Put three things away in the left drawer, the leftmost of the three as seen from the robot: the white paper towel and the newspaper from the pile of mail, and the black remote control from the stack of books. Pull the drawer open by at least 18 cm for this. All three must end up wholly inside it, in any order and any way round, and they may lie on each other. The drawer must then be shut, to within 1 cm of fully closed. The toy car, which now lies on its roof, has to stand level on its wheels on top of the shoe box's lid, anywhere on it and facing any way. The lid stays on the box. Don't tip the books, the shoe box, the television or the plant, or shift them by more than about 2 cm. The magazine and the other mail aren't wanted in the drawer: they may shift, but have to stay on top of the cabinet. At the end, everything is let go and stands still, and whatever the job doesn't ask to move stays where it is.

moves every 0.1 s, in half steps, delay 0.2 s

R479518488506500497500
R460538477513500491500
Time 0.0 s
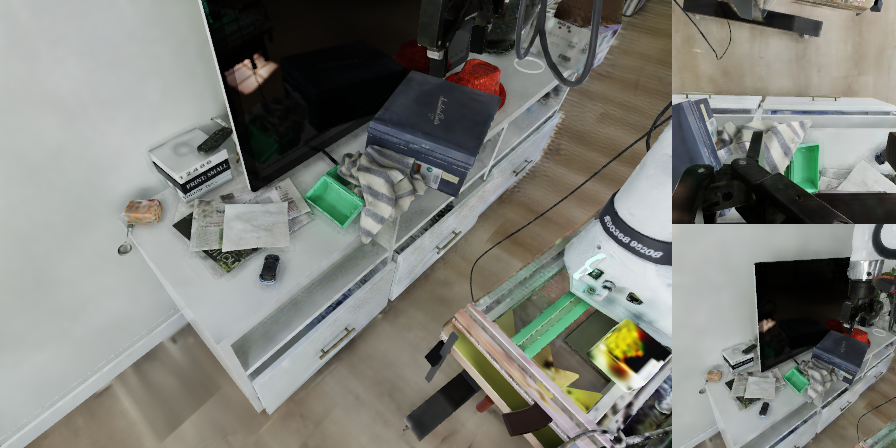C550 R542567379509599488429498430088e634479321

R424570457526500485500
R398596442535500480500
R382612436539498476500
R373616433539498474500
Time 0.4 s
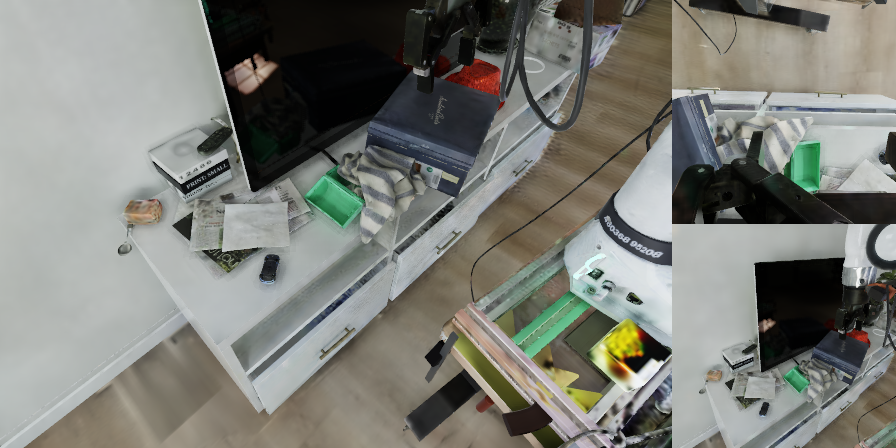C550 R537572376513599495429506430088e629478322

R364616438539502478500
R357618445536508484500
R352624453533516494500
R348630456530522503500
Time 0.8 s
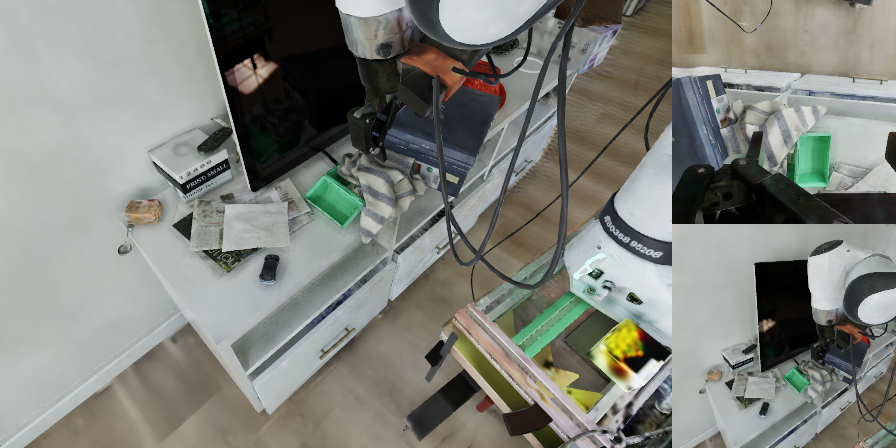C550 R522589365525595521433532433088e612476330

R347640460529530513500
R351648463530536520500
R362656470535544528500
R368658479540548535500
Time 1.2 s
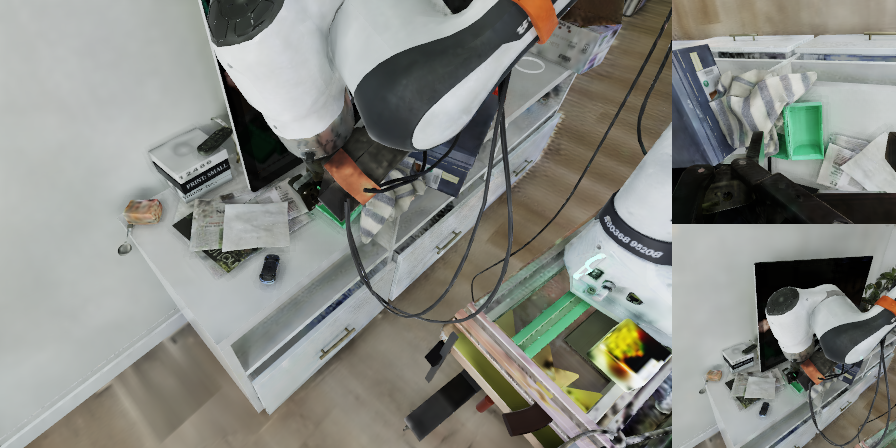C550 R506603361524589538429543444088e589477350

R372658489545552543500
R375654498551554550500
R375650504552554556500
R374648508554554558500
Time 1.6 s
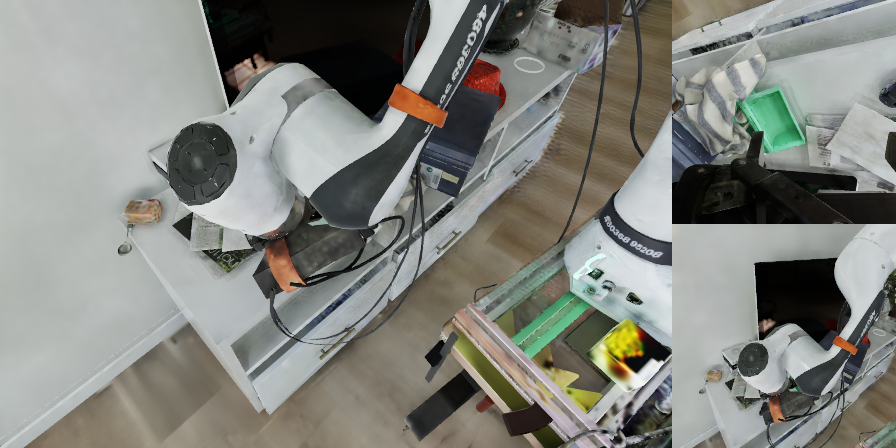C550 R488625357517585549413536468088e563495363

R386628507548548552500
R400610509543542545500
R427568506529528529500
R451534508518518518500
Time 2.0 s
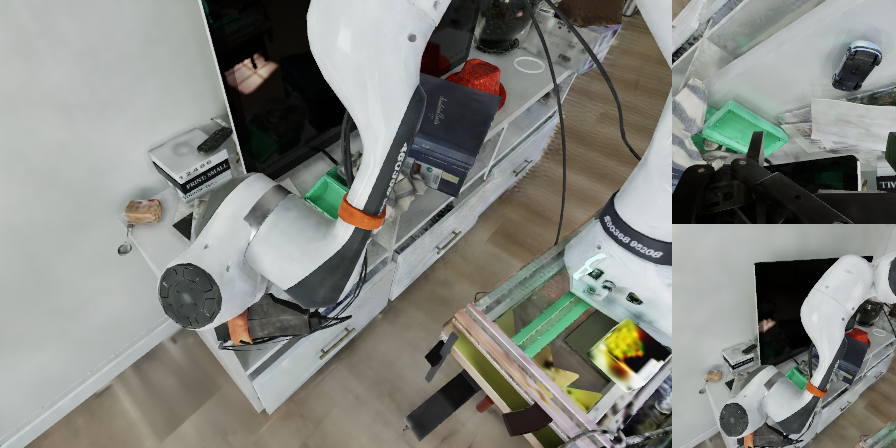C550 R472649357509573567401511501088e544517354

R467506508511510509500
R477490511507506505500
R483488510506504503500
R489490507506502503500
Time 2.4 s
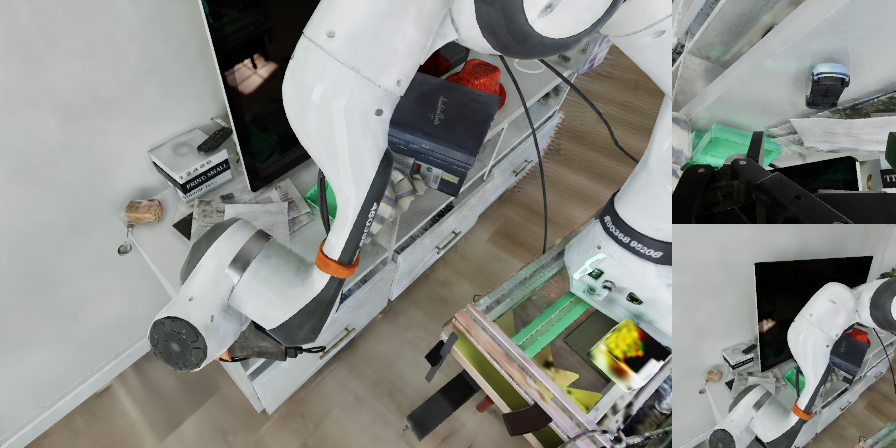C550 R466657357508569572401502510088e538529349

R494496503
hold
hold
hold
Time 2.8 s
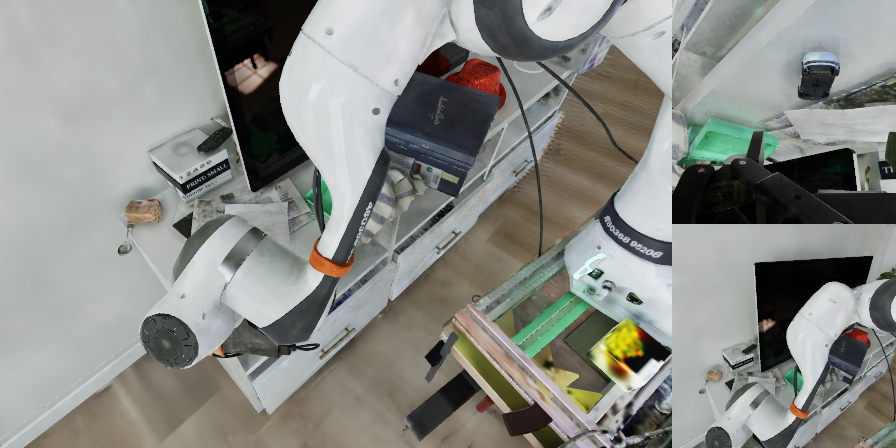C550 R464655358509567573401500511088e538530349

hold
hold
hold
hold
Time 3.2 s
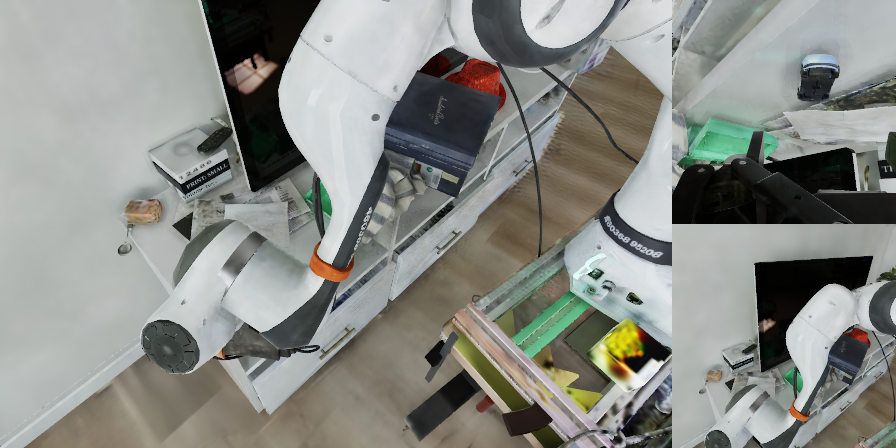C550 R464655358508567574401500511088e538530348

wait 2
R501514506508498499478
R500528514518498498478
R501550522533496496480
R499572526541494497491
R495578524535496496500
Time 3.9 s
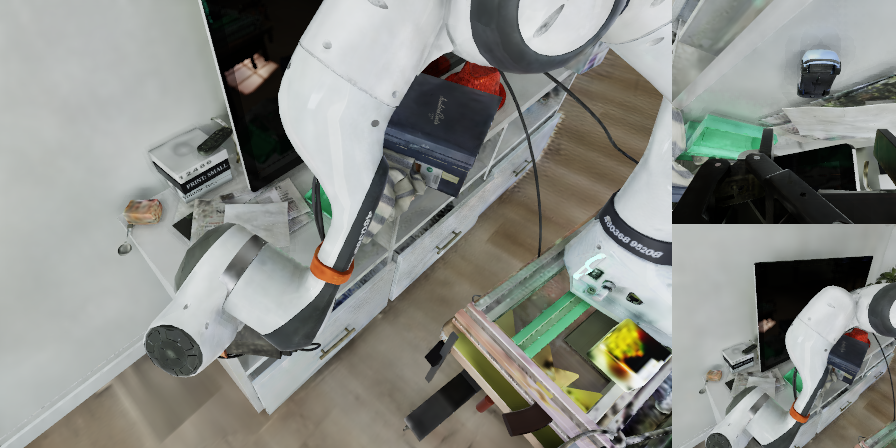C550 R464656360508563577401500510070e537533347

R494576519526498499500
R492566521514500500500
R489554523508500501500
R490534517
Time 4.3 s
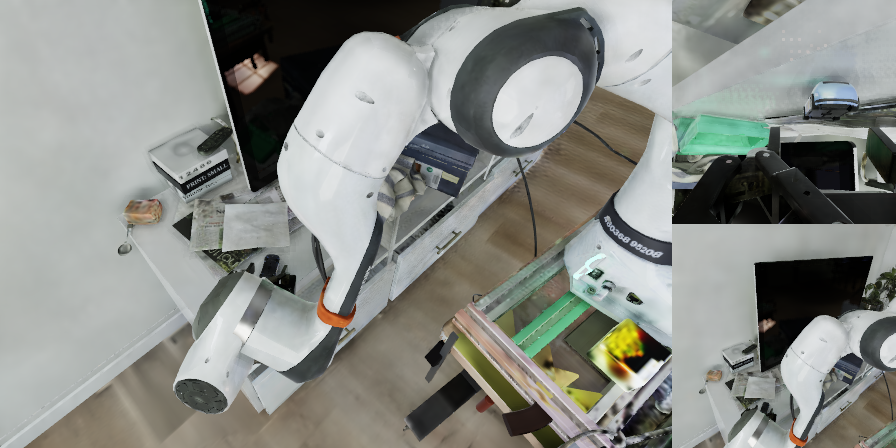C550 R465667364507549587400501507066e535546340

R491518509
R492508501500502500460
R492502497498500500460
R496502498498500500460
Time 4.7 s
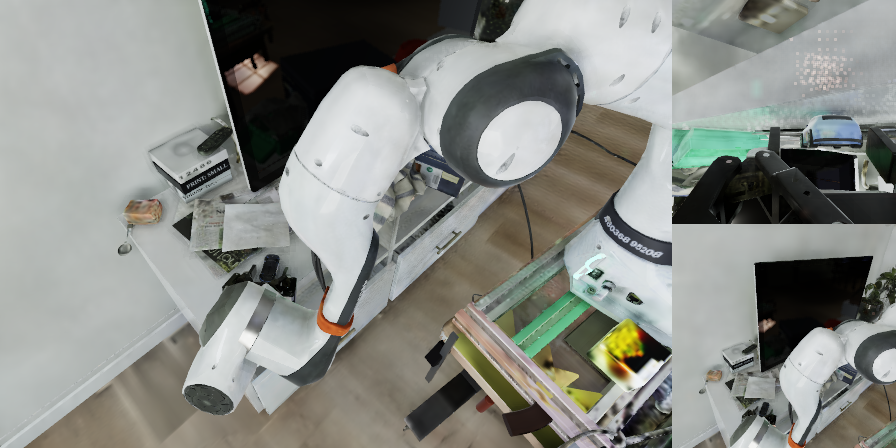C550 R465672366507546588400500508066e534552339

R500502498498500498462
R504504498498500498472
R504504500498500498481
R504504500498500498481
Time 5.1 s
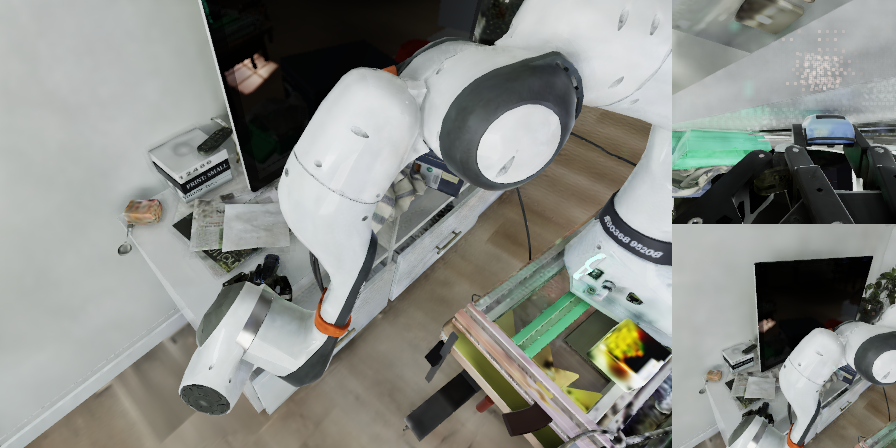C550 R464672366506547588400499508034e535553339

R504504500498500498481e501500492
R504504500e501500492
R504504498
R500504498
R500504498
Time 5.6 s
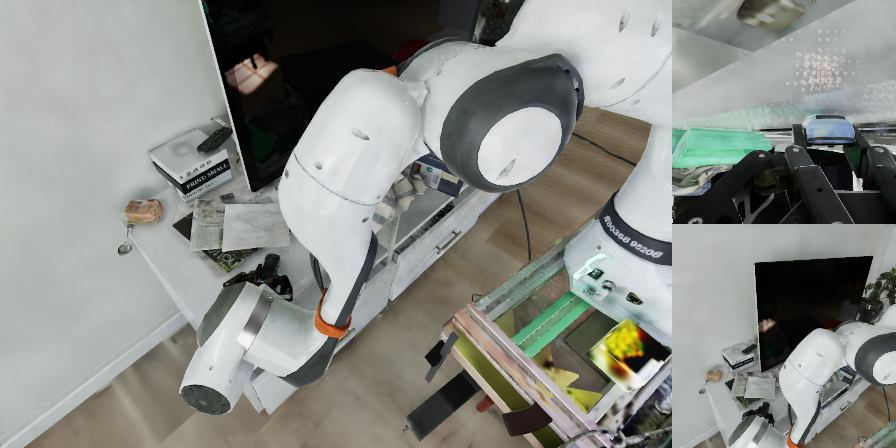C550 R464672366507546588400500508034e535553338

R500504498
R500504498
R500504498
R500504498
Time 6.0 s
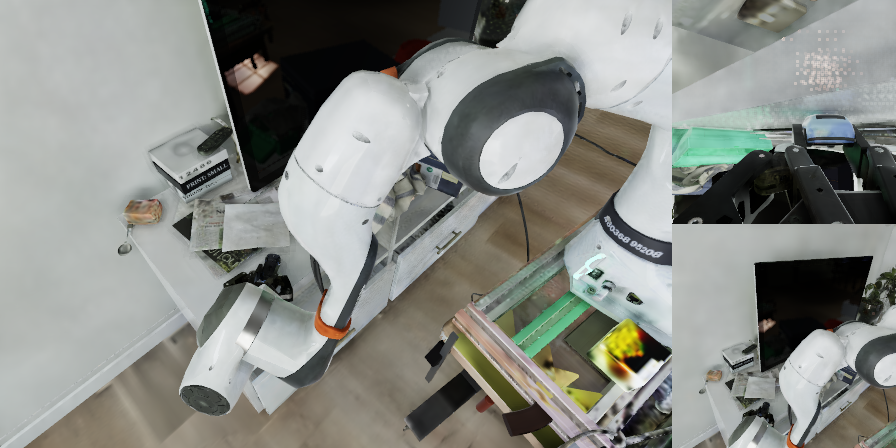C550 R464672366507546588400500508034e535553338

R500504498
R500504498
R502504498
R502504498
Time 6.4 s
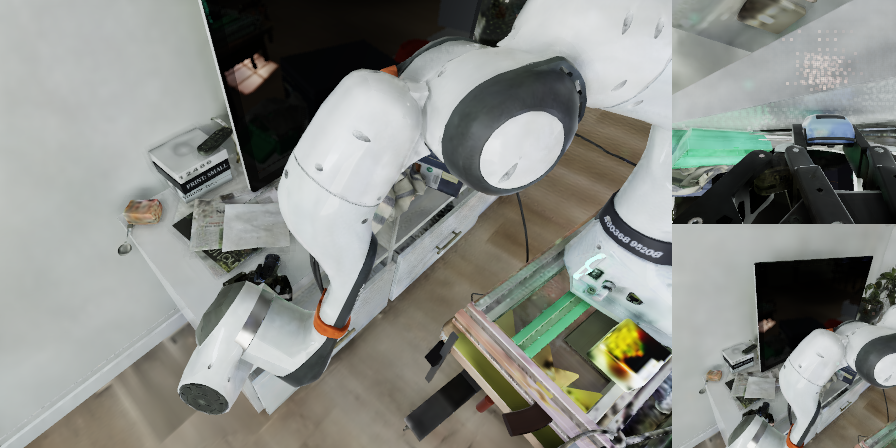C550 R464672366507547588400500508034e535552338

R502504498
R502504498
R502504498
R502504498
R502504498
R502482498
R502460498
R512424503499496492490
R523388511500494486490
R551364528498484464490
R580356541496474447490
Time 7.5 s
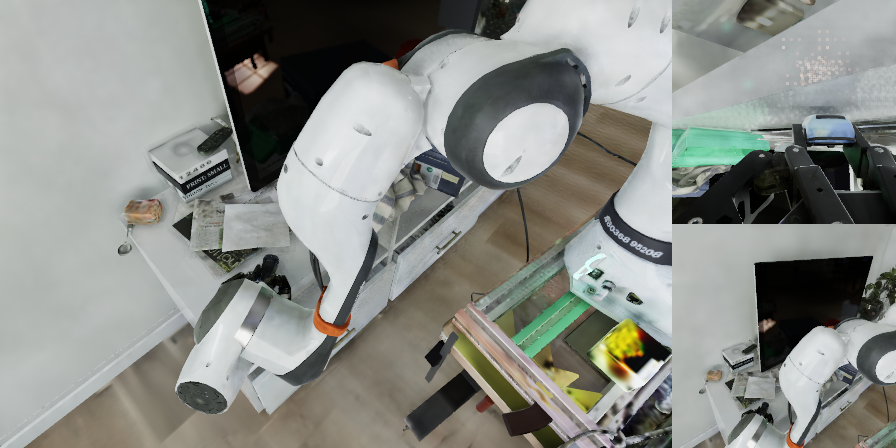C550 R463671365506548587400500507034e535551338

R612358557492466427490
R633364566489458416490
R643368569488454410490e578318557
R647368569487452406490e591324549
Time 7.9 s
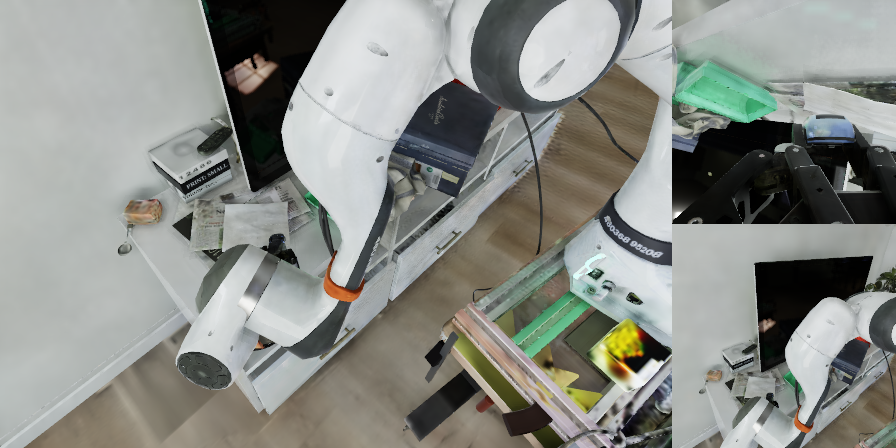C550 R469656368508549587403522496034e537534342

R649370567487452406490
R647372567487450406490
R645382573487452406490
R642392579487454404490
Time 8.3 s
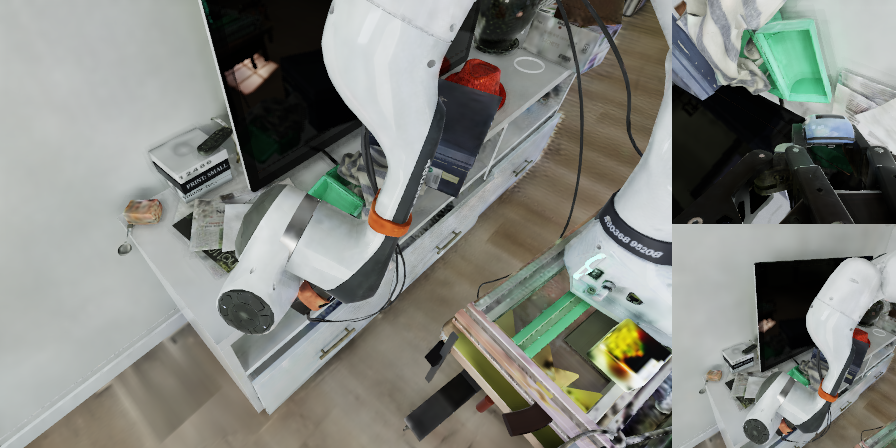C550 R489641379514552584431566470034e547511350

R641406587487458404490
R637416590487460404490
R634432596487464402490
R632442600487466400490
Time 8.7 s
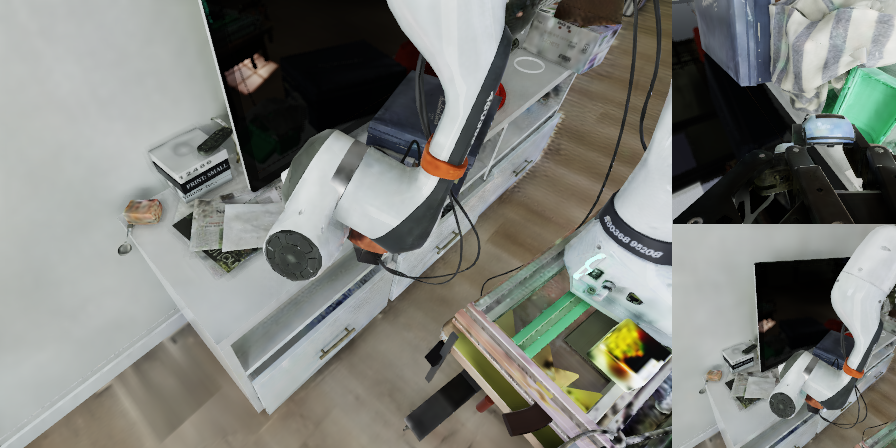C550 R508630390521552583479585452034e558497354

R629456607487470400490
R626466615489474398490
R621474622493474399490
R616478630496474397490
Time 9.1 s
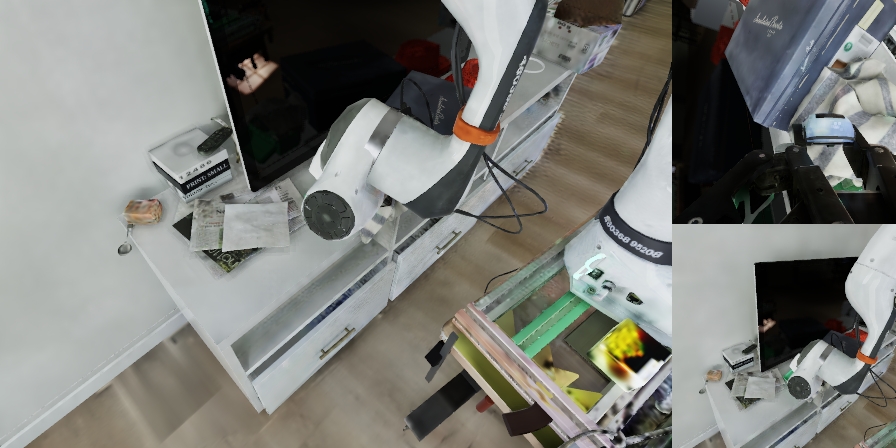C550 R528626403534547582530577444034e565492359

R612484632496472395490
R610490631496474393490
R600496626497474399490
R591500621499476405490
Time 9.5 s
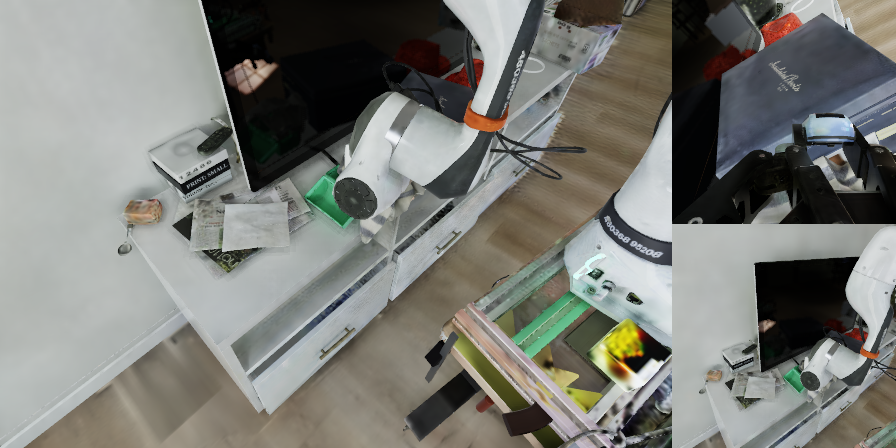C550 R548626420545534583569545444034e565494365

R564510596502480428490
R540518575506484446490
R512526554510486467490
R491530543514488480490
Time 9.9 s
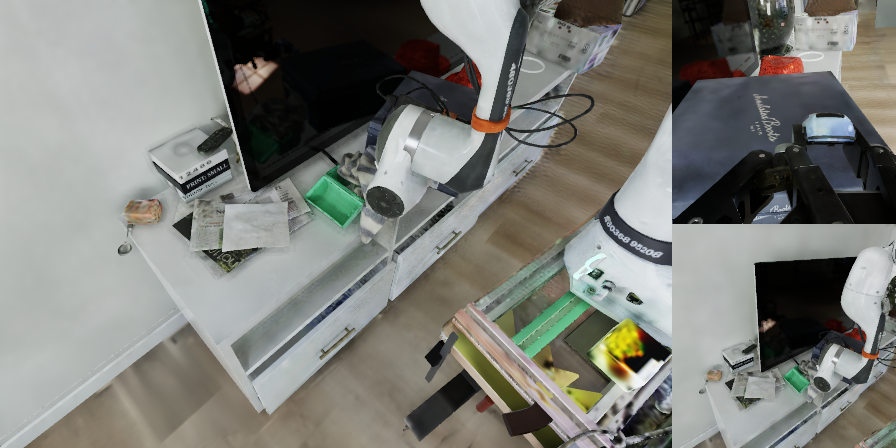C550 R564630435549518585586507449034e560501372

R482534538515490490490
R480536538517490494490
R478522534517492496490
R477508528514492500490
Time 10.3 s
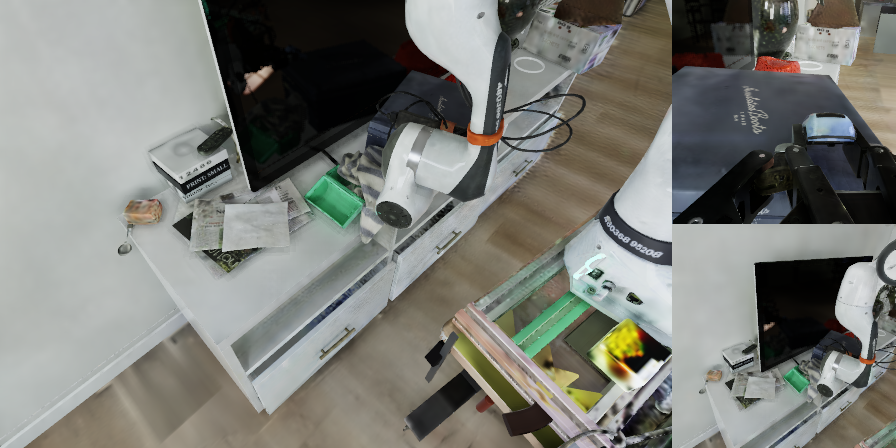C550 R568637439549513586587497451034e555509376

R475502521512492501526
R476496519512490503526
R476492517512490503526
R476490517512490503518
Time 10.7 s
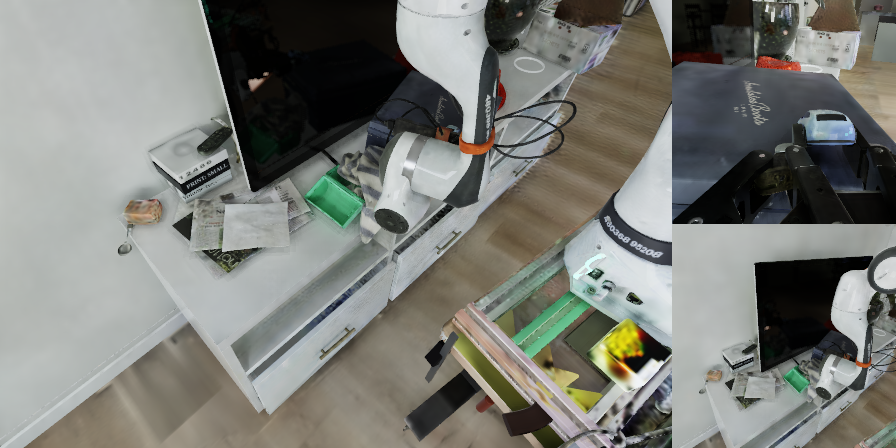C550 R568639441550511586587496451034e552514377

R482490514512494503509
R489492509508496503500
R494494503
R498498500
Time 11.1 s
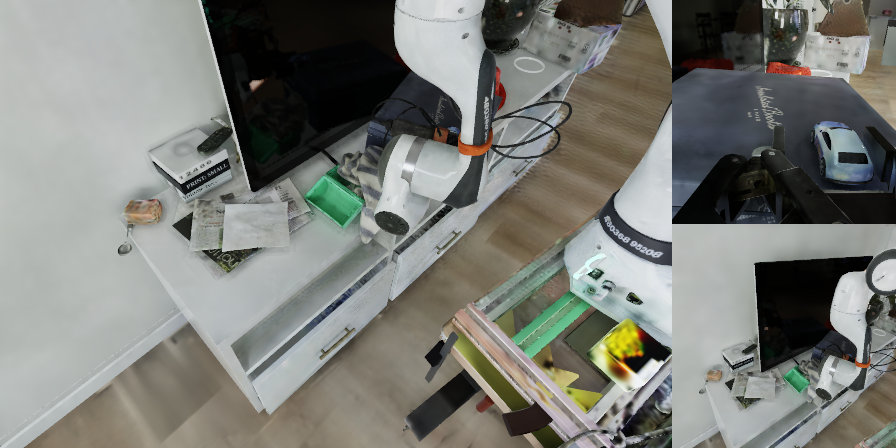C550 R566639443546508588589499454060e551515378

hold
hold
hold
hold
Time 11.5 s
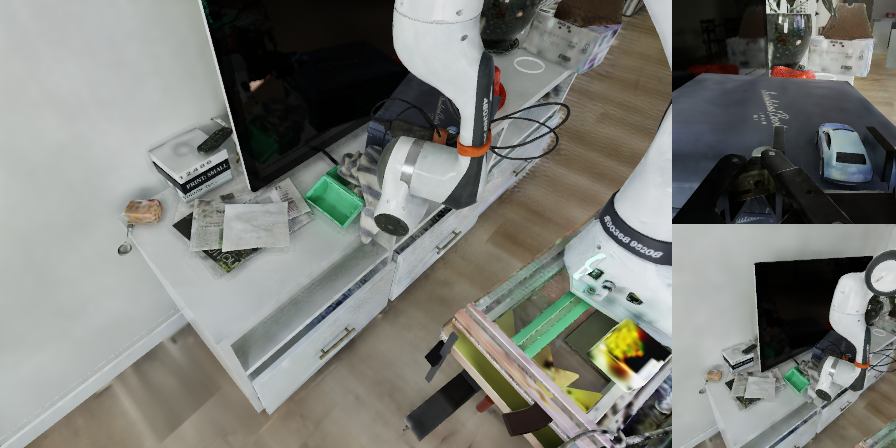C550 R565639443545507589589500454060e551515378

hold
hold
hold
hold
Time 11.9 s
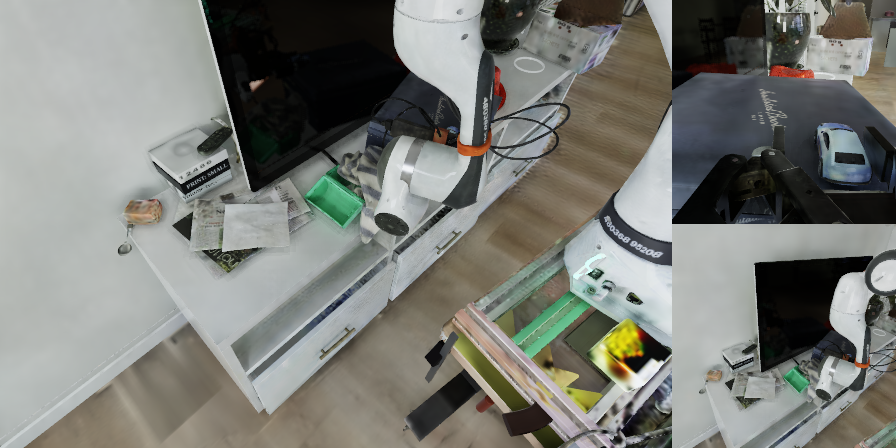C550 R565639443546507589589500454060e551515379

R490490481
R480484462
R464474429498500502500
R453464402496504504500
R434464376486506515480
R421468360479506524480
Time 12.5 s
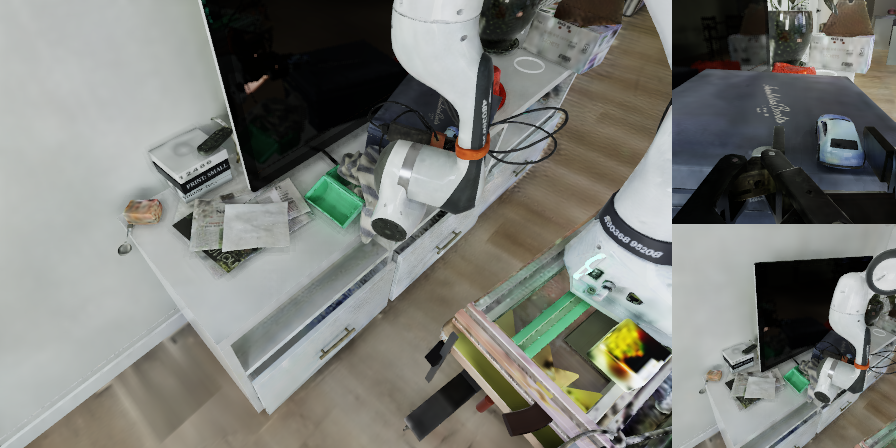C550 R562639438545508589589500455060e551514377

R410476351468508535482
R409486349459508542493
R409494349455510545500
R411496349454510547500
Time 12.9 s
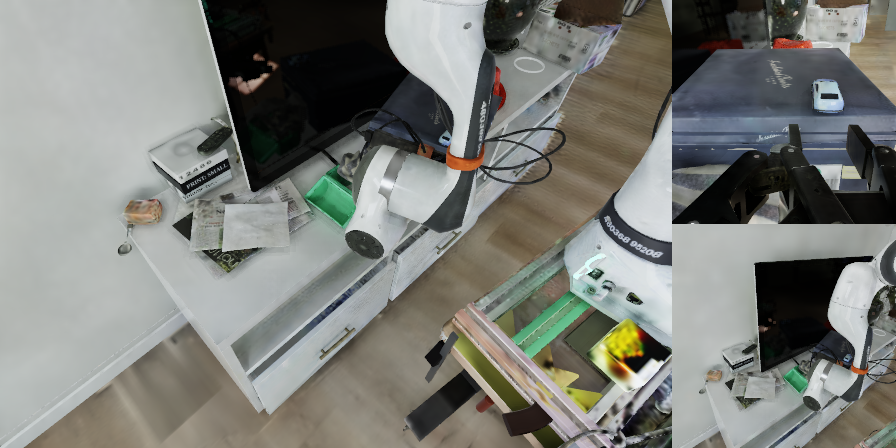C550 R549637418545522586587508452039e553508370

R411500347454510549500
R413504345452510549500
R413508347454512549500
R415512349454512549500
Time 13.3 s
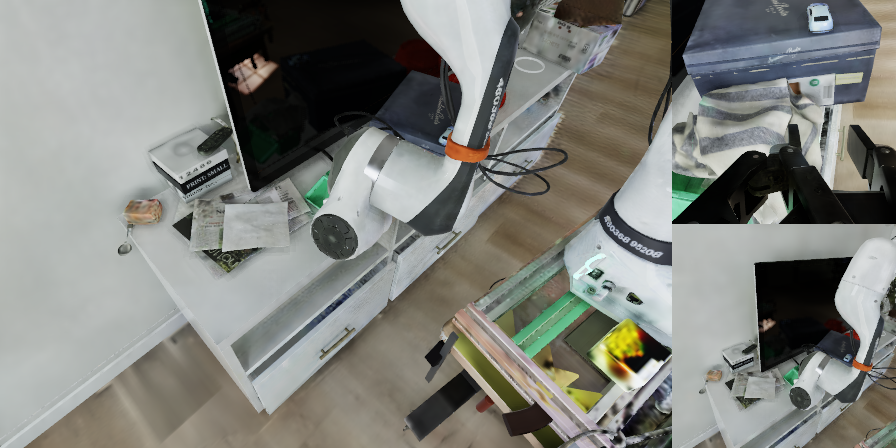C550 R535638398541547578583516447040e559499365

R416526358458512548500
R415538363463510544500
R416558374467508541500
R413574379472506537500
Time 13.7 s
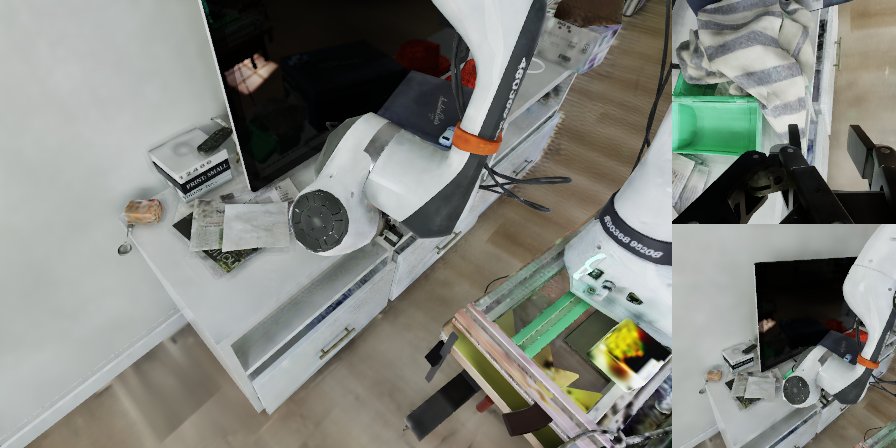C550 R519640374526574562575524439040e563494361

R410600387476504534500
R410622393480500530500
R410646403487498525500
R411664413492498521500
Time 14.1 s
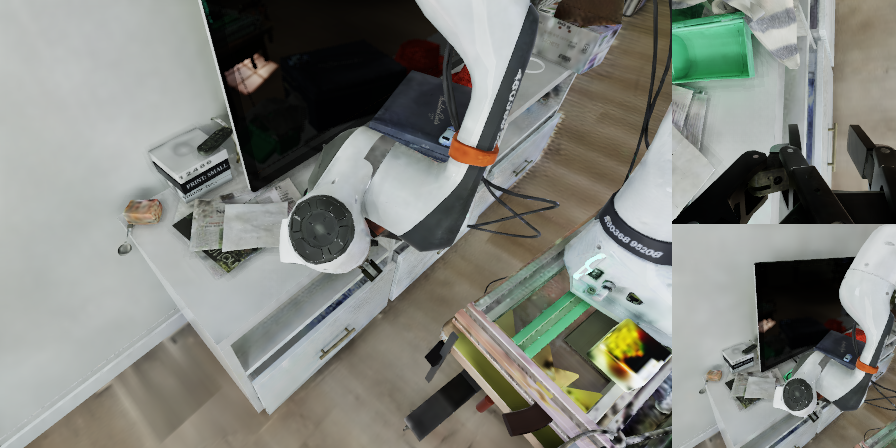C550 R508646360514584552569530434040e561495361

R412678422496498520500
R410684423498496520500e400664440
R410688425498494520500e411672430
R408686427500494520500
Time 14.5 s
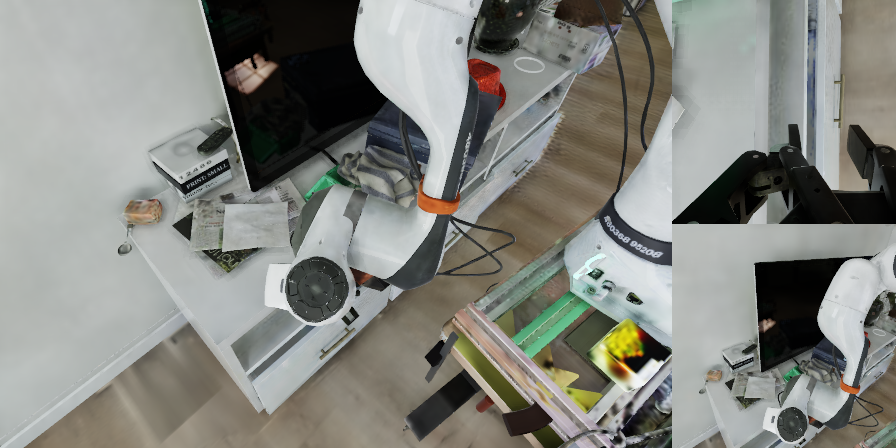C550 R495667347501587549565536433040e547513359

R411682433500494520500
R414680442500494520500
R428674462500494516500
R440670479500494514500
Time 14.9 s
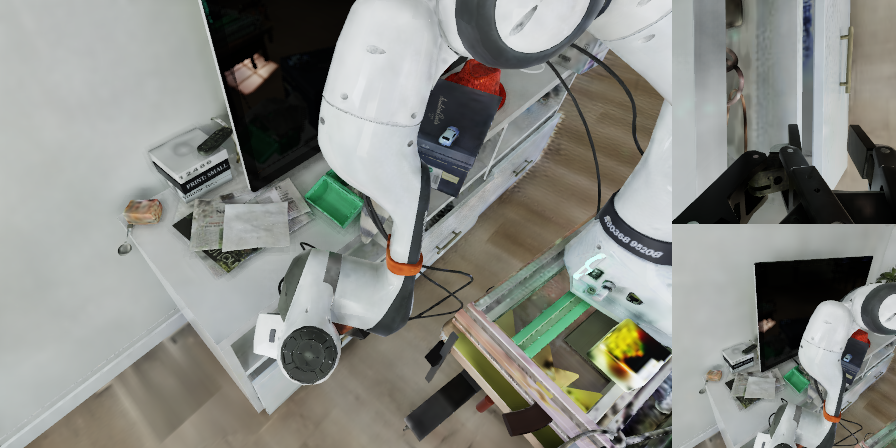C550 R486688340493587549563541434040e537532352

R456662501501494510500
R464654516499494506500
R472632519500494504500
R476612515500492504500
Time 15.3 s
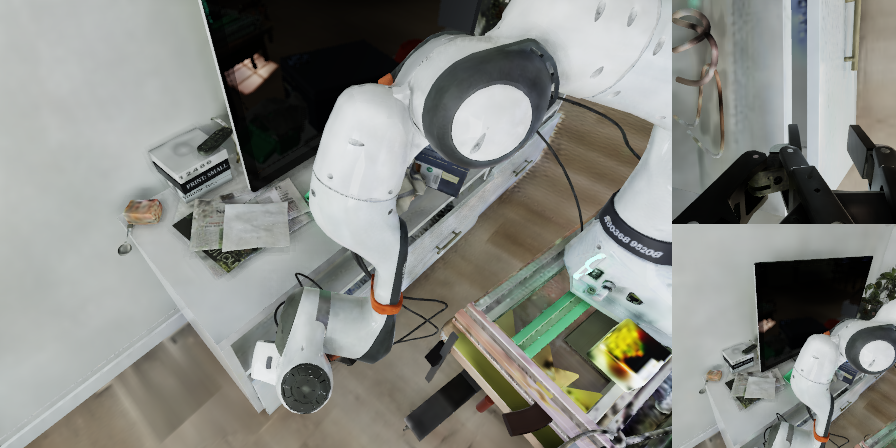C550 R479712338488586549560546435040e534556347

R477576503498490504500
R479546492498490502500
R480524486498488502500e507526473
R482512484500488500500e503514472
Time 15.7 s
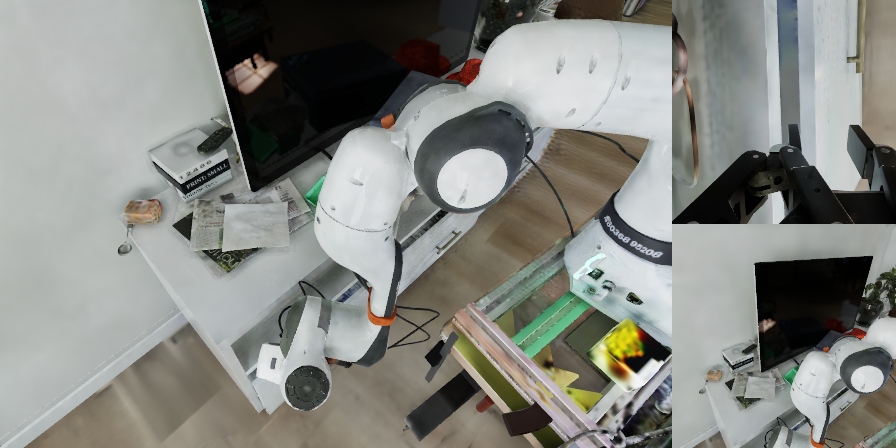C550 R478726342488586550558547434040e536570347

R488510483500488500500
R492510483500490498500
R498510484500492498500
R499508490
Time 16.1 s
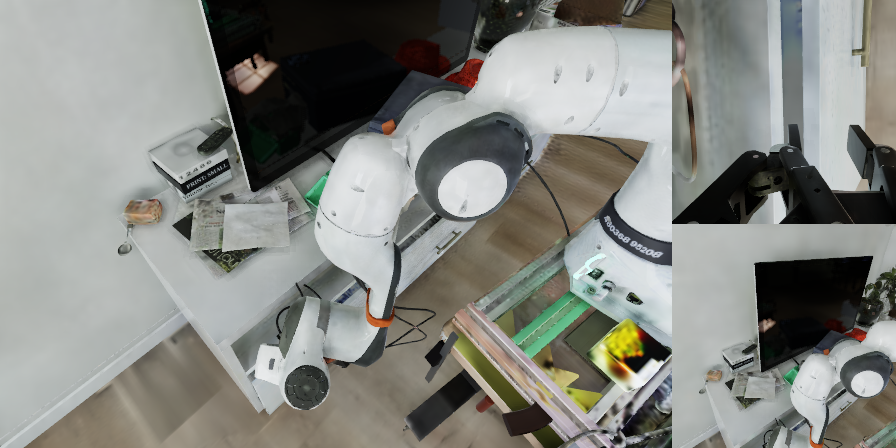C550 R476728342486586549560547435040e536572346

R500504496
hold
R502500504
R502500504
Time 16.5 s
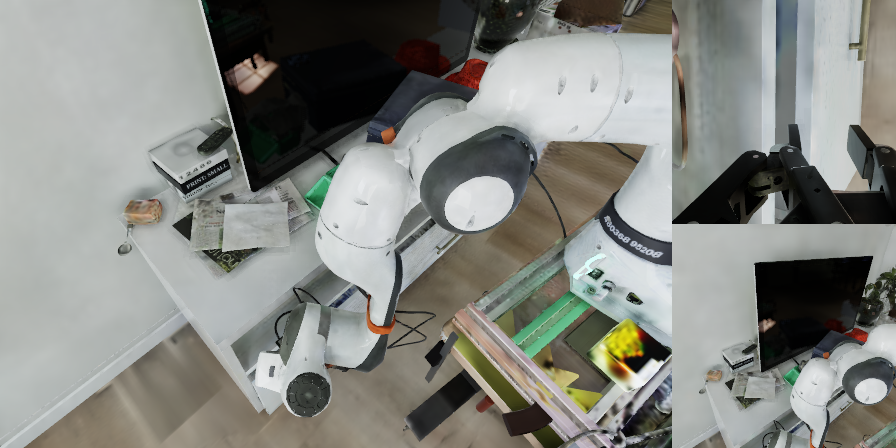C550 R475729340484586549562547437040e536573343

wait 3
R499514510
R496528518
R493542525
R491552529
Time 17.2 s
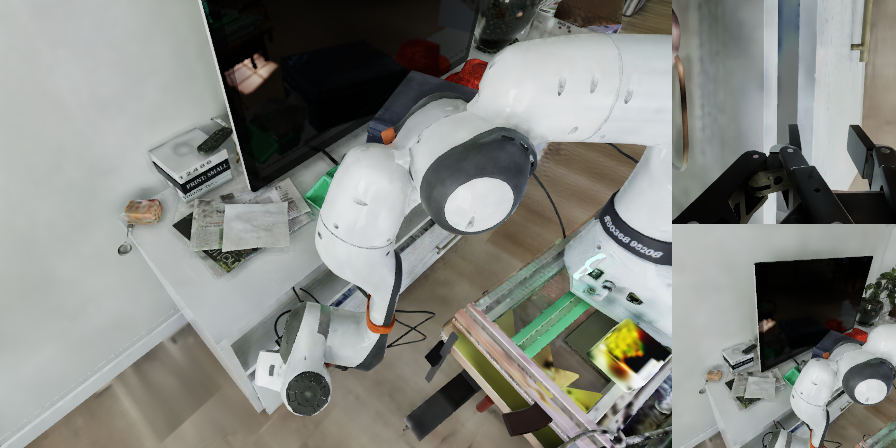C550 R475729340484586549562547437040e536574343

R493554525
R494552519
R502538502
R510526487
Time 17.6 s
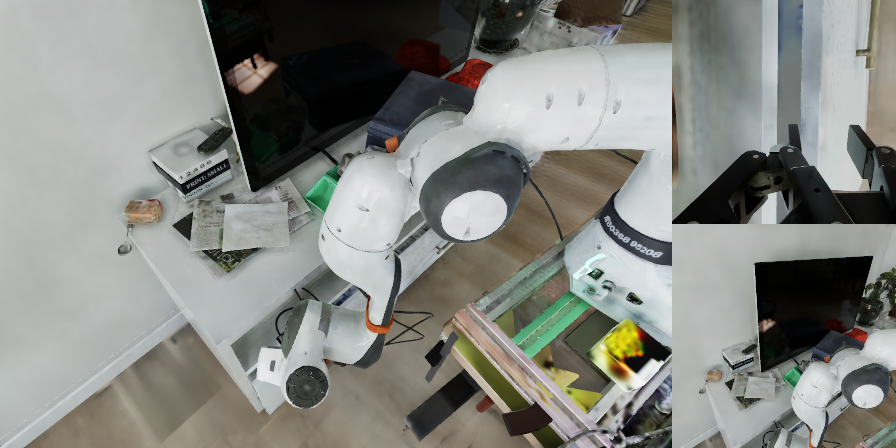C550 R475735345485586549562546437040e538580345

R522514470498500500500e503504474
R535512456494500497500e499494472
R556510436491500491500
R574510418485500486500
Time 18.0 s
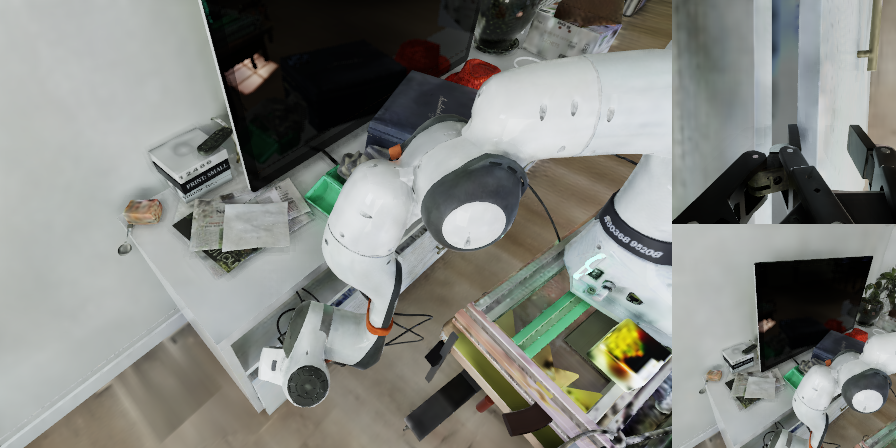C550 R475738346485586549562547437041e539583345

R590508404482500482500
R600506397478500479500
R605504393476500477500
R607502395477500475500
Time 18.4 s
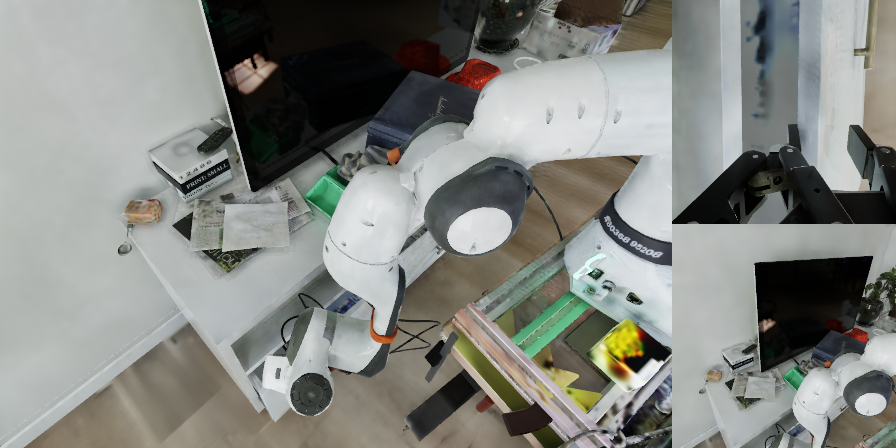C550 R479738341488587547563544435041e539582342

R606498399477500475500e491466491
R606496403477500475500e491468491
R603492409478500477500
R601490413480500478500
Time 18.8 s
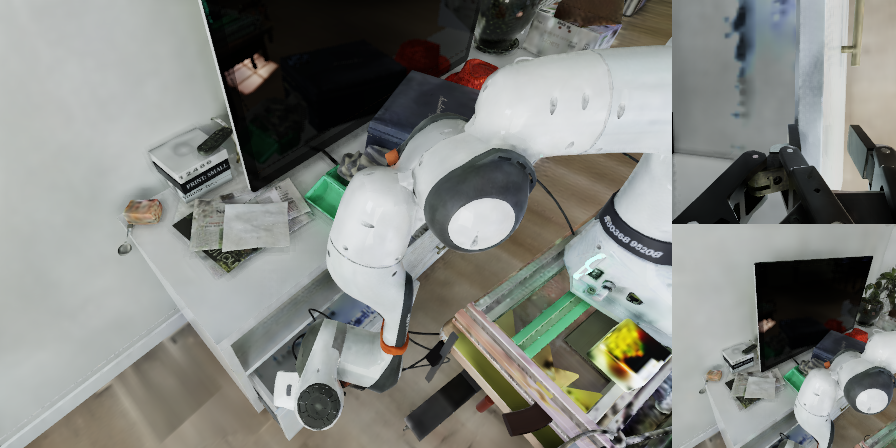C550 R491740327497593538566530431041e538579341

R600486415482500478500
R600486417483500476500
R600486417481500476500
R600484417481500476500e494480497
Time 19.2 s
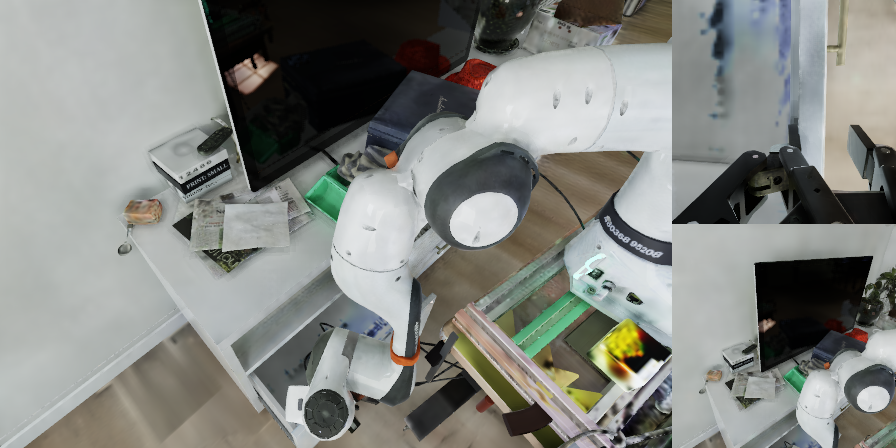C550 R501740316505595529568518429041e538578340

R579484439486502482500e494480497
R559486458491500487500
R541486478495500491500
R529486489499498494500
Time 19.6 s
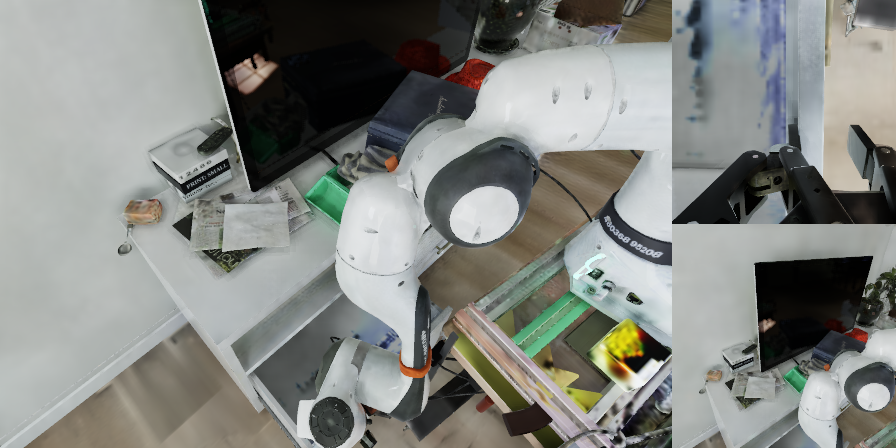C550 R511740306514597522569506428040e538577340

R523486495
R523486495
R523486495
R521488496
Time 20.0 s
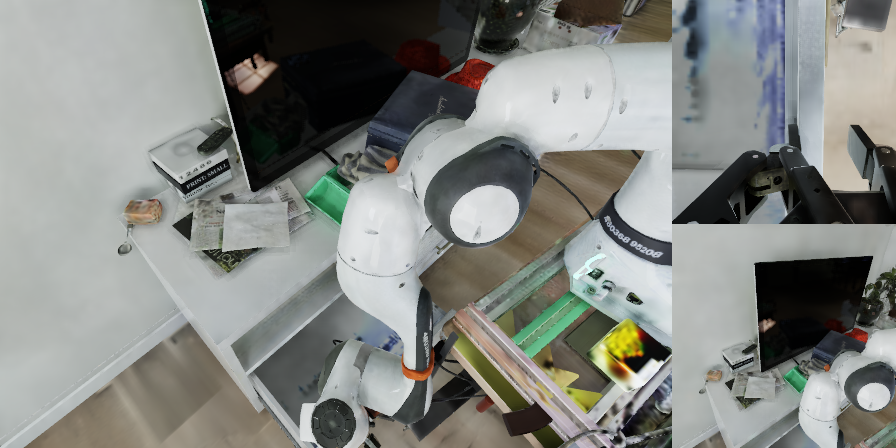C550 R512740305515597520569504428040e538577340

R515490496
R508492499
R500496500
R496498502
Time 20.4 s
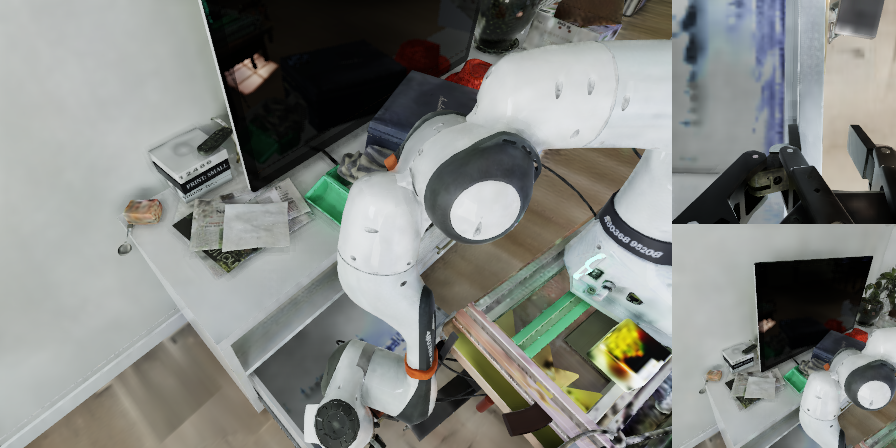C550 R515738304517596520570503428040e537576340

R494500501
R492502501
R492502501
R492502501
R492502501
R492502501
R494502501
R494502503
R494504503
R496504504
R498504504
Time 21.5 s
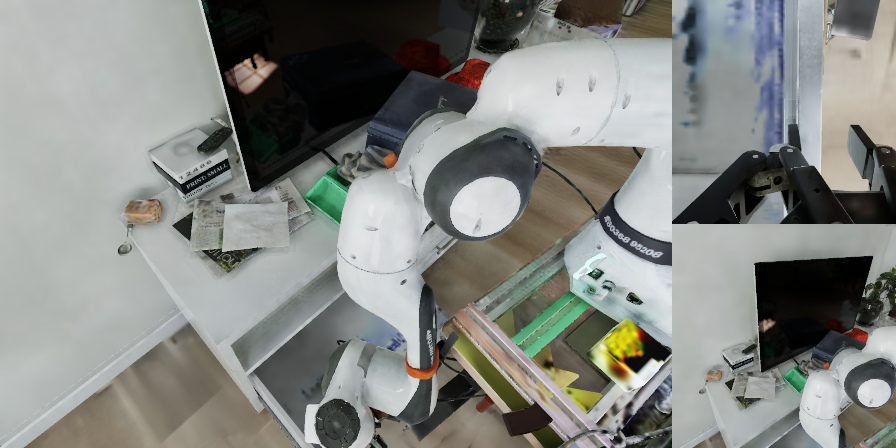C550 R516738304517596520569502428040e537575340

R500504504
R500504504
R500504504
R500504502
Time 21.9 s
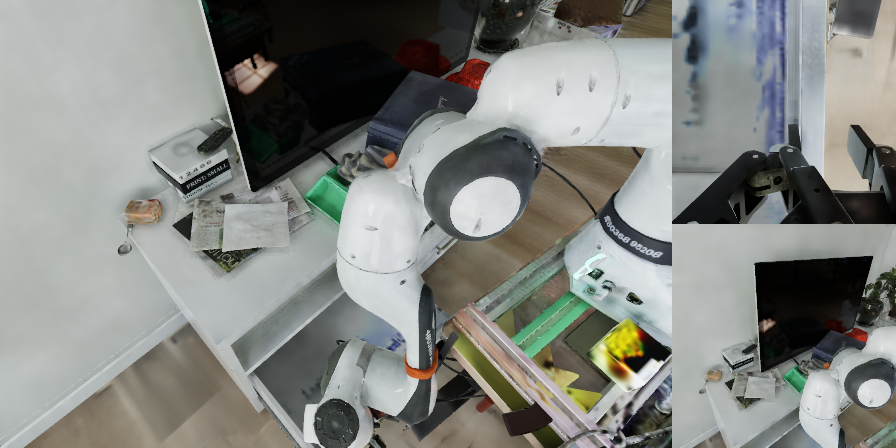C550 R515738304517596520569503428040e537575340

R500504500
R500504500
R494484499
R486464498
R473424503
R463386510500500502500
R456348533502500504500
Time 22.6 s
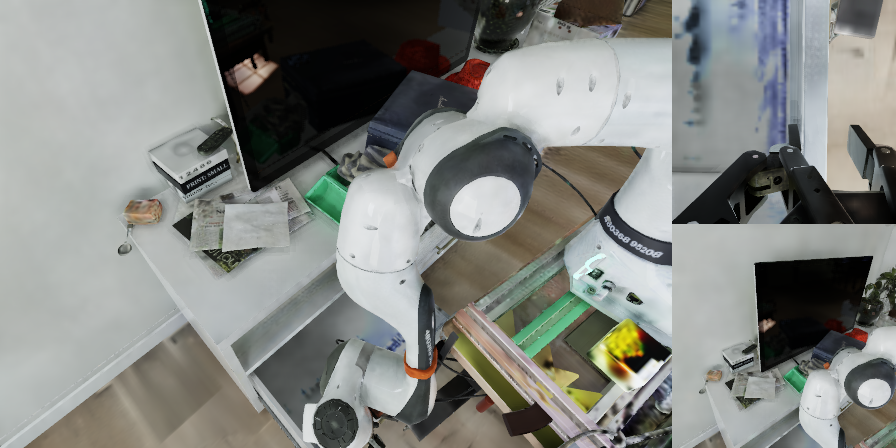C550 R514737304517596520569503428040e537573341

R457324556504498504500e486324539
R461312574505498507500e495310544
R468306583505498507500
R476306588505498507500
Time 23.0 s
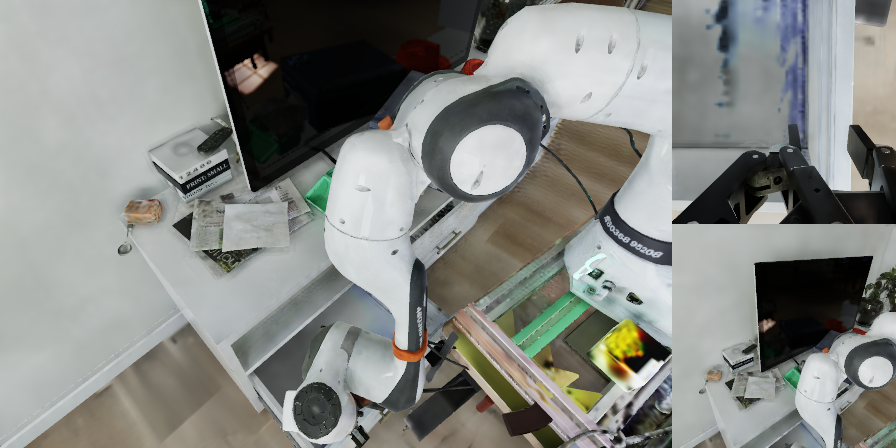C550 R504721307513597520569506427040e535560344

R478310590505498507500
R480314590503498508500
R478316588501498510500
R478320590499498512500
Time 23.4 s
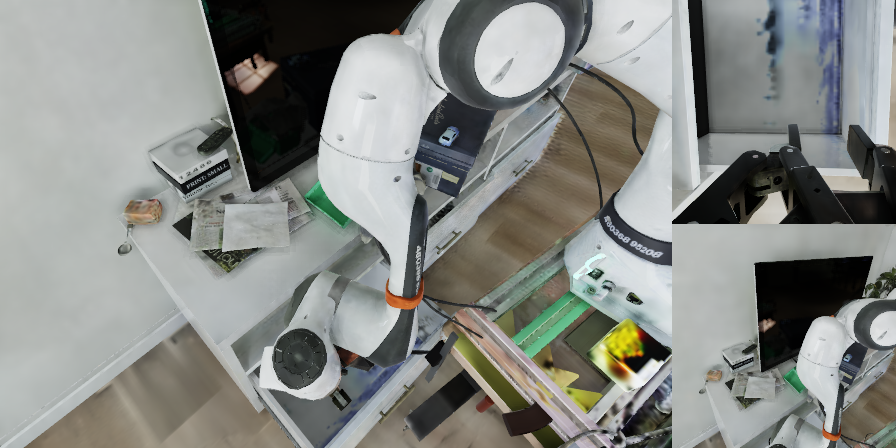C550 R494697318506597523567513427040e536538351

R476324590496498516500
R472330589494500517500
R470336589492502521500
R466350589494508521500
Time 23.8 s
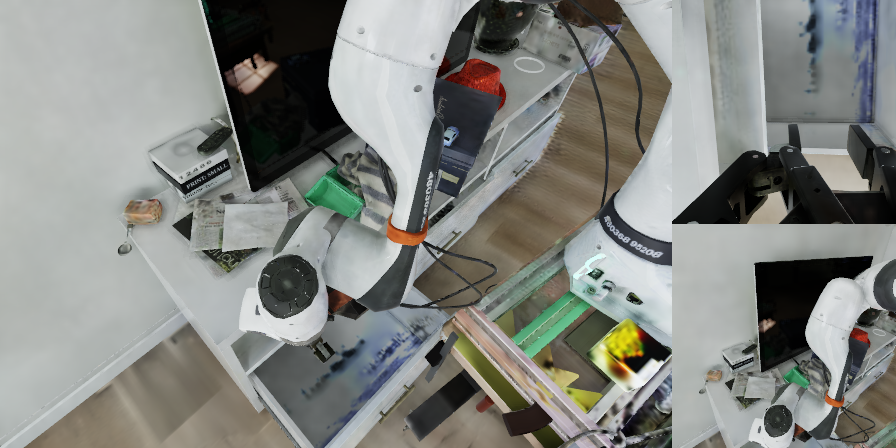C550 R485674332498597524565520427040e543519358

R460364588496512520500
R450390587500526518500
R436412585504536517500
R418448587511554513500
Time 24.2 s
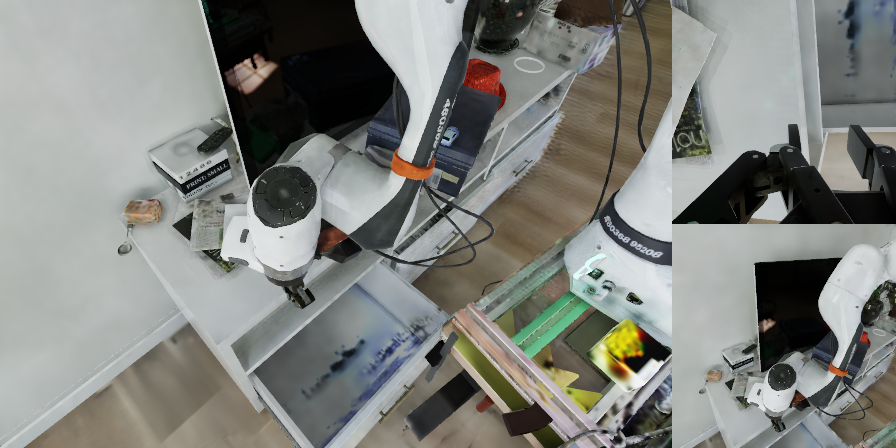C550 R475654347488596524557527422040e552505363

R401478593517570510500
R401500577517570508500
R405518558515564506500
R434526529508542503500
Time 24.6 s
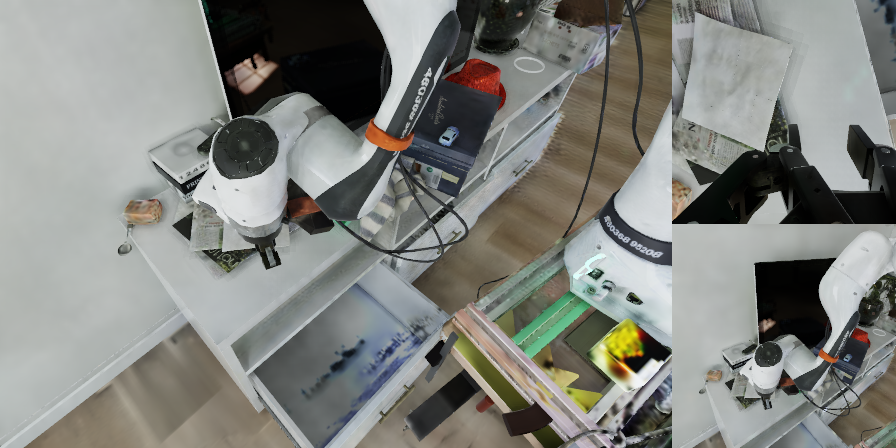C550 R464644363489593534532535412040e554504363

R459524509504524500500
R480518502500512500500e480526484
R490508499500506500500
R494500497
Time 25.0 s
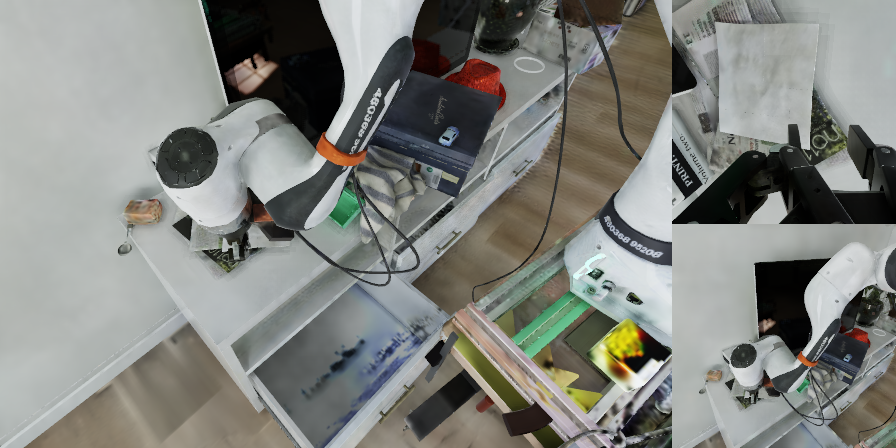C550 R455646368494591540513540410040e548511362

R494498495
R496498496
hold
hold
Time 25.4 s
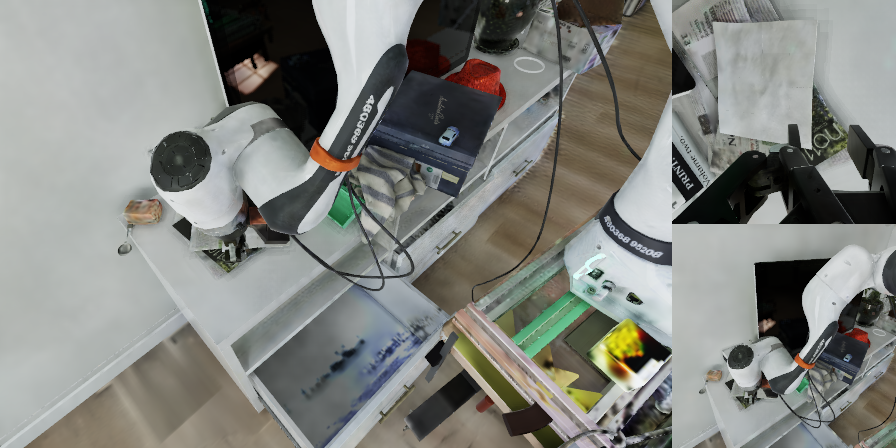C550 R454647368495591540511541409040e547513361

hold
hold
hold
hold
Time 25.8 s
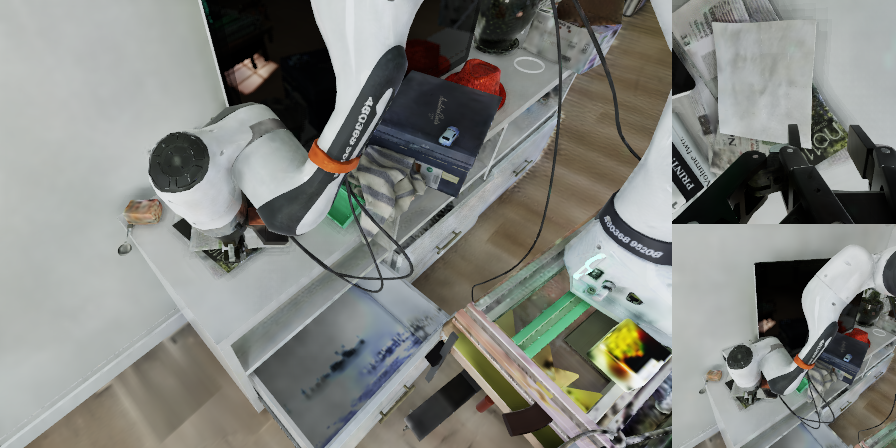C550 R453647368496591541510541409040e547513360

hold
R497514508
R494530517
R488556533500496500500
R481580544502494500500
R474592549502492502500
R470598551504492502500
R471586539502492502500
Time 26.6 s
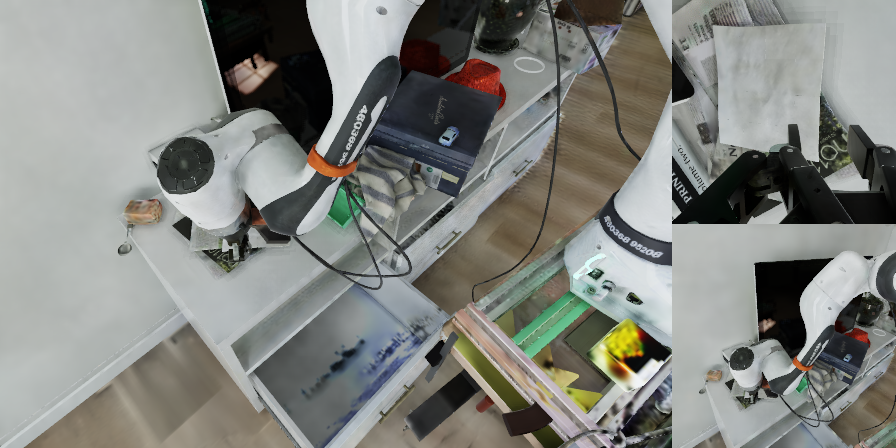C550 R454651372497591541511541409040e545515361

R475574527502494502500
R476554517502494504500
R478538514502496504500
R480522514502496504500
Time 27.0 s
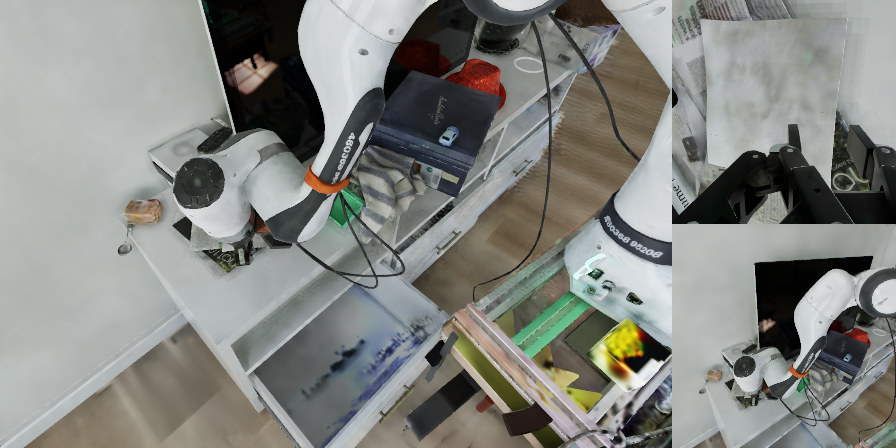C550 R453665379497591541513541410040e541525363

R482512514
R484506514
R486504517
R488506513
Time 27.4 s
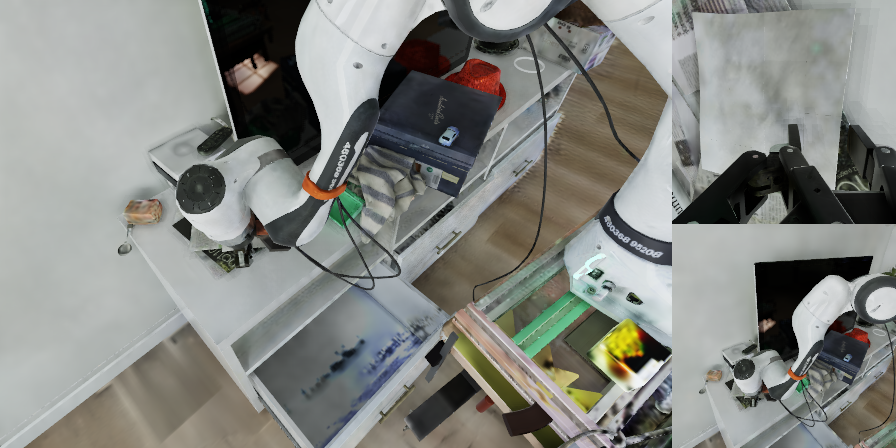C550 R451668380496591541513542410040e540529363

R491506509
R491506507500496502460
R491506505500496502460
R491506505500496504462
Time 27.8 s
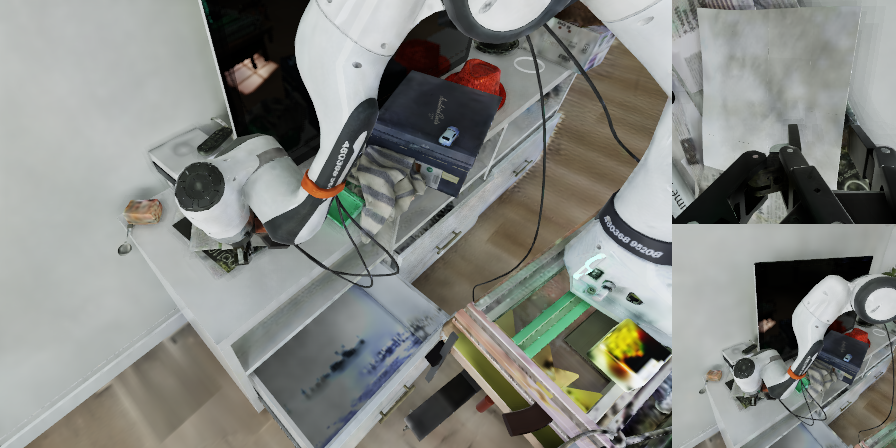C550 R451668382496591542513542410039e540529364

R493506505500496504472
R494506503500498502483
R498506504500500502491
R498502502500500502491
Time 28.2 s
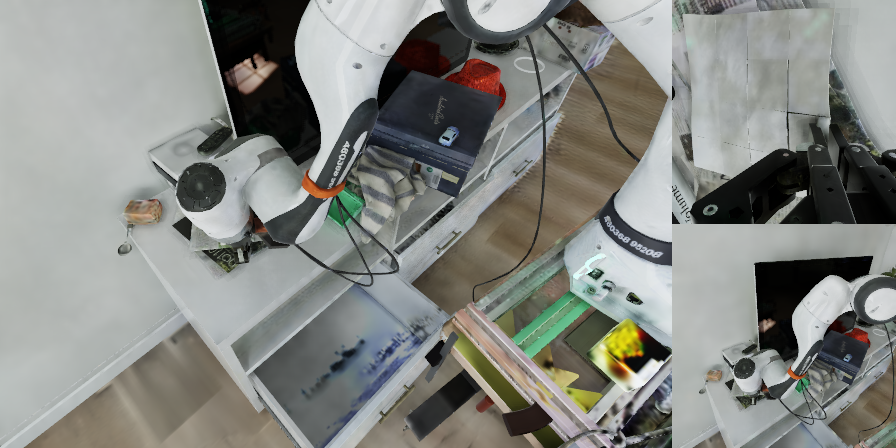C550 R450668382495591542514542410009e540529364

R498502500500500502491
hold
hold
R501484488
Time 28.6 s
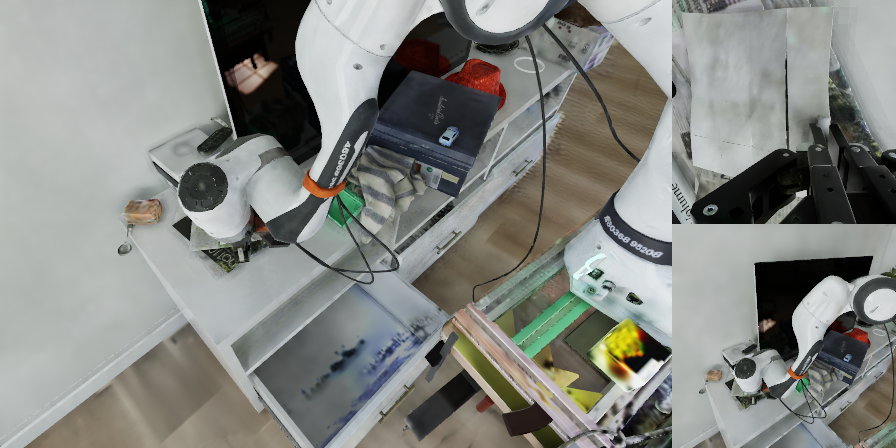C550 R450668382494590542515543411009e540530364

R503466476
R506442466
R511422459
R519394458
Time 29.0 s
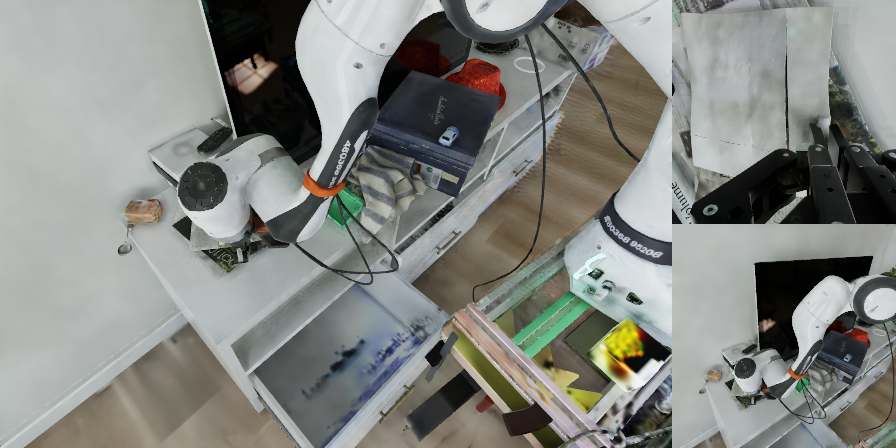C550 R449668381493591541514542410009e540529364

R531374457503504494491
R541362456503504492491
R548356453503504492491
R551372460503502492491
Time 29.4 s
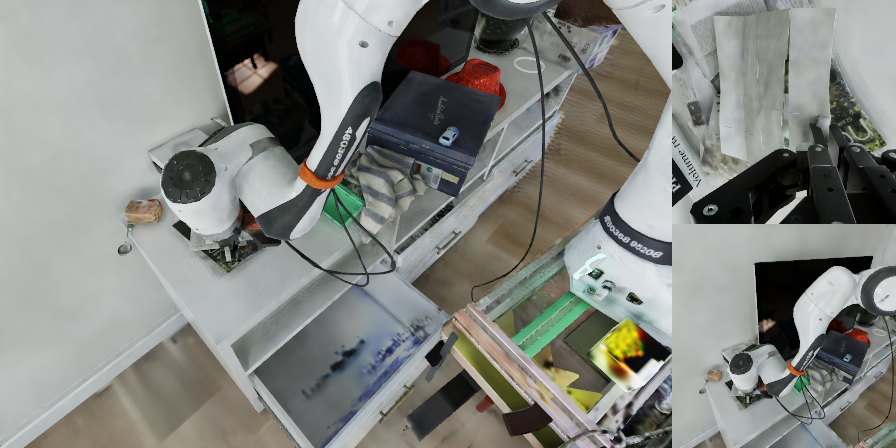C550 R445657375490591541514542410009e542523363

R552390466503502490491
R553428480501500488491
R549456492501500488491
R545478497501500488491
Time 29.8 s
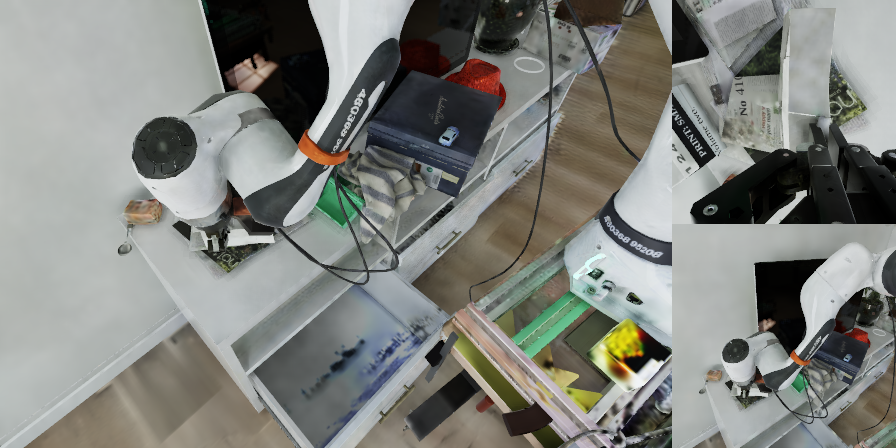C550 R446640369490591541512542410009e547513361

R540486499501500490491
R538486498501500490491
R534484498501500490491
R528482499501500492491
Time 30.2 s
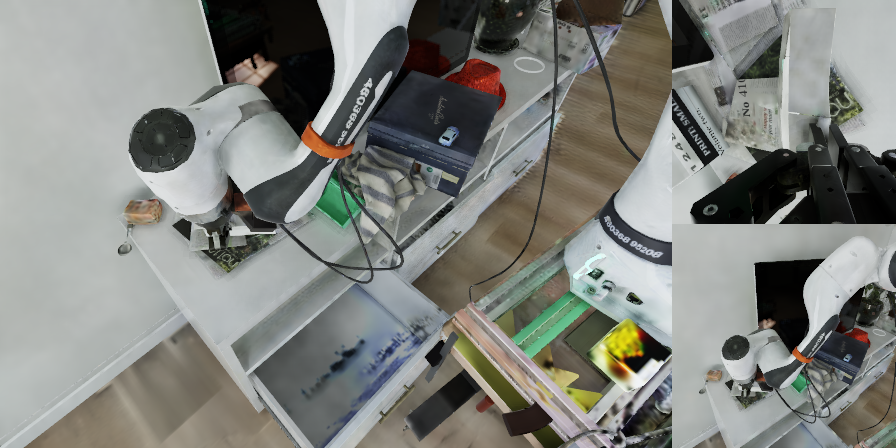C550 R447638368490591541512542410009e549510360

R520484500
R512488499
R504496498
hold
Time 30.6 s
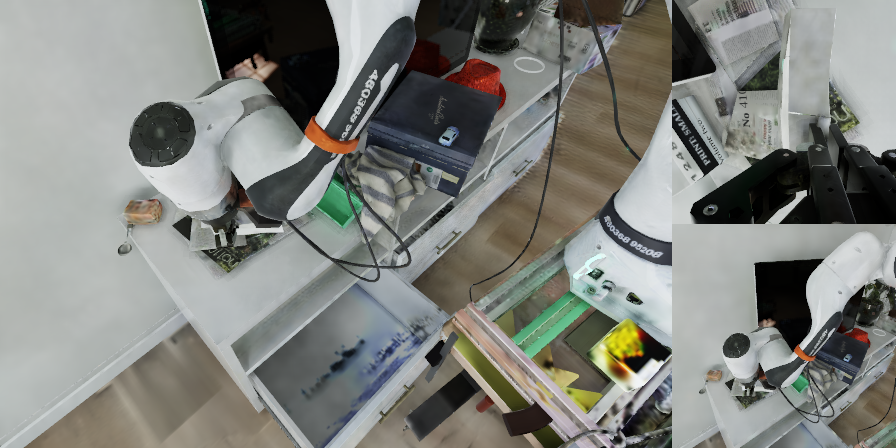C550 R451636368494591541514542410009e550508360

R496504498
R496506500
R494504499
R494504499
R494504499
R494504501
R494504501
R494504501
R494504501
R494504499
R494504499
R496504500
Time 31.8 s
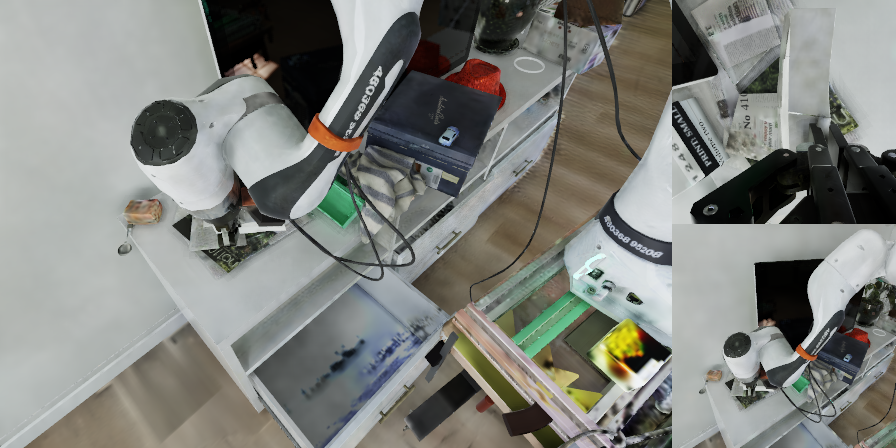C550 R452636368494591542514542410009e551507359

hold
hold
hold
hold
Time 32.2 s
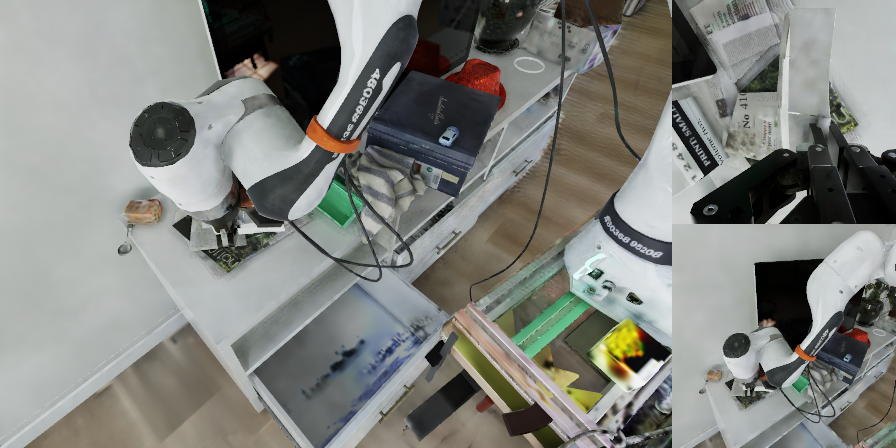C550 R452636368494591542514542410009e550507359

hold
R524492483498490496491
R548486465495482491491
R590476436490466483491
R629462414485454476491
R654450403483446472491
R668442404481444472491
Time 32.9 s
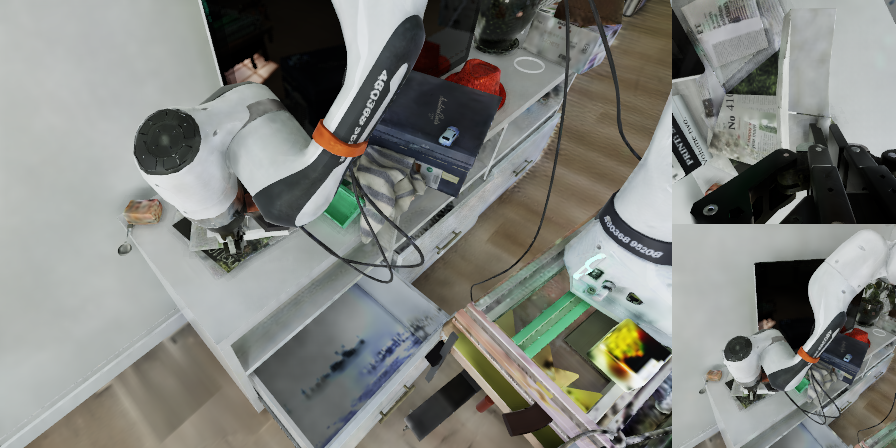C550 R456637362496592539524539411009e552505359

R667452414483444472491
R664466424483446474491
R648494440484452478491
R634518451486456480491
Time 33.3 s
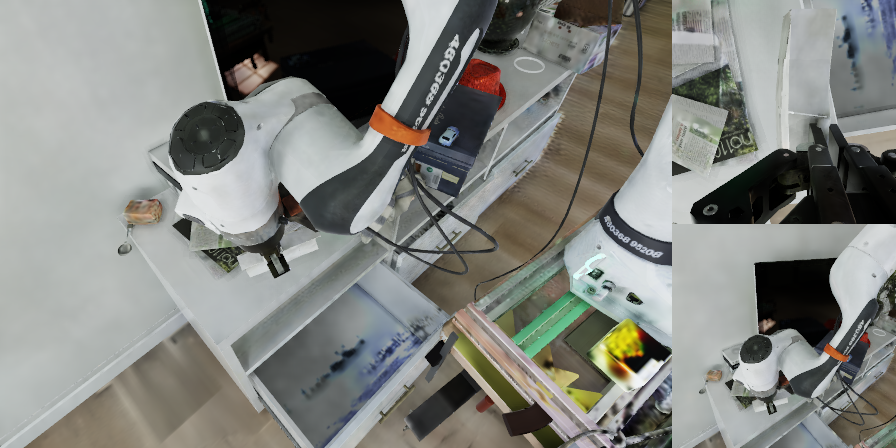C550 R476632346502595530551525418009e561495357

R616548467488464483491
R601572475488468483491
R582600489489476487491
R563626497491478489491
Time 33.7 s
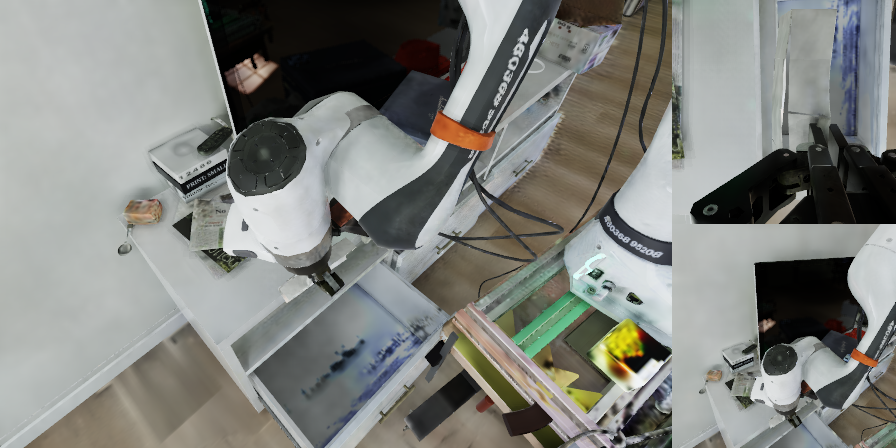C550 R492634338507596526568515428009e566490356

R545654507491484491491
R537676510493488491491
R527686507493492493491
R520692504493494493491
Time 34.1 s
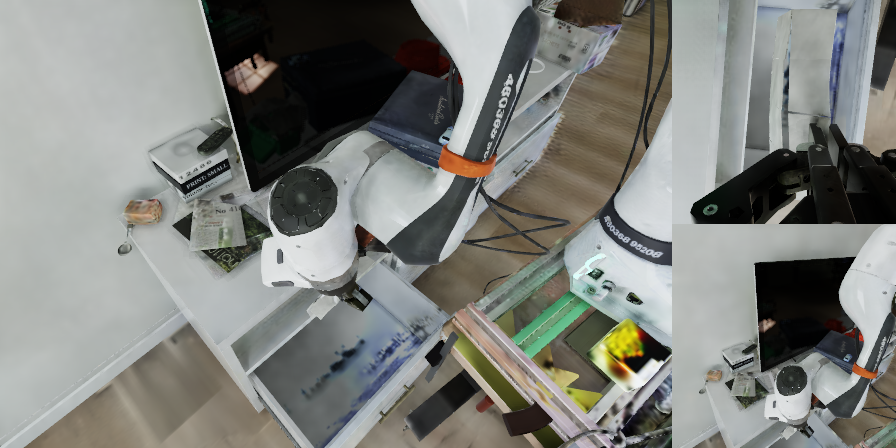C550 R504652339513596524576506436009e559497359

R514692502495496493491
R512692501494496495491e416656496
R510688501494496497491
R510686503494494497491
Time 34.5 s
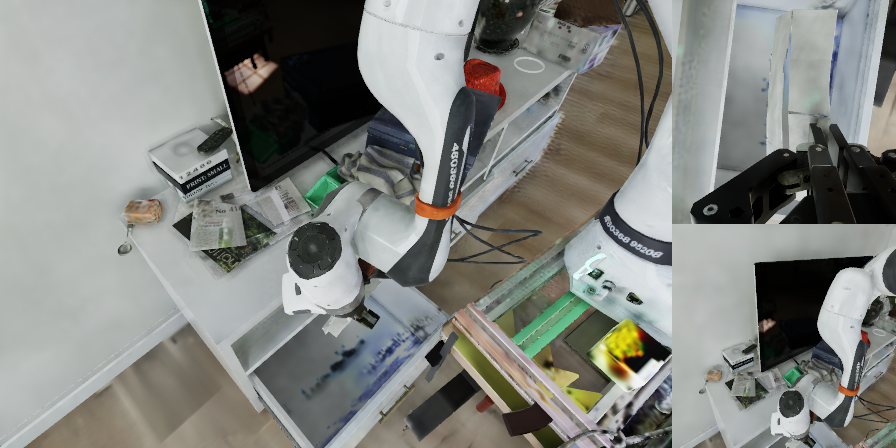C550 R509678342518596523578500438009e546516361

R510682503494496499491
R509678505494496501491
R509676505494498503491
R511672505496498504491
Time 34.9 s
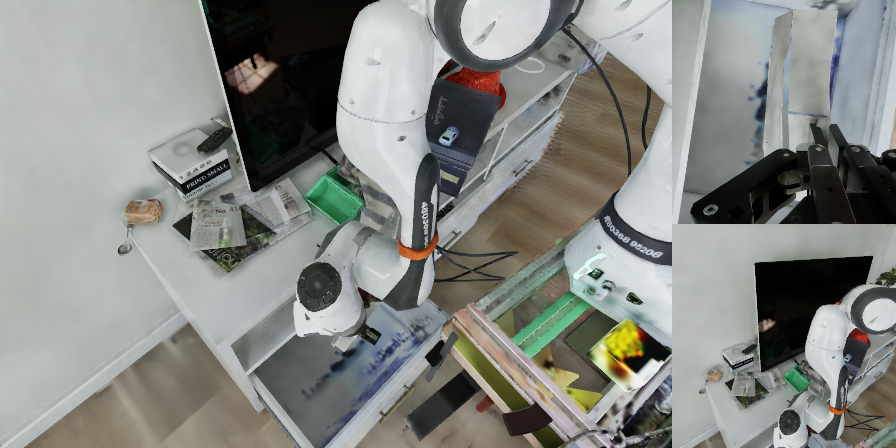C550 R513704345522595523580496440009e537537360

R509668505495498506491
R509666505495500506491
R509666505495500507491
R509666507495500507491
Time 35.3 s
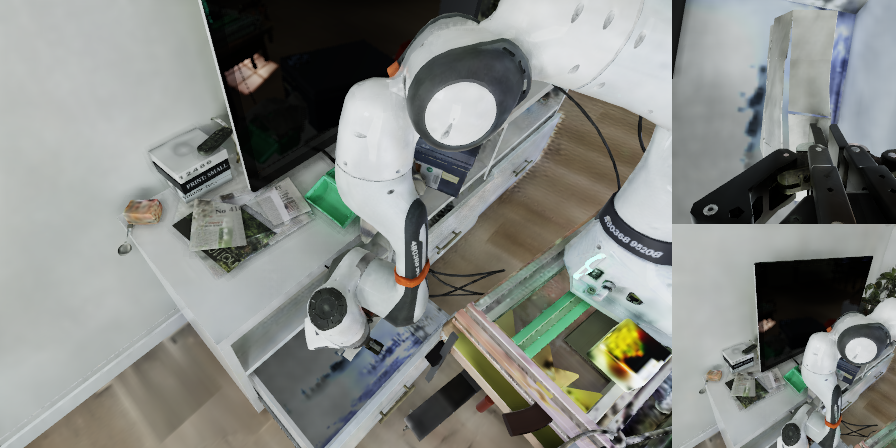C550 R517728349524594523580495440009e535559359

R506648503493498507491
R500628500493496507491
R493586493493496507491e531588489
R485552490493498507491e521552492
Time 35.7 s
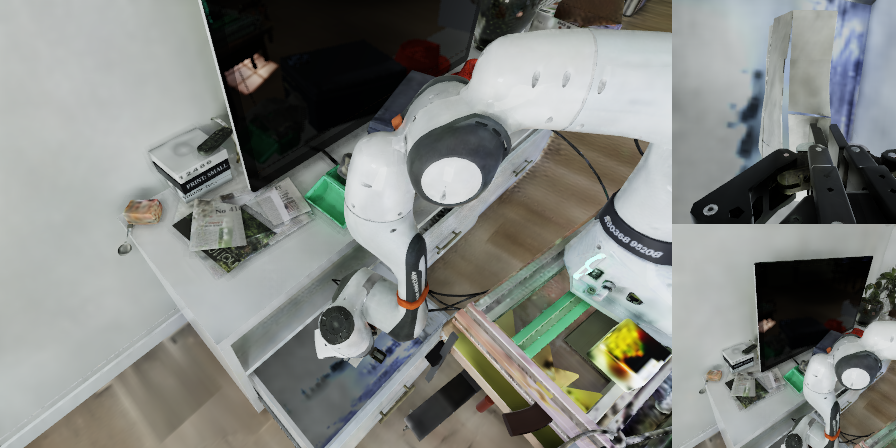C550 R521746352524594524579495439009e538578359

R483524488493498507527
R483508486493498505527
R488502485494498503527
R492502483492500503517
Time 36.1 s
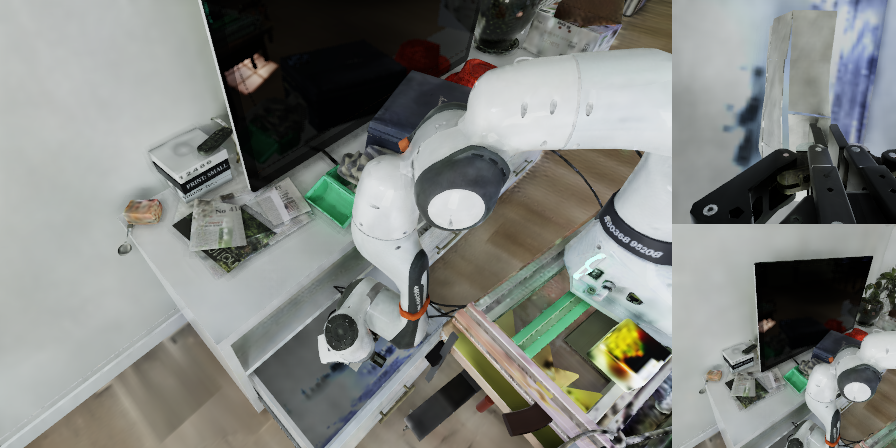C550 R521757353522595524580497440014e542588357

R498502486494500501508
R501502490
R505502494
R502500496
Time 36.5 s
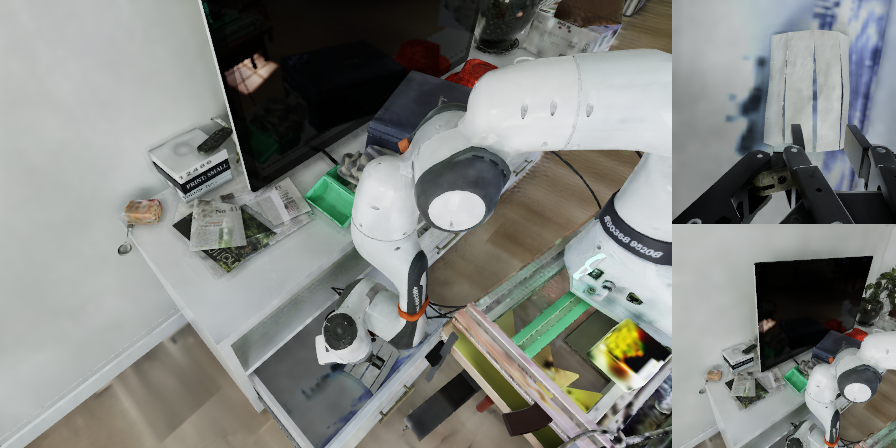C550 R519757351520595522580497441036e542589357

R502500498
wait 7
R495470493498498500500
R487442486498496500500
R478392477496490498500
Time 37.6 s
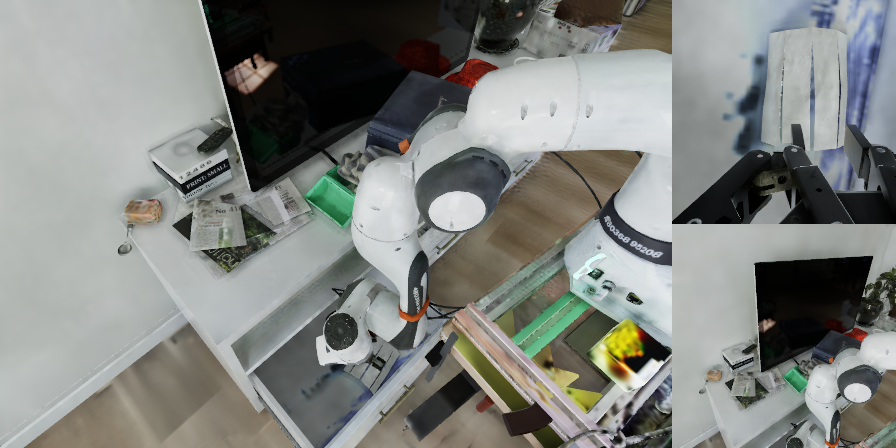C550 R520757351520595522581496441036e542588357

R471346473496486496500
R469312468496482496500
R475292471497480494500
R487284476499480494500
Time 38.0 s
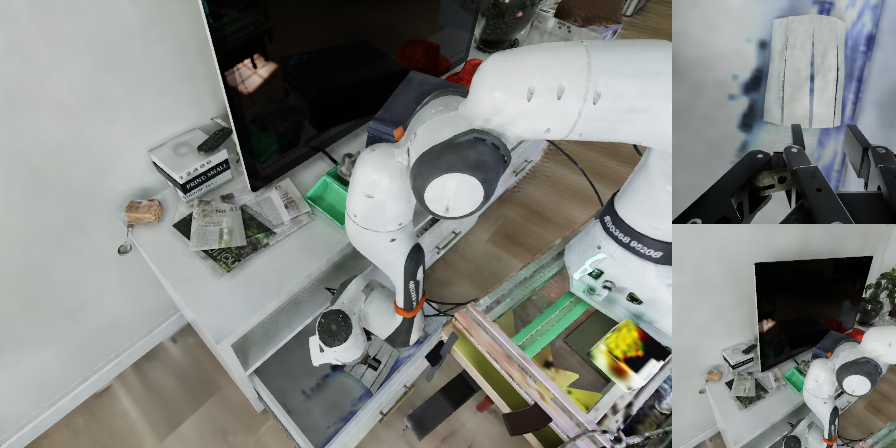C550 R516751347519596519582495443036e540582357

R496284483501478492500
R503286490505476494500e508292503
R507286495506474497500e523296497
R510288499508474501500
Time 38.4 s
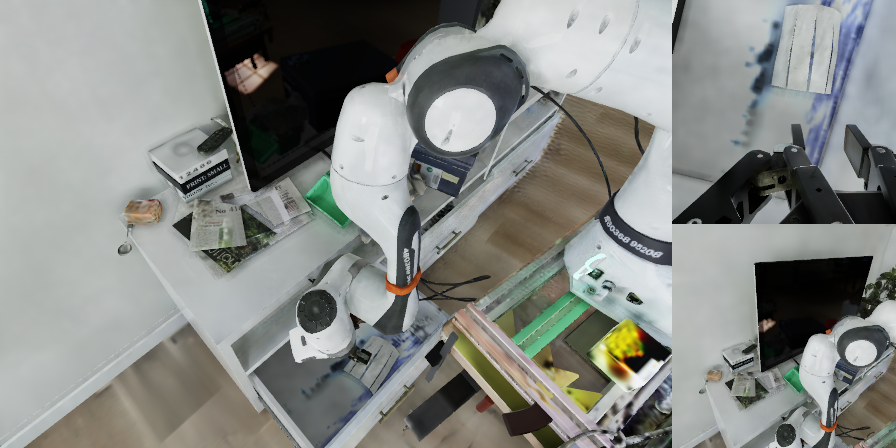C550 R507725340517597517586493450036e535559359

R512286501510474503500
R513286508512474503500
R513286512511472505500
R510294517513474506500
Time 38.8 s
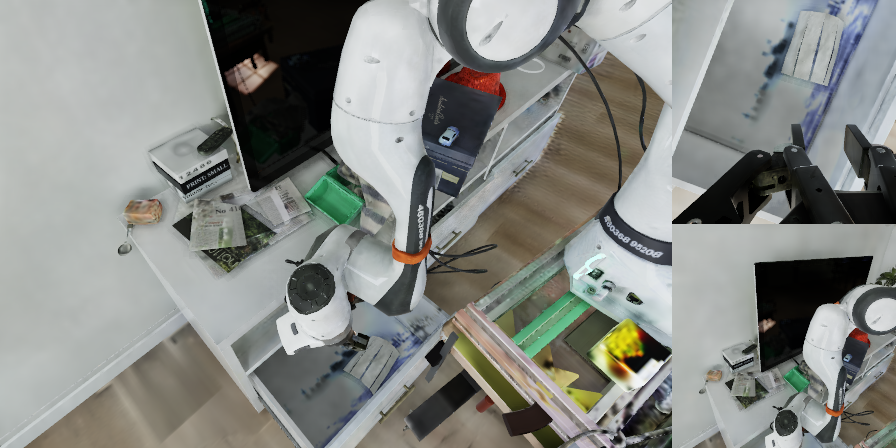C550 R502695336512598519593496463036e539531358

R508302521513474506500
R500322532515476506500
R493338540516478504500
R484360549518480504540
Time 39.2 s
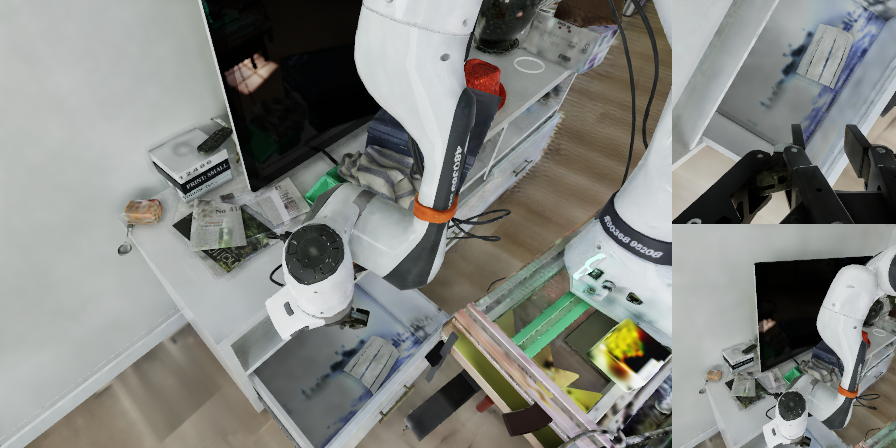C550 R499672335506597522597500474036e547512358

R478376556518482502540
R471396563518484502539
R464410566518486500529
R455426573520488500520
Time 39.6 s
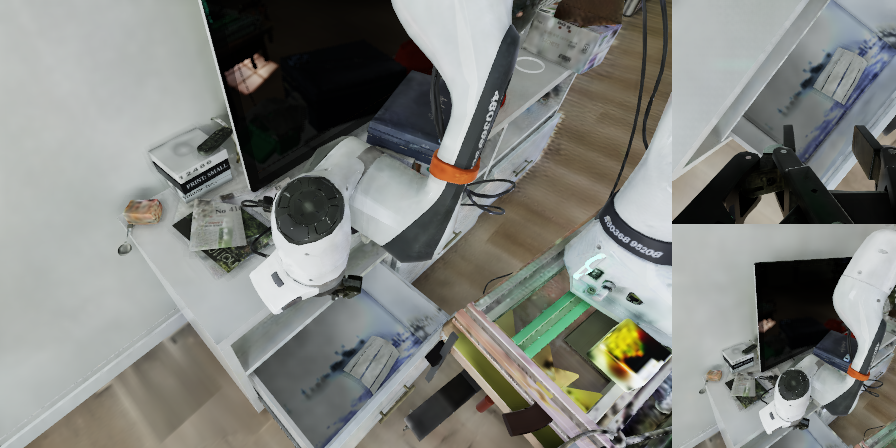C550 R492650341499596528599505487052e558497357

R445436578520490498510
R434450583522492499500
R428460588522492499500
R421472594524494499500
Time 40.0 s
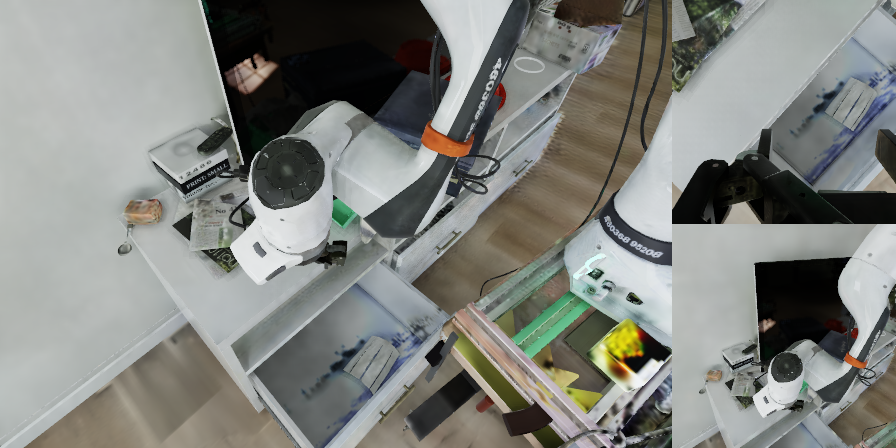C550 R484640351496594535600506494077e562494357

R414484597524494499500
R410494600524492499500
R406500600524492499500
R402500600526492499500
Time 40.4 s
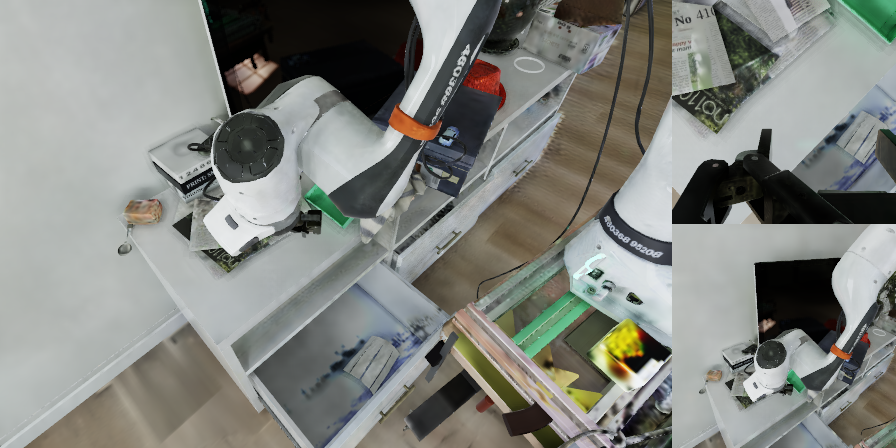C550 R474635364496590543600506498077e561496359

R400498599526494499500
R398496597526494499500
R397494595526494499500
R397492595528492499500
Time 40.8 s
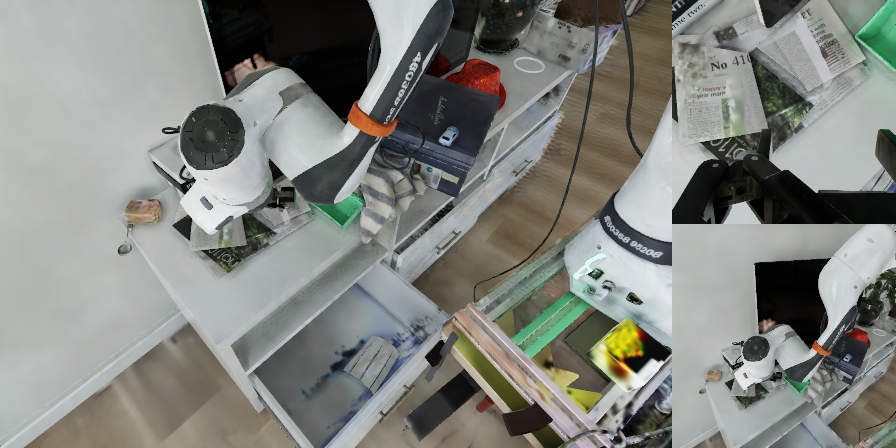C550 R462635379495586551600505502077e555502362

R395492595528492499500
R395492595528492499500
R393490594528494499500
R392490596528494499500
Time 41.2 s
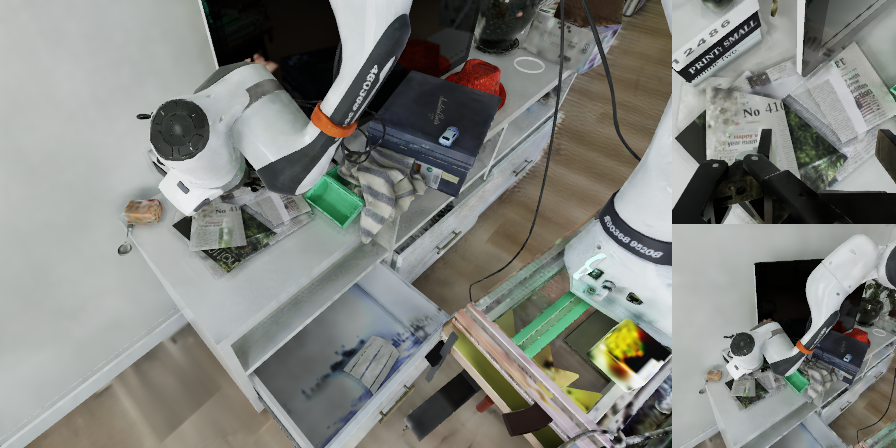C550 R449634393494581559600503506077e549511364

R390490596530494499500
R389490594530494499500
R389488594530494499500
R398488581526494501500
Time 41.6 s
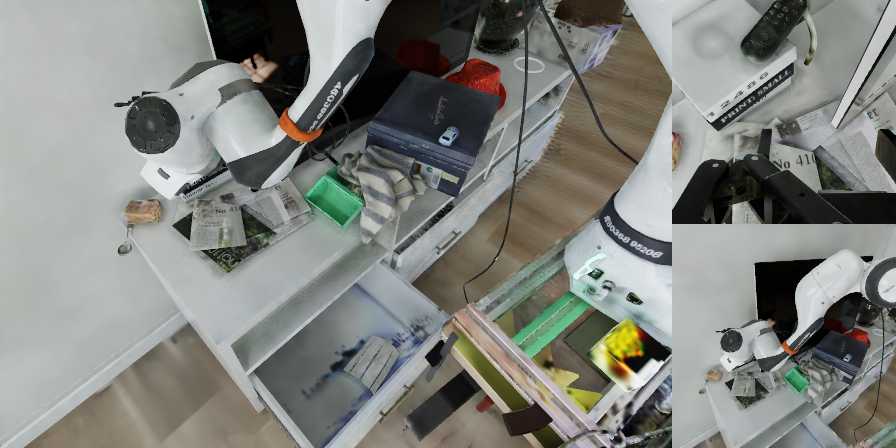C550 R437633408493575566600501510077e543521365

R410488568524496501500
R435488543520496502500
R453488521516498504500
R469486505514500504500
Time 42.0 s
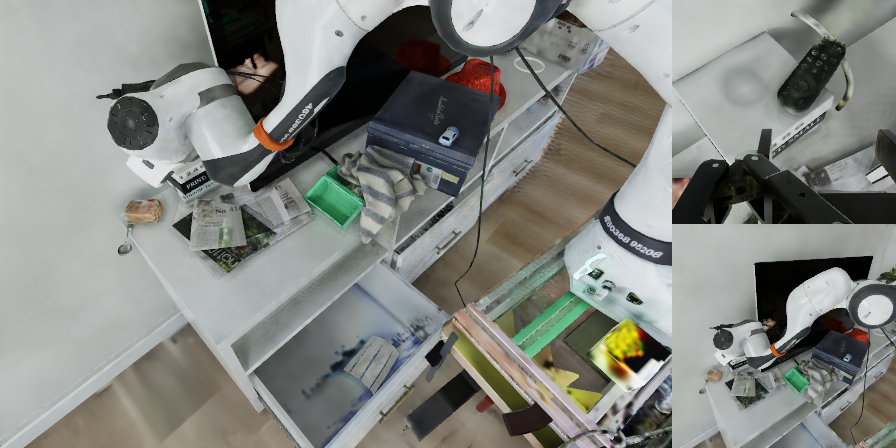C550 R426633420492569572599499513077e539534366

R478482498512500503500
R482478498512500501500
R484478498512500501500
R488482499510500501500
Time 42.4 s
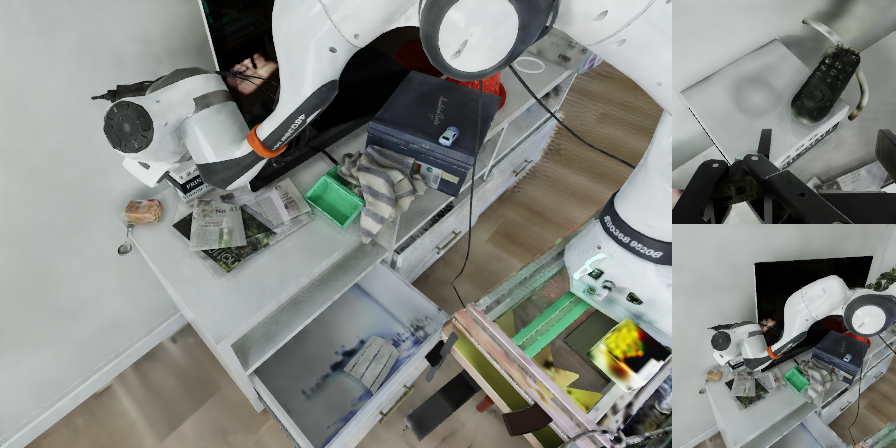C550 R423634422491568573599499513077e538540366

R492492497506500503500
hold
R502502504
R504502504
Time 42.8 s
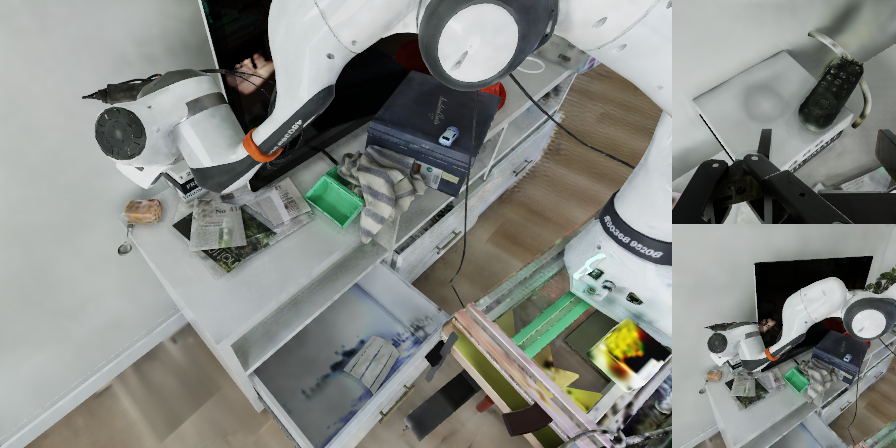C550 R421631421490564576599499514077e537541364

hold
hold
hold
hold
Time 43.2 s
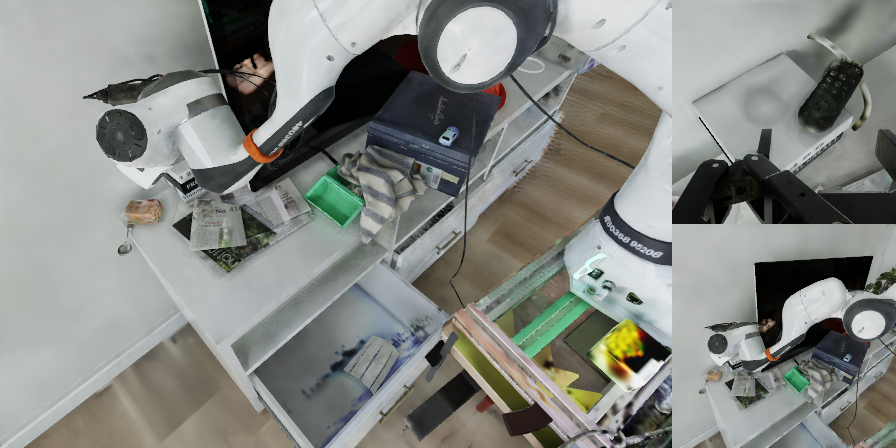C550 R421631422490564576599499513077e537541364

R501510510504500500500
R501520522510500501500
R501538544520500502500
R499550558528500503500
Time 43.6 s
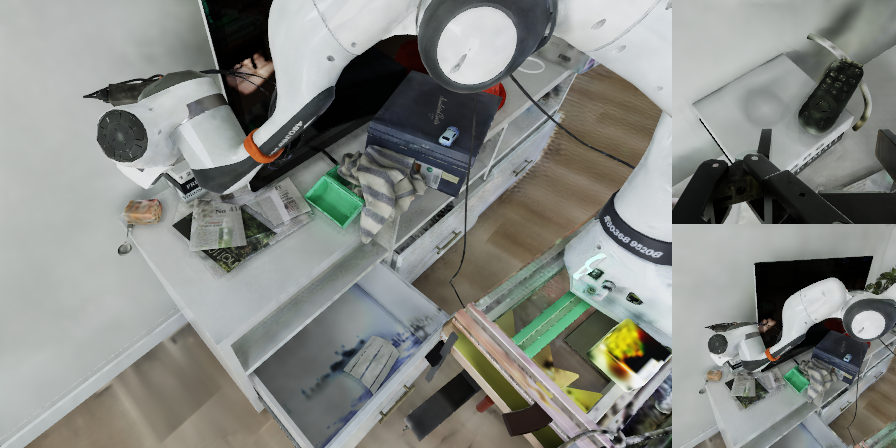C550 R421632422490563577599500513077e537542364

R493556558526500503500
R486556549522498504500
R482550536514498504500
R480542530510498503500
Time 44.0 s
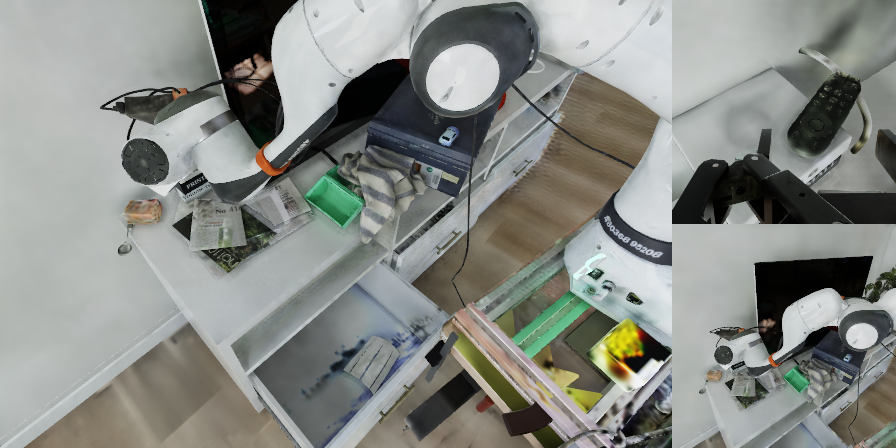C550 R423637430490555583599499512077e536548364

R480530520506498503500
R481520512
R483508506502498500460
R488500503502498498460
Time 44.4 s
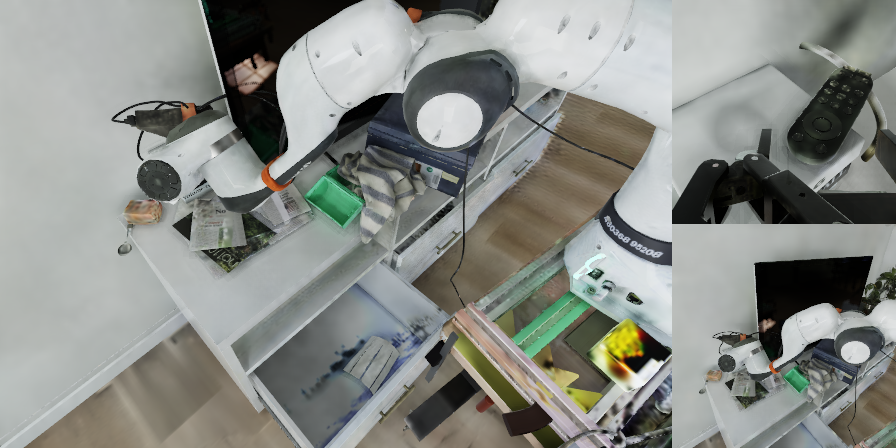C550 R422645435490551586599500512077e536560365

R490496503500498498460
R494496501500498496460
R496496500500498496466
R498500500500498496476
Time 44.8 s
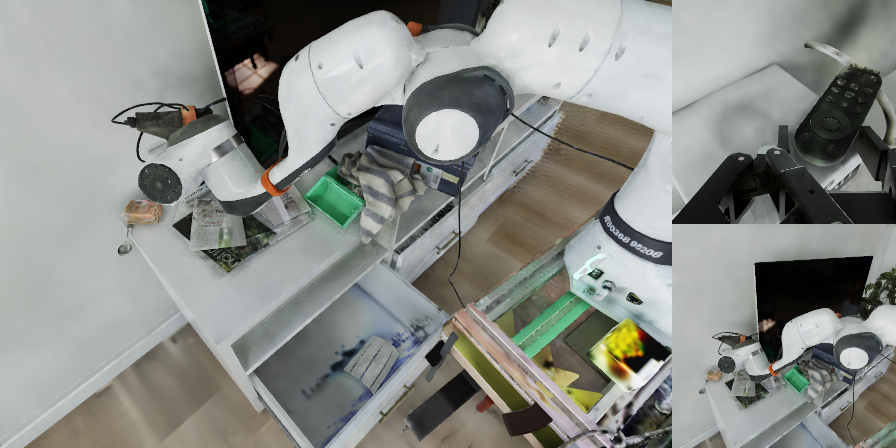C550 R421646436489550586599501512054e536564365

R500502498500500498479
R500500498500500498479
R500500498498500498479
hold
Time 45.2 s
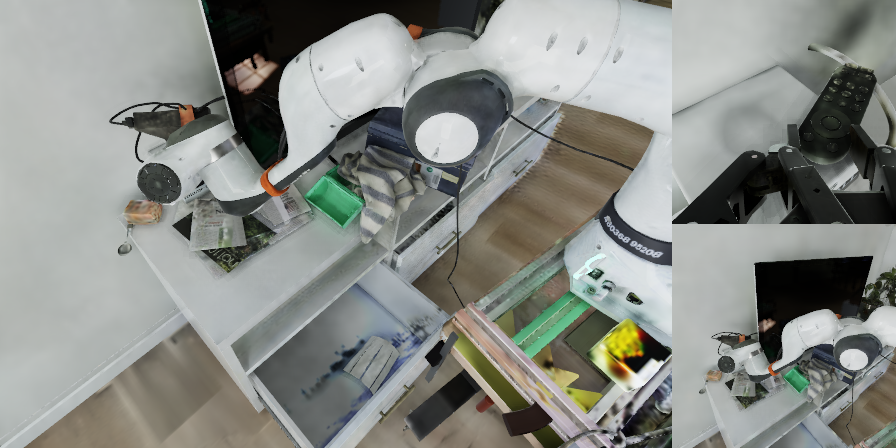C550 R420646436488550586599500513041e537565365

R502476496
R502454496
R507432475
R511416453
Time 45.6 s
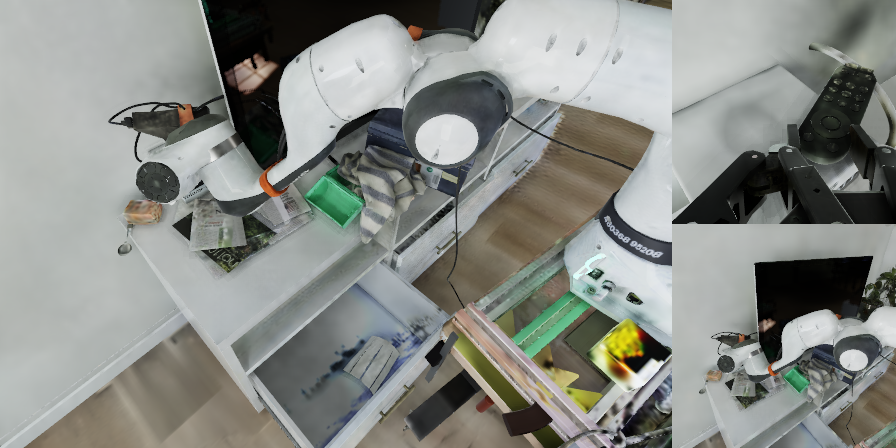C550 R420645436489550586599500513041e537565364

R521410426
R531410407
R538424410
R543438420
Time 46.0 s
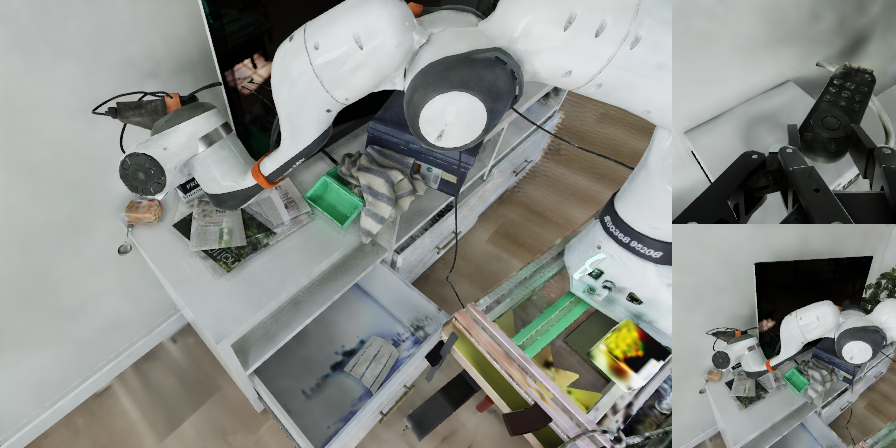C550 R418636430487549586599499515041e536556362

R542460448
R539478474
R535490492
R530494497
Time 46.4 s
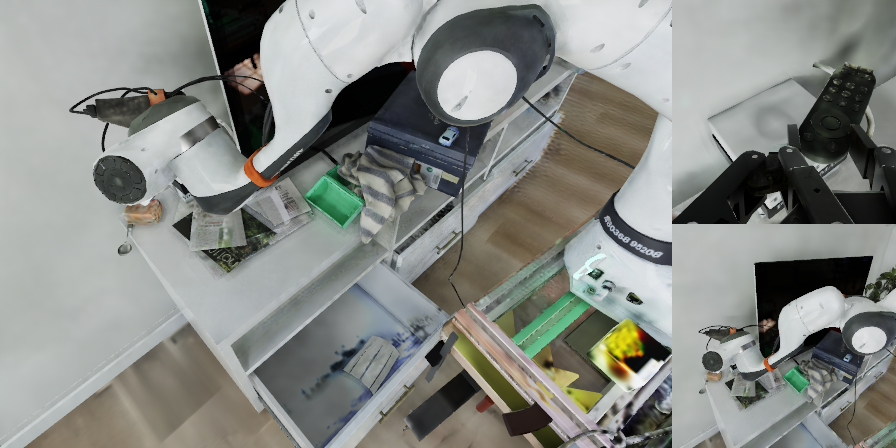C550 R418628419488549586599499515041e535545357

R526494499
R522494499
R521502496
R519514494
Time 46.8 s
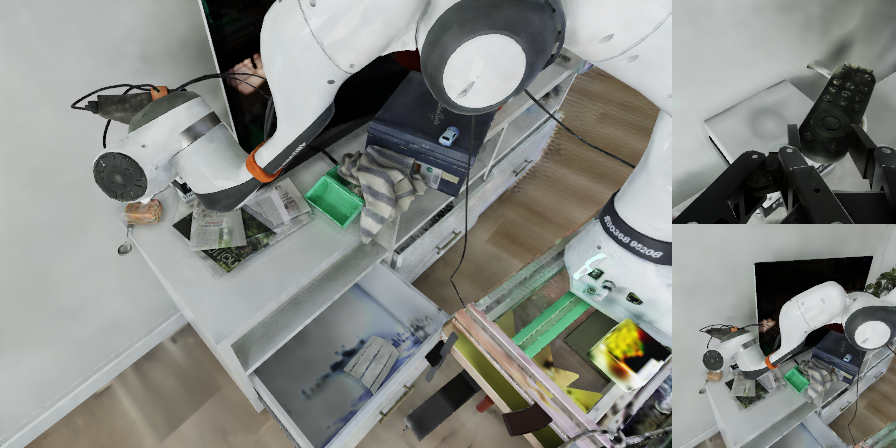C550 R420625419489549586599500513041e536541357

R515522494
R509522495
R500516498
R496506502
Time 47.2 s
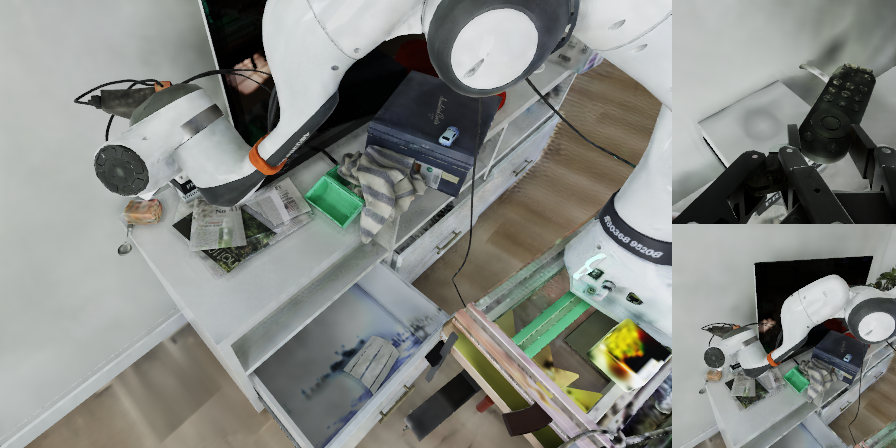C550 R423625418490551586599500512041e537537358

R492500503
R492500503
R492500503
R492500501
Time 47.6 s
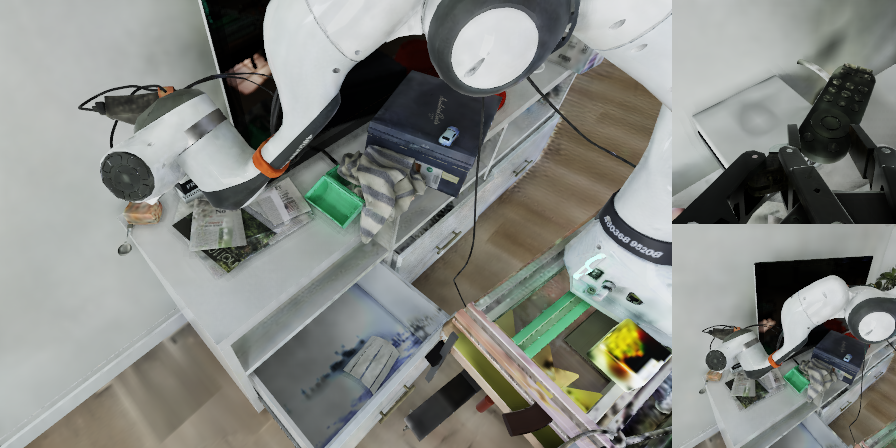C550 R424626418490550586599499513041e537537358

R494500501
R494500501
R494500501
R496502502
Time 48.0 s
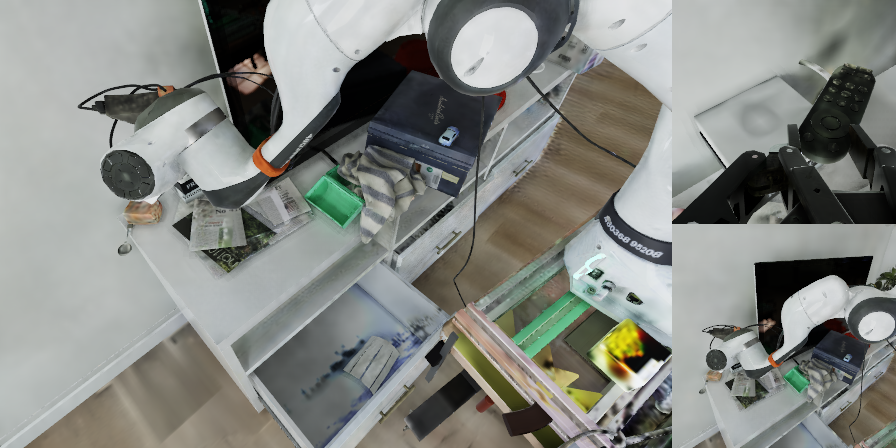C550 R423626418489551586599499513041e537537358

R496502500
R498504500
R498506500
R498506500
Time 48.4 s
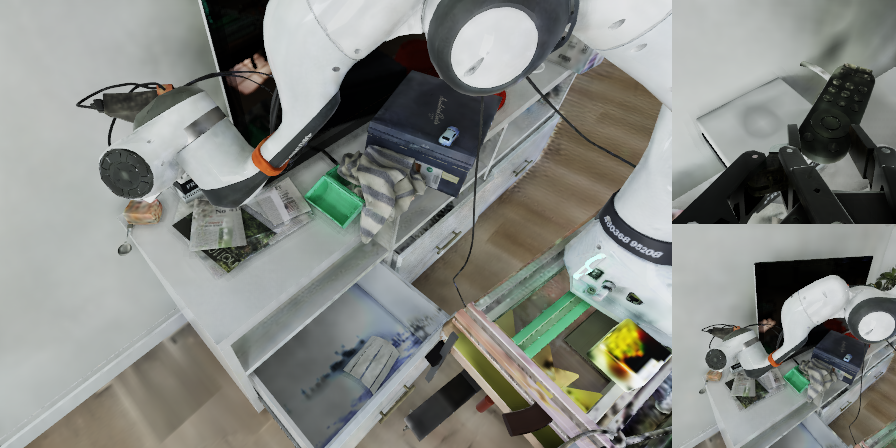C550 R423626418489550586599500513041e537537358

hold
hold
hold
hold
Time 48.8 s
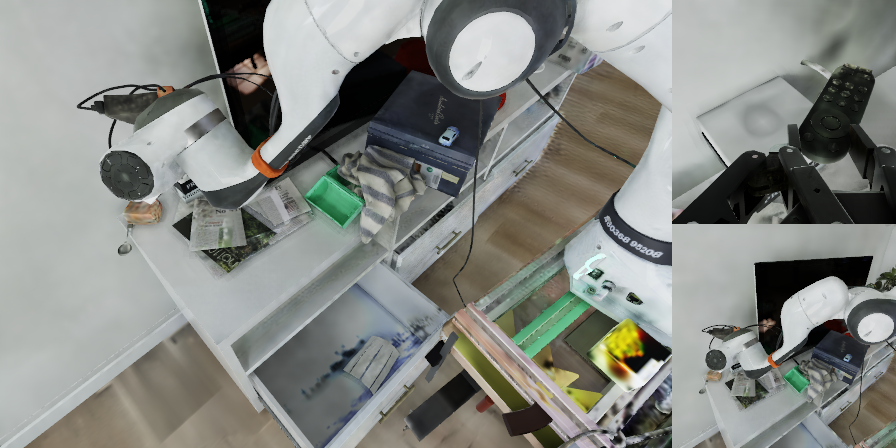C550 R423626418489550586599500513041e537538358

hold
hold
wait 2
R507496471
R511494441
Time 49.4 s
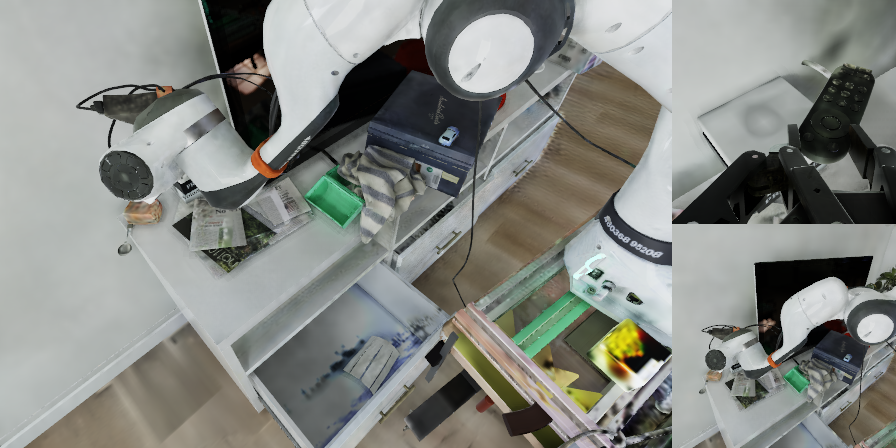C550 R422626418489550586599500513041e536538358

R522492392
R539486353500500498490
R567482339495494491490
R593474339488488485490
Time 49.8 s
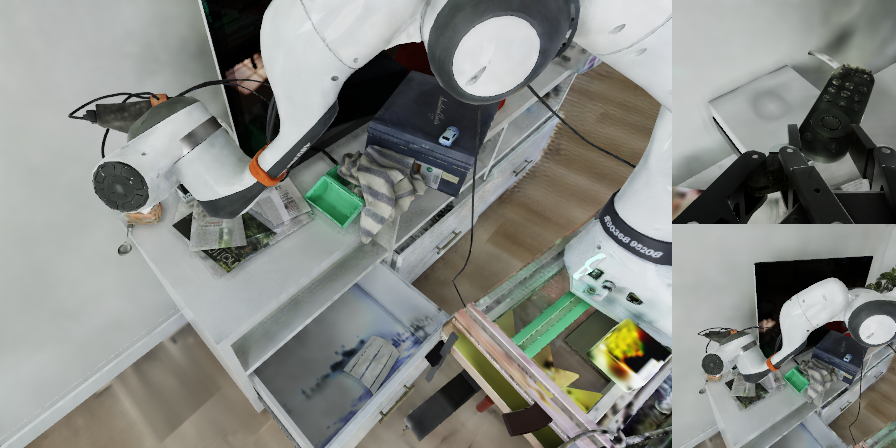C550 R421627413487551585599499515041e536538356

R625470359479480473490
R651466378474474467490
R672464389467464458490
R685468392461458453490
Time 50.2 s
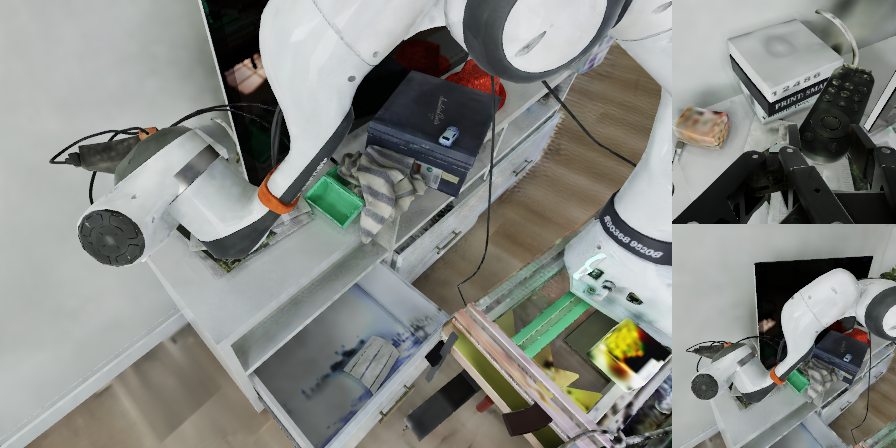C550 R427627385484557581597493525041e539527348

R697468396460454449490
R701470398460454449490
R701472396460452449490
R699472396460452449490
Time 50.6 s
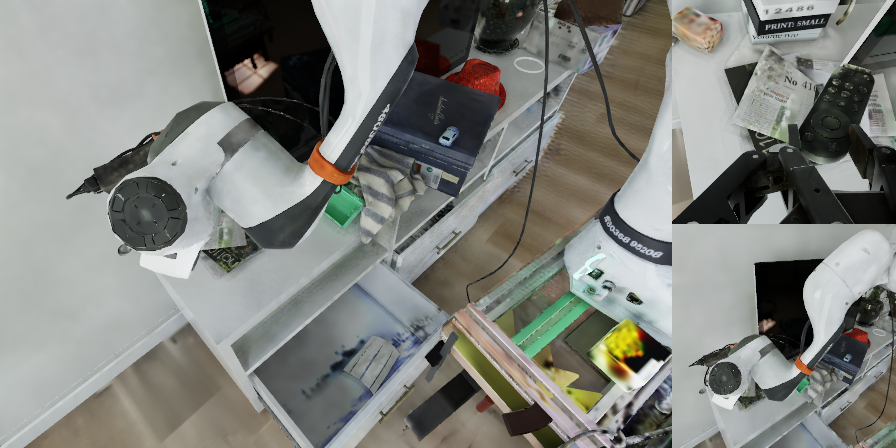C550 R446625366483574565586478547041e550507350

R690480401461452451490
R683488410463452454490
R670508425469454456490
R660526440471456458490
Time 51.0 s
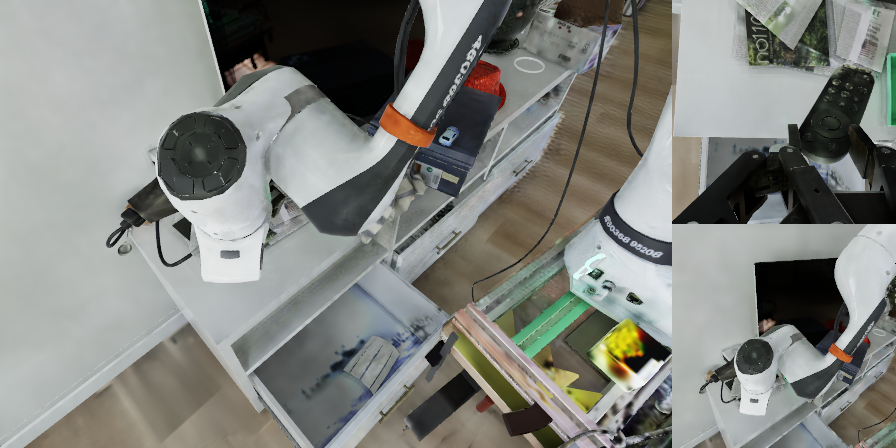C550 R468623348491589544564471571041e563493353

R644552458476458463490
R630570471478458465490
R614596487481460470490
R601616497483462472490
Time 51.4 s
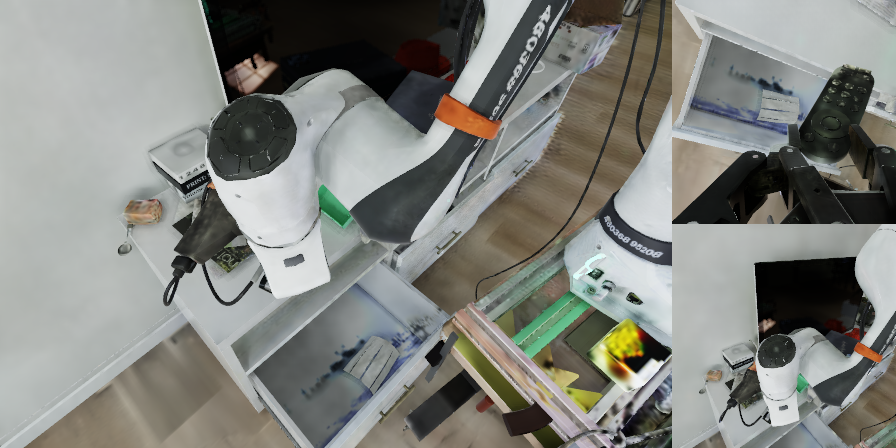C550 R485626338501595531541472586041e570487353

R585644510485464474490
R572664520489464477490
R565680530490464479490
R559688531490464479490
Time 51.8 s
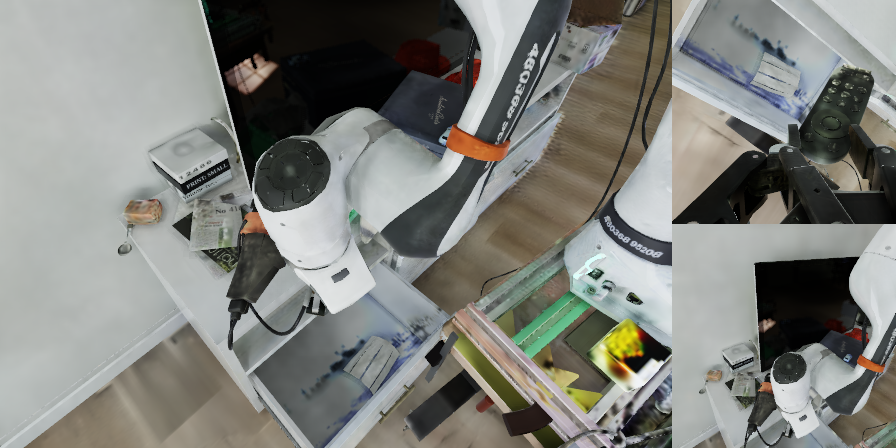C550 R498639336508597525518474595041e566490356

R553690530492462479490
R547688528492462481490
R545688525494462481490
R543688525494462481490
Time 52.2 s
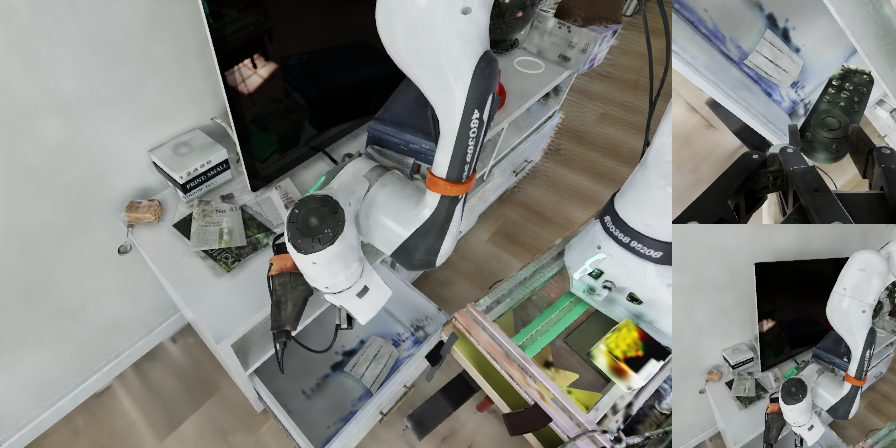C550 R507664341514596523497477597041e553505363

R543686525494464483490
R541686525494464483490
R539682527495468487490
R537680526495472489490
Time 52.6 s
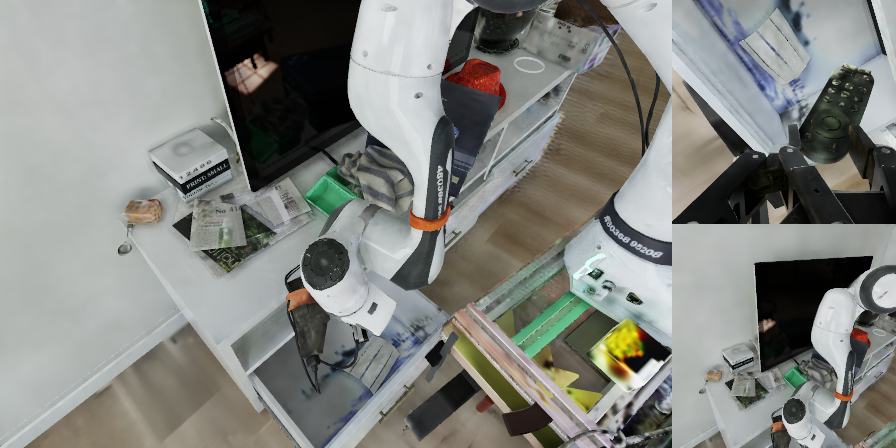C550 R514693347519595524474482595041e541528366

R535676526497480492490
R533672526497484494490
R531668526498490498490
R529666525498494500490
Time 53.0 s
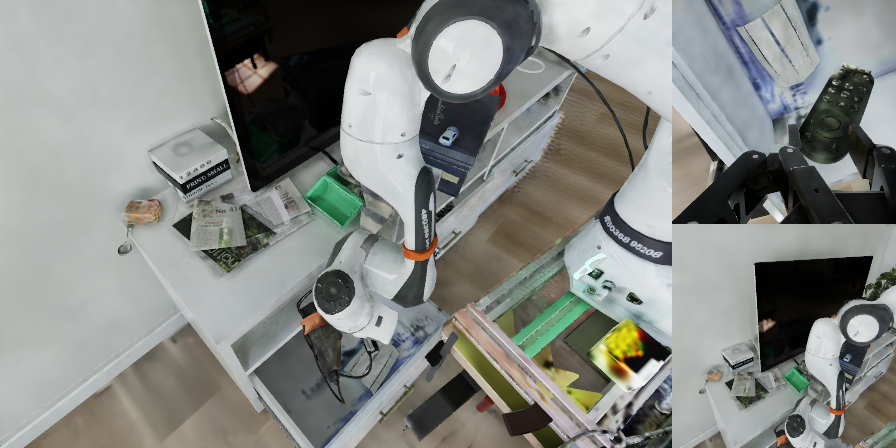C550 R519718351522594524461485591041e537550367

R529664525
R529664525
R524646523e538642480
R520626518e541624478
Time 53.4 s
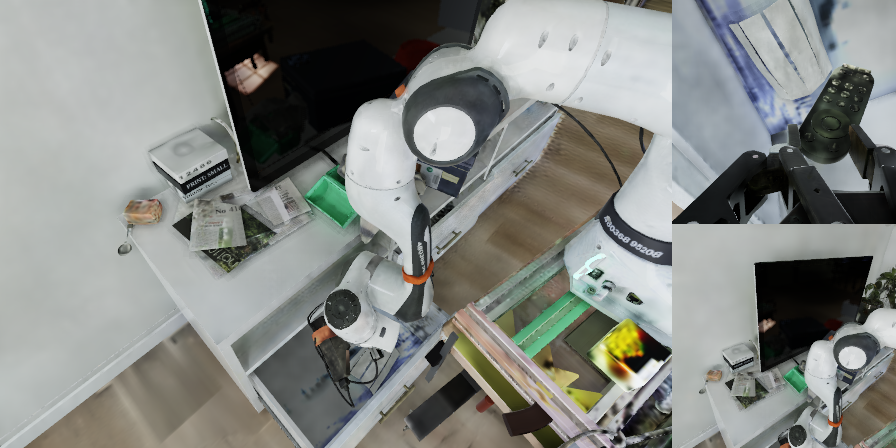C550 R524740356523594524459487590041e538571366

R511584509
R504550504
R498522500500498502526
R498506500500498500526
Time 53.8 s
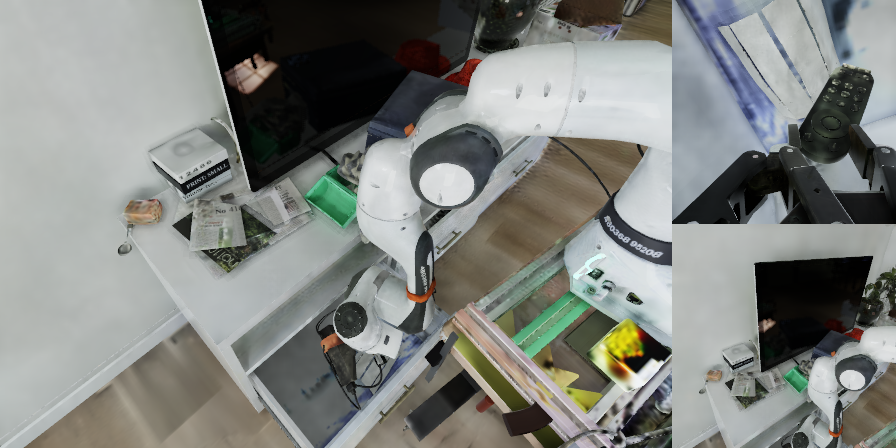C550 R527757358522594524458487590041e543587365

R502500498500500500526
R508500499500500500518
R510500499500500498508
R512500499
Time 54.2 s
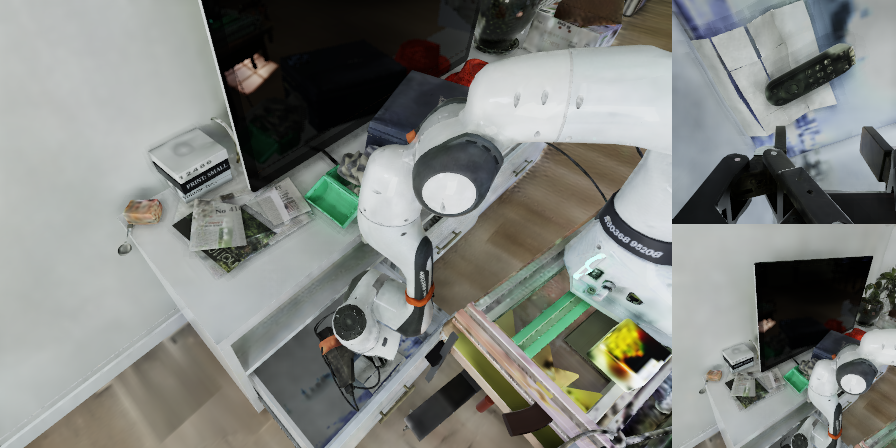C550 R526759358521595525458486590062e544590364

R510500499
R508498499
R506498499
R504498498
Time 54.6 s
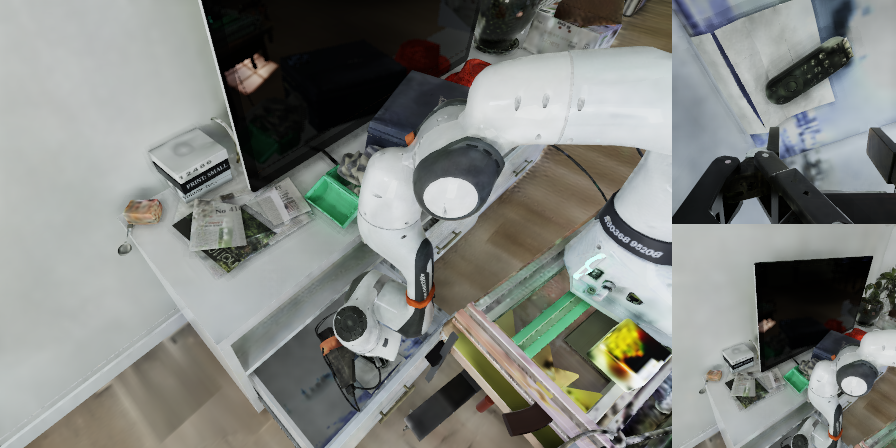C550 R526759358521594525458486590067e544590363

hold
hold
hold
hold
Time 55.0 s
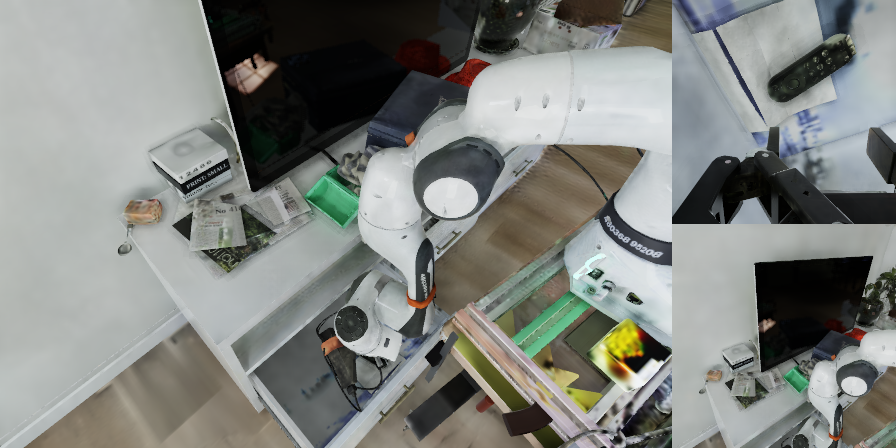C550 R527759358522594525458486590067e544589363

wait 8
R491470491502510502500
R482444480501520506500
R466400464505538511500
R453362452509550513500
R450334444511558513500
R450320440513560514500
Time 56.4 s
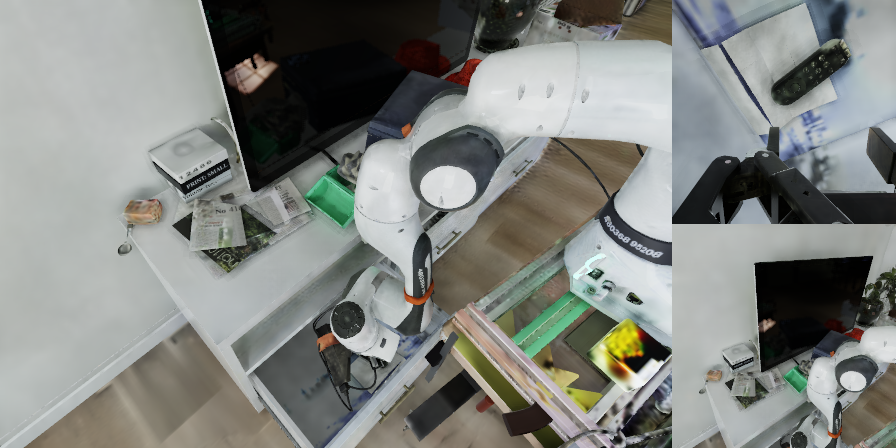C550 R523753355521595522468485593067e541583363

R458314445513564514500
R465312450515566512500
R474312461517574514500
R479312469518578516500
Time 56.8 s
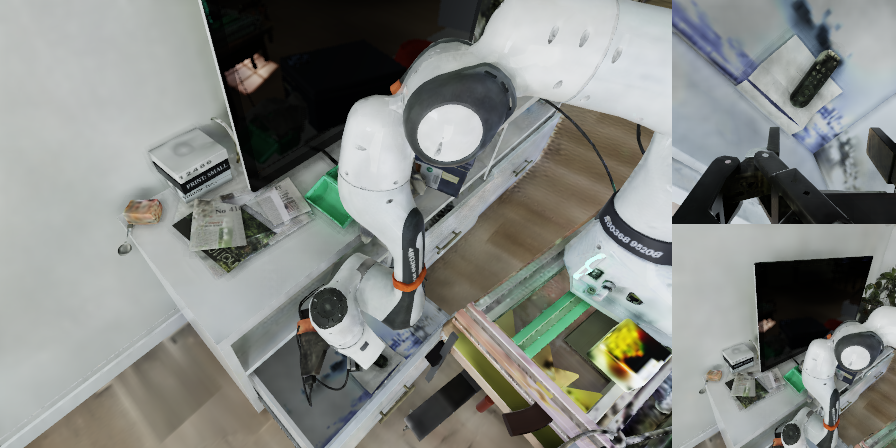C550 R514733347519596518494483598067e536565362

R484310480520586520500
R487306486520592522500
R489304491519598526500
R489302491519602530500
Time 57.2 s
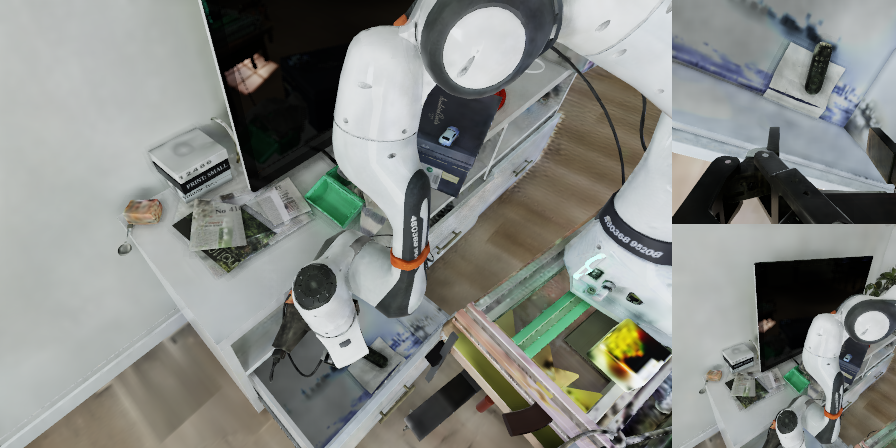C550 R507708340517597515532480593067e536542361

R487304492518606534500
R487306494518606534500
R479320506518604536500
R472334515518600536500
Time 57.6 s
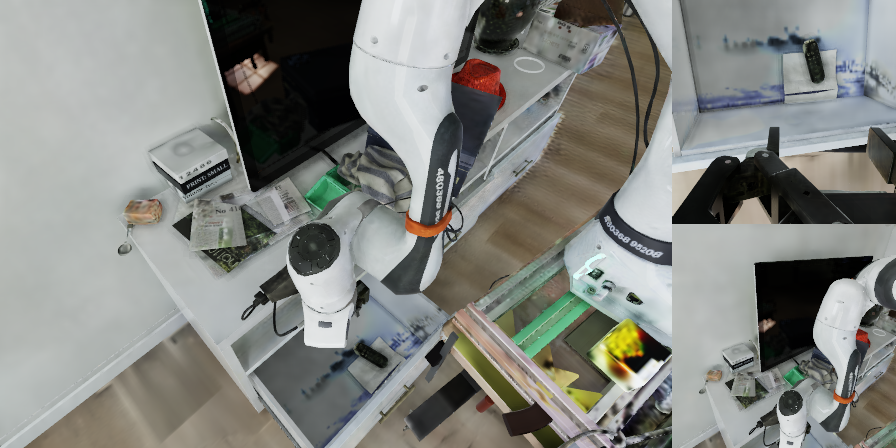C550 R503679338511598516579482559067e545515357

R462360534518596536474
R455380545516594536474
R443406562516590536476
R436426571514586536486
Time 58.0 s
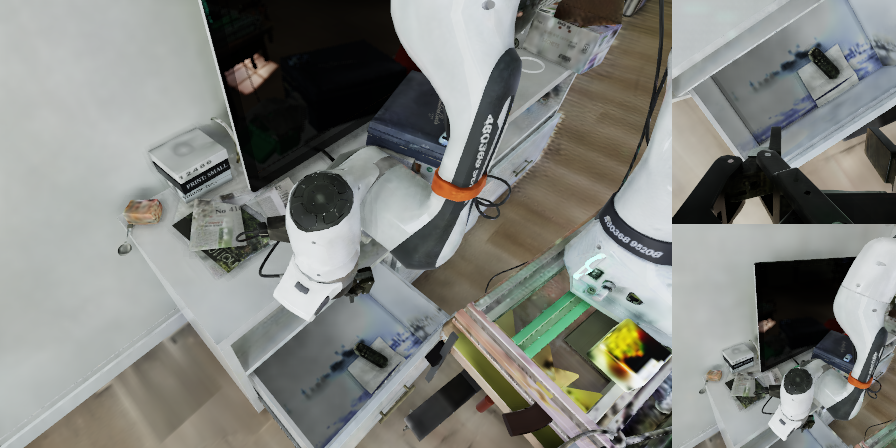C550 R498656340502598519599496513059e557498352

R422454586514580536500
R411474594514576536500
R391498610514570538500
R376520619514566540500
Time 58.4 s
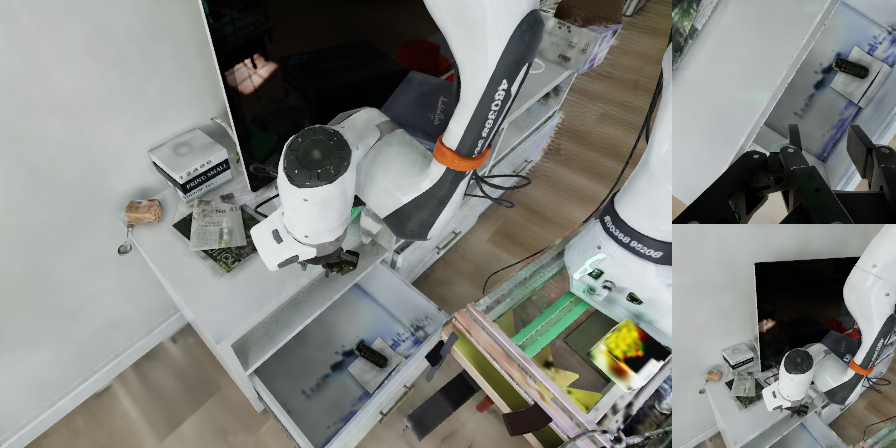C550 R491646349495597524597510476040e563492350

R365540626513562542500
R360556629513560542500
R356564631514558540500
R352566630514558540500
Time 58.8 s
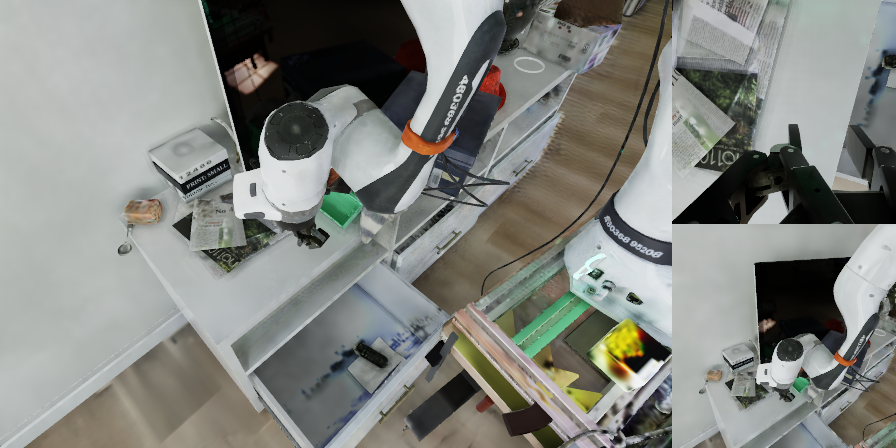C550 R477645370488594533576530443040e559497350

R355566624516552540500
R360566617514548538500
R383572587513536530500e431624508
R406576564510524521500e443616510
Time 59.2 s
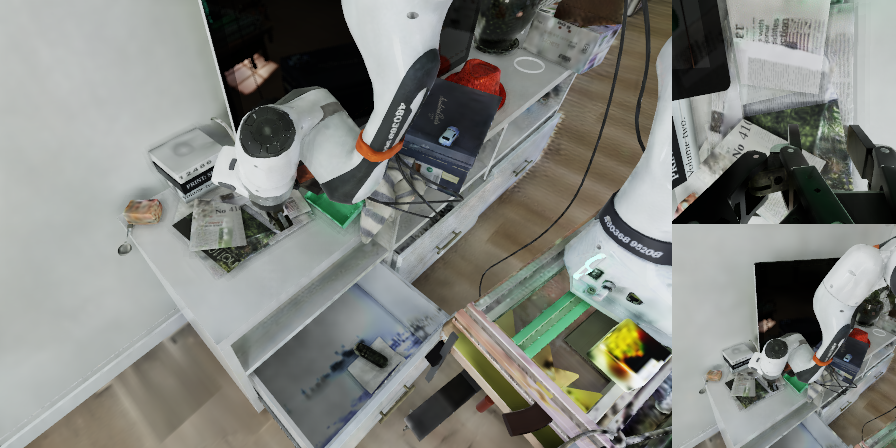C550 R462651390483589542550544426040e548509351

R429580540506514515500
R446580534507506511500
R455564523505504509500
R460550514503502506500
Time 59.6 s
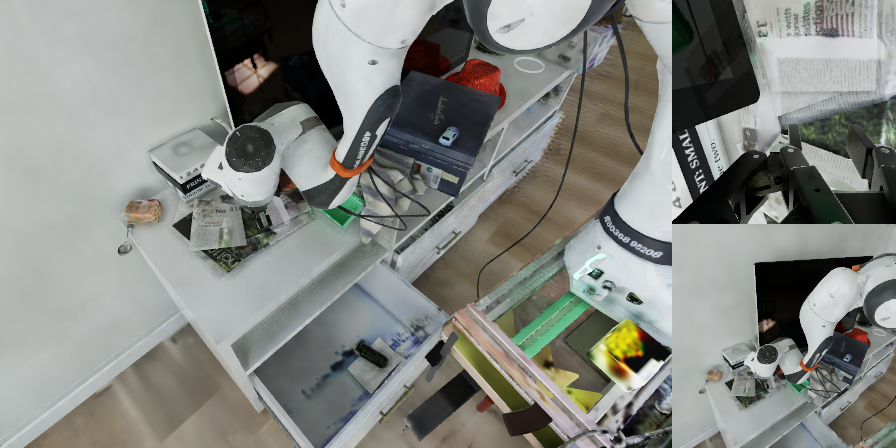C550 R454659399481587546537550422040e542520352

R461534506503500506500
R464526502503500506500
R458520497503500506500
R452516495501500506500
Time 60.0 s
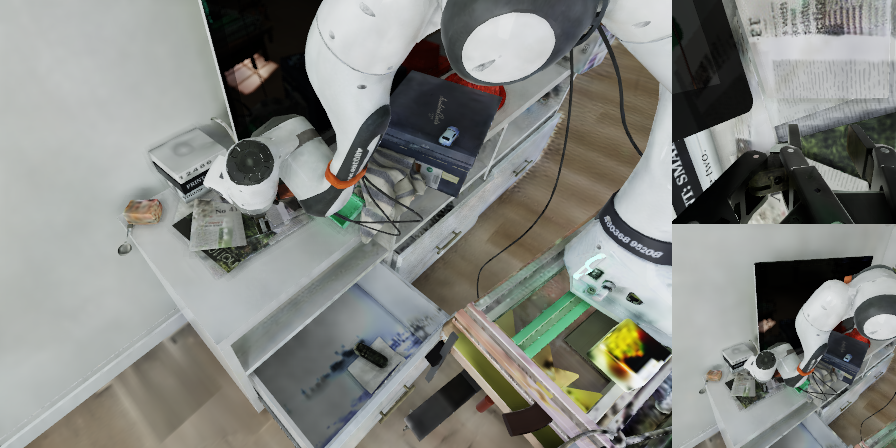C550 R452667402481586548536551422040e539528353

R448514494501502506500
R447514492
R446514494
R448514494
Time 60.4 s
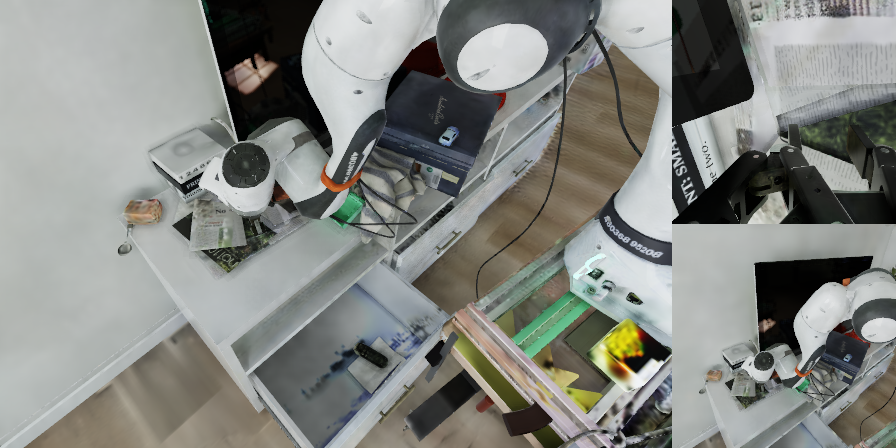C550 R448667401480586547535551422040e538530353

R458514497
R466514498
R476490499
R482464498
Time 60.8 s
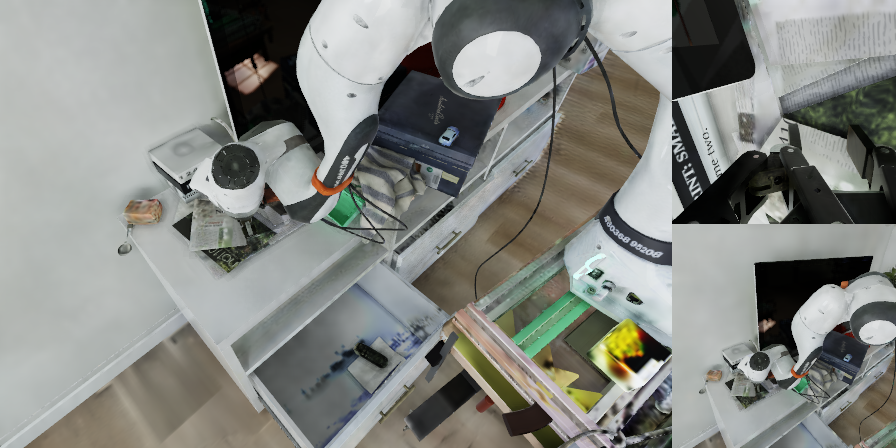C550 R444667400479586547534552421040e538532354

R467446470502502498490
R454432440502502498490
R436428404500504496492
R425430383
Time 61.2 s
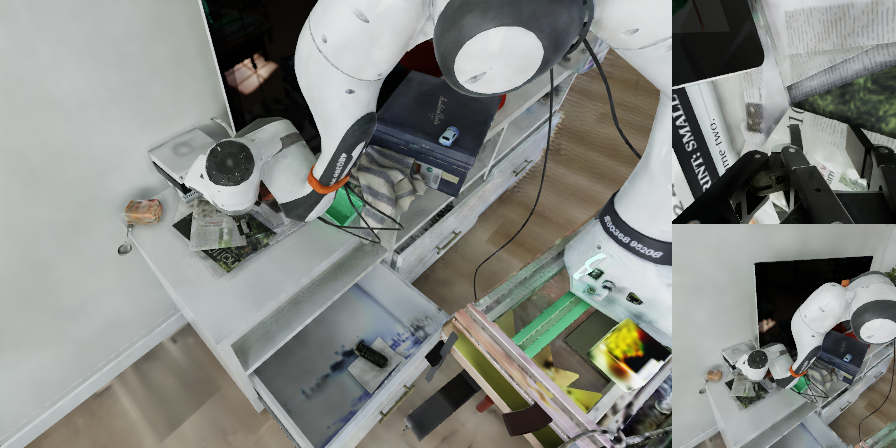C550 R442665400478585547534552422038e538531354

R418436372500504496500
R414440371500504496500
R424452391500506496500
R432462412502506496500
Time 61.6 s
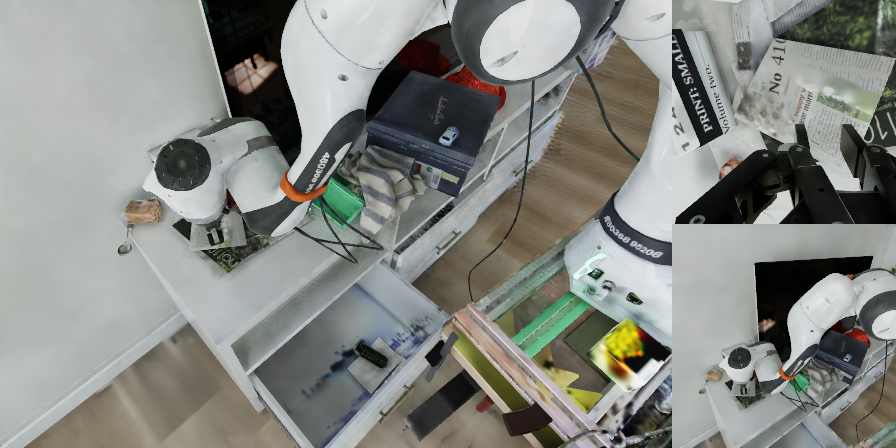C550 R432653383480587545533550420030e539527350

R451482450
R464500478
R476512495
R482516500
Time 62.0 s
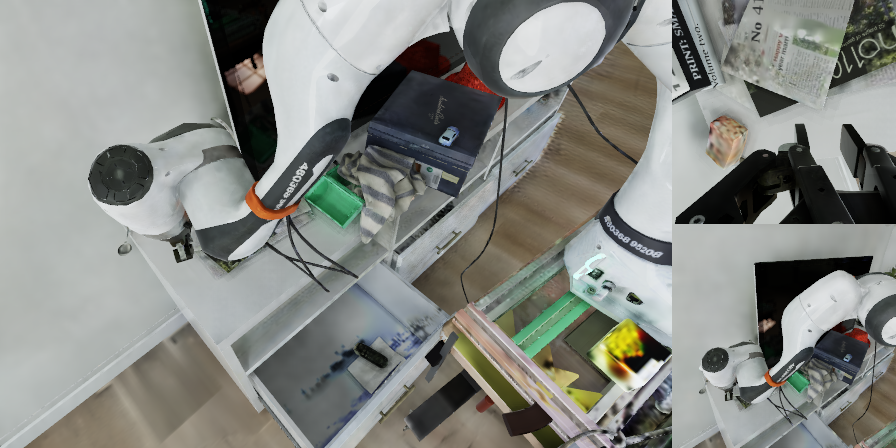C550 R425646369481587545533549419030e538528345

R484512500
R484508500
R482504498
R482498496
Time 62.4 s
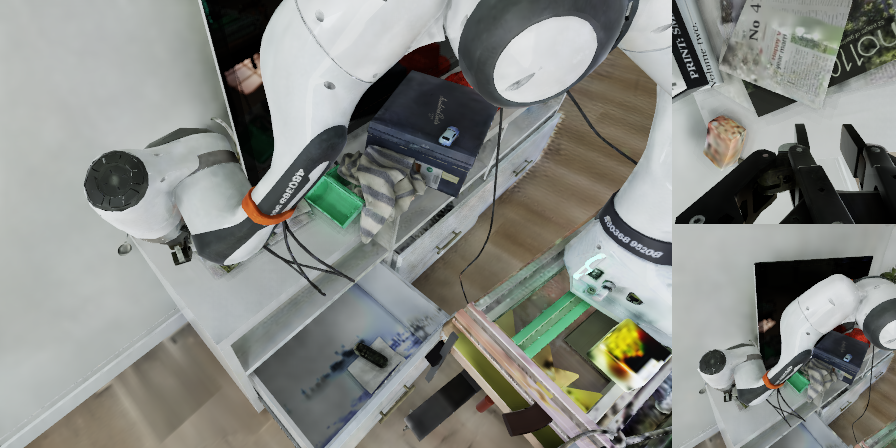C550 R424647369482587545533549419030e538530345

R485492494
R490492497
R496492498
R502496500
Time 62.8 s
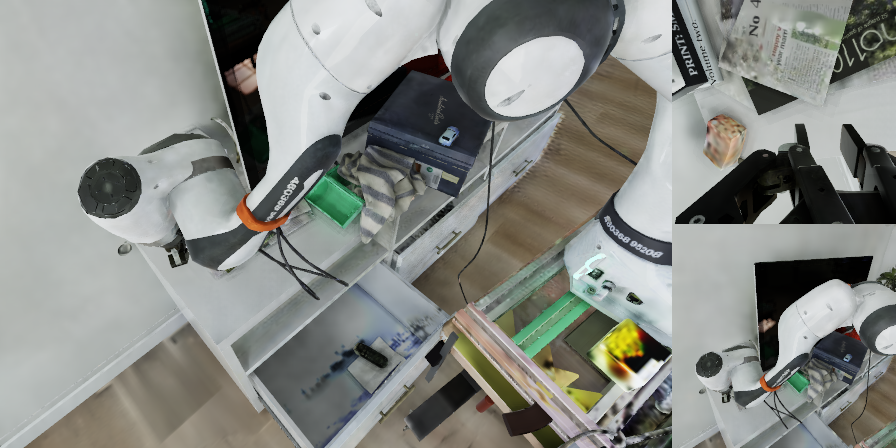C550 R422648369483587547532550419030e537533345

R504500500
R506500501
R506500501
R506500501
R506500501
R506500501
R504500500
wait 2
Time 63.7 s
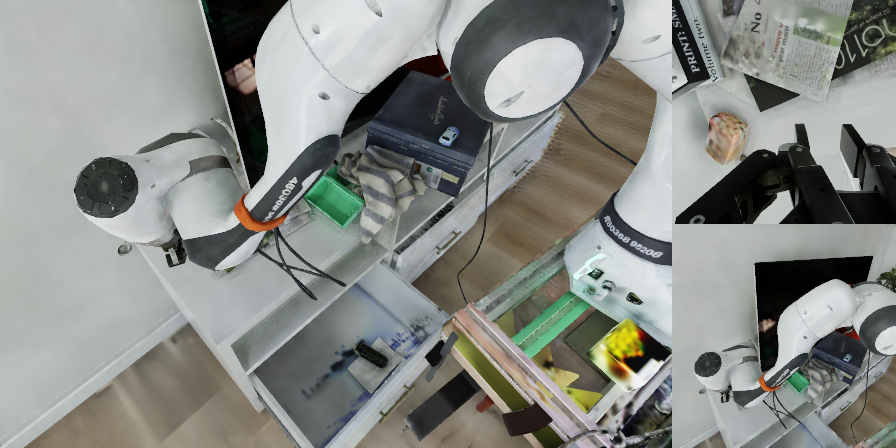C550 R422648369482587547532550419030e537533345

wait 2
R514502518500498502510
R526506533500498502510
R547512562502496502508
R563514586
R573516599504496504500
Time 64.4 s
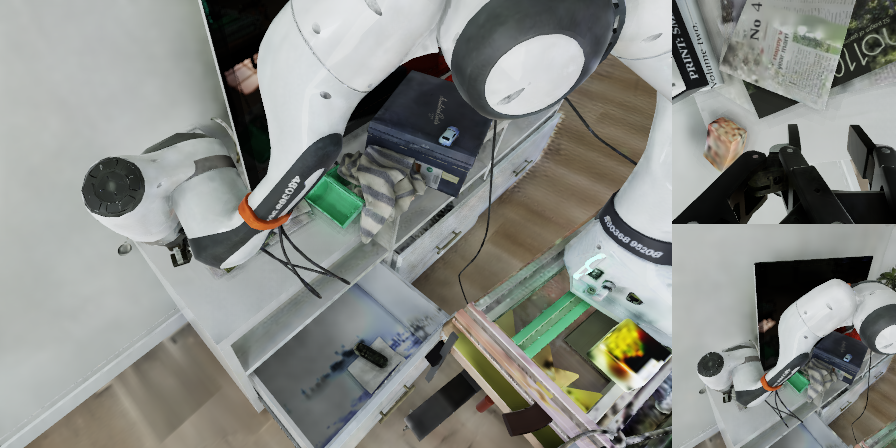C550 R424649371483587547532550419041e537532345

R581516602502496504500
R583516598501498506500
R584516592501498506500
R576518579
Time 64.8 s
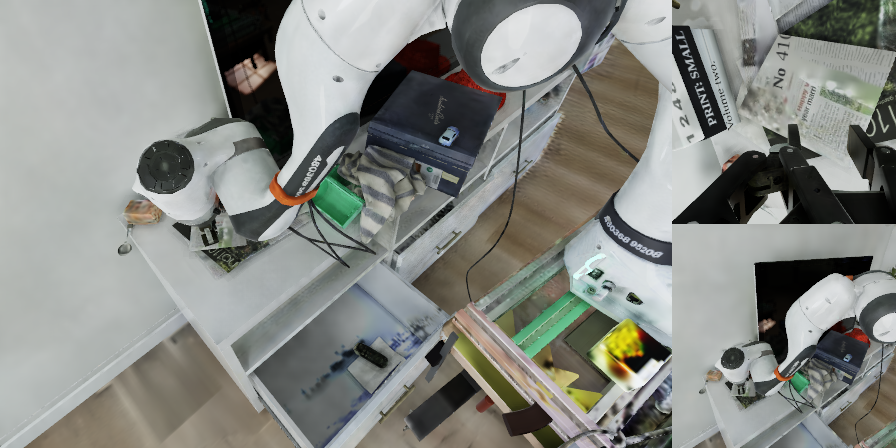C550 R433653386482586548534551421041e539528350

R569522568502498504500
R549532546
R531540528
R513548510
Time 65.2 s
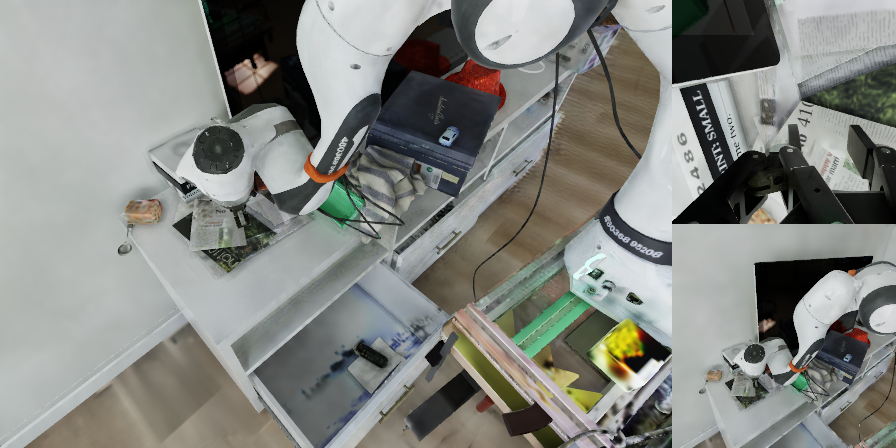C550 R443657399481585549535552422041e540525353

R500558500499498506500
R490554499499498506500
R484544500501498506500
R478532501501498508500
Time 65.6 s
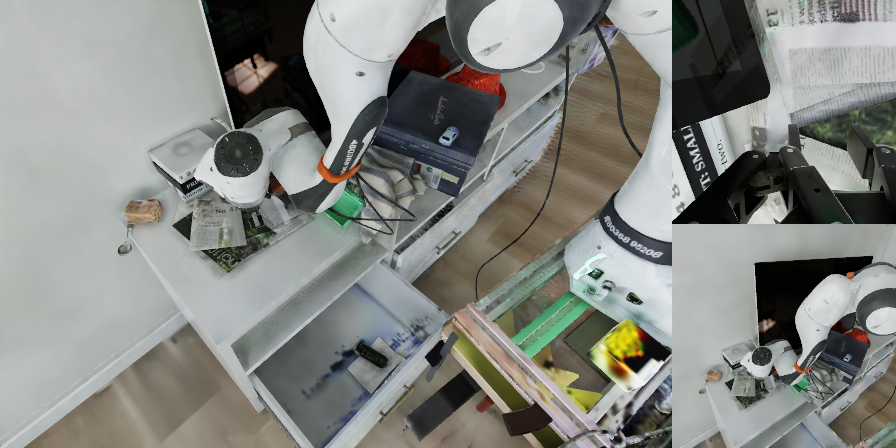C550 R450663402482586548535551422041e540526354

R473524503503498508500
R473518503503498508500
R475514503503498506500
R475510503503498506500
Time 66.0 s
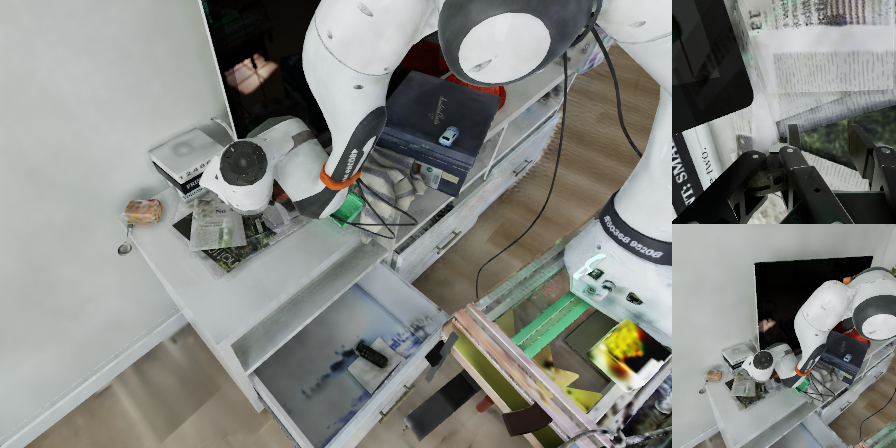C550 R450667402482586548535551421041e539529354

R476510501503498506500
R478508501503498506500
R480510502503498506500
R482510502501498506500
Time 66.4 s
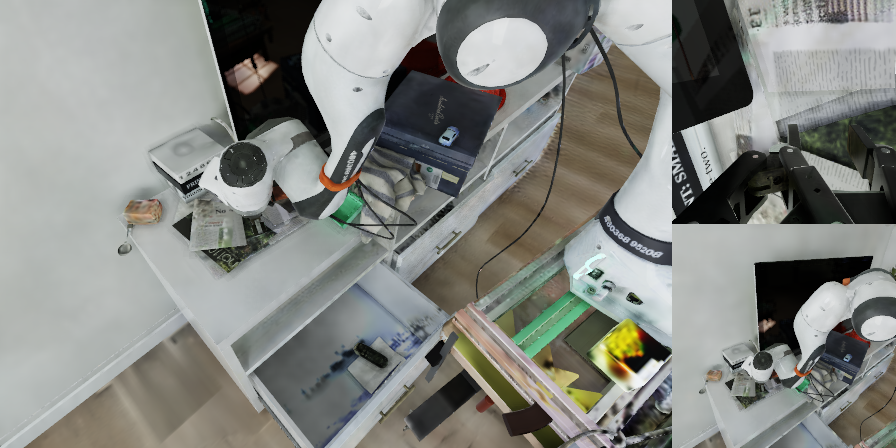C550 R450667402482586548535551421041e538530354

R486508500
R492504501
R496500502
hold
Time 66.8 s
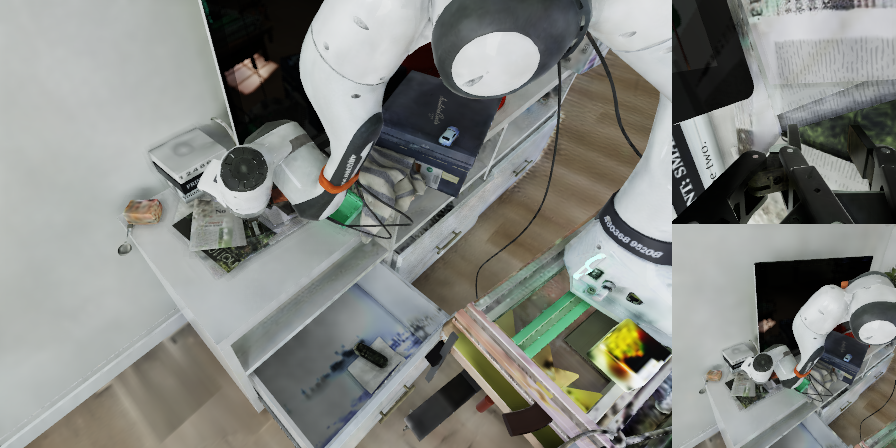C550 R447669402479585548534552422041e538532354

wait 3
R502502498
R500504498
R500506498
R498508498
R491506495
R483506490
R475508487
R472508485
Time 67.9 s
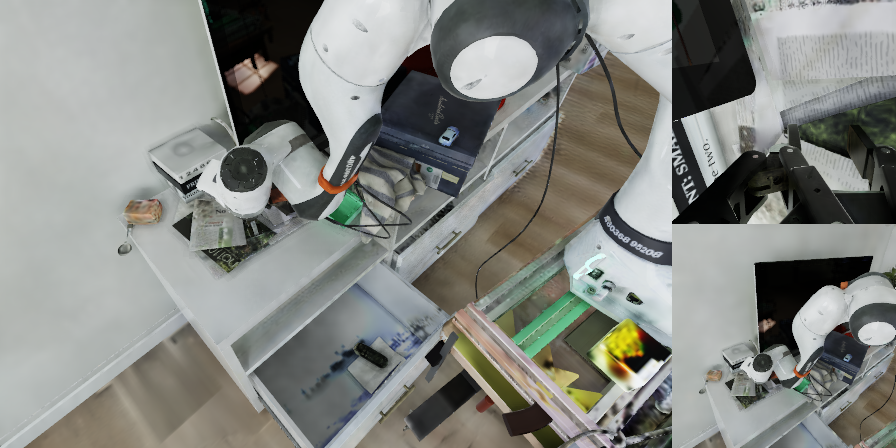C550 R446669402479585548534553422041e537533354

R472508483
R472508483
R481508488
R489510491
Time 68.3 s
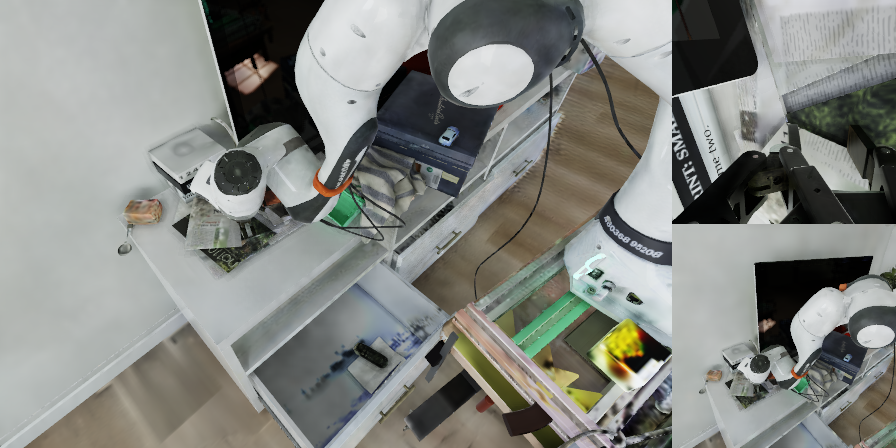C550 R443668401477584549534554423040e537534354

R497486494499502494500
R503460494499502494500
R486442468497502494490
R472426442497504492490
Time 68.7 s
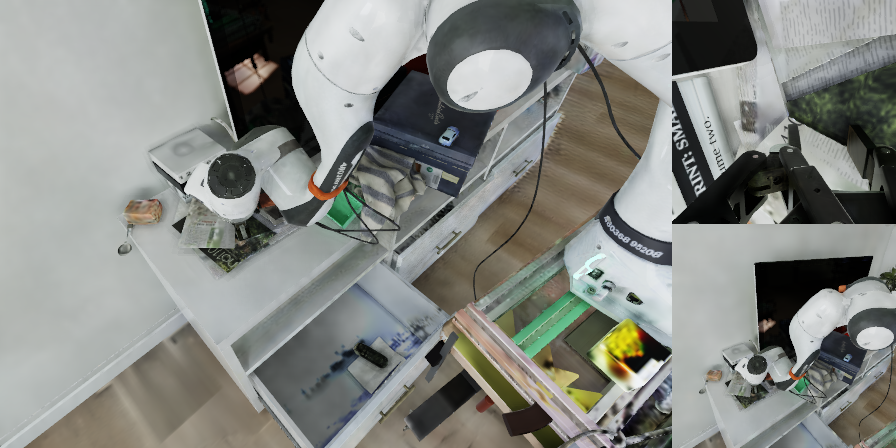C550 R441668400477584549533554423040e537535354

R456418408495504491492
R444418387495506491500
R442422377495506489500
R440428374495504489500
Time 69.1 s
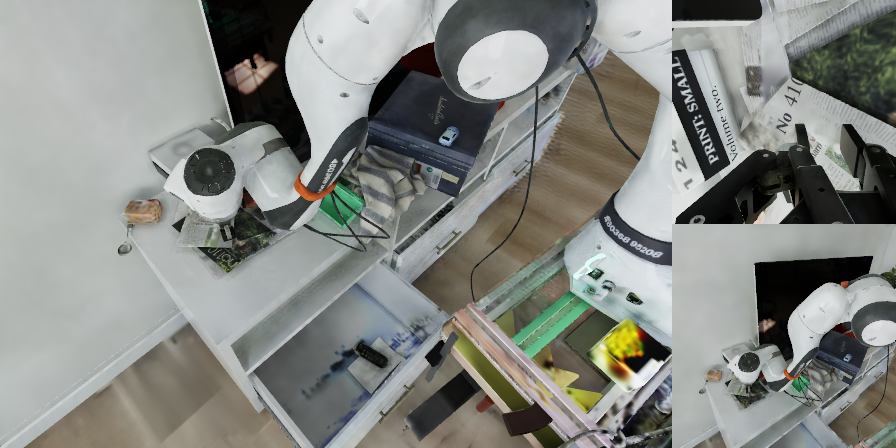C550 R434660392476584548532554422030e537532352

R448440391495504489500
R456450412495502489500
R475472451497502490500
R490490479497502490500
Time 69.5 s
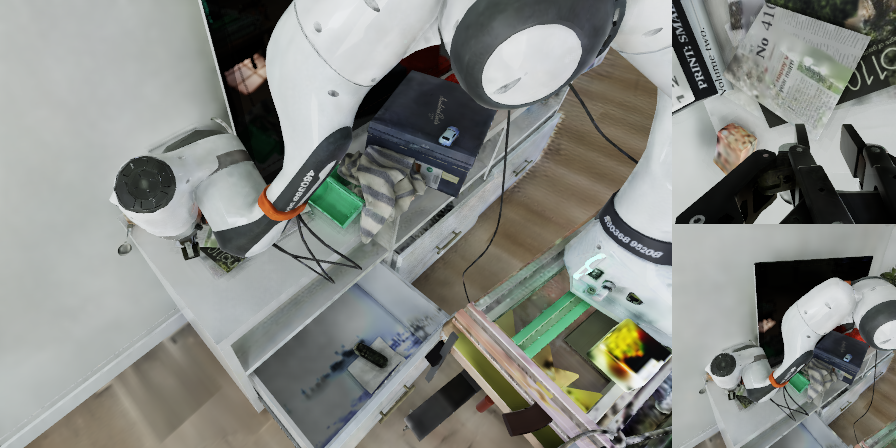C550 R424650374478585547530552420030e537531346

R500504496497500490500
R506506501497500490500
R508504499497500492500
R508500499497500492500
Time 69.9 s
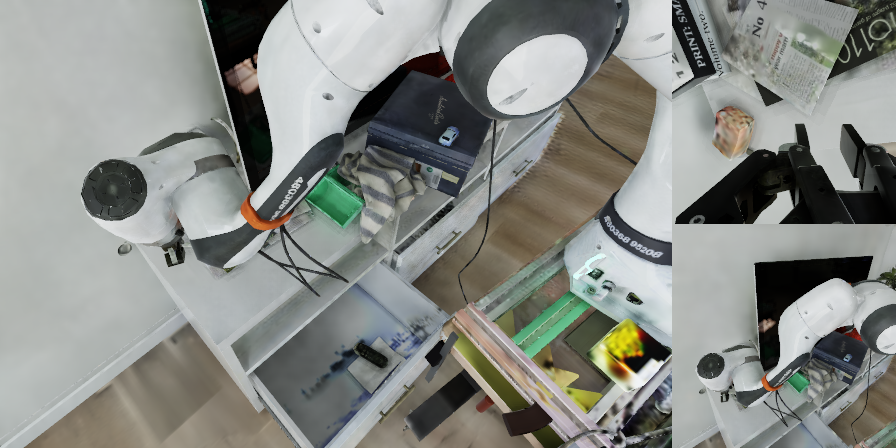C550 R421647369479585548530552420030e537532344

R506498499497500494500
R504498496497500494500
hold
hold
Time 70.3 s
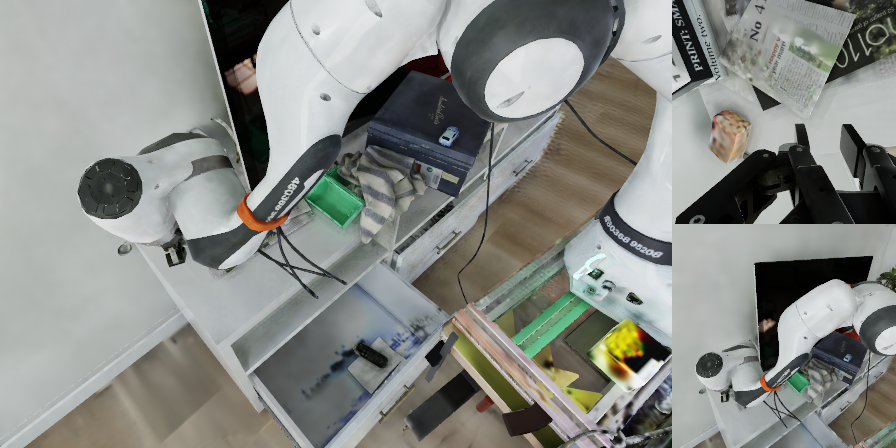C550 R421647369481586547531551420030e537533345

hold
hold
hold
hold
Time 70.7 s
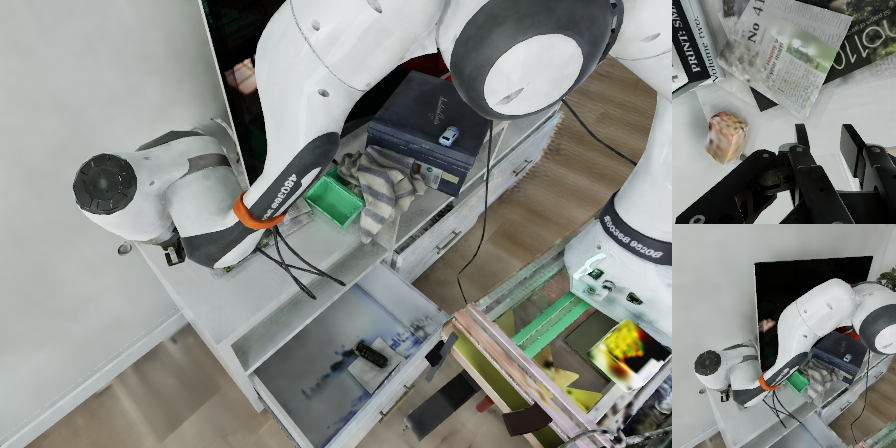C550 R422647369483587546532549419030e537534345

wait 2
R491514509504500502500
R484530516507500505500
R470558531513500506500
R459578544519500508500
R448590548523498511500
R442594548525498513500
R448580536521500512500
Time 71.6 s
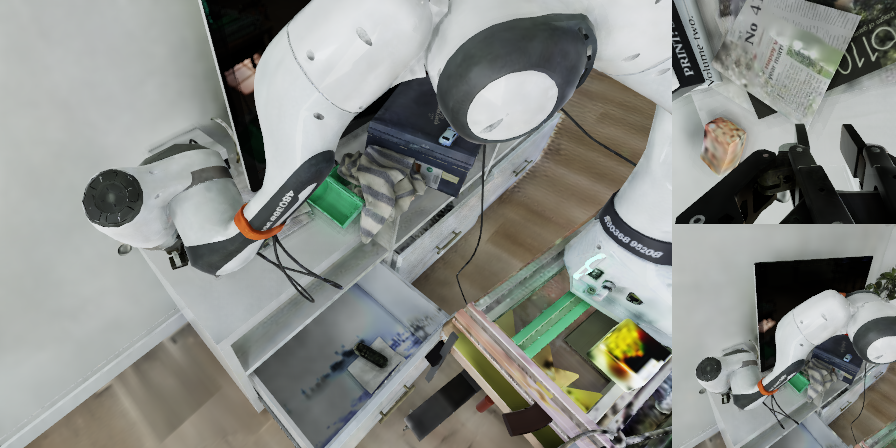C550 R420655373483586549532552421030e535542345

R455566525517500512500
R462542518513500512500
R466524514509500511500
R470508519507500509500
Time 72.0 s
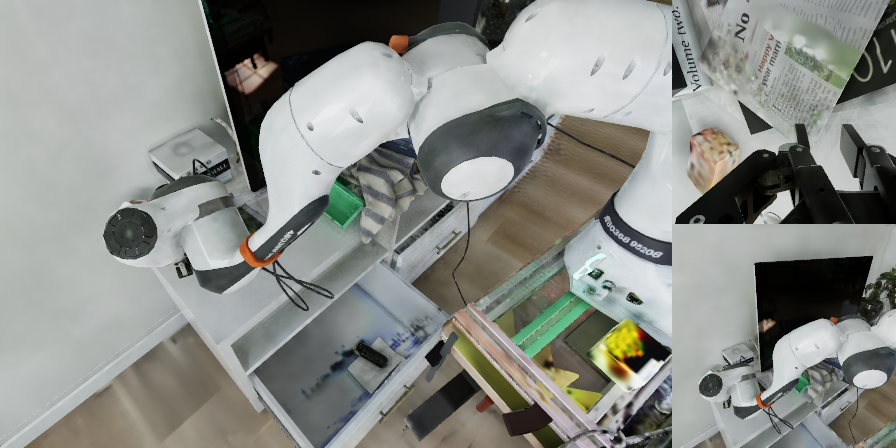C550 R416668378481582554532557424030e534560346

R473498523507500507500
R475494523505498507500
R477494524506498505500
R482494516
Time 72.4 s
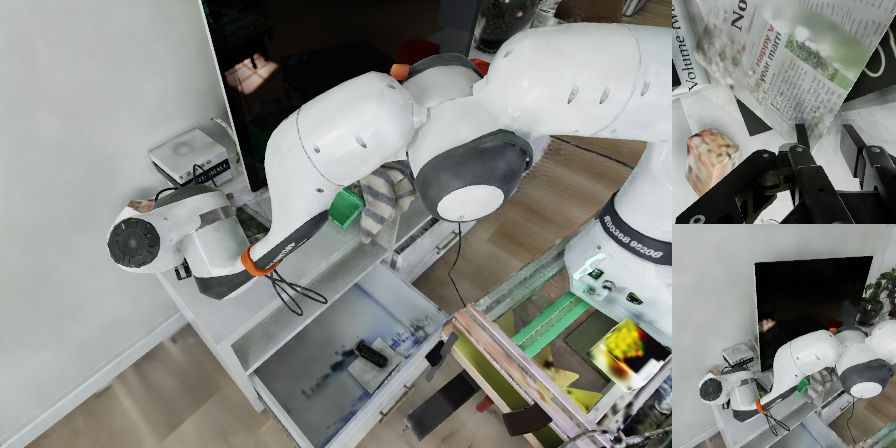C550 R414671380480581556530559425030e535568347

R487496509
R490496501502496502470
R490496497502496502470
R490494497502496502472
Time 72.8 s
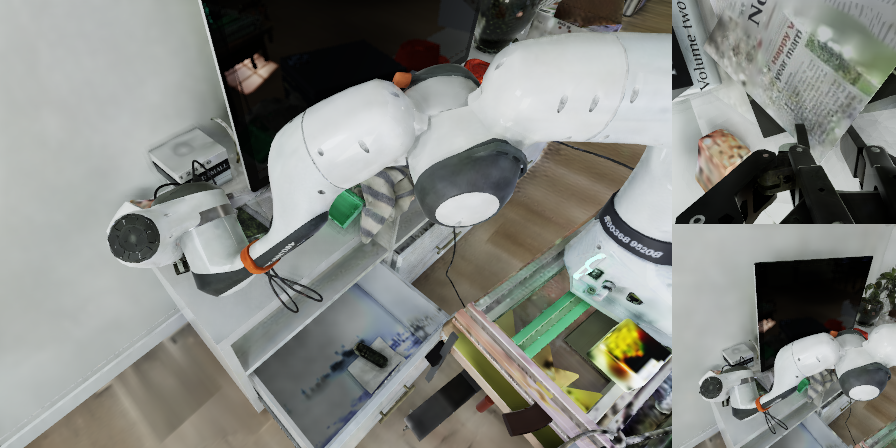C550 R412671383479580557529561426030e536572348

R492496497502498502482
R502508498500498500487
R506512497500498498489
R506512497500500498489
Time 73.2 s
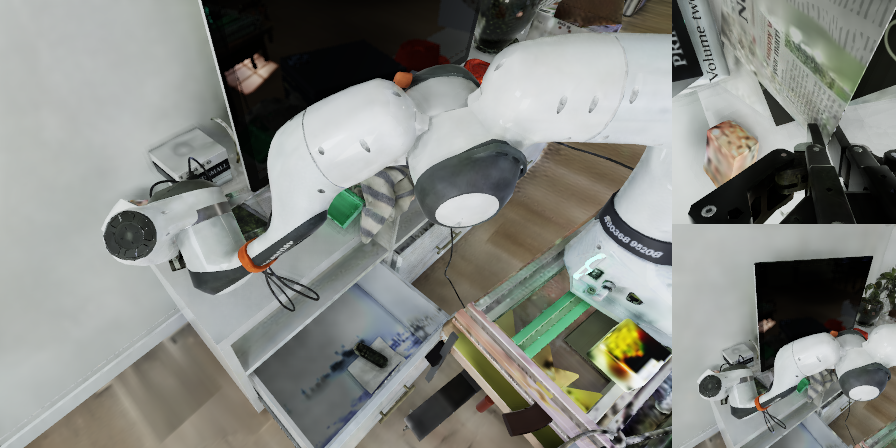C550 R411669383478579557529561426011e536573348

R506512499500500498489
R506512499
R506512499
R507486493
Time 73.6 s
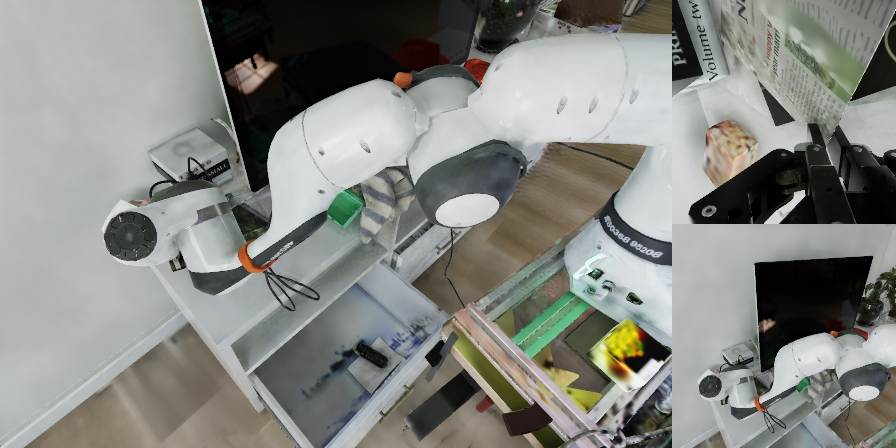C550 R411669383478579557529562427011e536572348

R509462489
R510426485
R510390483
R512354479
R516334480500502502491
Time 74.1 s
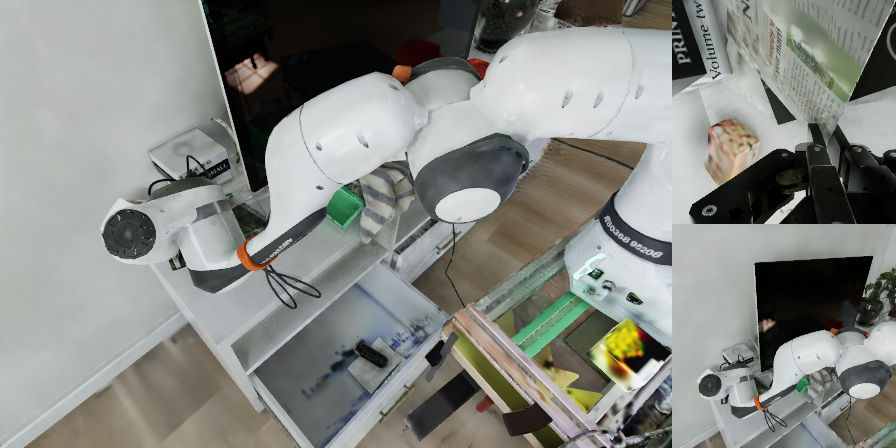C550 R411666383478579557530561427010e535568348

R520344480500502502494
R526364483
R528408487
R527442491
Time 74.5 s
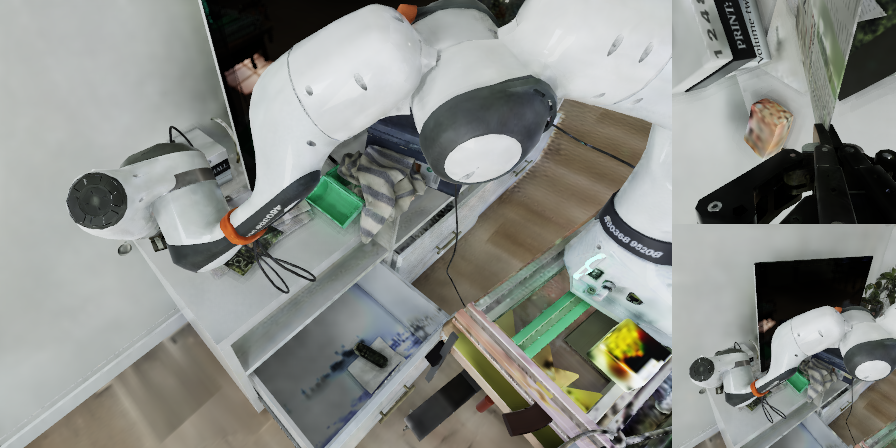C550 R409650381477579557530561427002e534552346

R523466495
R514474498
R508474497
R504468496
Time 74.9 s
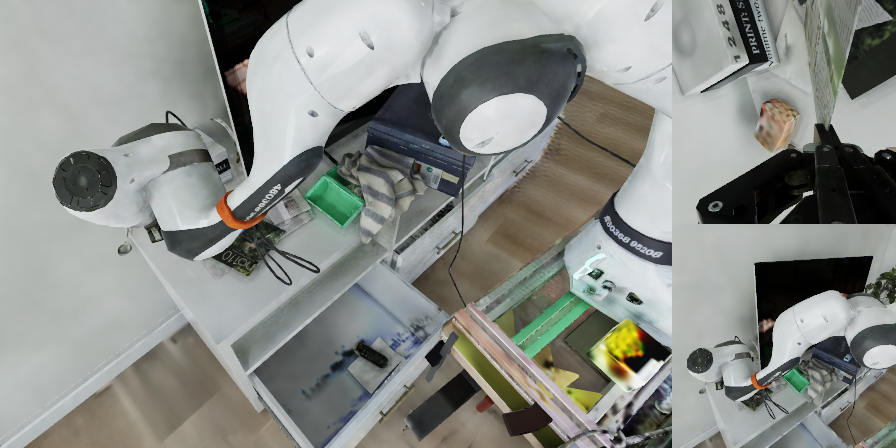C550 R411641380479580556530560426001e535542345

R502470496
R506478499
R506490499
R506502501
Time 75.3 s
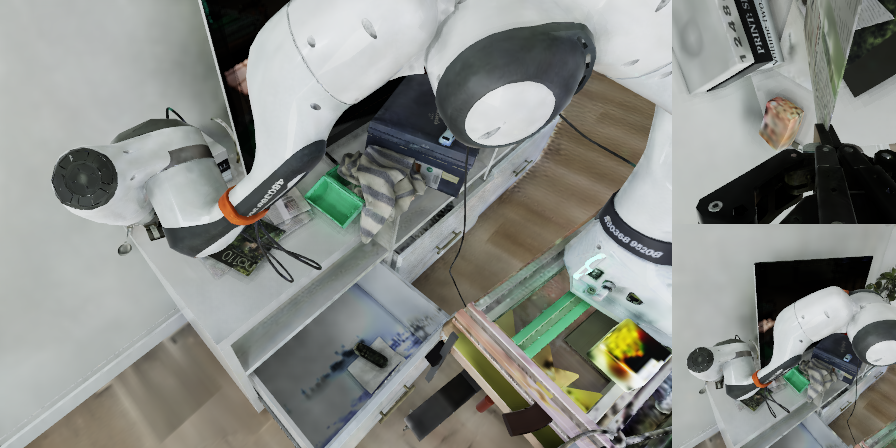C550 R412638379477579557529561427001e536539345

R502508502
R498508502
R496506502
R494502501
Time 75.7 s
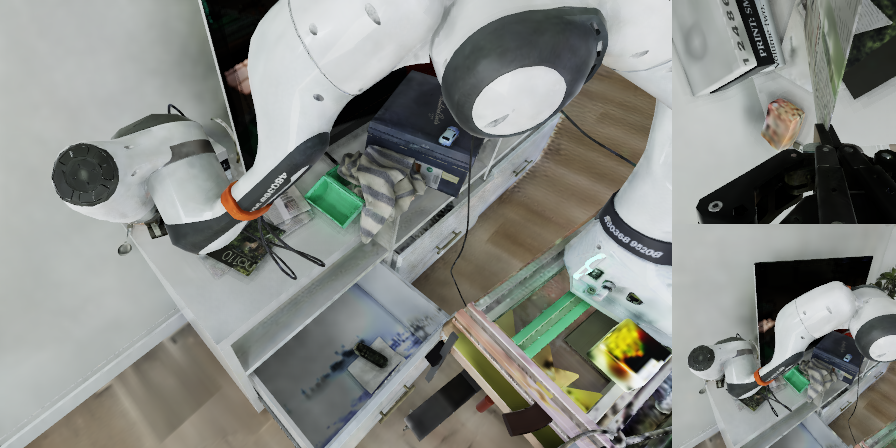C550 R413637379478579557529561426001e536537345

R494502501
R494502501
R494502501
R494502501
R494502501
R519498488496502498499
R545494473493502495499
R594488448487504488499
R637478427482508484499
R671464413478510479499
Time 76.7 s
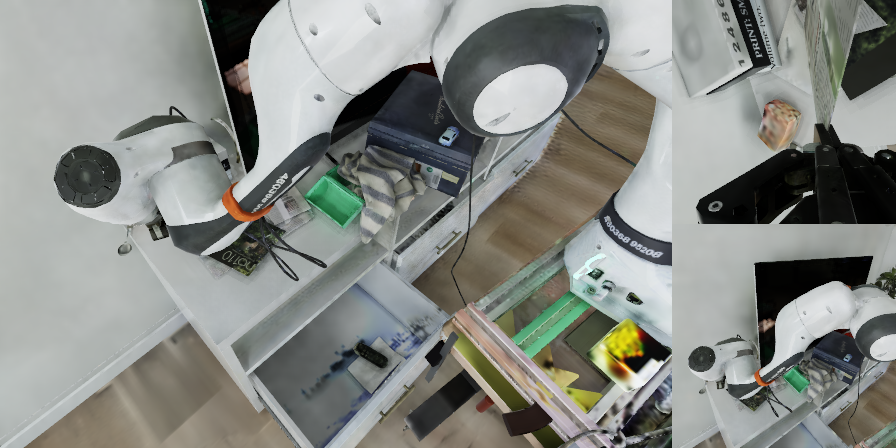C550 R415638378478580556529560426001e537535344

R692456405476510479499
R706454405474510477499
R716456408474510477499
R718458410472512477499
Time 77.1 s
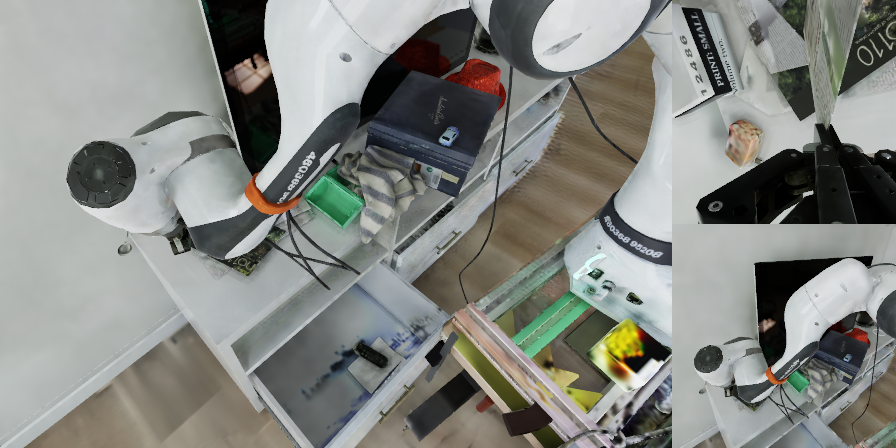C550 R431637367486586550531552420001e542520343

R715458412474512477499
R713458414474512479499
R711458415474512479499
R700468420476512479499
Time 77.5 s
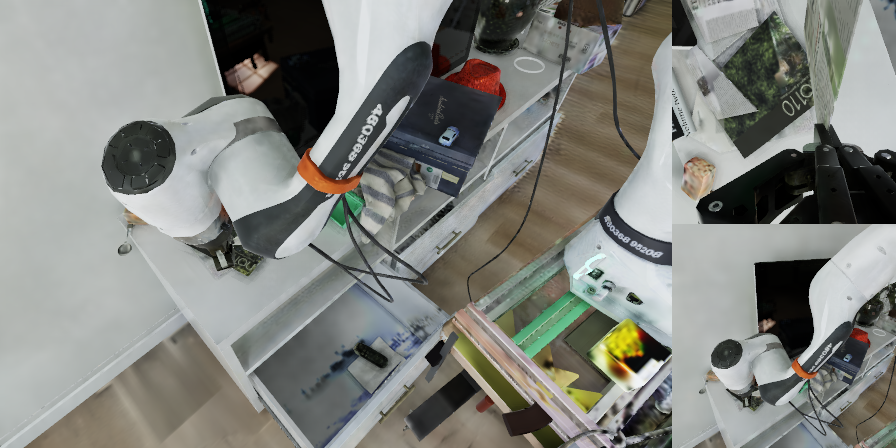C550 R455632353496592540532539413001e553503342

R691476427476510481499
R670500439478510481499
R653518449480508484499
R625546460481508486499
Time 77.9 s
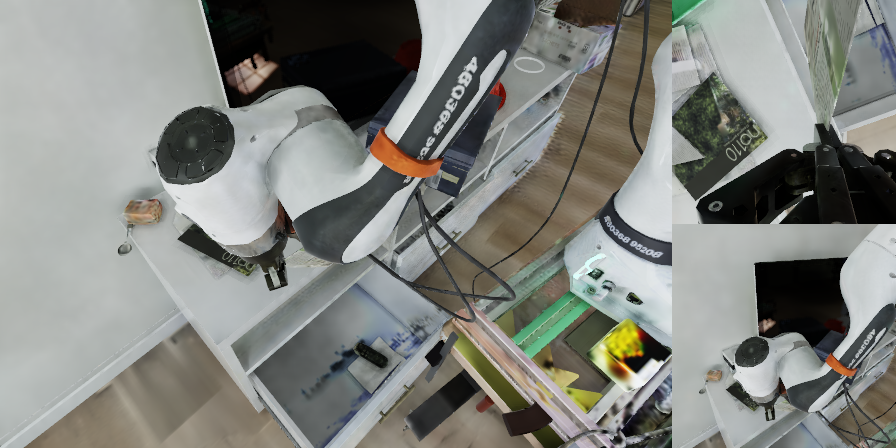C550 R476630342505595531531528409001e563492342

R606568468481506488499
R581596479483506490499
R562618485485506492499
R539648494487506492499
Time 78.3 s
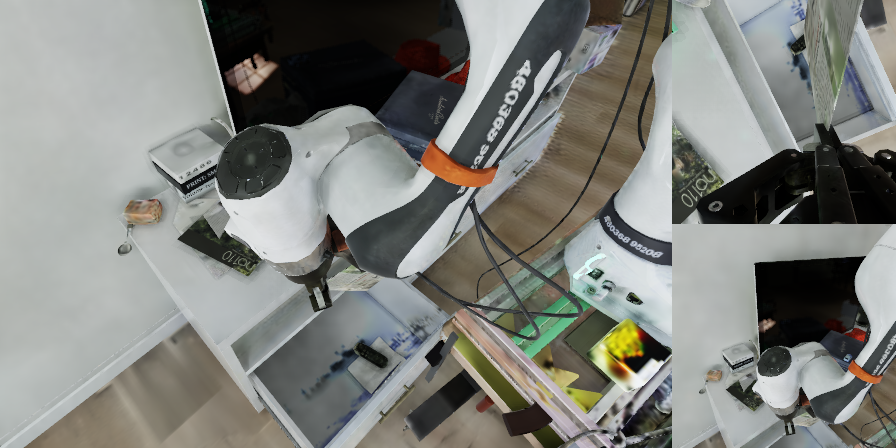C550 R494635334512597523529518406001e568489342

R524670501489508493499
R511686507493508493499
R499692512494506495499
R490696513496506496499e395654506
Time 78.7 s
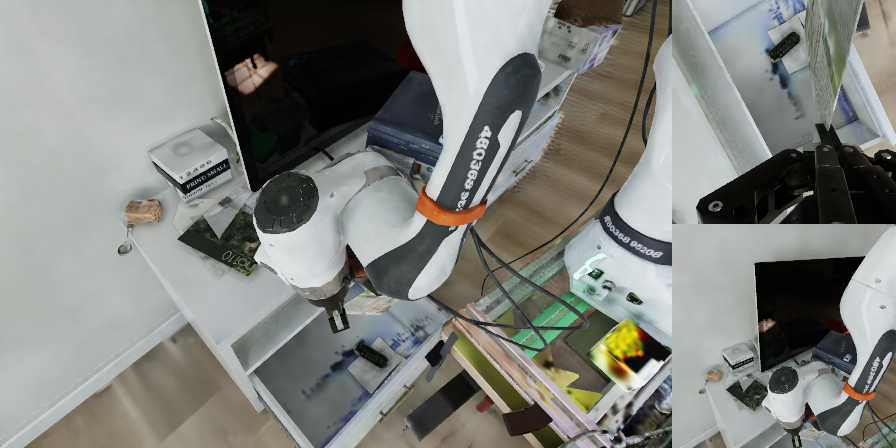C550 R501653332515598516528511405001e559496343

R486696513496504498499e405664507
R486692515496504498499
R490690517496504498499
R498682522498504496499
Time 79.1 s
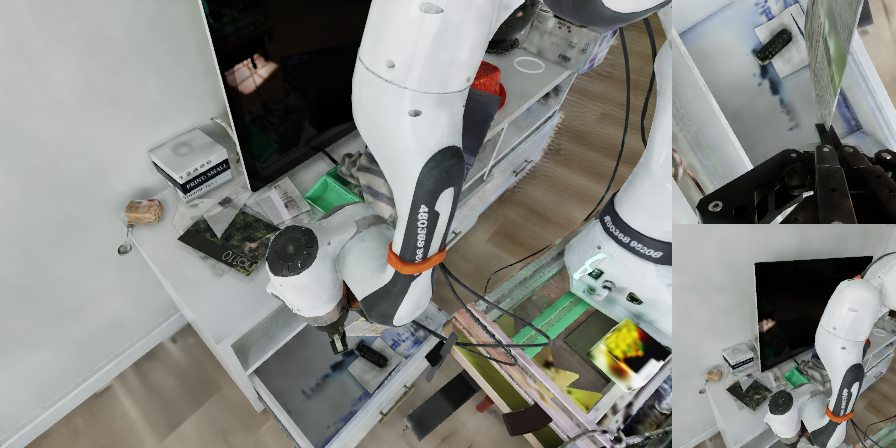C550 R502682334517598512526507404001e543518343

R503676527500504496499
R510666533503504494499
R516658538505502494499
R523652543507502495499
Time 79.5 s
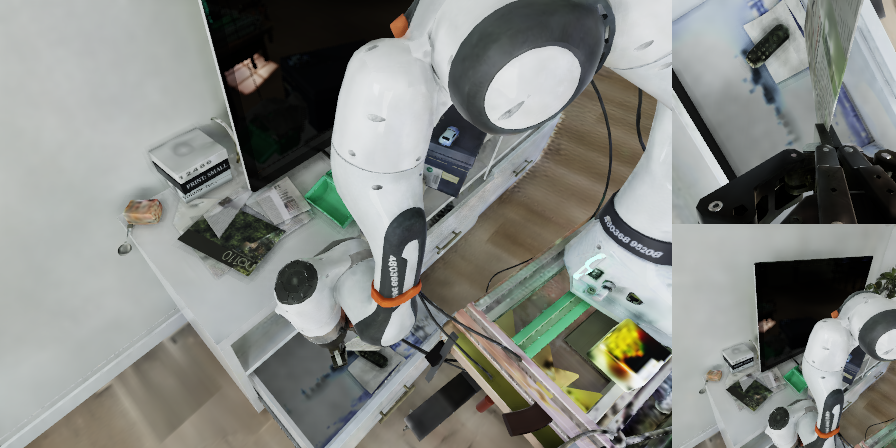C550 R503707336520597511525506403001e536540344

R527646545507500495499
R531644548507500495499
R533642548509500493499
R531634548507500493499
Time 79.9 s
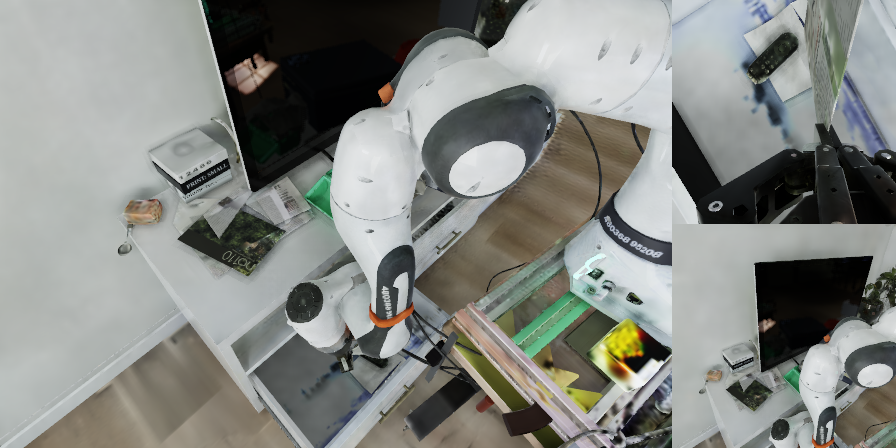C550 R507726341523596513524507403001e534557344

R531628546507500493499
R526606541507500495499
R520586537505500494499
R515566530
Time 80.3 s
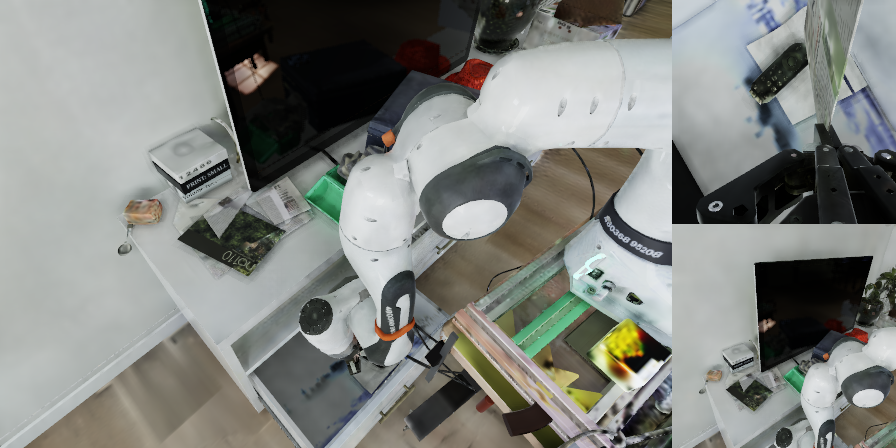C550 R514746347526595516523510403001e537577345

R513552528
R508534521
R506520519
R504510515501498494535
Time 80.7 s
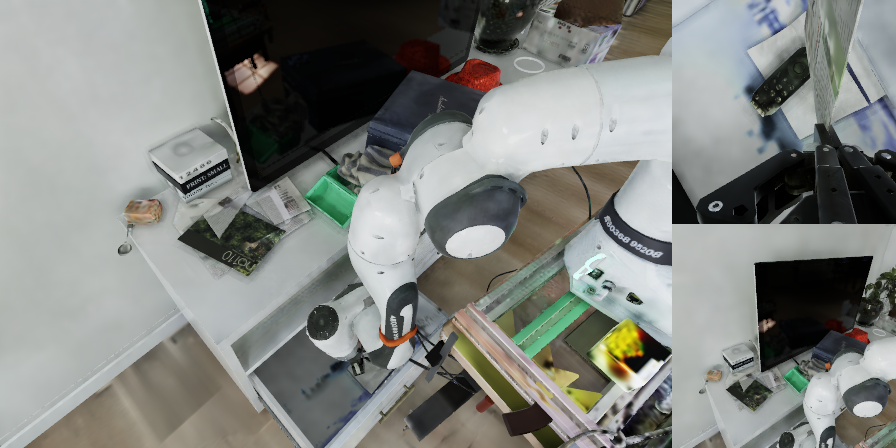C550 R516756350526595517523511403001e541587346

R505504513501498494535
R507502511501500494533
R509502511501500494523
R507502509501500494514
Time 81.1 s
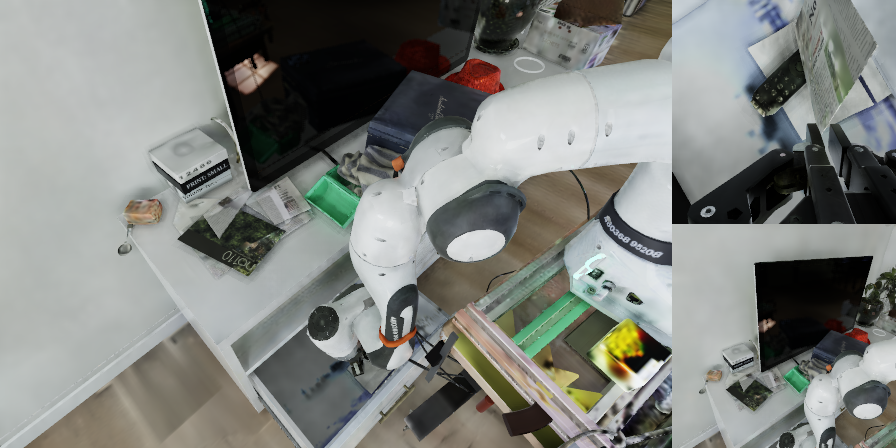C550 R516757351525595517523511403017e542589347

R506502505
hold
hold
hold
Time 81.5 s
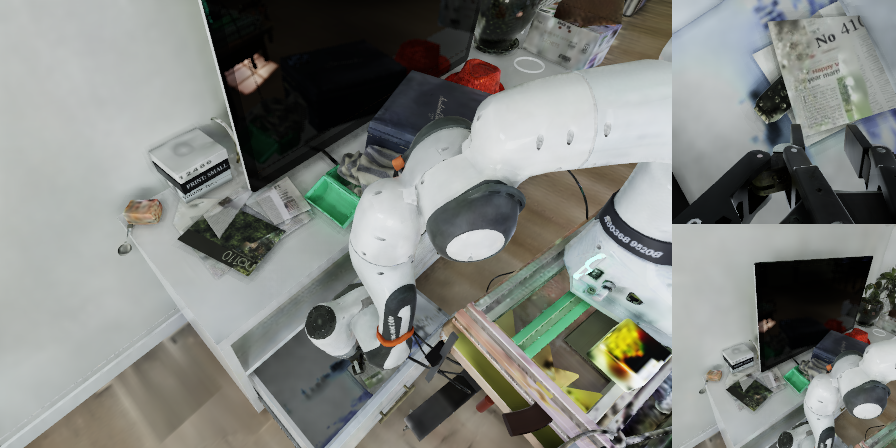C550 R517758353528594518524511404036e542589347

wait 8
R493472493500500504500
R485444486497500508500
R471394473494498515500
R464352460494498519500
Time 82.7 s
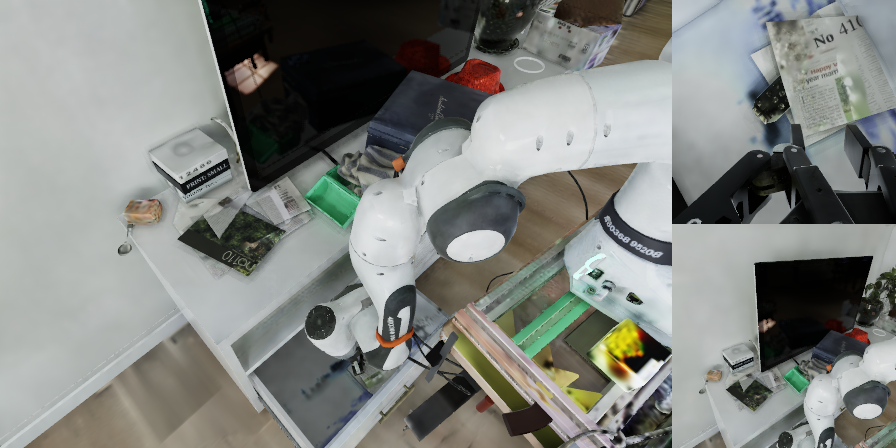C550 R516757352528595517524511403036e541588347

R464332442496490514500
R470326428499484506500
R473348400503474494500
R476374376504466484500
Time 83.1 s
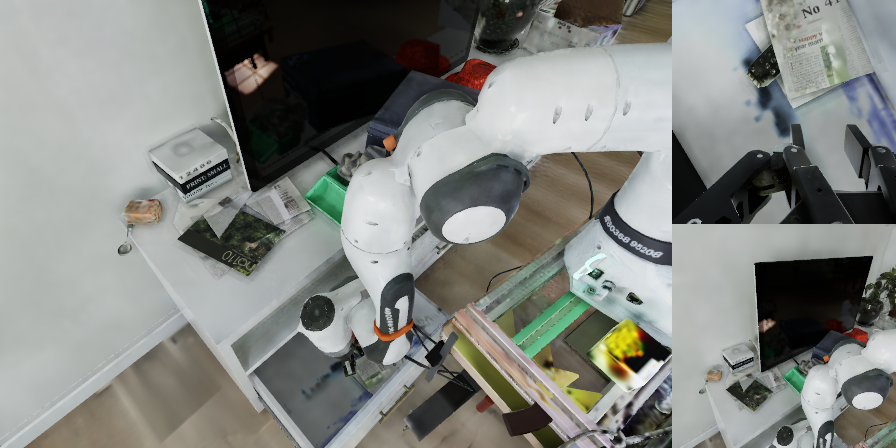C550 R509746347520597513525508403036e537578345

R500408361504458480464
R515432355500452482464
R542458360495450489467
R564476364491450495477
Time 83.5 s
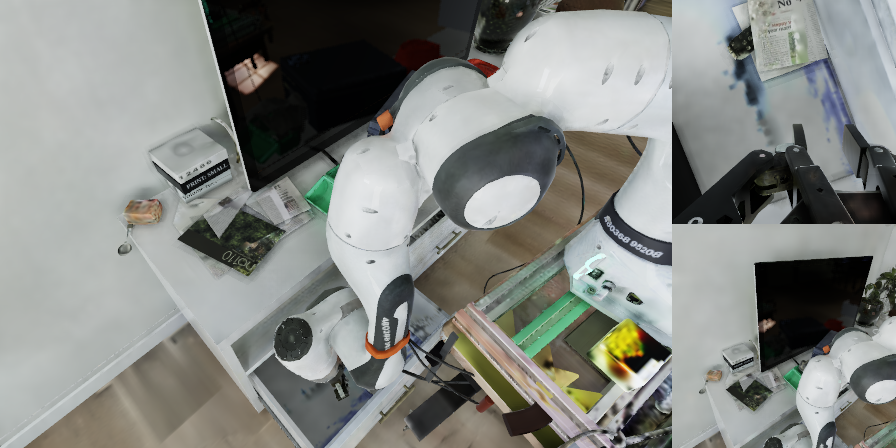C550 R503727326524596516541505409028e535561336

R576494382488454501487
R580506396486458502500
R556538434487470505500
R532570467491480505500
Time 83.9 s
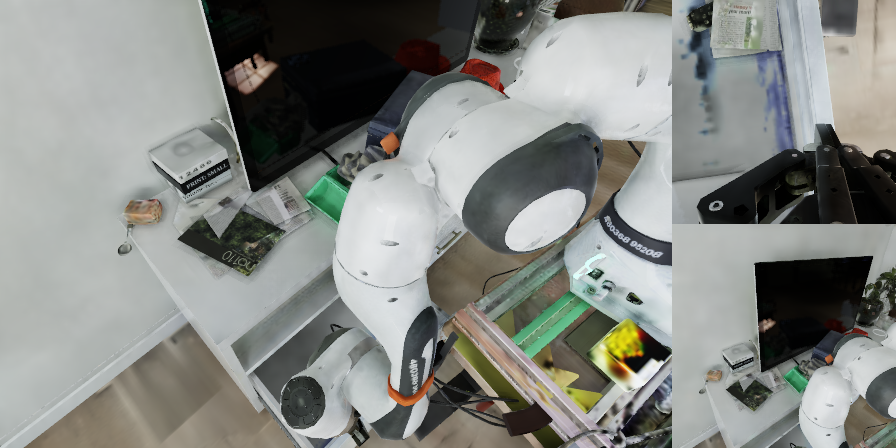C550 R511725303524596516561499420000e537559326

R509586493493488505500
R493594505495492506500
R487572507497494506500
R484548502497496506500
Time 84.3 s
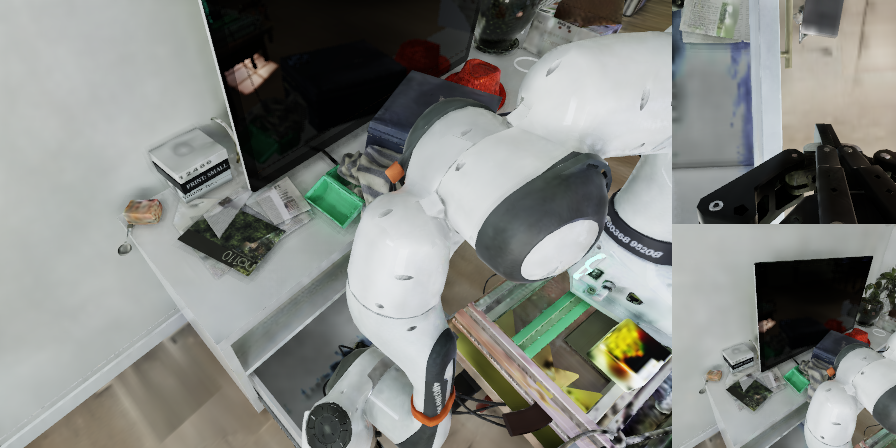C550 R518731297523596515567495426000e539564322

R477526509499496508500
R470512517501496508500
R465504526501496510500
R462504532503496510500
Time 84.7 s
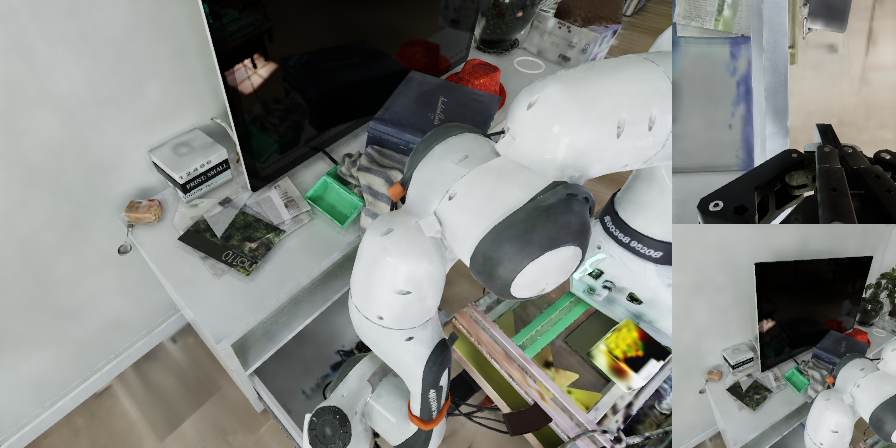C550 R517738298523596515568495427000e540572323

R455504543507496513500
R443506556510496517500
R425506574516496522500
R414506587519496526500
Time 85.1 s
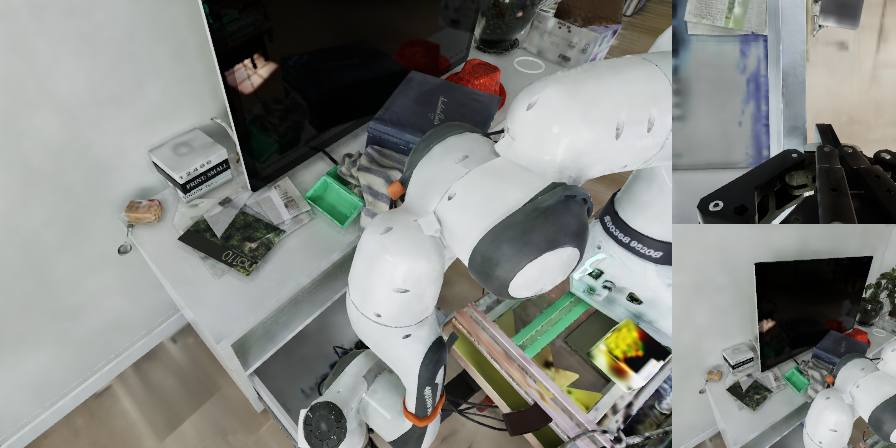C550 R514738300521596516568498427000e540572323

R407506594523496529500
R407506594523496531500
R409506590523496531500
R410506586523496531500
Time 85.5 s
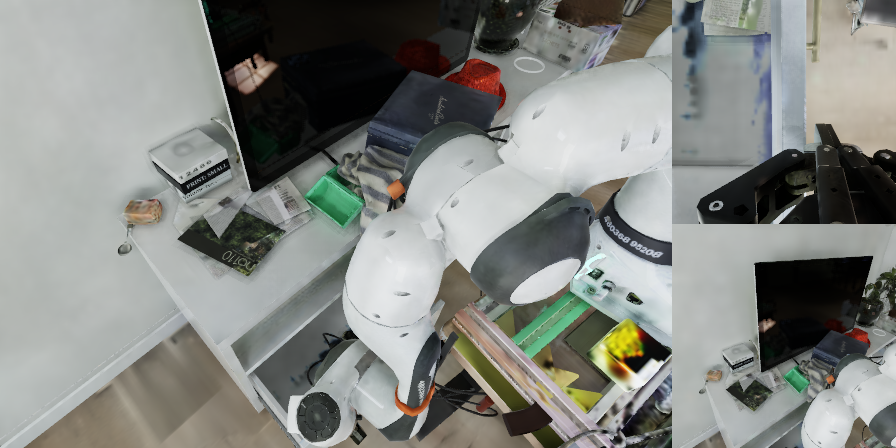C550 R504739310513596524568508427000e540573322

R412506585521496531500
R410506582521496531500
R410506582521496531500
R410506582521496531500
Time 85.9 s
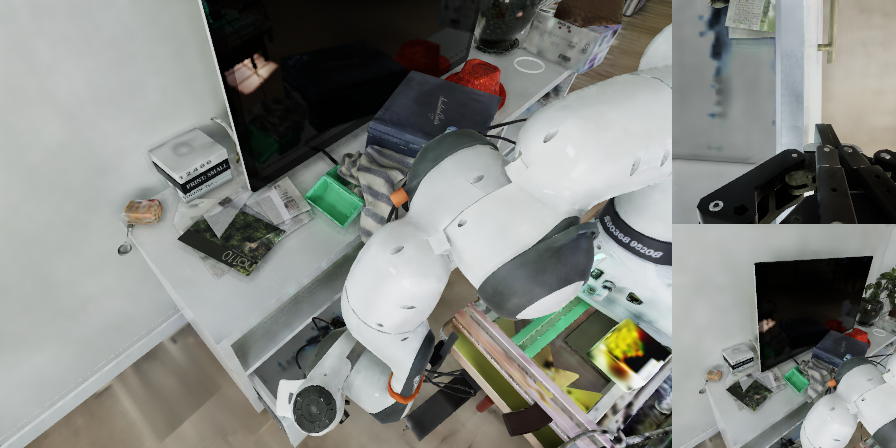C550 R495739321504595532567521429000e541575320

R415504577519496528500
R422504570517496526500
R433502557512496519500
R442500546508496515500
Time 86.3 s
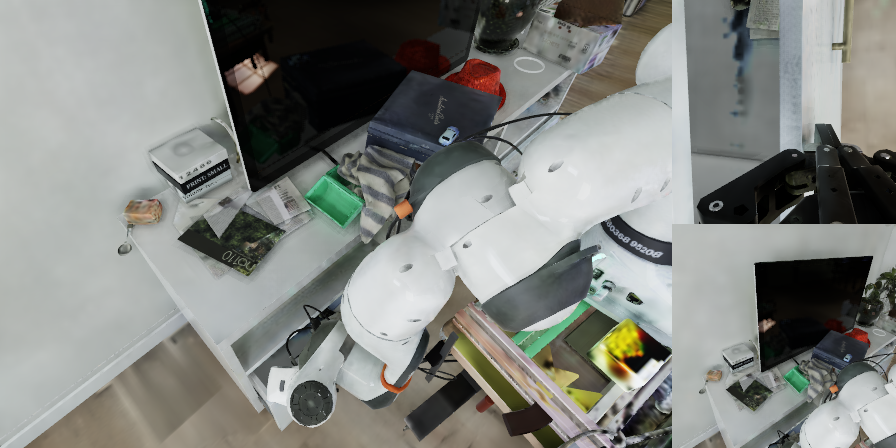C550 R484739333494591542564536432000e543580319

R452498537505496513500
R456496533503498510500
R463496526501498508500
R467496520501498506500
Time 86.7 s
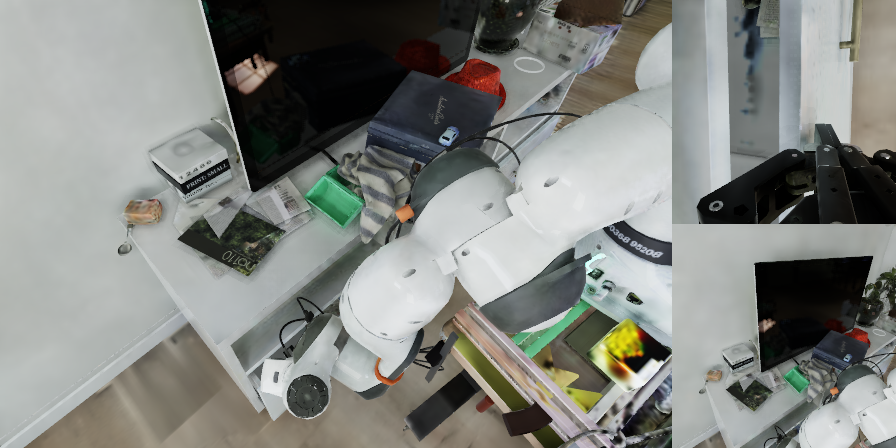C550 R479739338489589545563541434000e544583320

R472496517501496506500
R476496513501496506500
R479496512502496504500
R479496510502496504500
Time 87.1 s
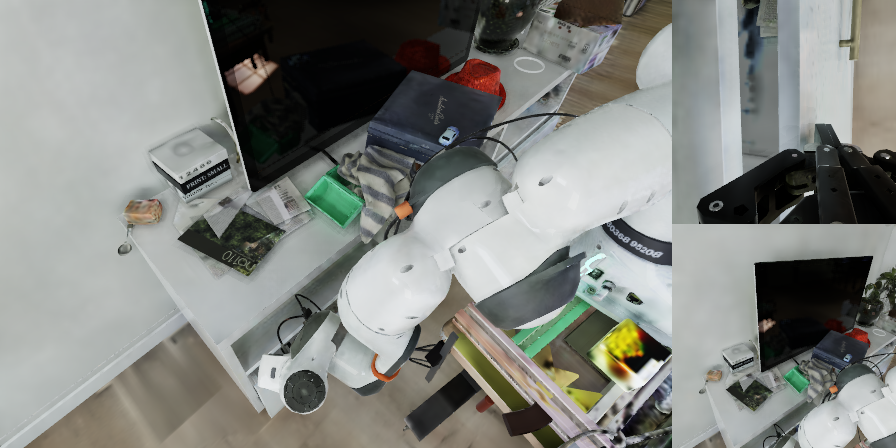C550 R477740340489589545562542433000e544584322

R481496510502496504500
R483496510
R489498507
R494498503
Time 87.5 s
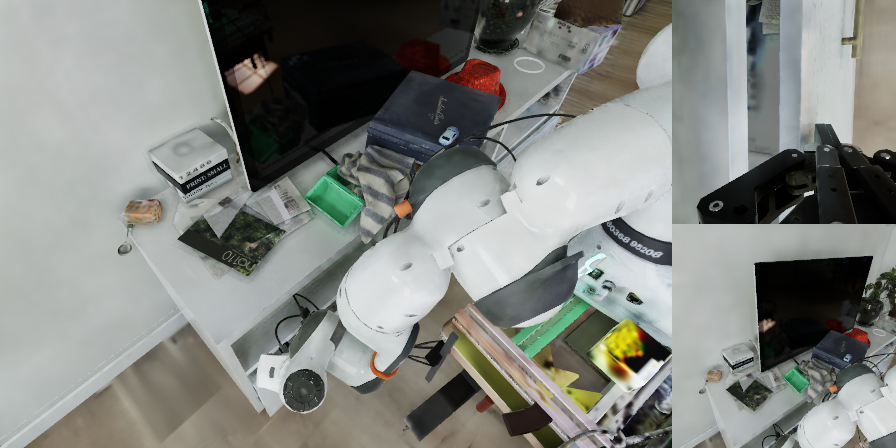C550 R476739340487588545563542435000e544585322

hold
hold
R512490485
R524480468496500500500
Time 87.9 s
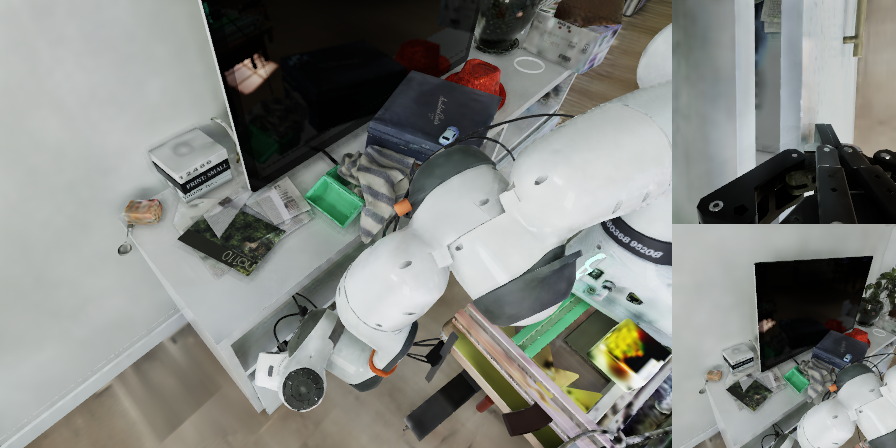C550 R474739341487588545563543435000e544585323

R545460443493500495500
R570442419489502491500
R586402413487502486540
R598368415488502483540
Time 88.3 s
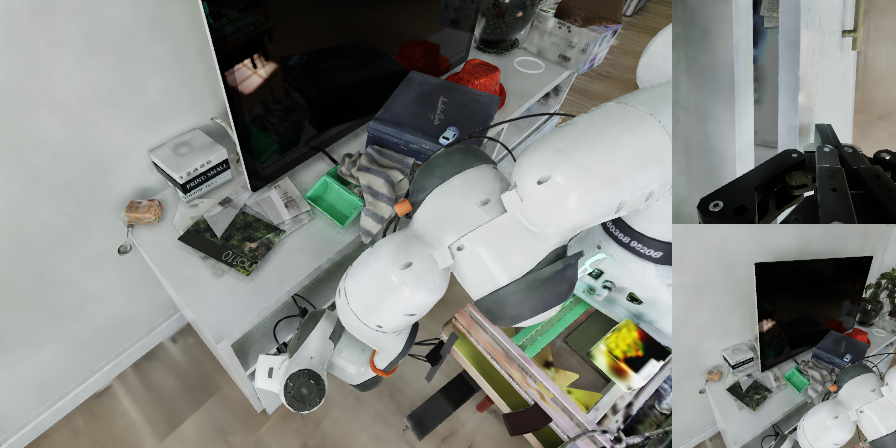C550 R474738339485589544563543435000e543582322

R601330427486502480540
R606306438484504478540
R604316450484504480540
R606334456486502480540
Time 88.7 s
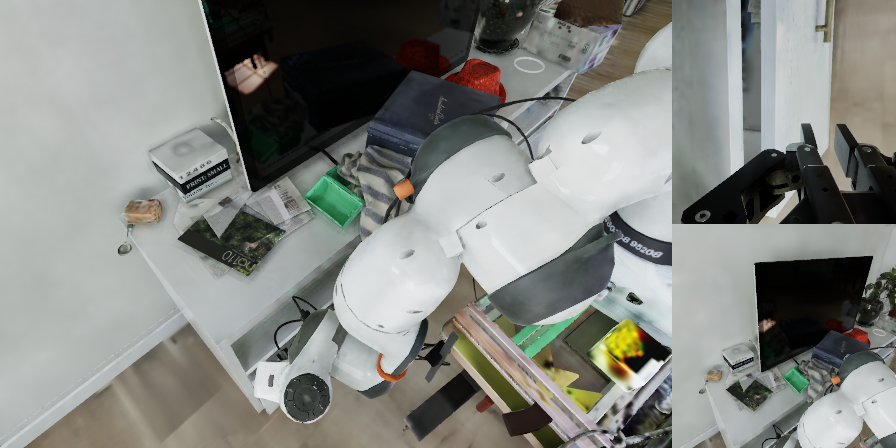C550 R478724329488591540564538433026e542566316

R599386465488498483540
R588432472490498483538
R577466477492496485528
R565484479493496487519
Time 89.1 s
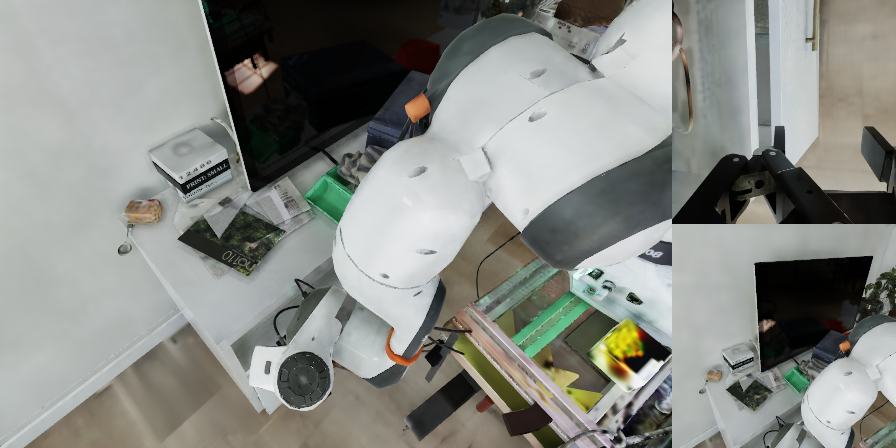C550 R483704326492593537564533431064e541544316

R557490478495496489510
R549490477495498491500
R542488481495498493500
R533490490497500494500
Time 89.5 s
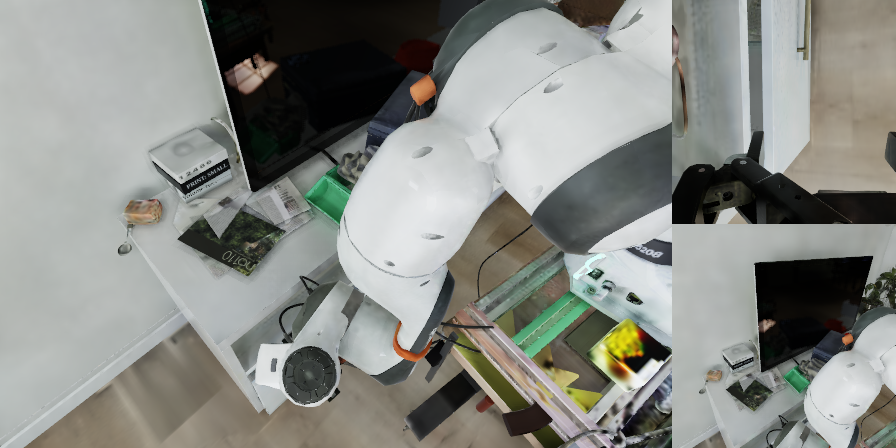C550 R486702325494593536565531431088e541541316

R524494501
R516500504
R507504505
R502506502
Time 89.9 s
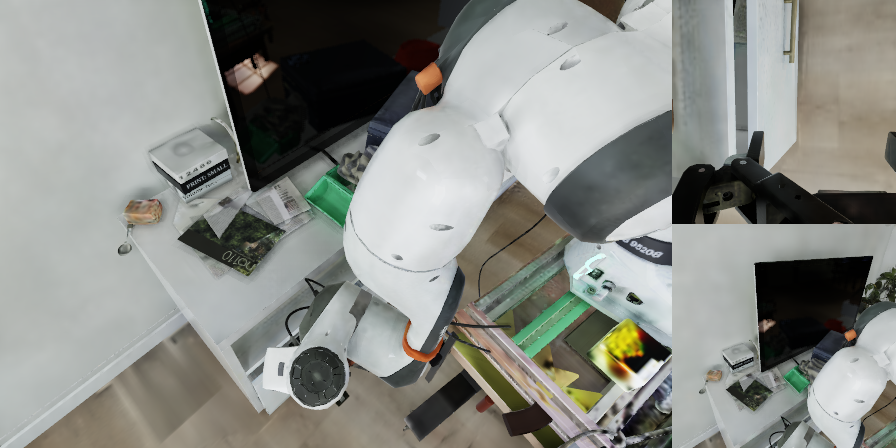C550 R491700322496594534567528431088e542537316

R498506500
R496506498
R496506498
R494506499
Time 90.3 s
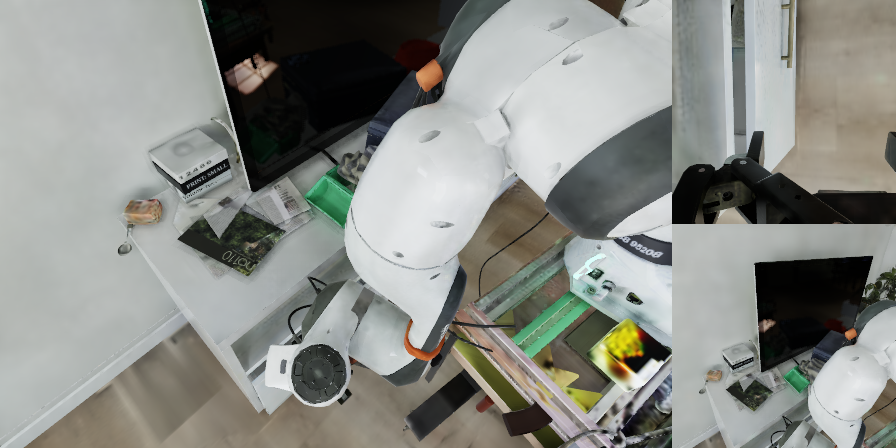C550 R492700323497594534567527430088e542537316

R494504499
R494504499
R494504499
R496506500
R496506500
R498506500
R498506500
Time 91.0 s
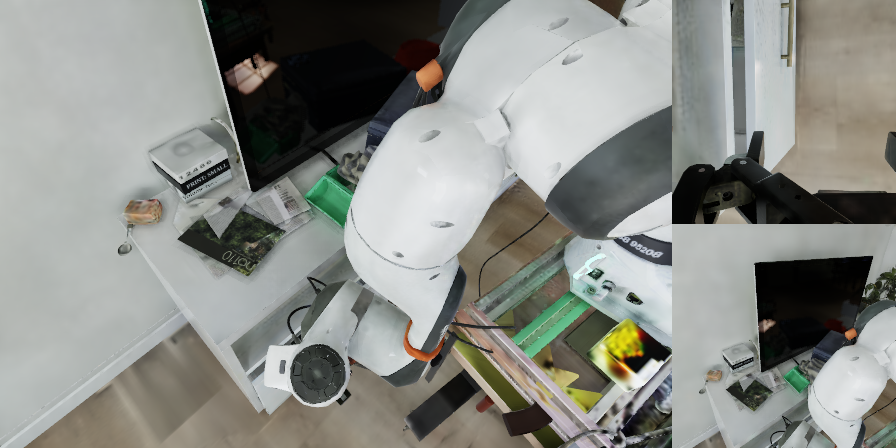C550 R492700323497594534566527430088e542537316

R500504502
hold
hold
hold
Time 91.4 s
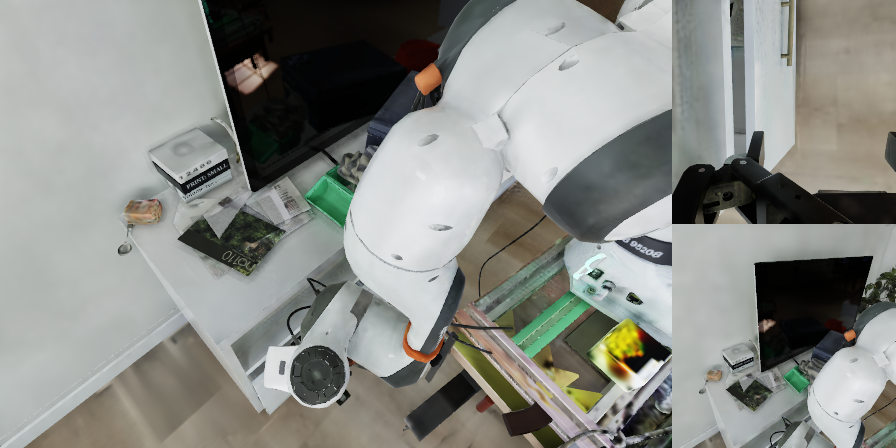C550 R492700323497594534566527430088e542537316

hold
hold
hold
hold
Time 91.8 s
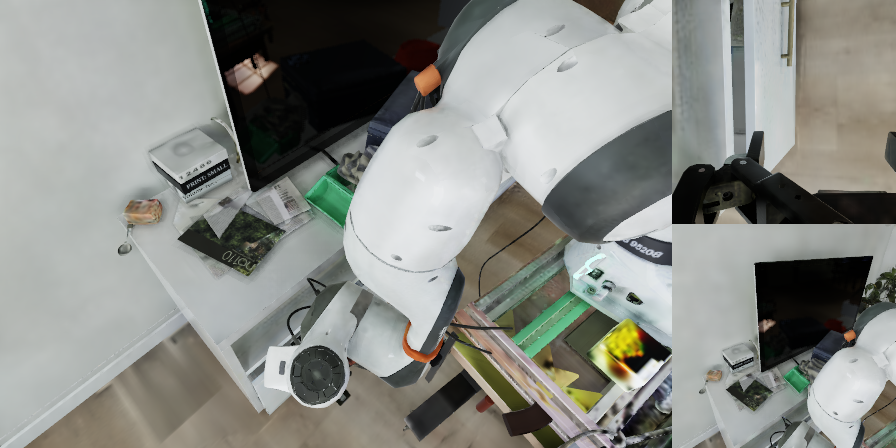C550 R492701323497594534566527430088e542538316

hold
hold
hold
hold
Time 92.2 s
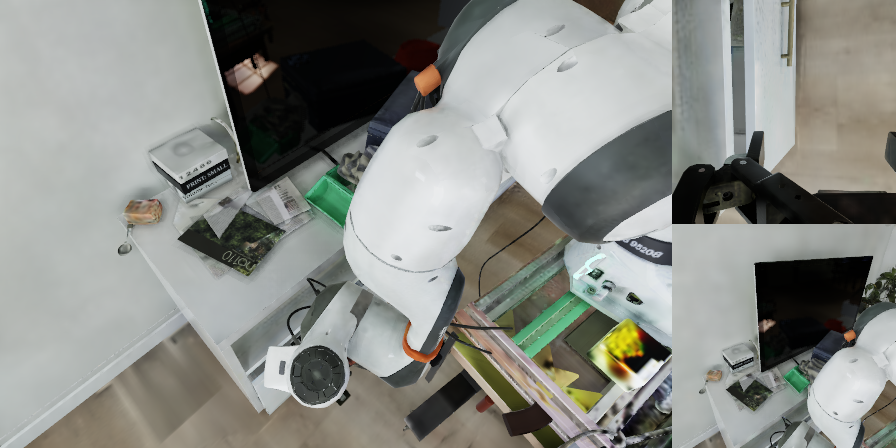C550 R492701323497594534566527430088e542538316

hold
hold
hold
hold
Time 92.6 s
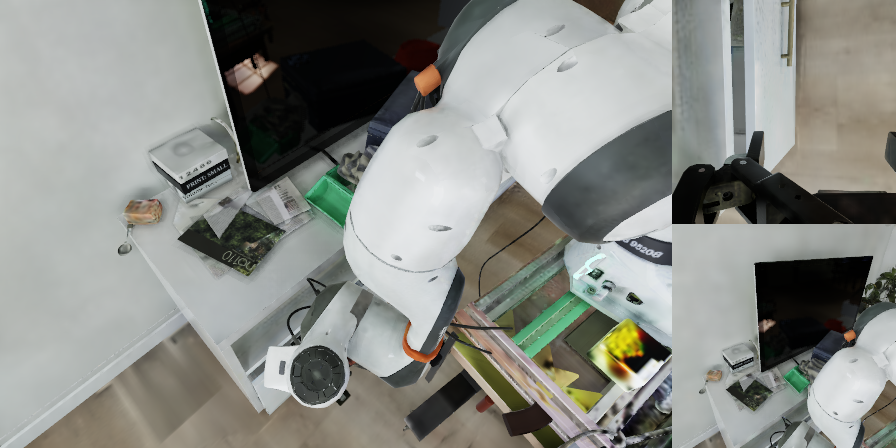C550 R492701323497594534566527430088e542538316

done
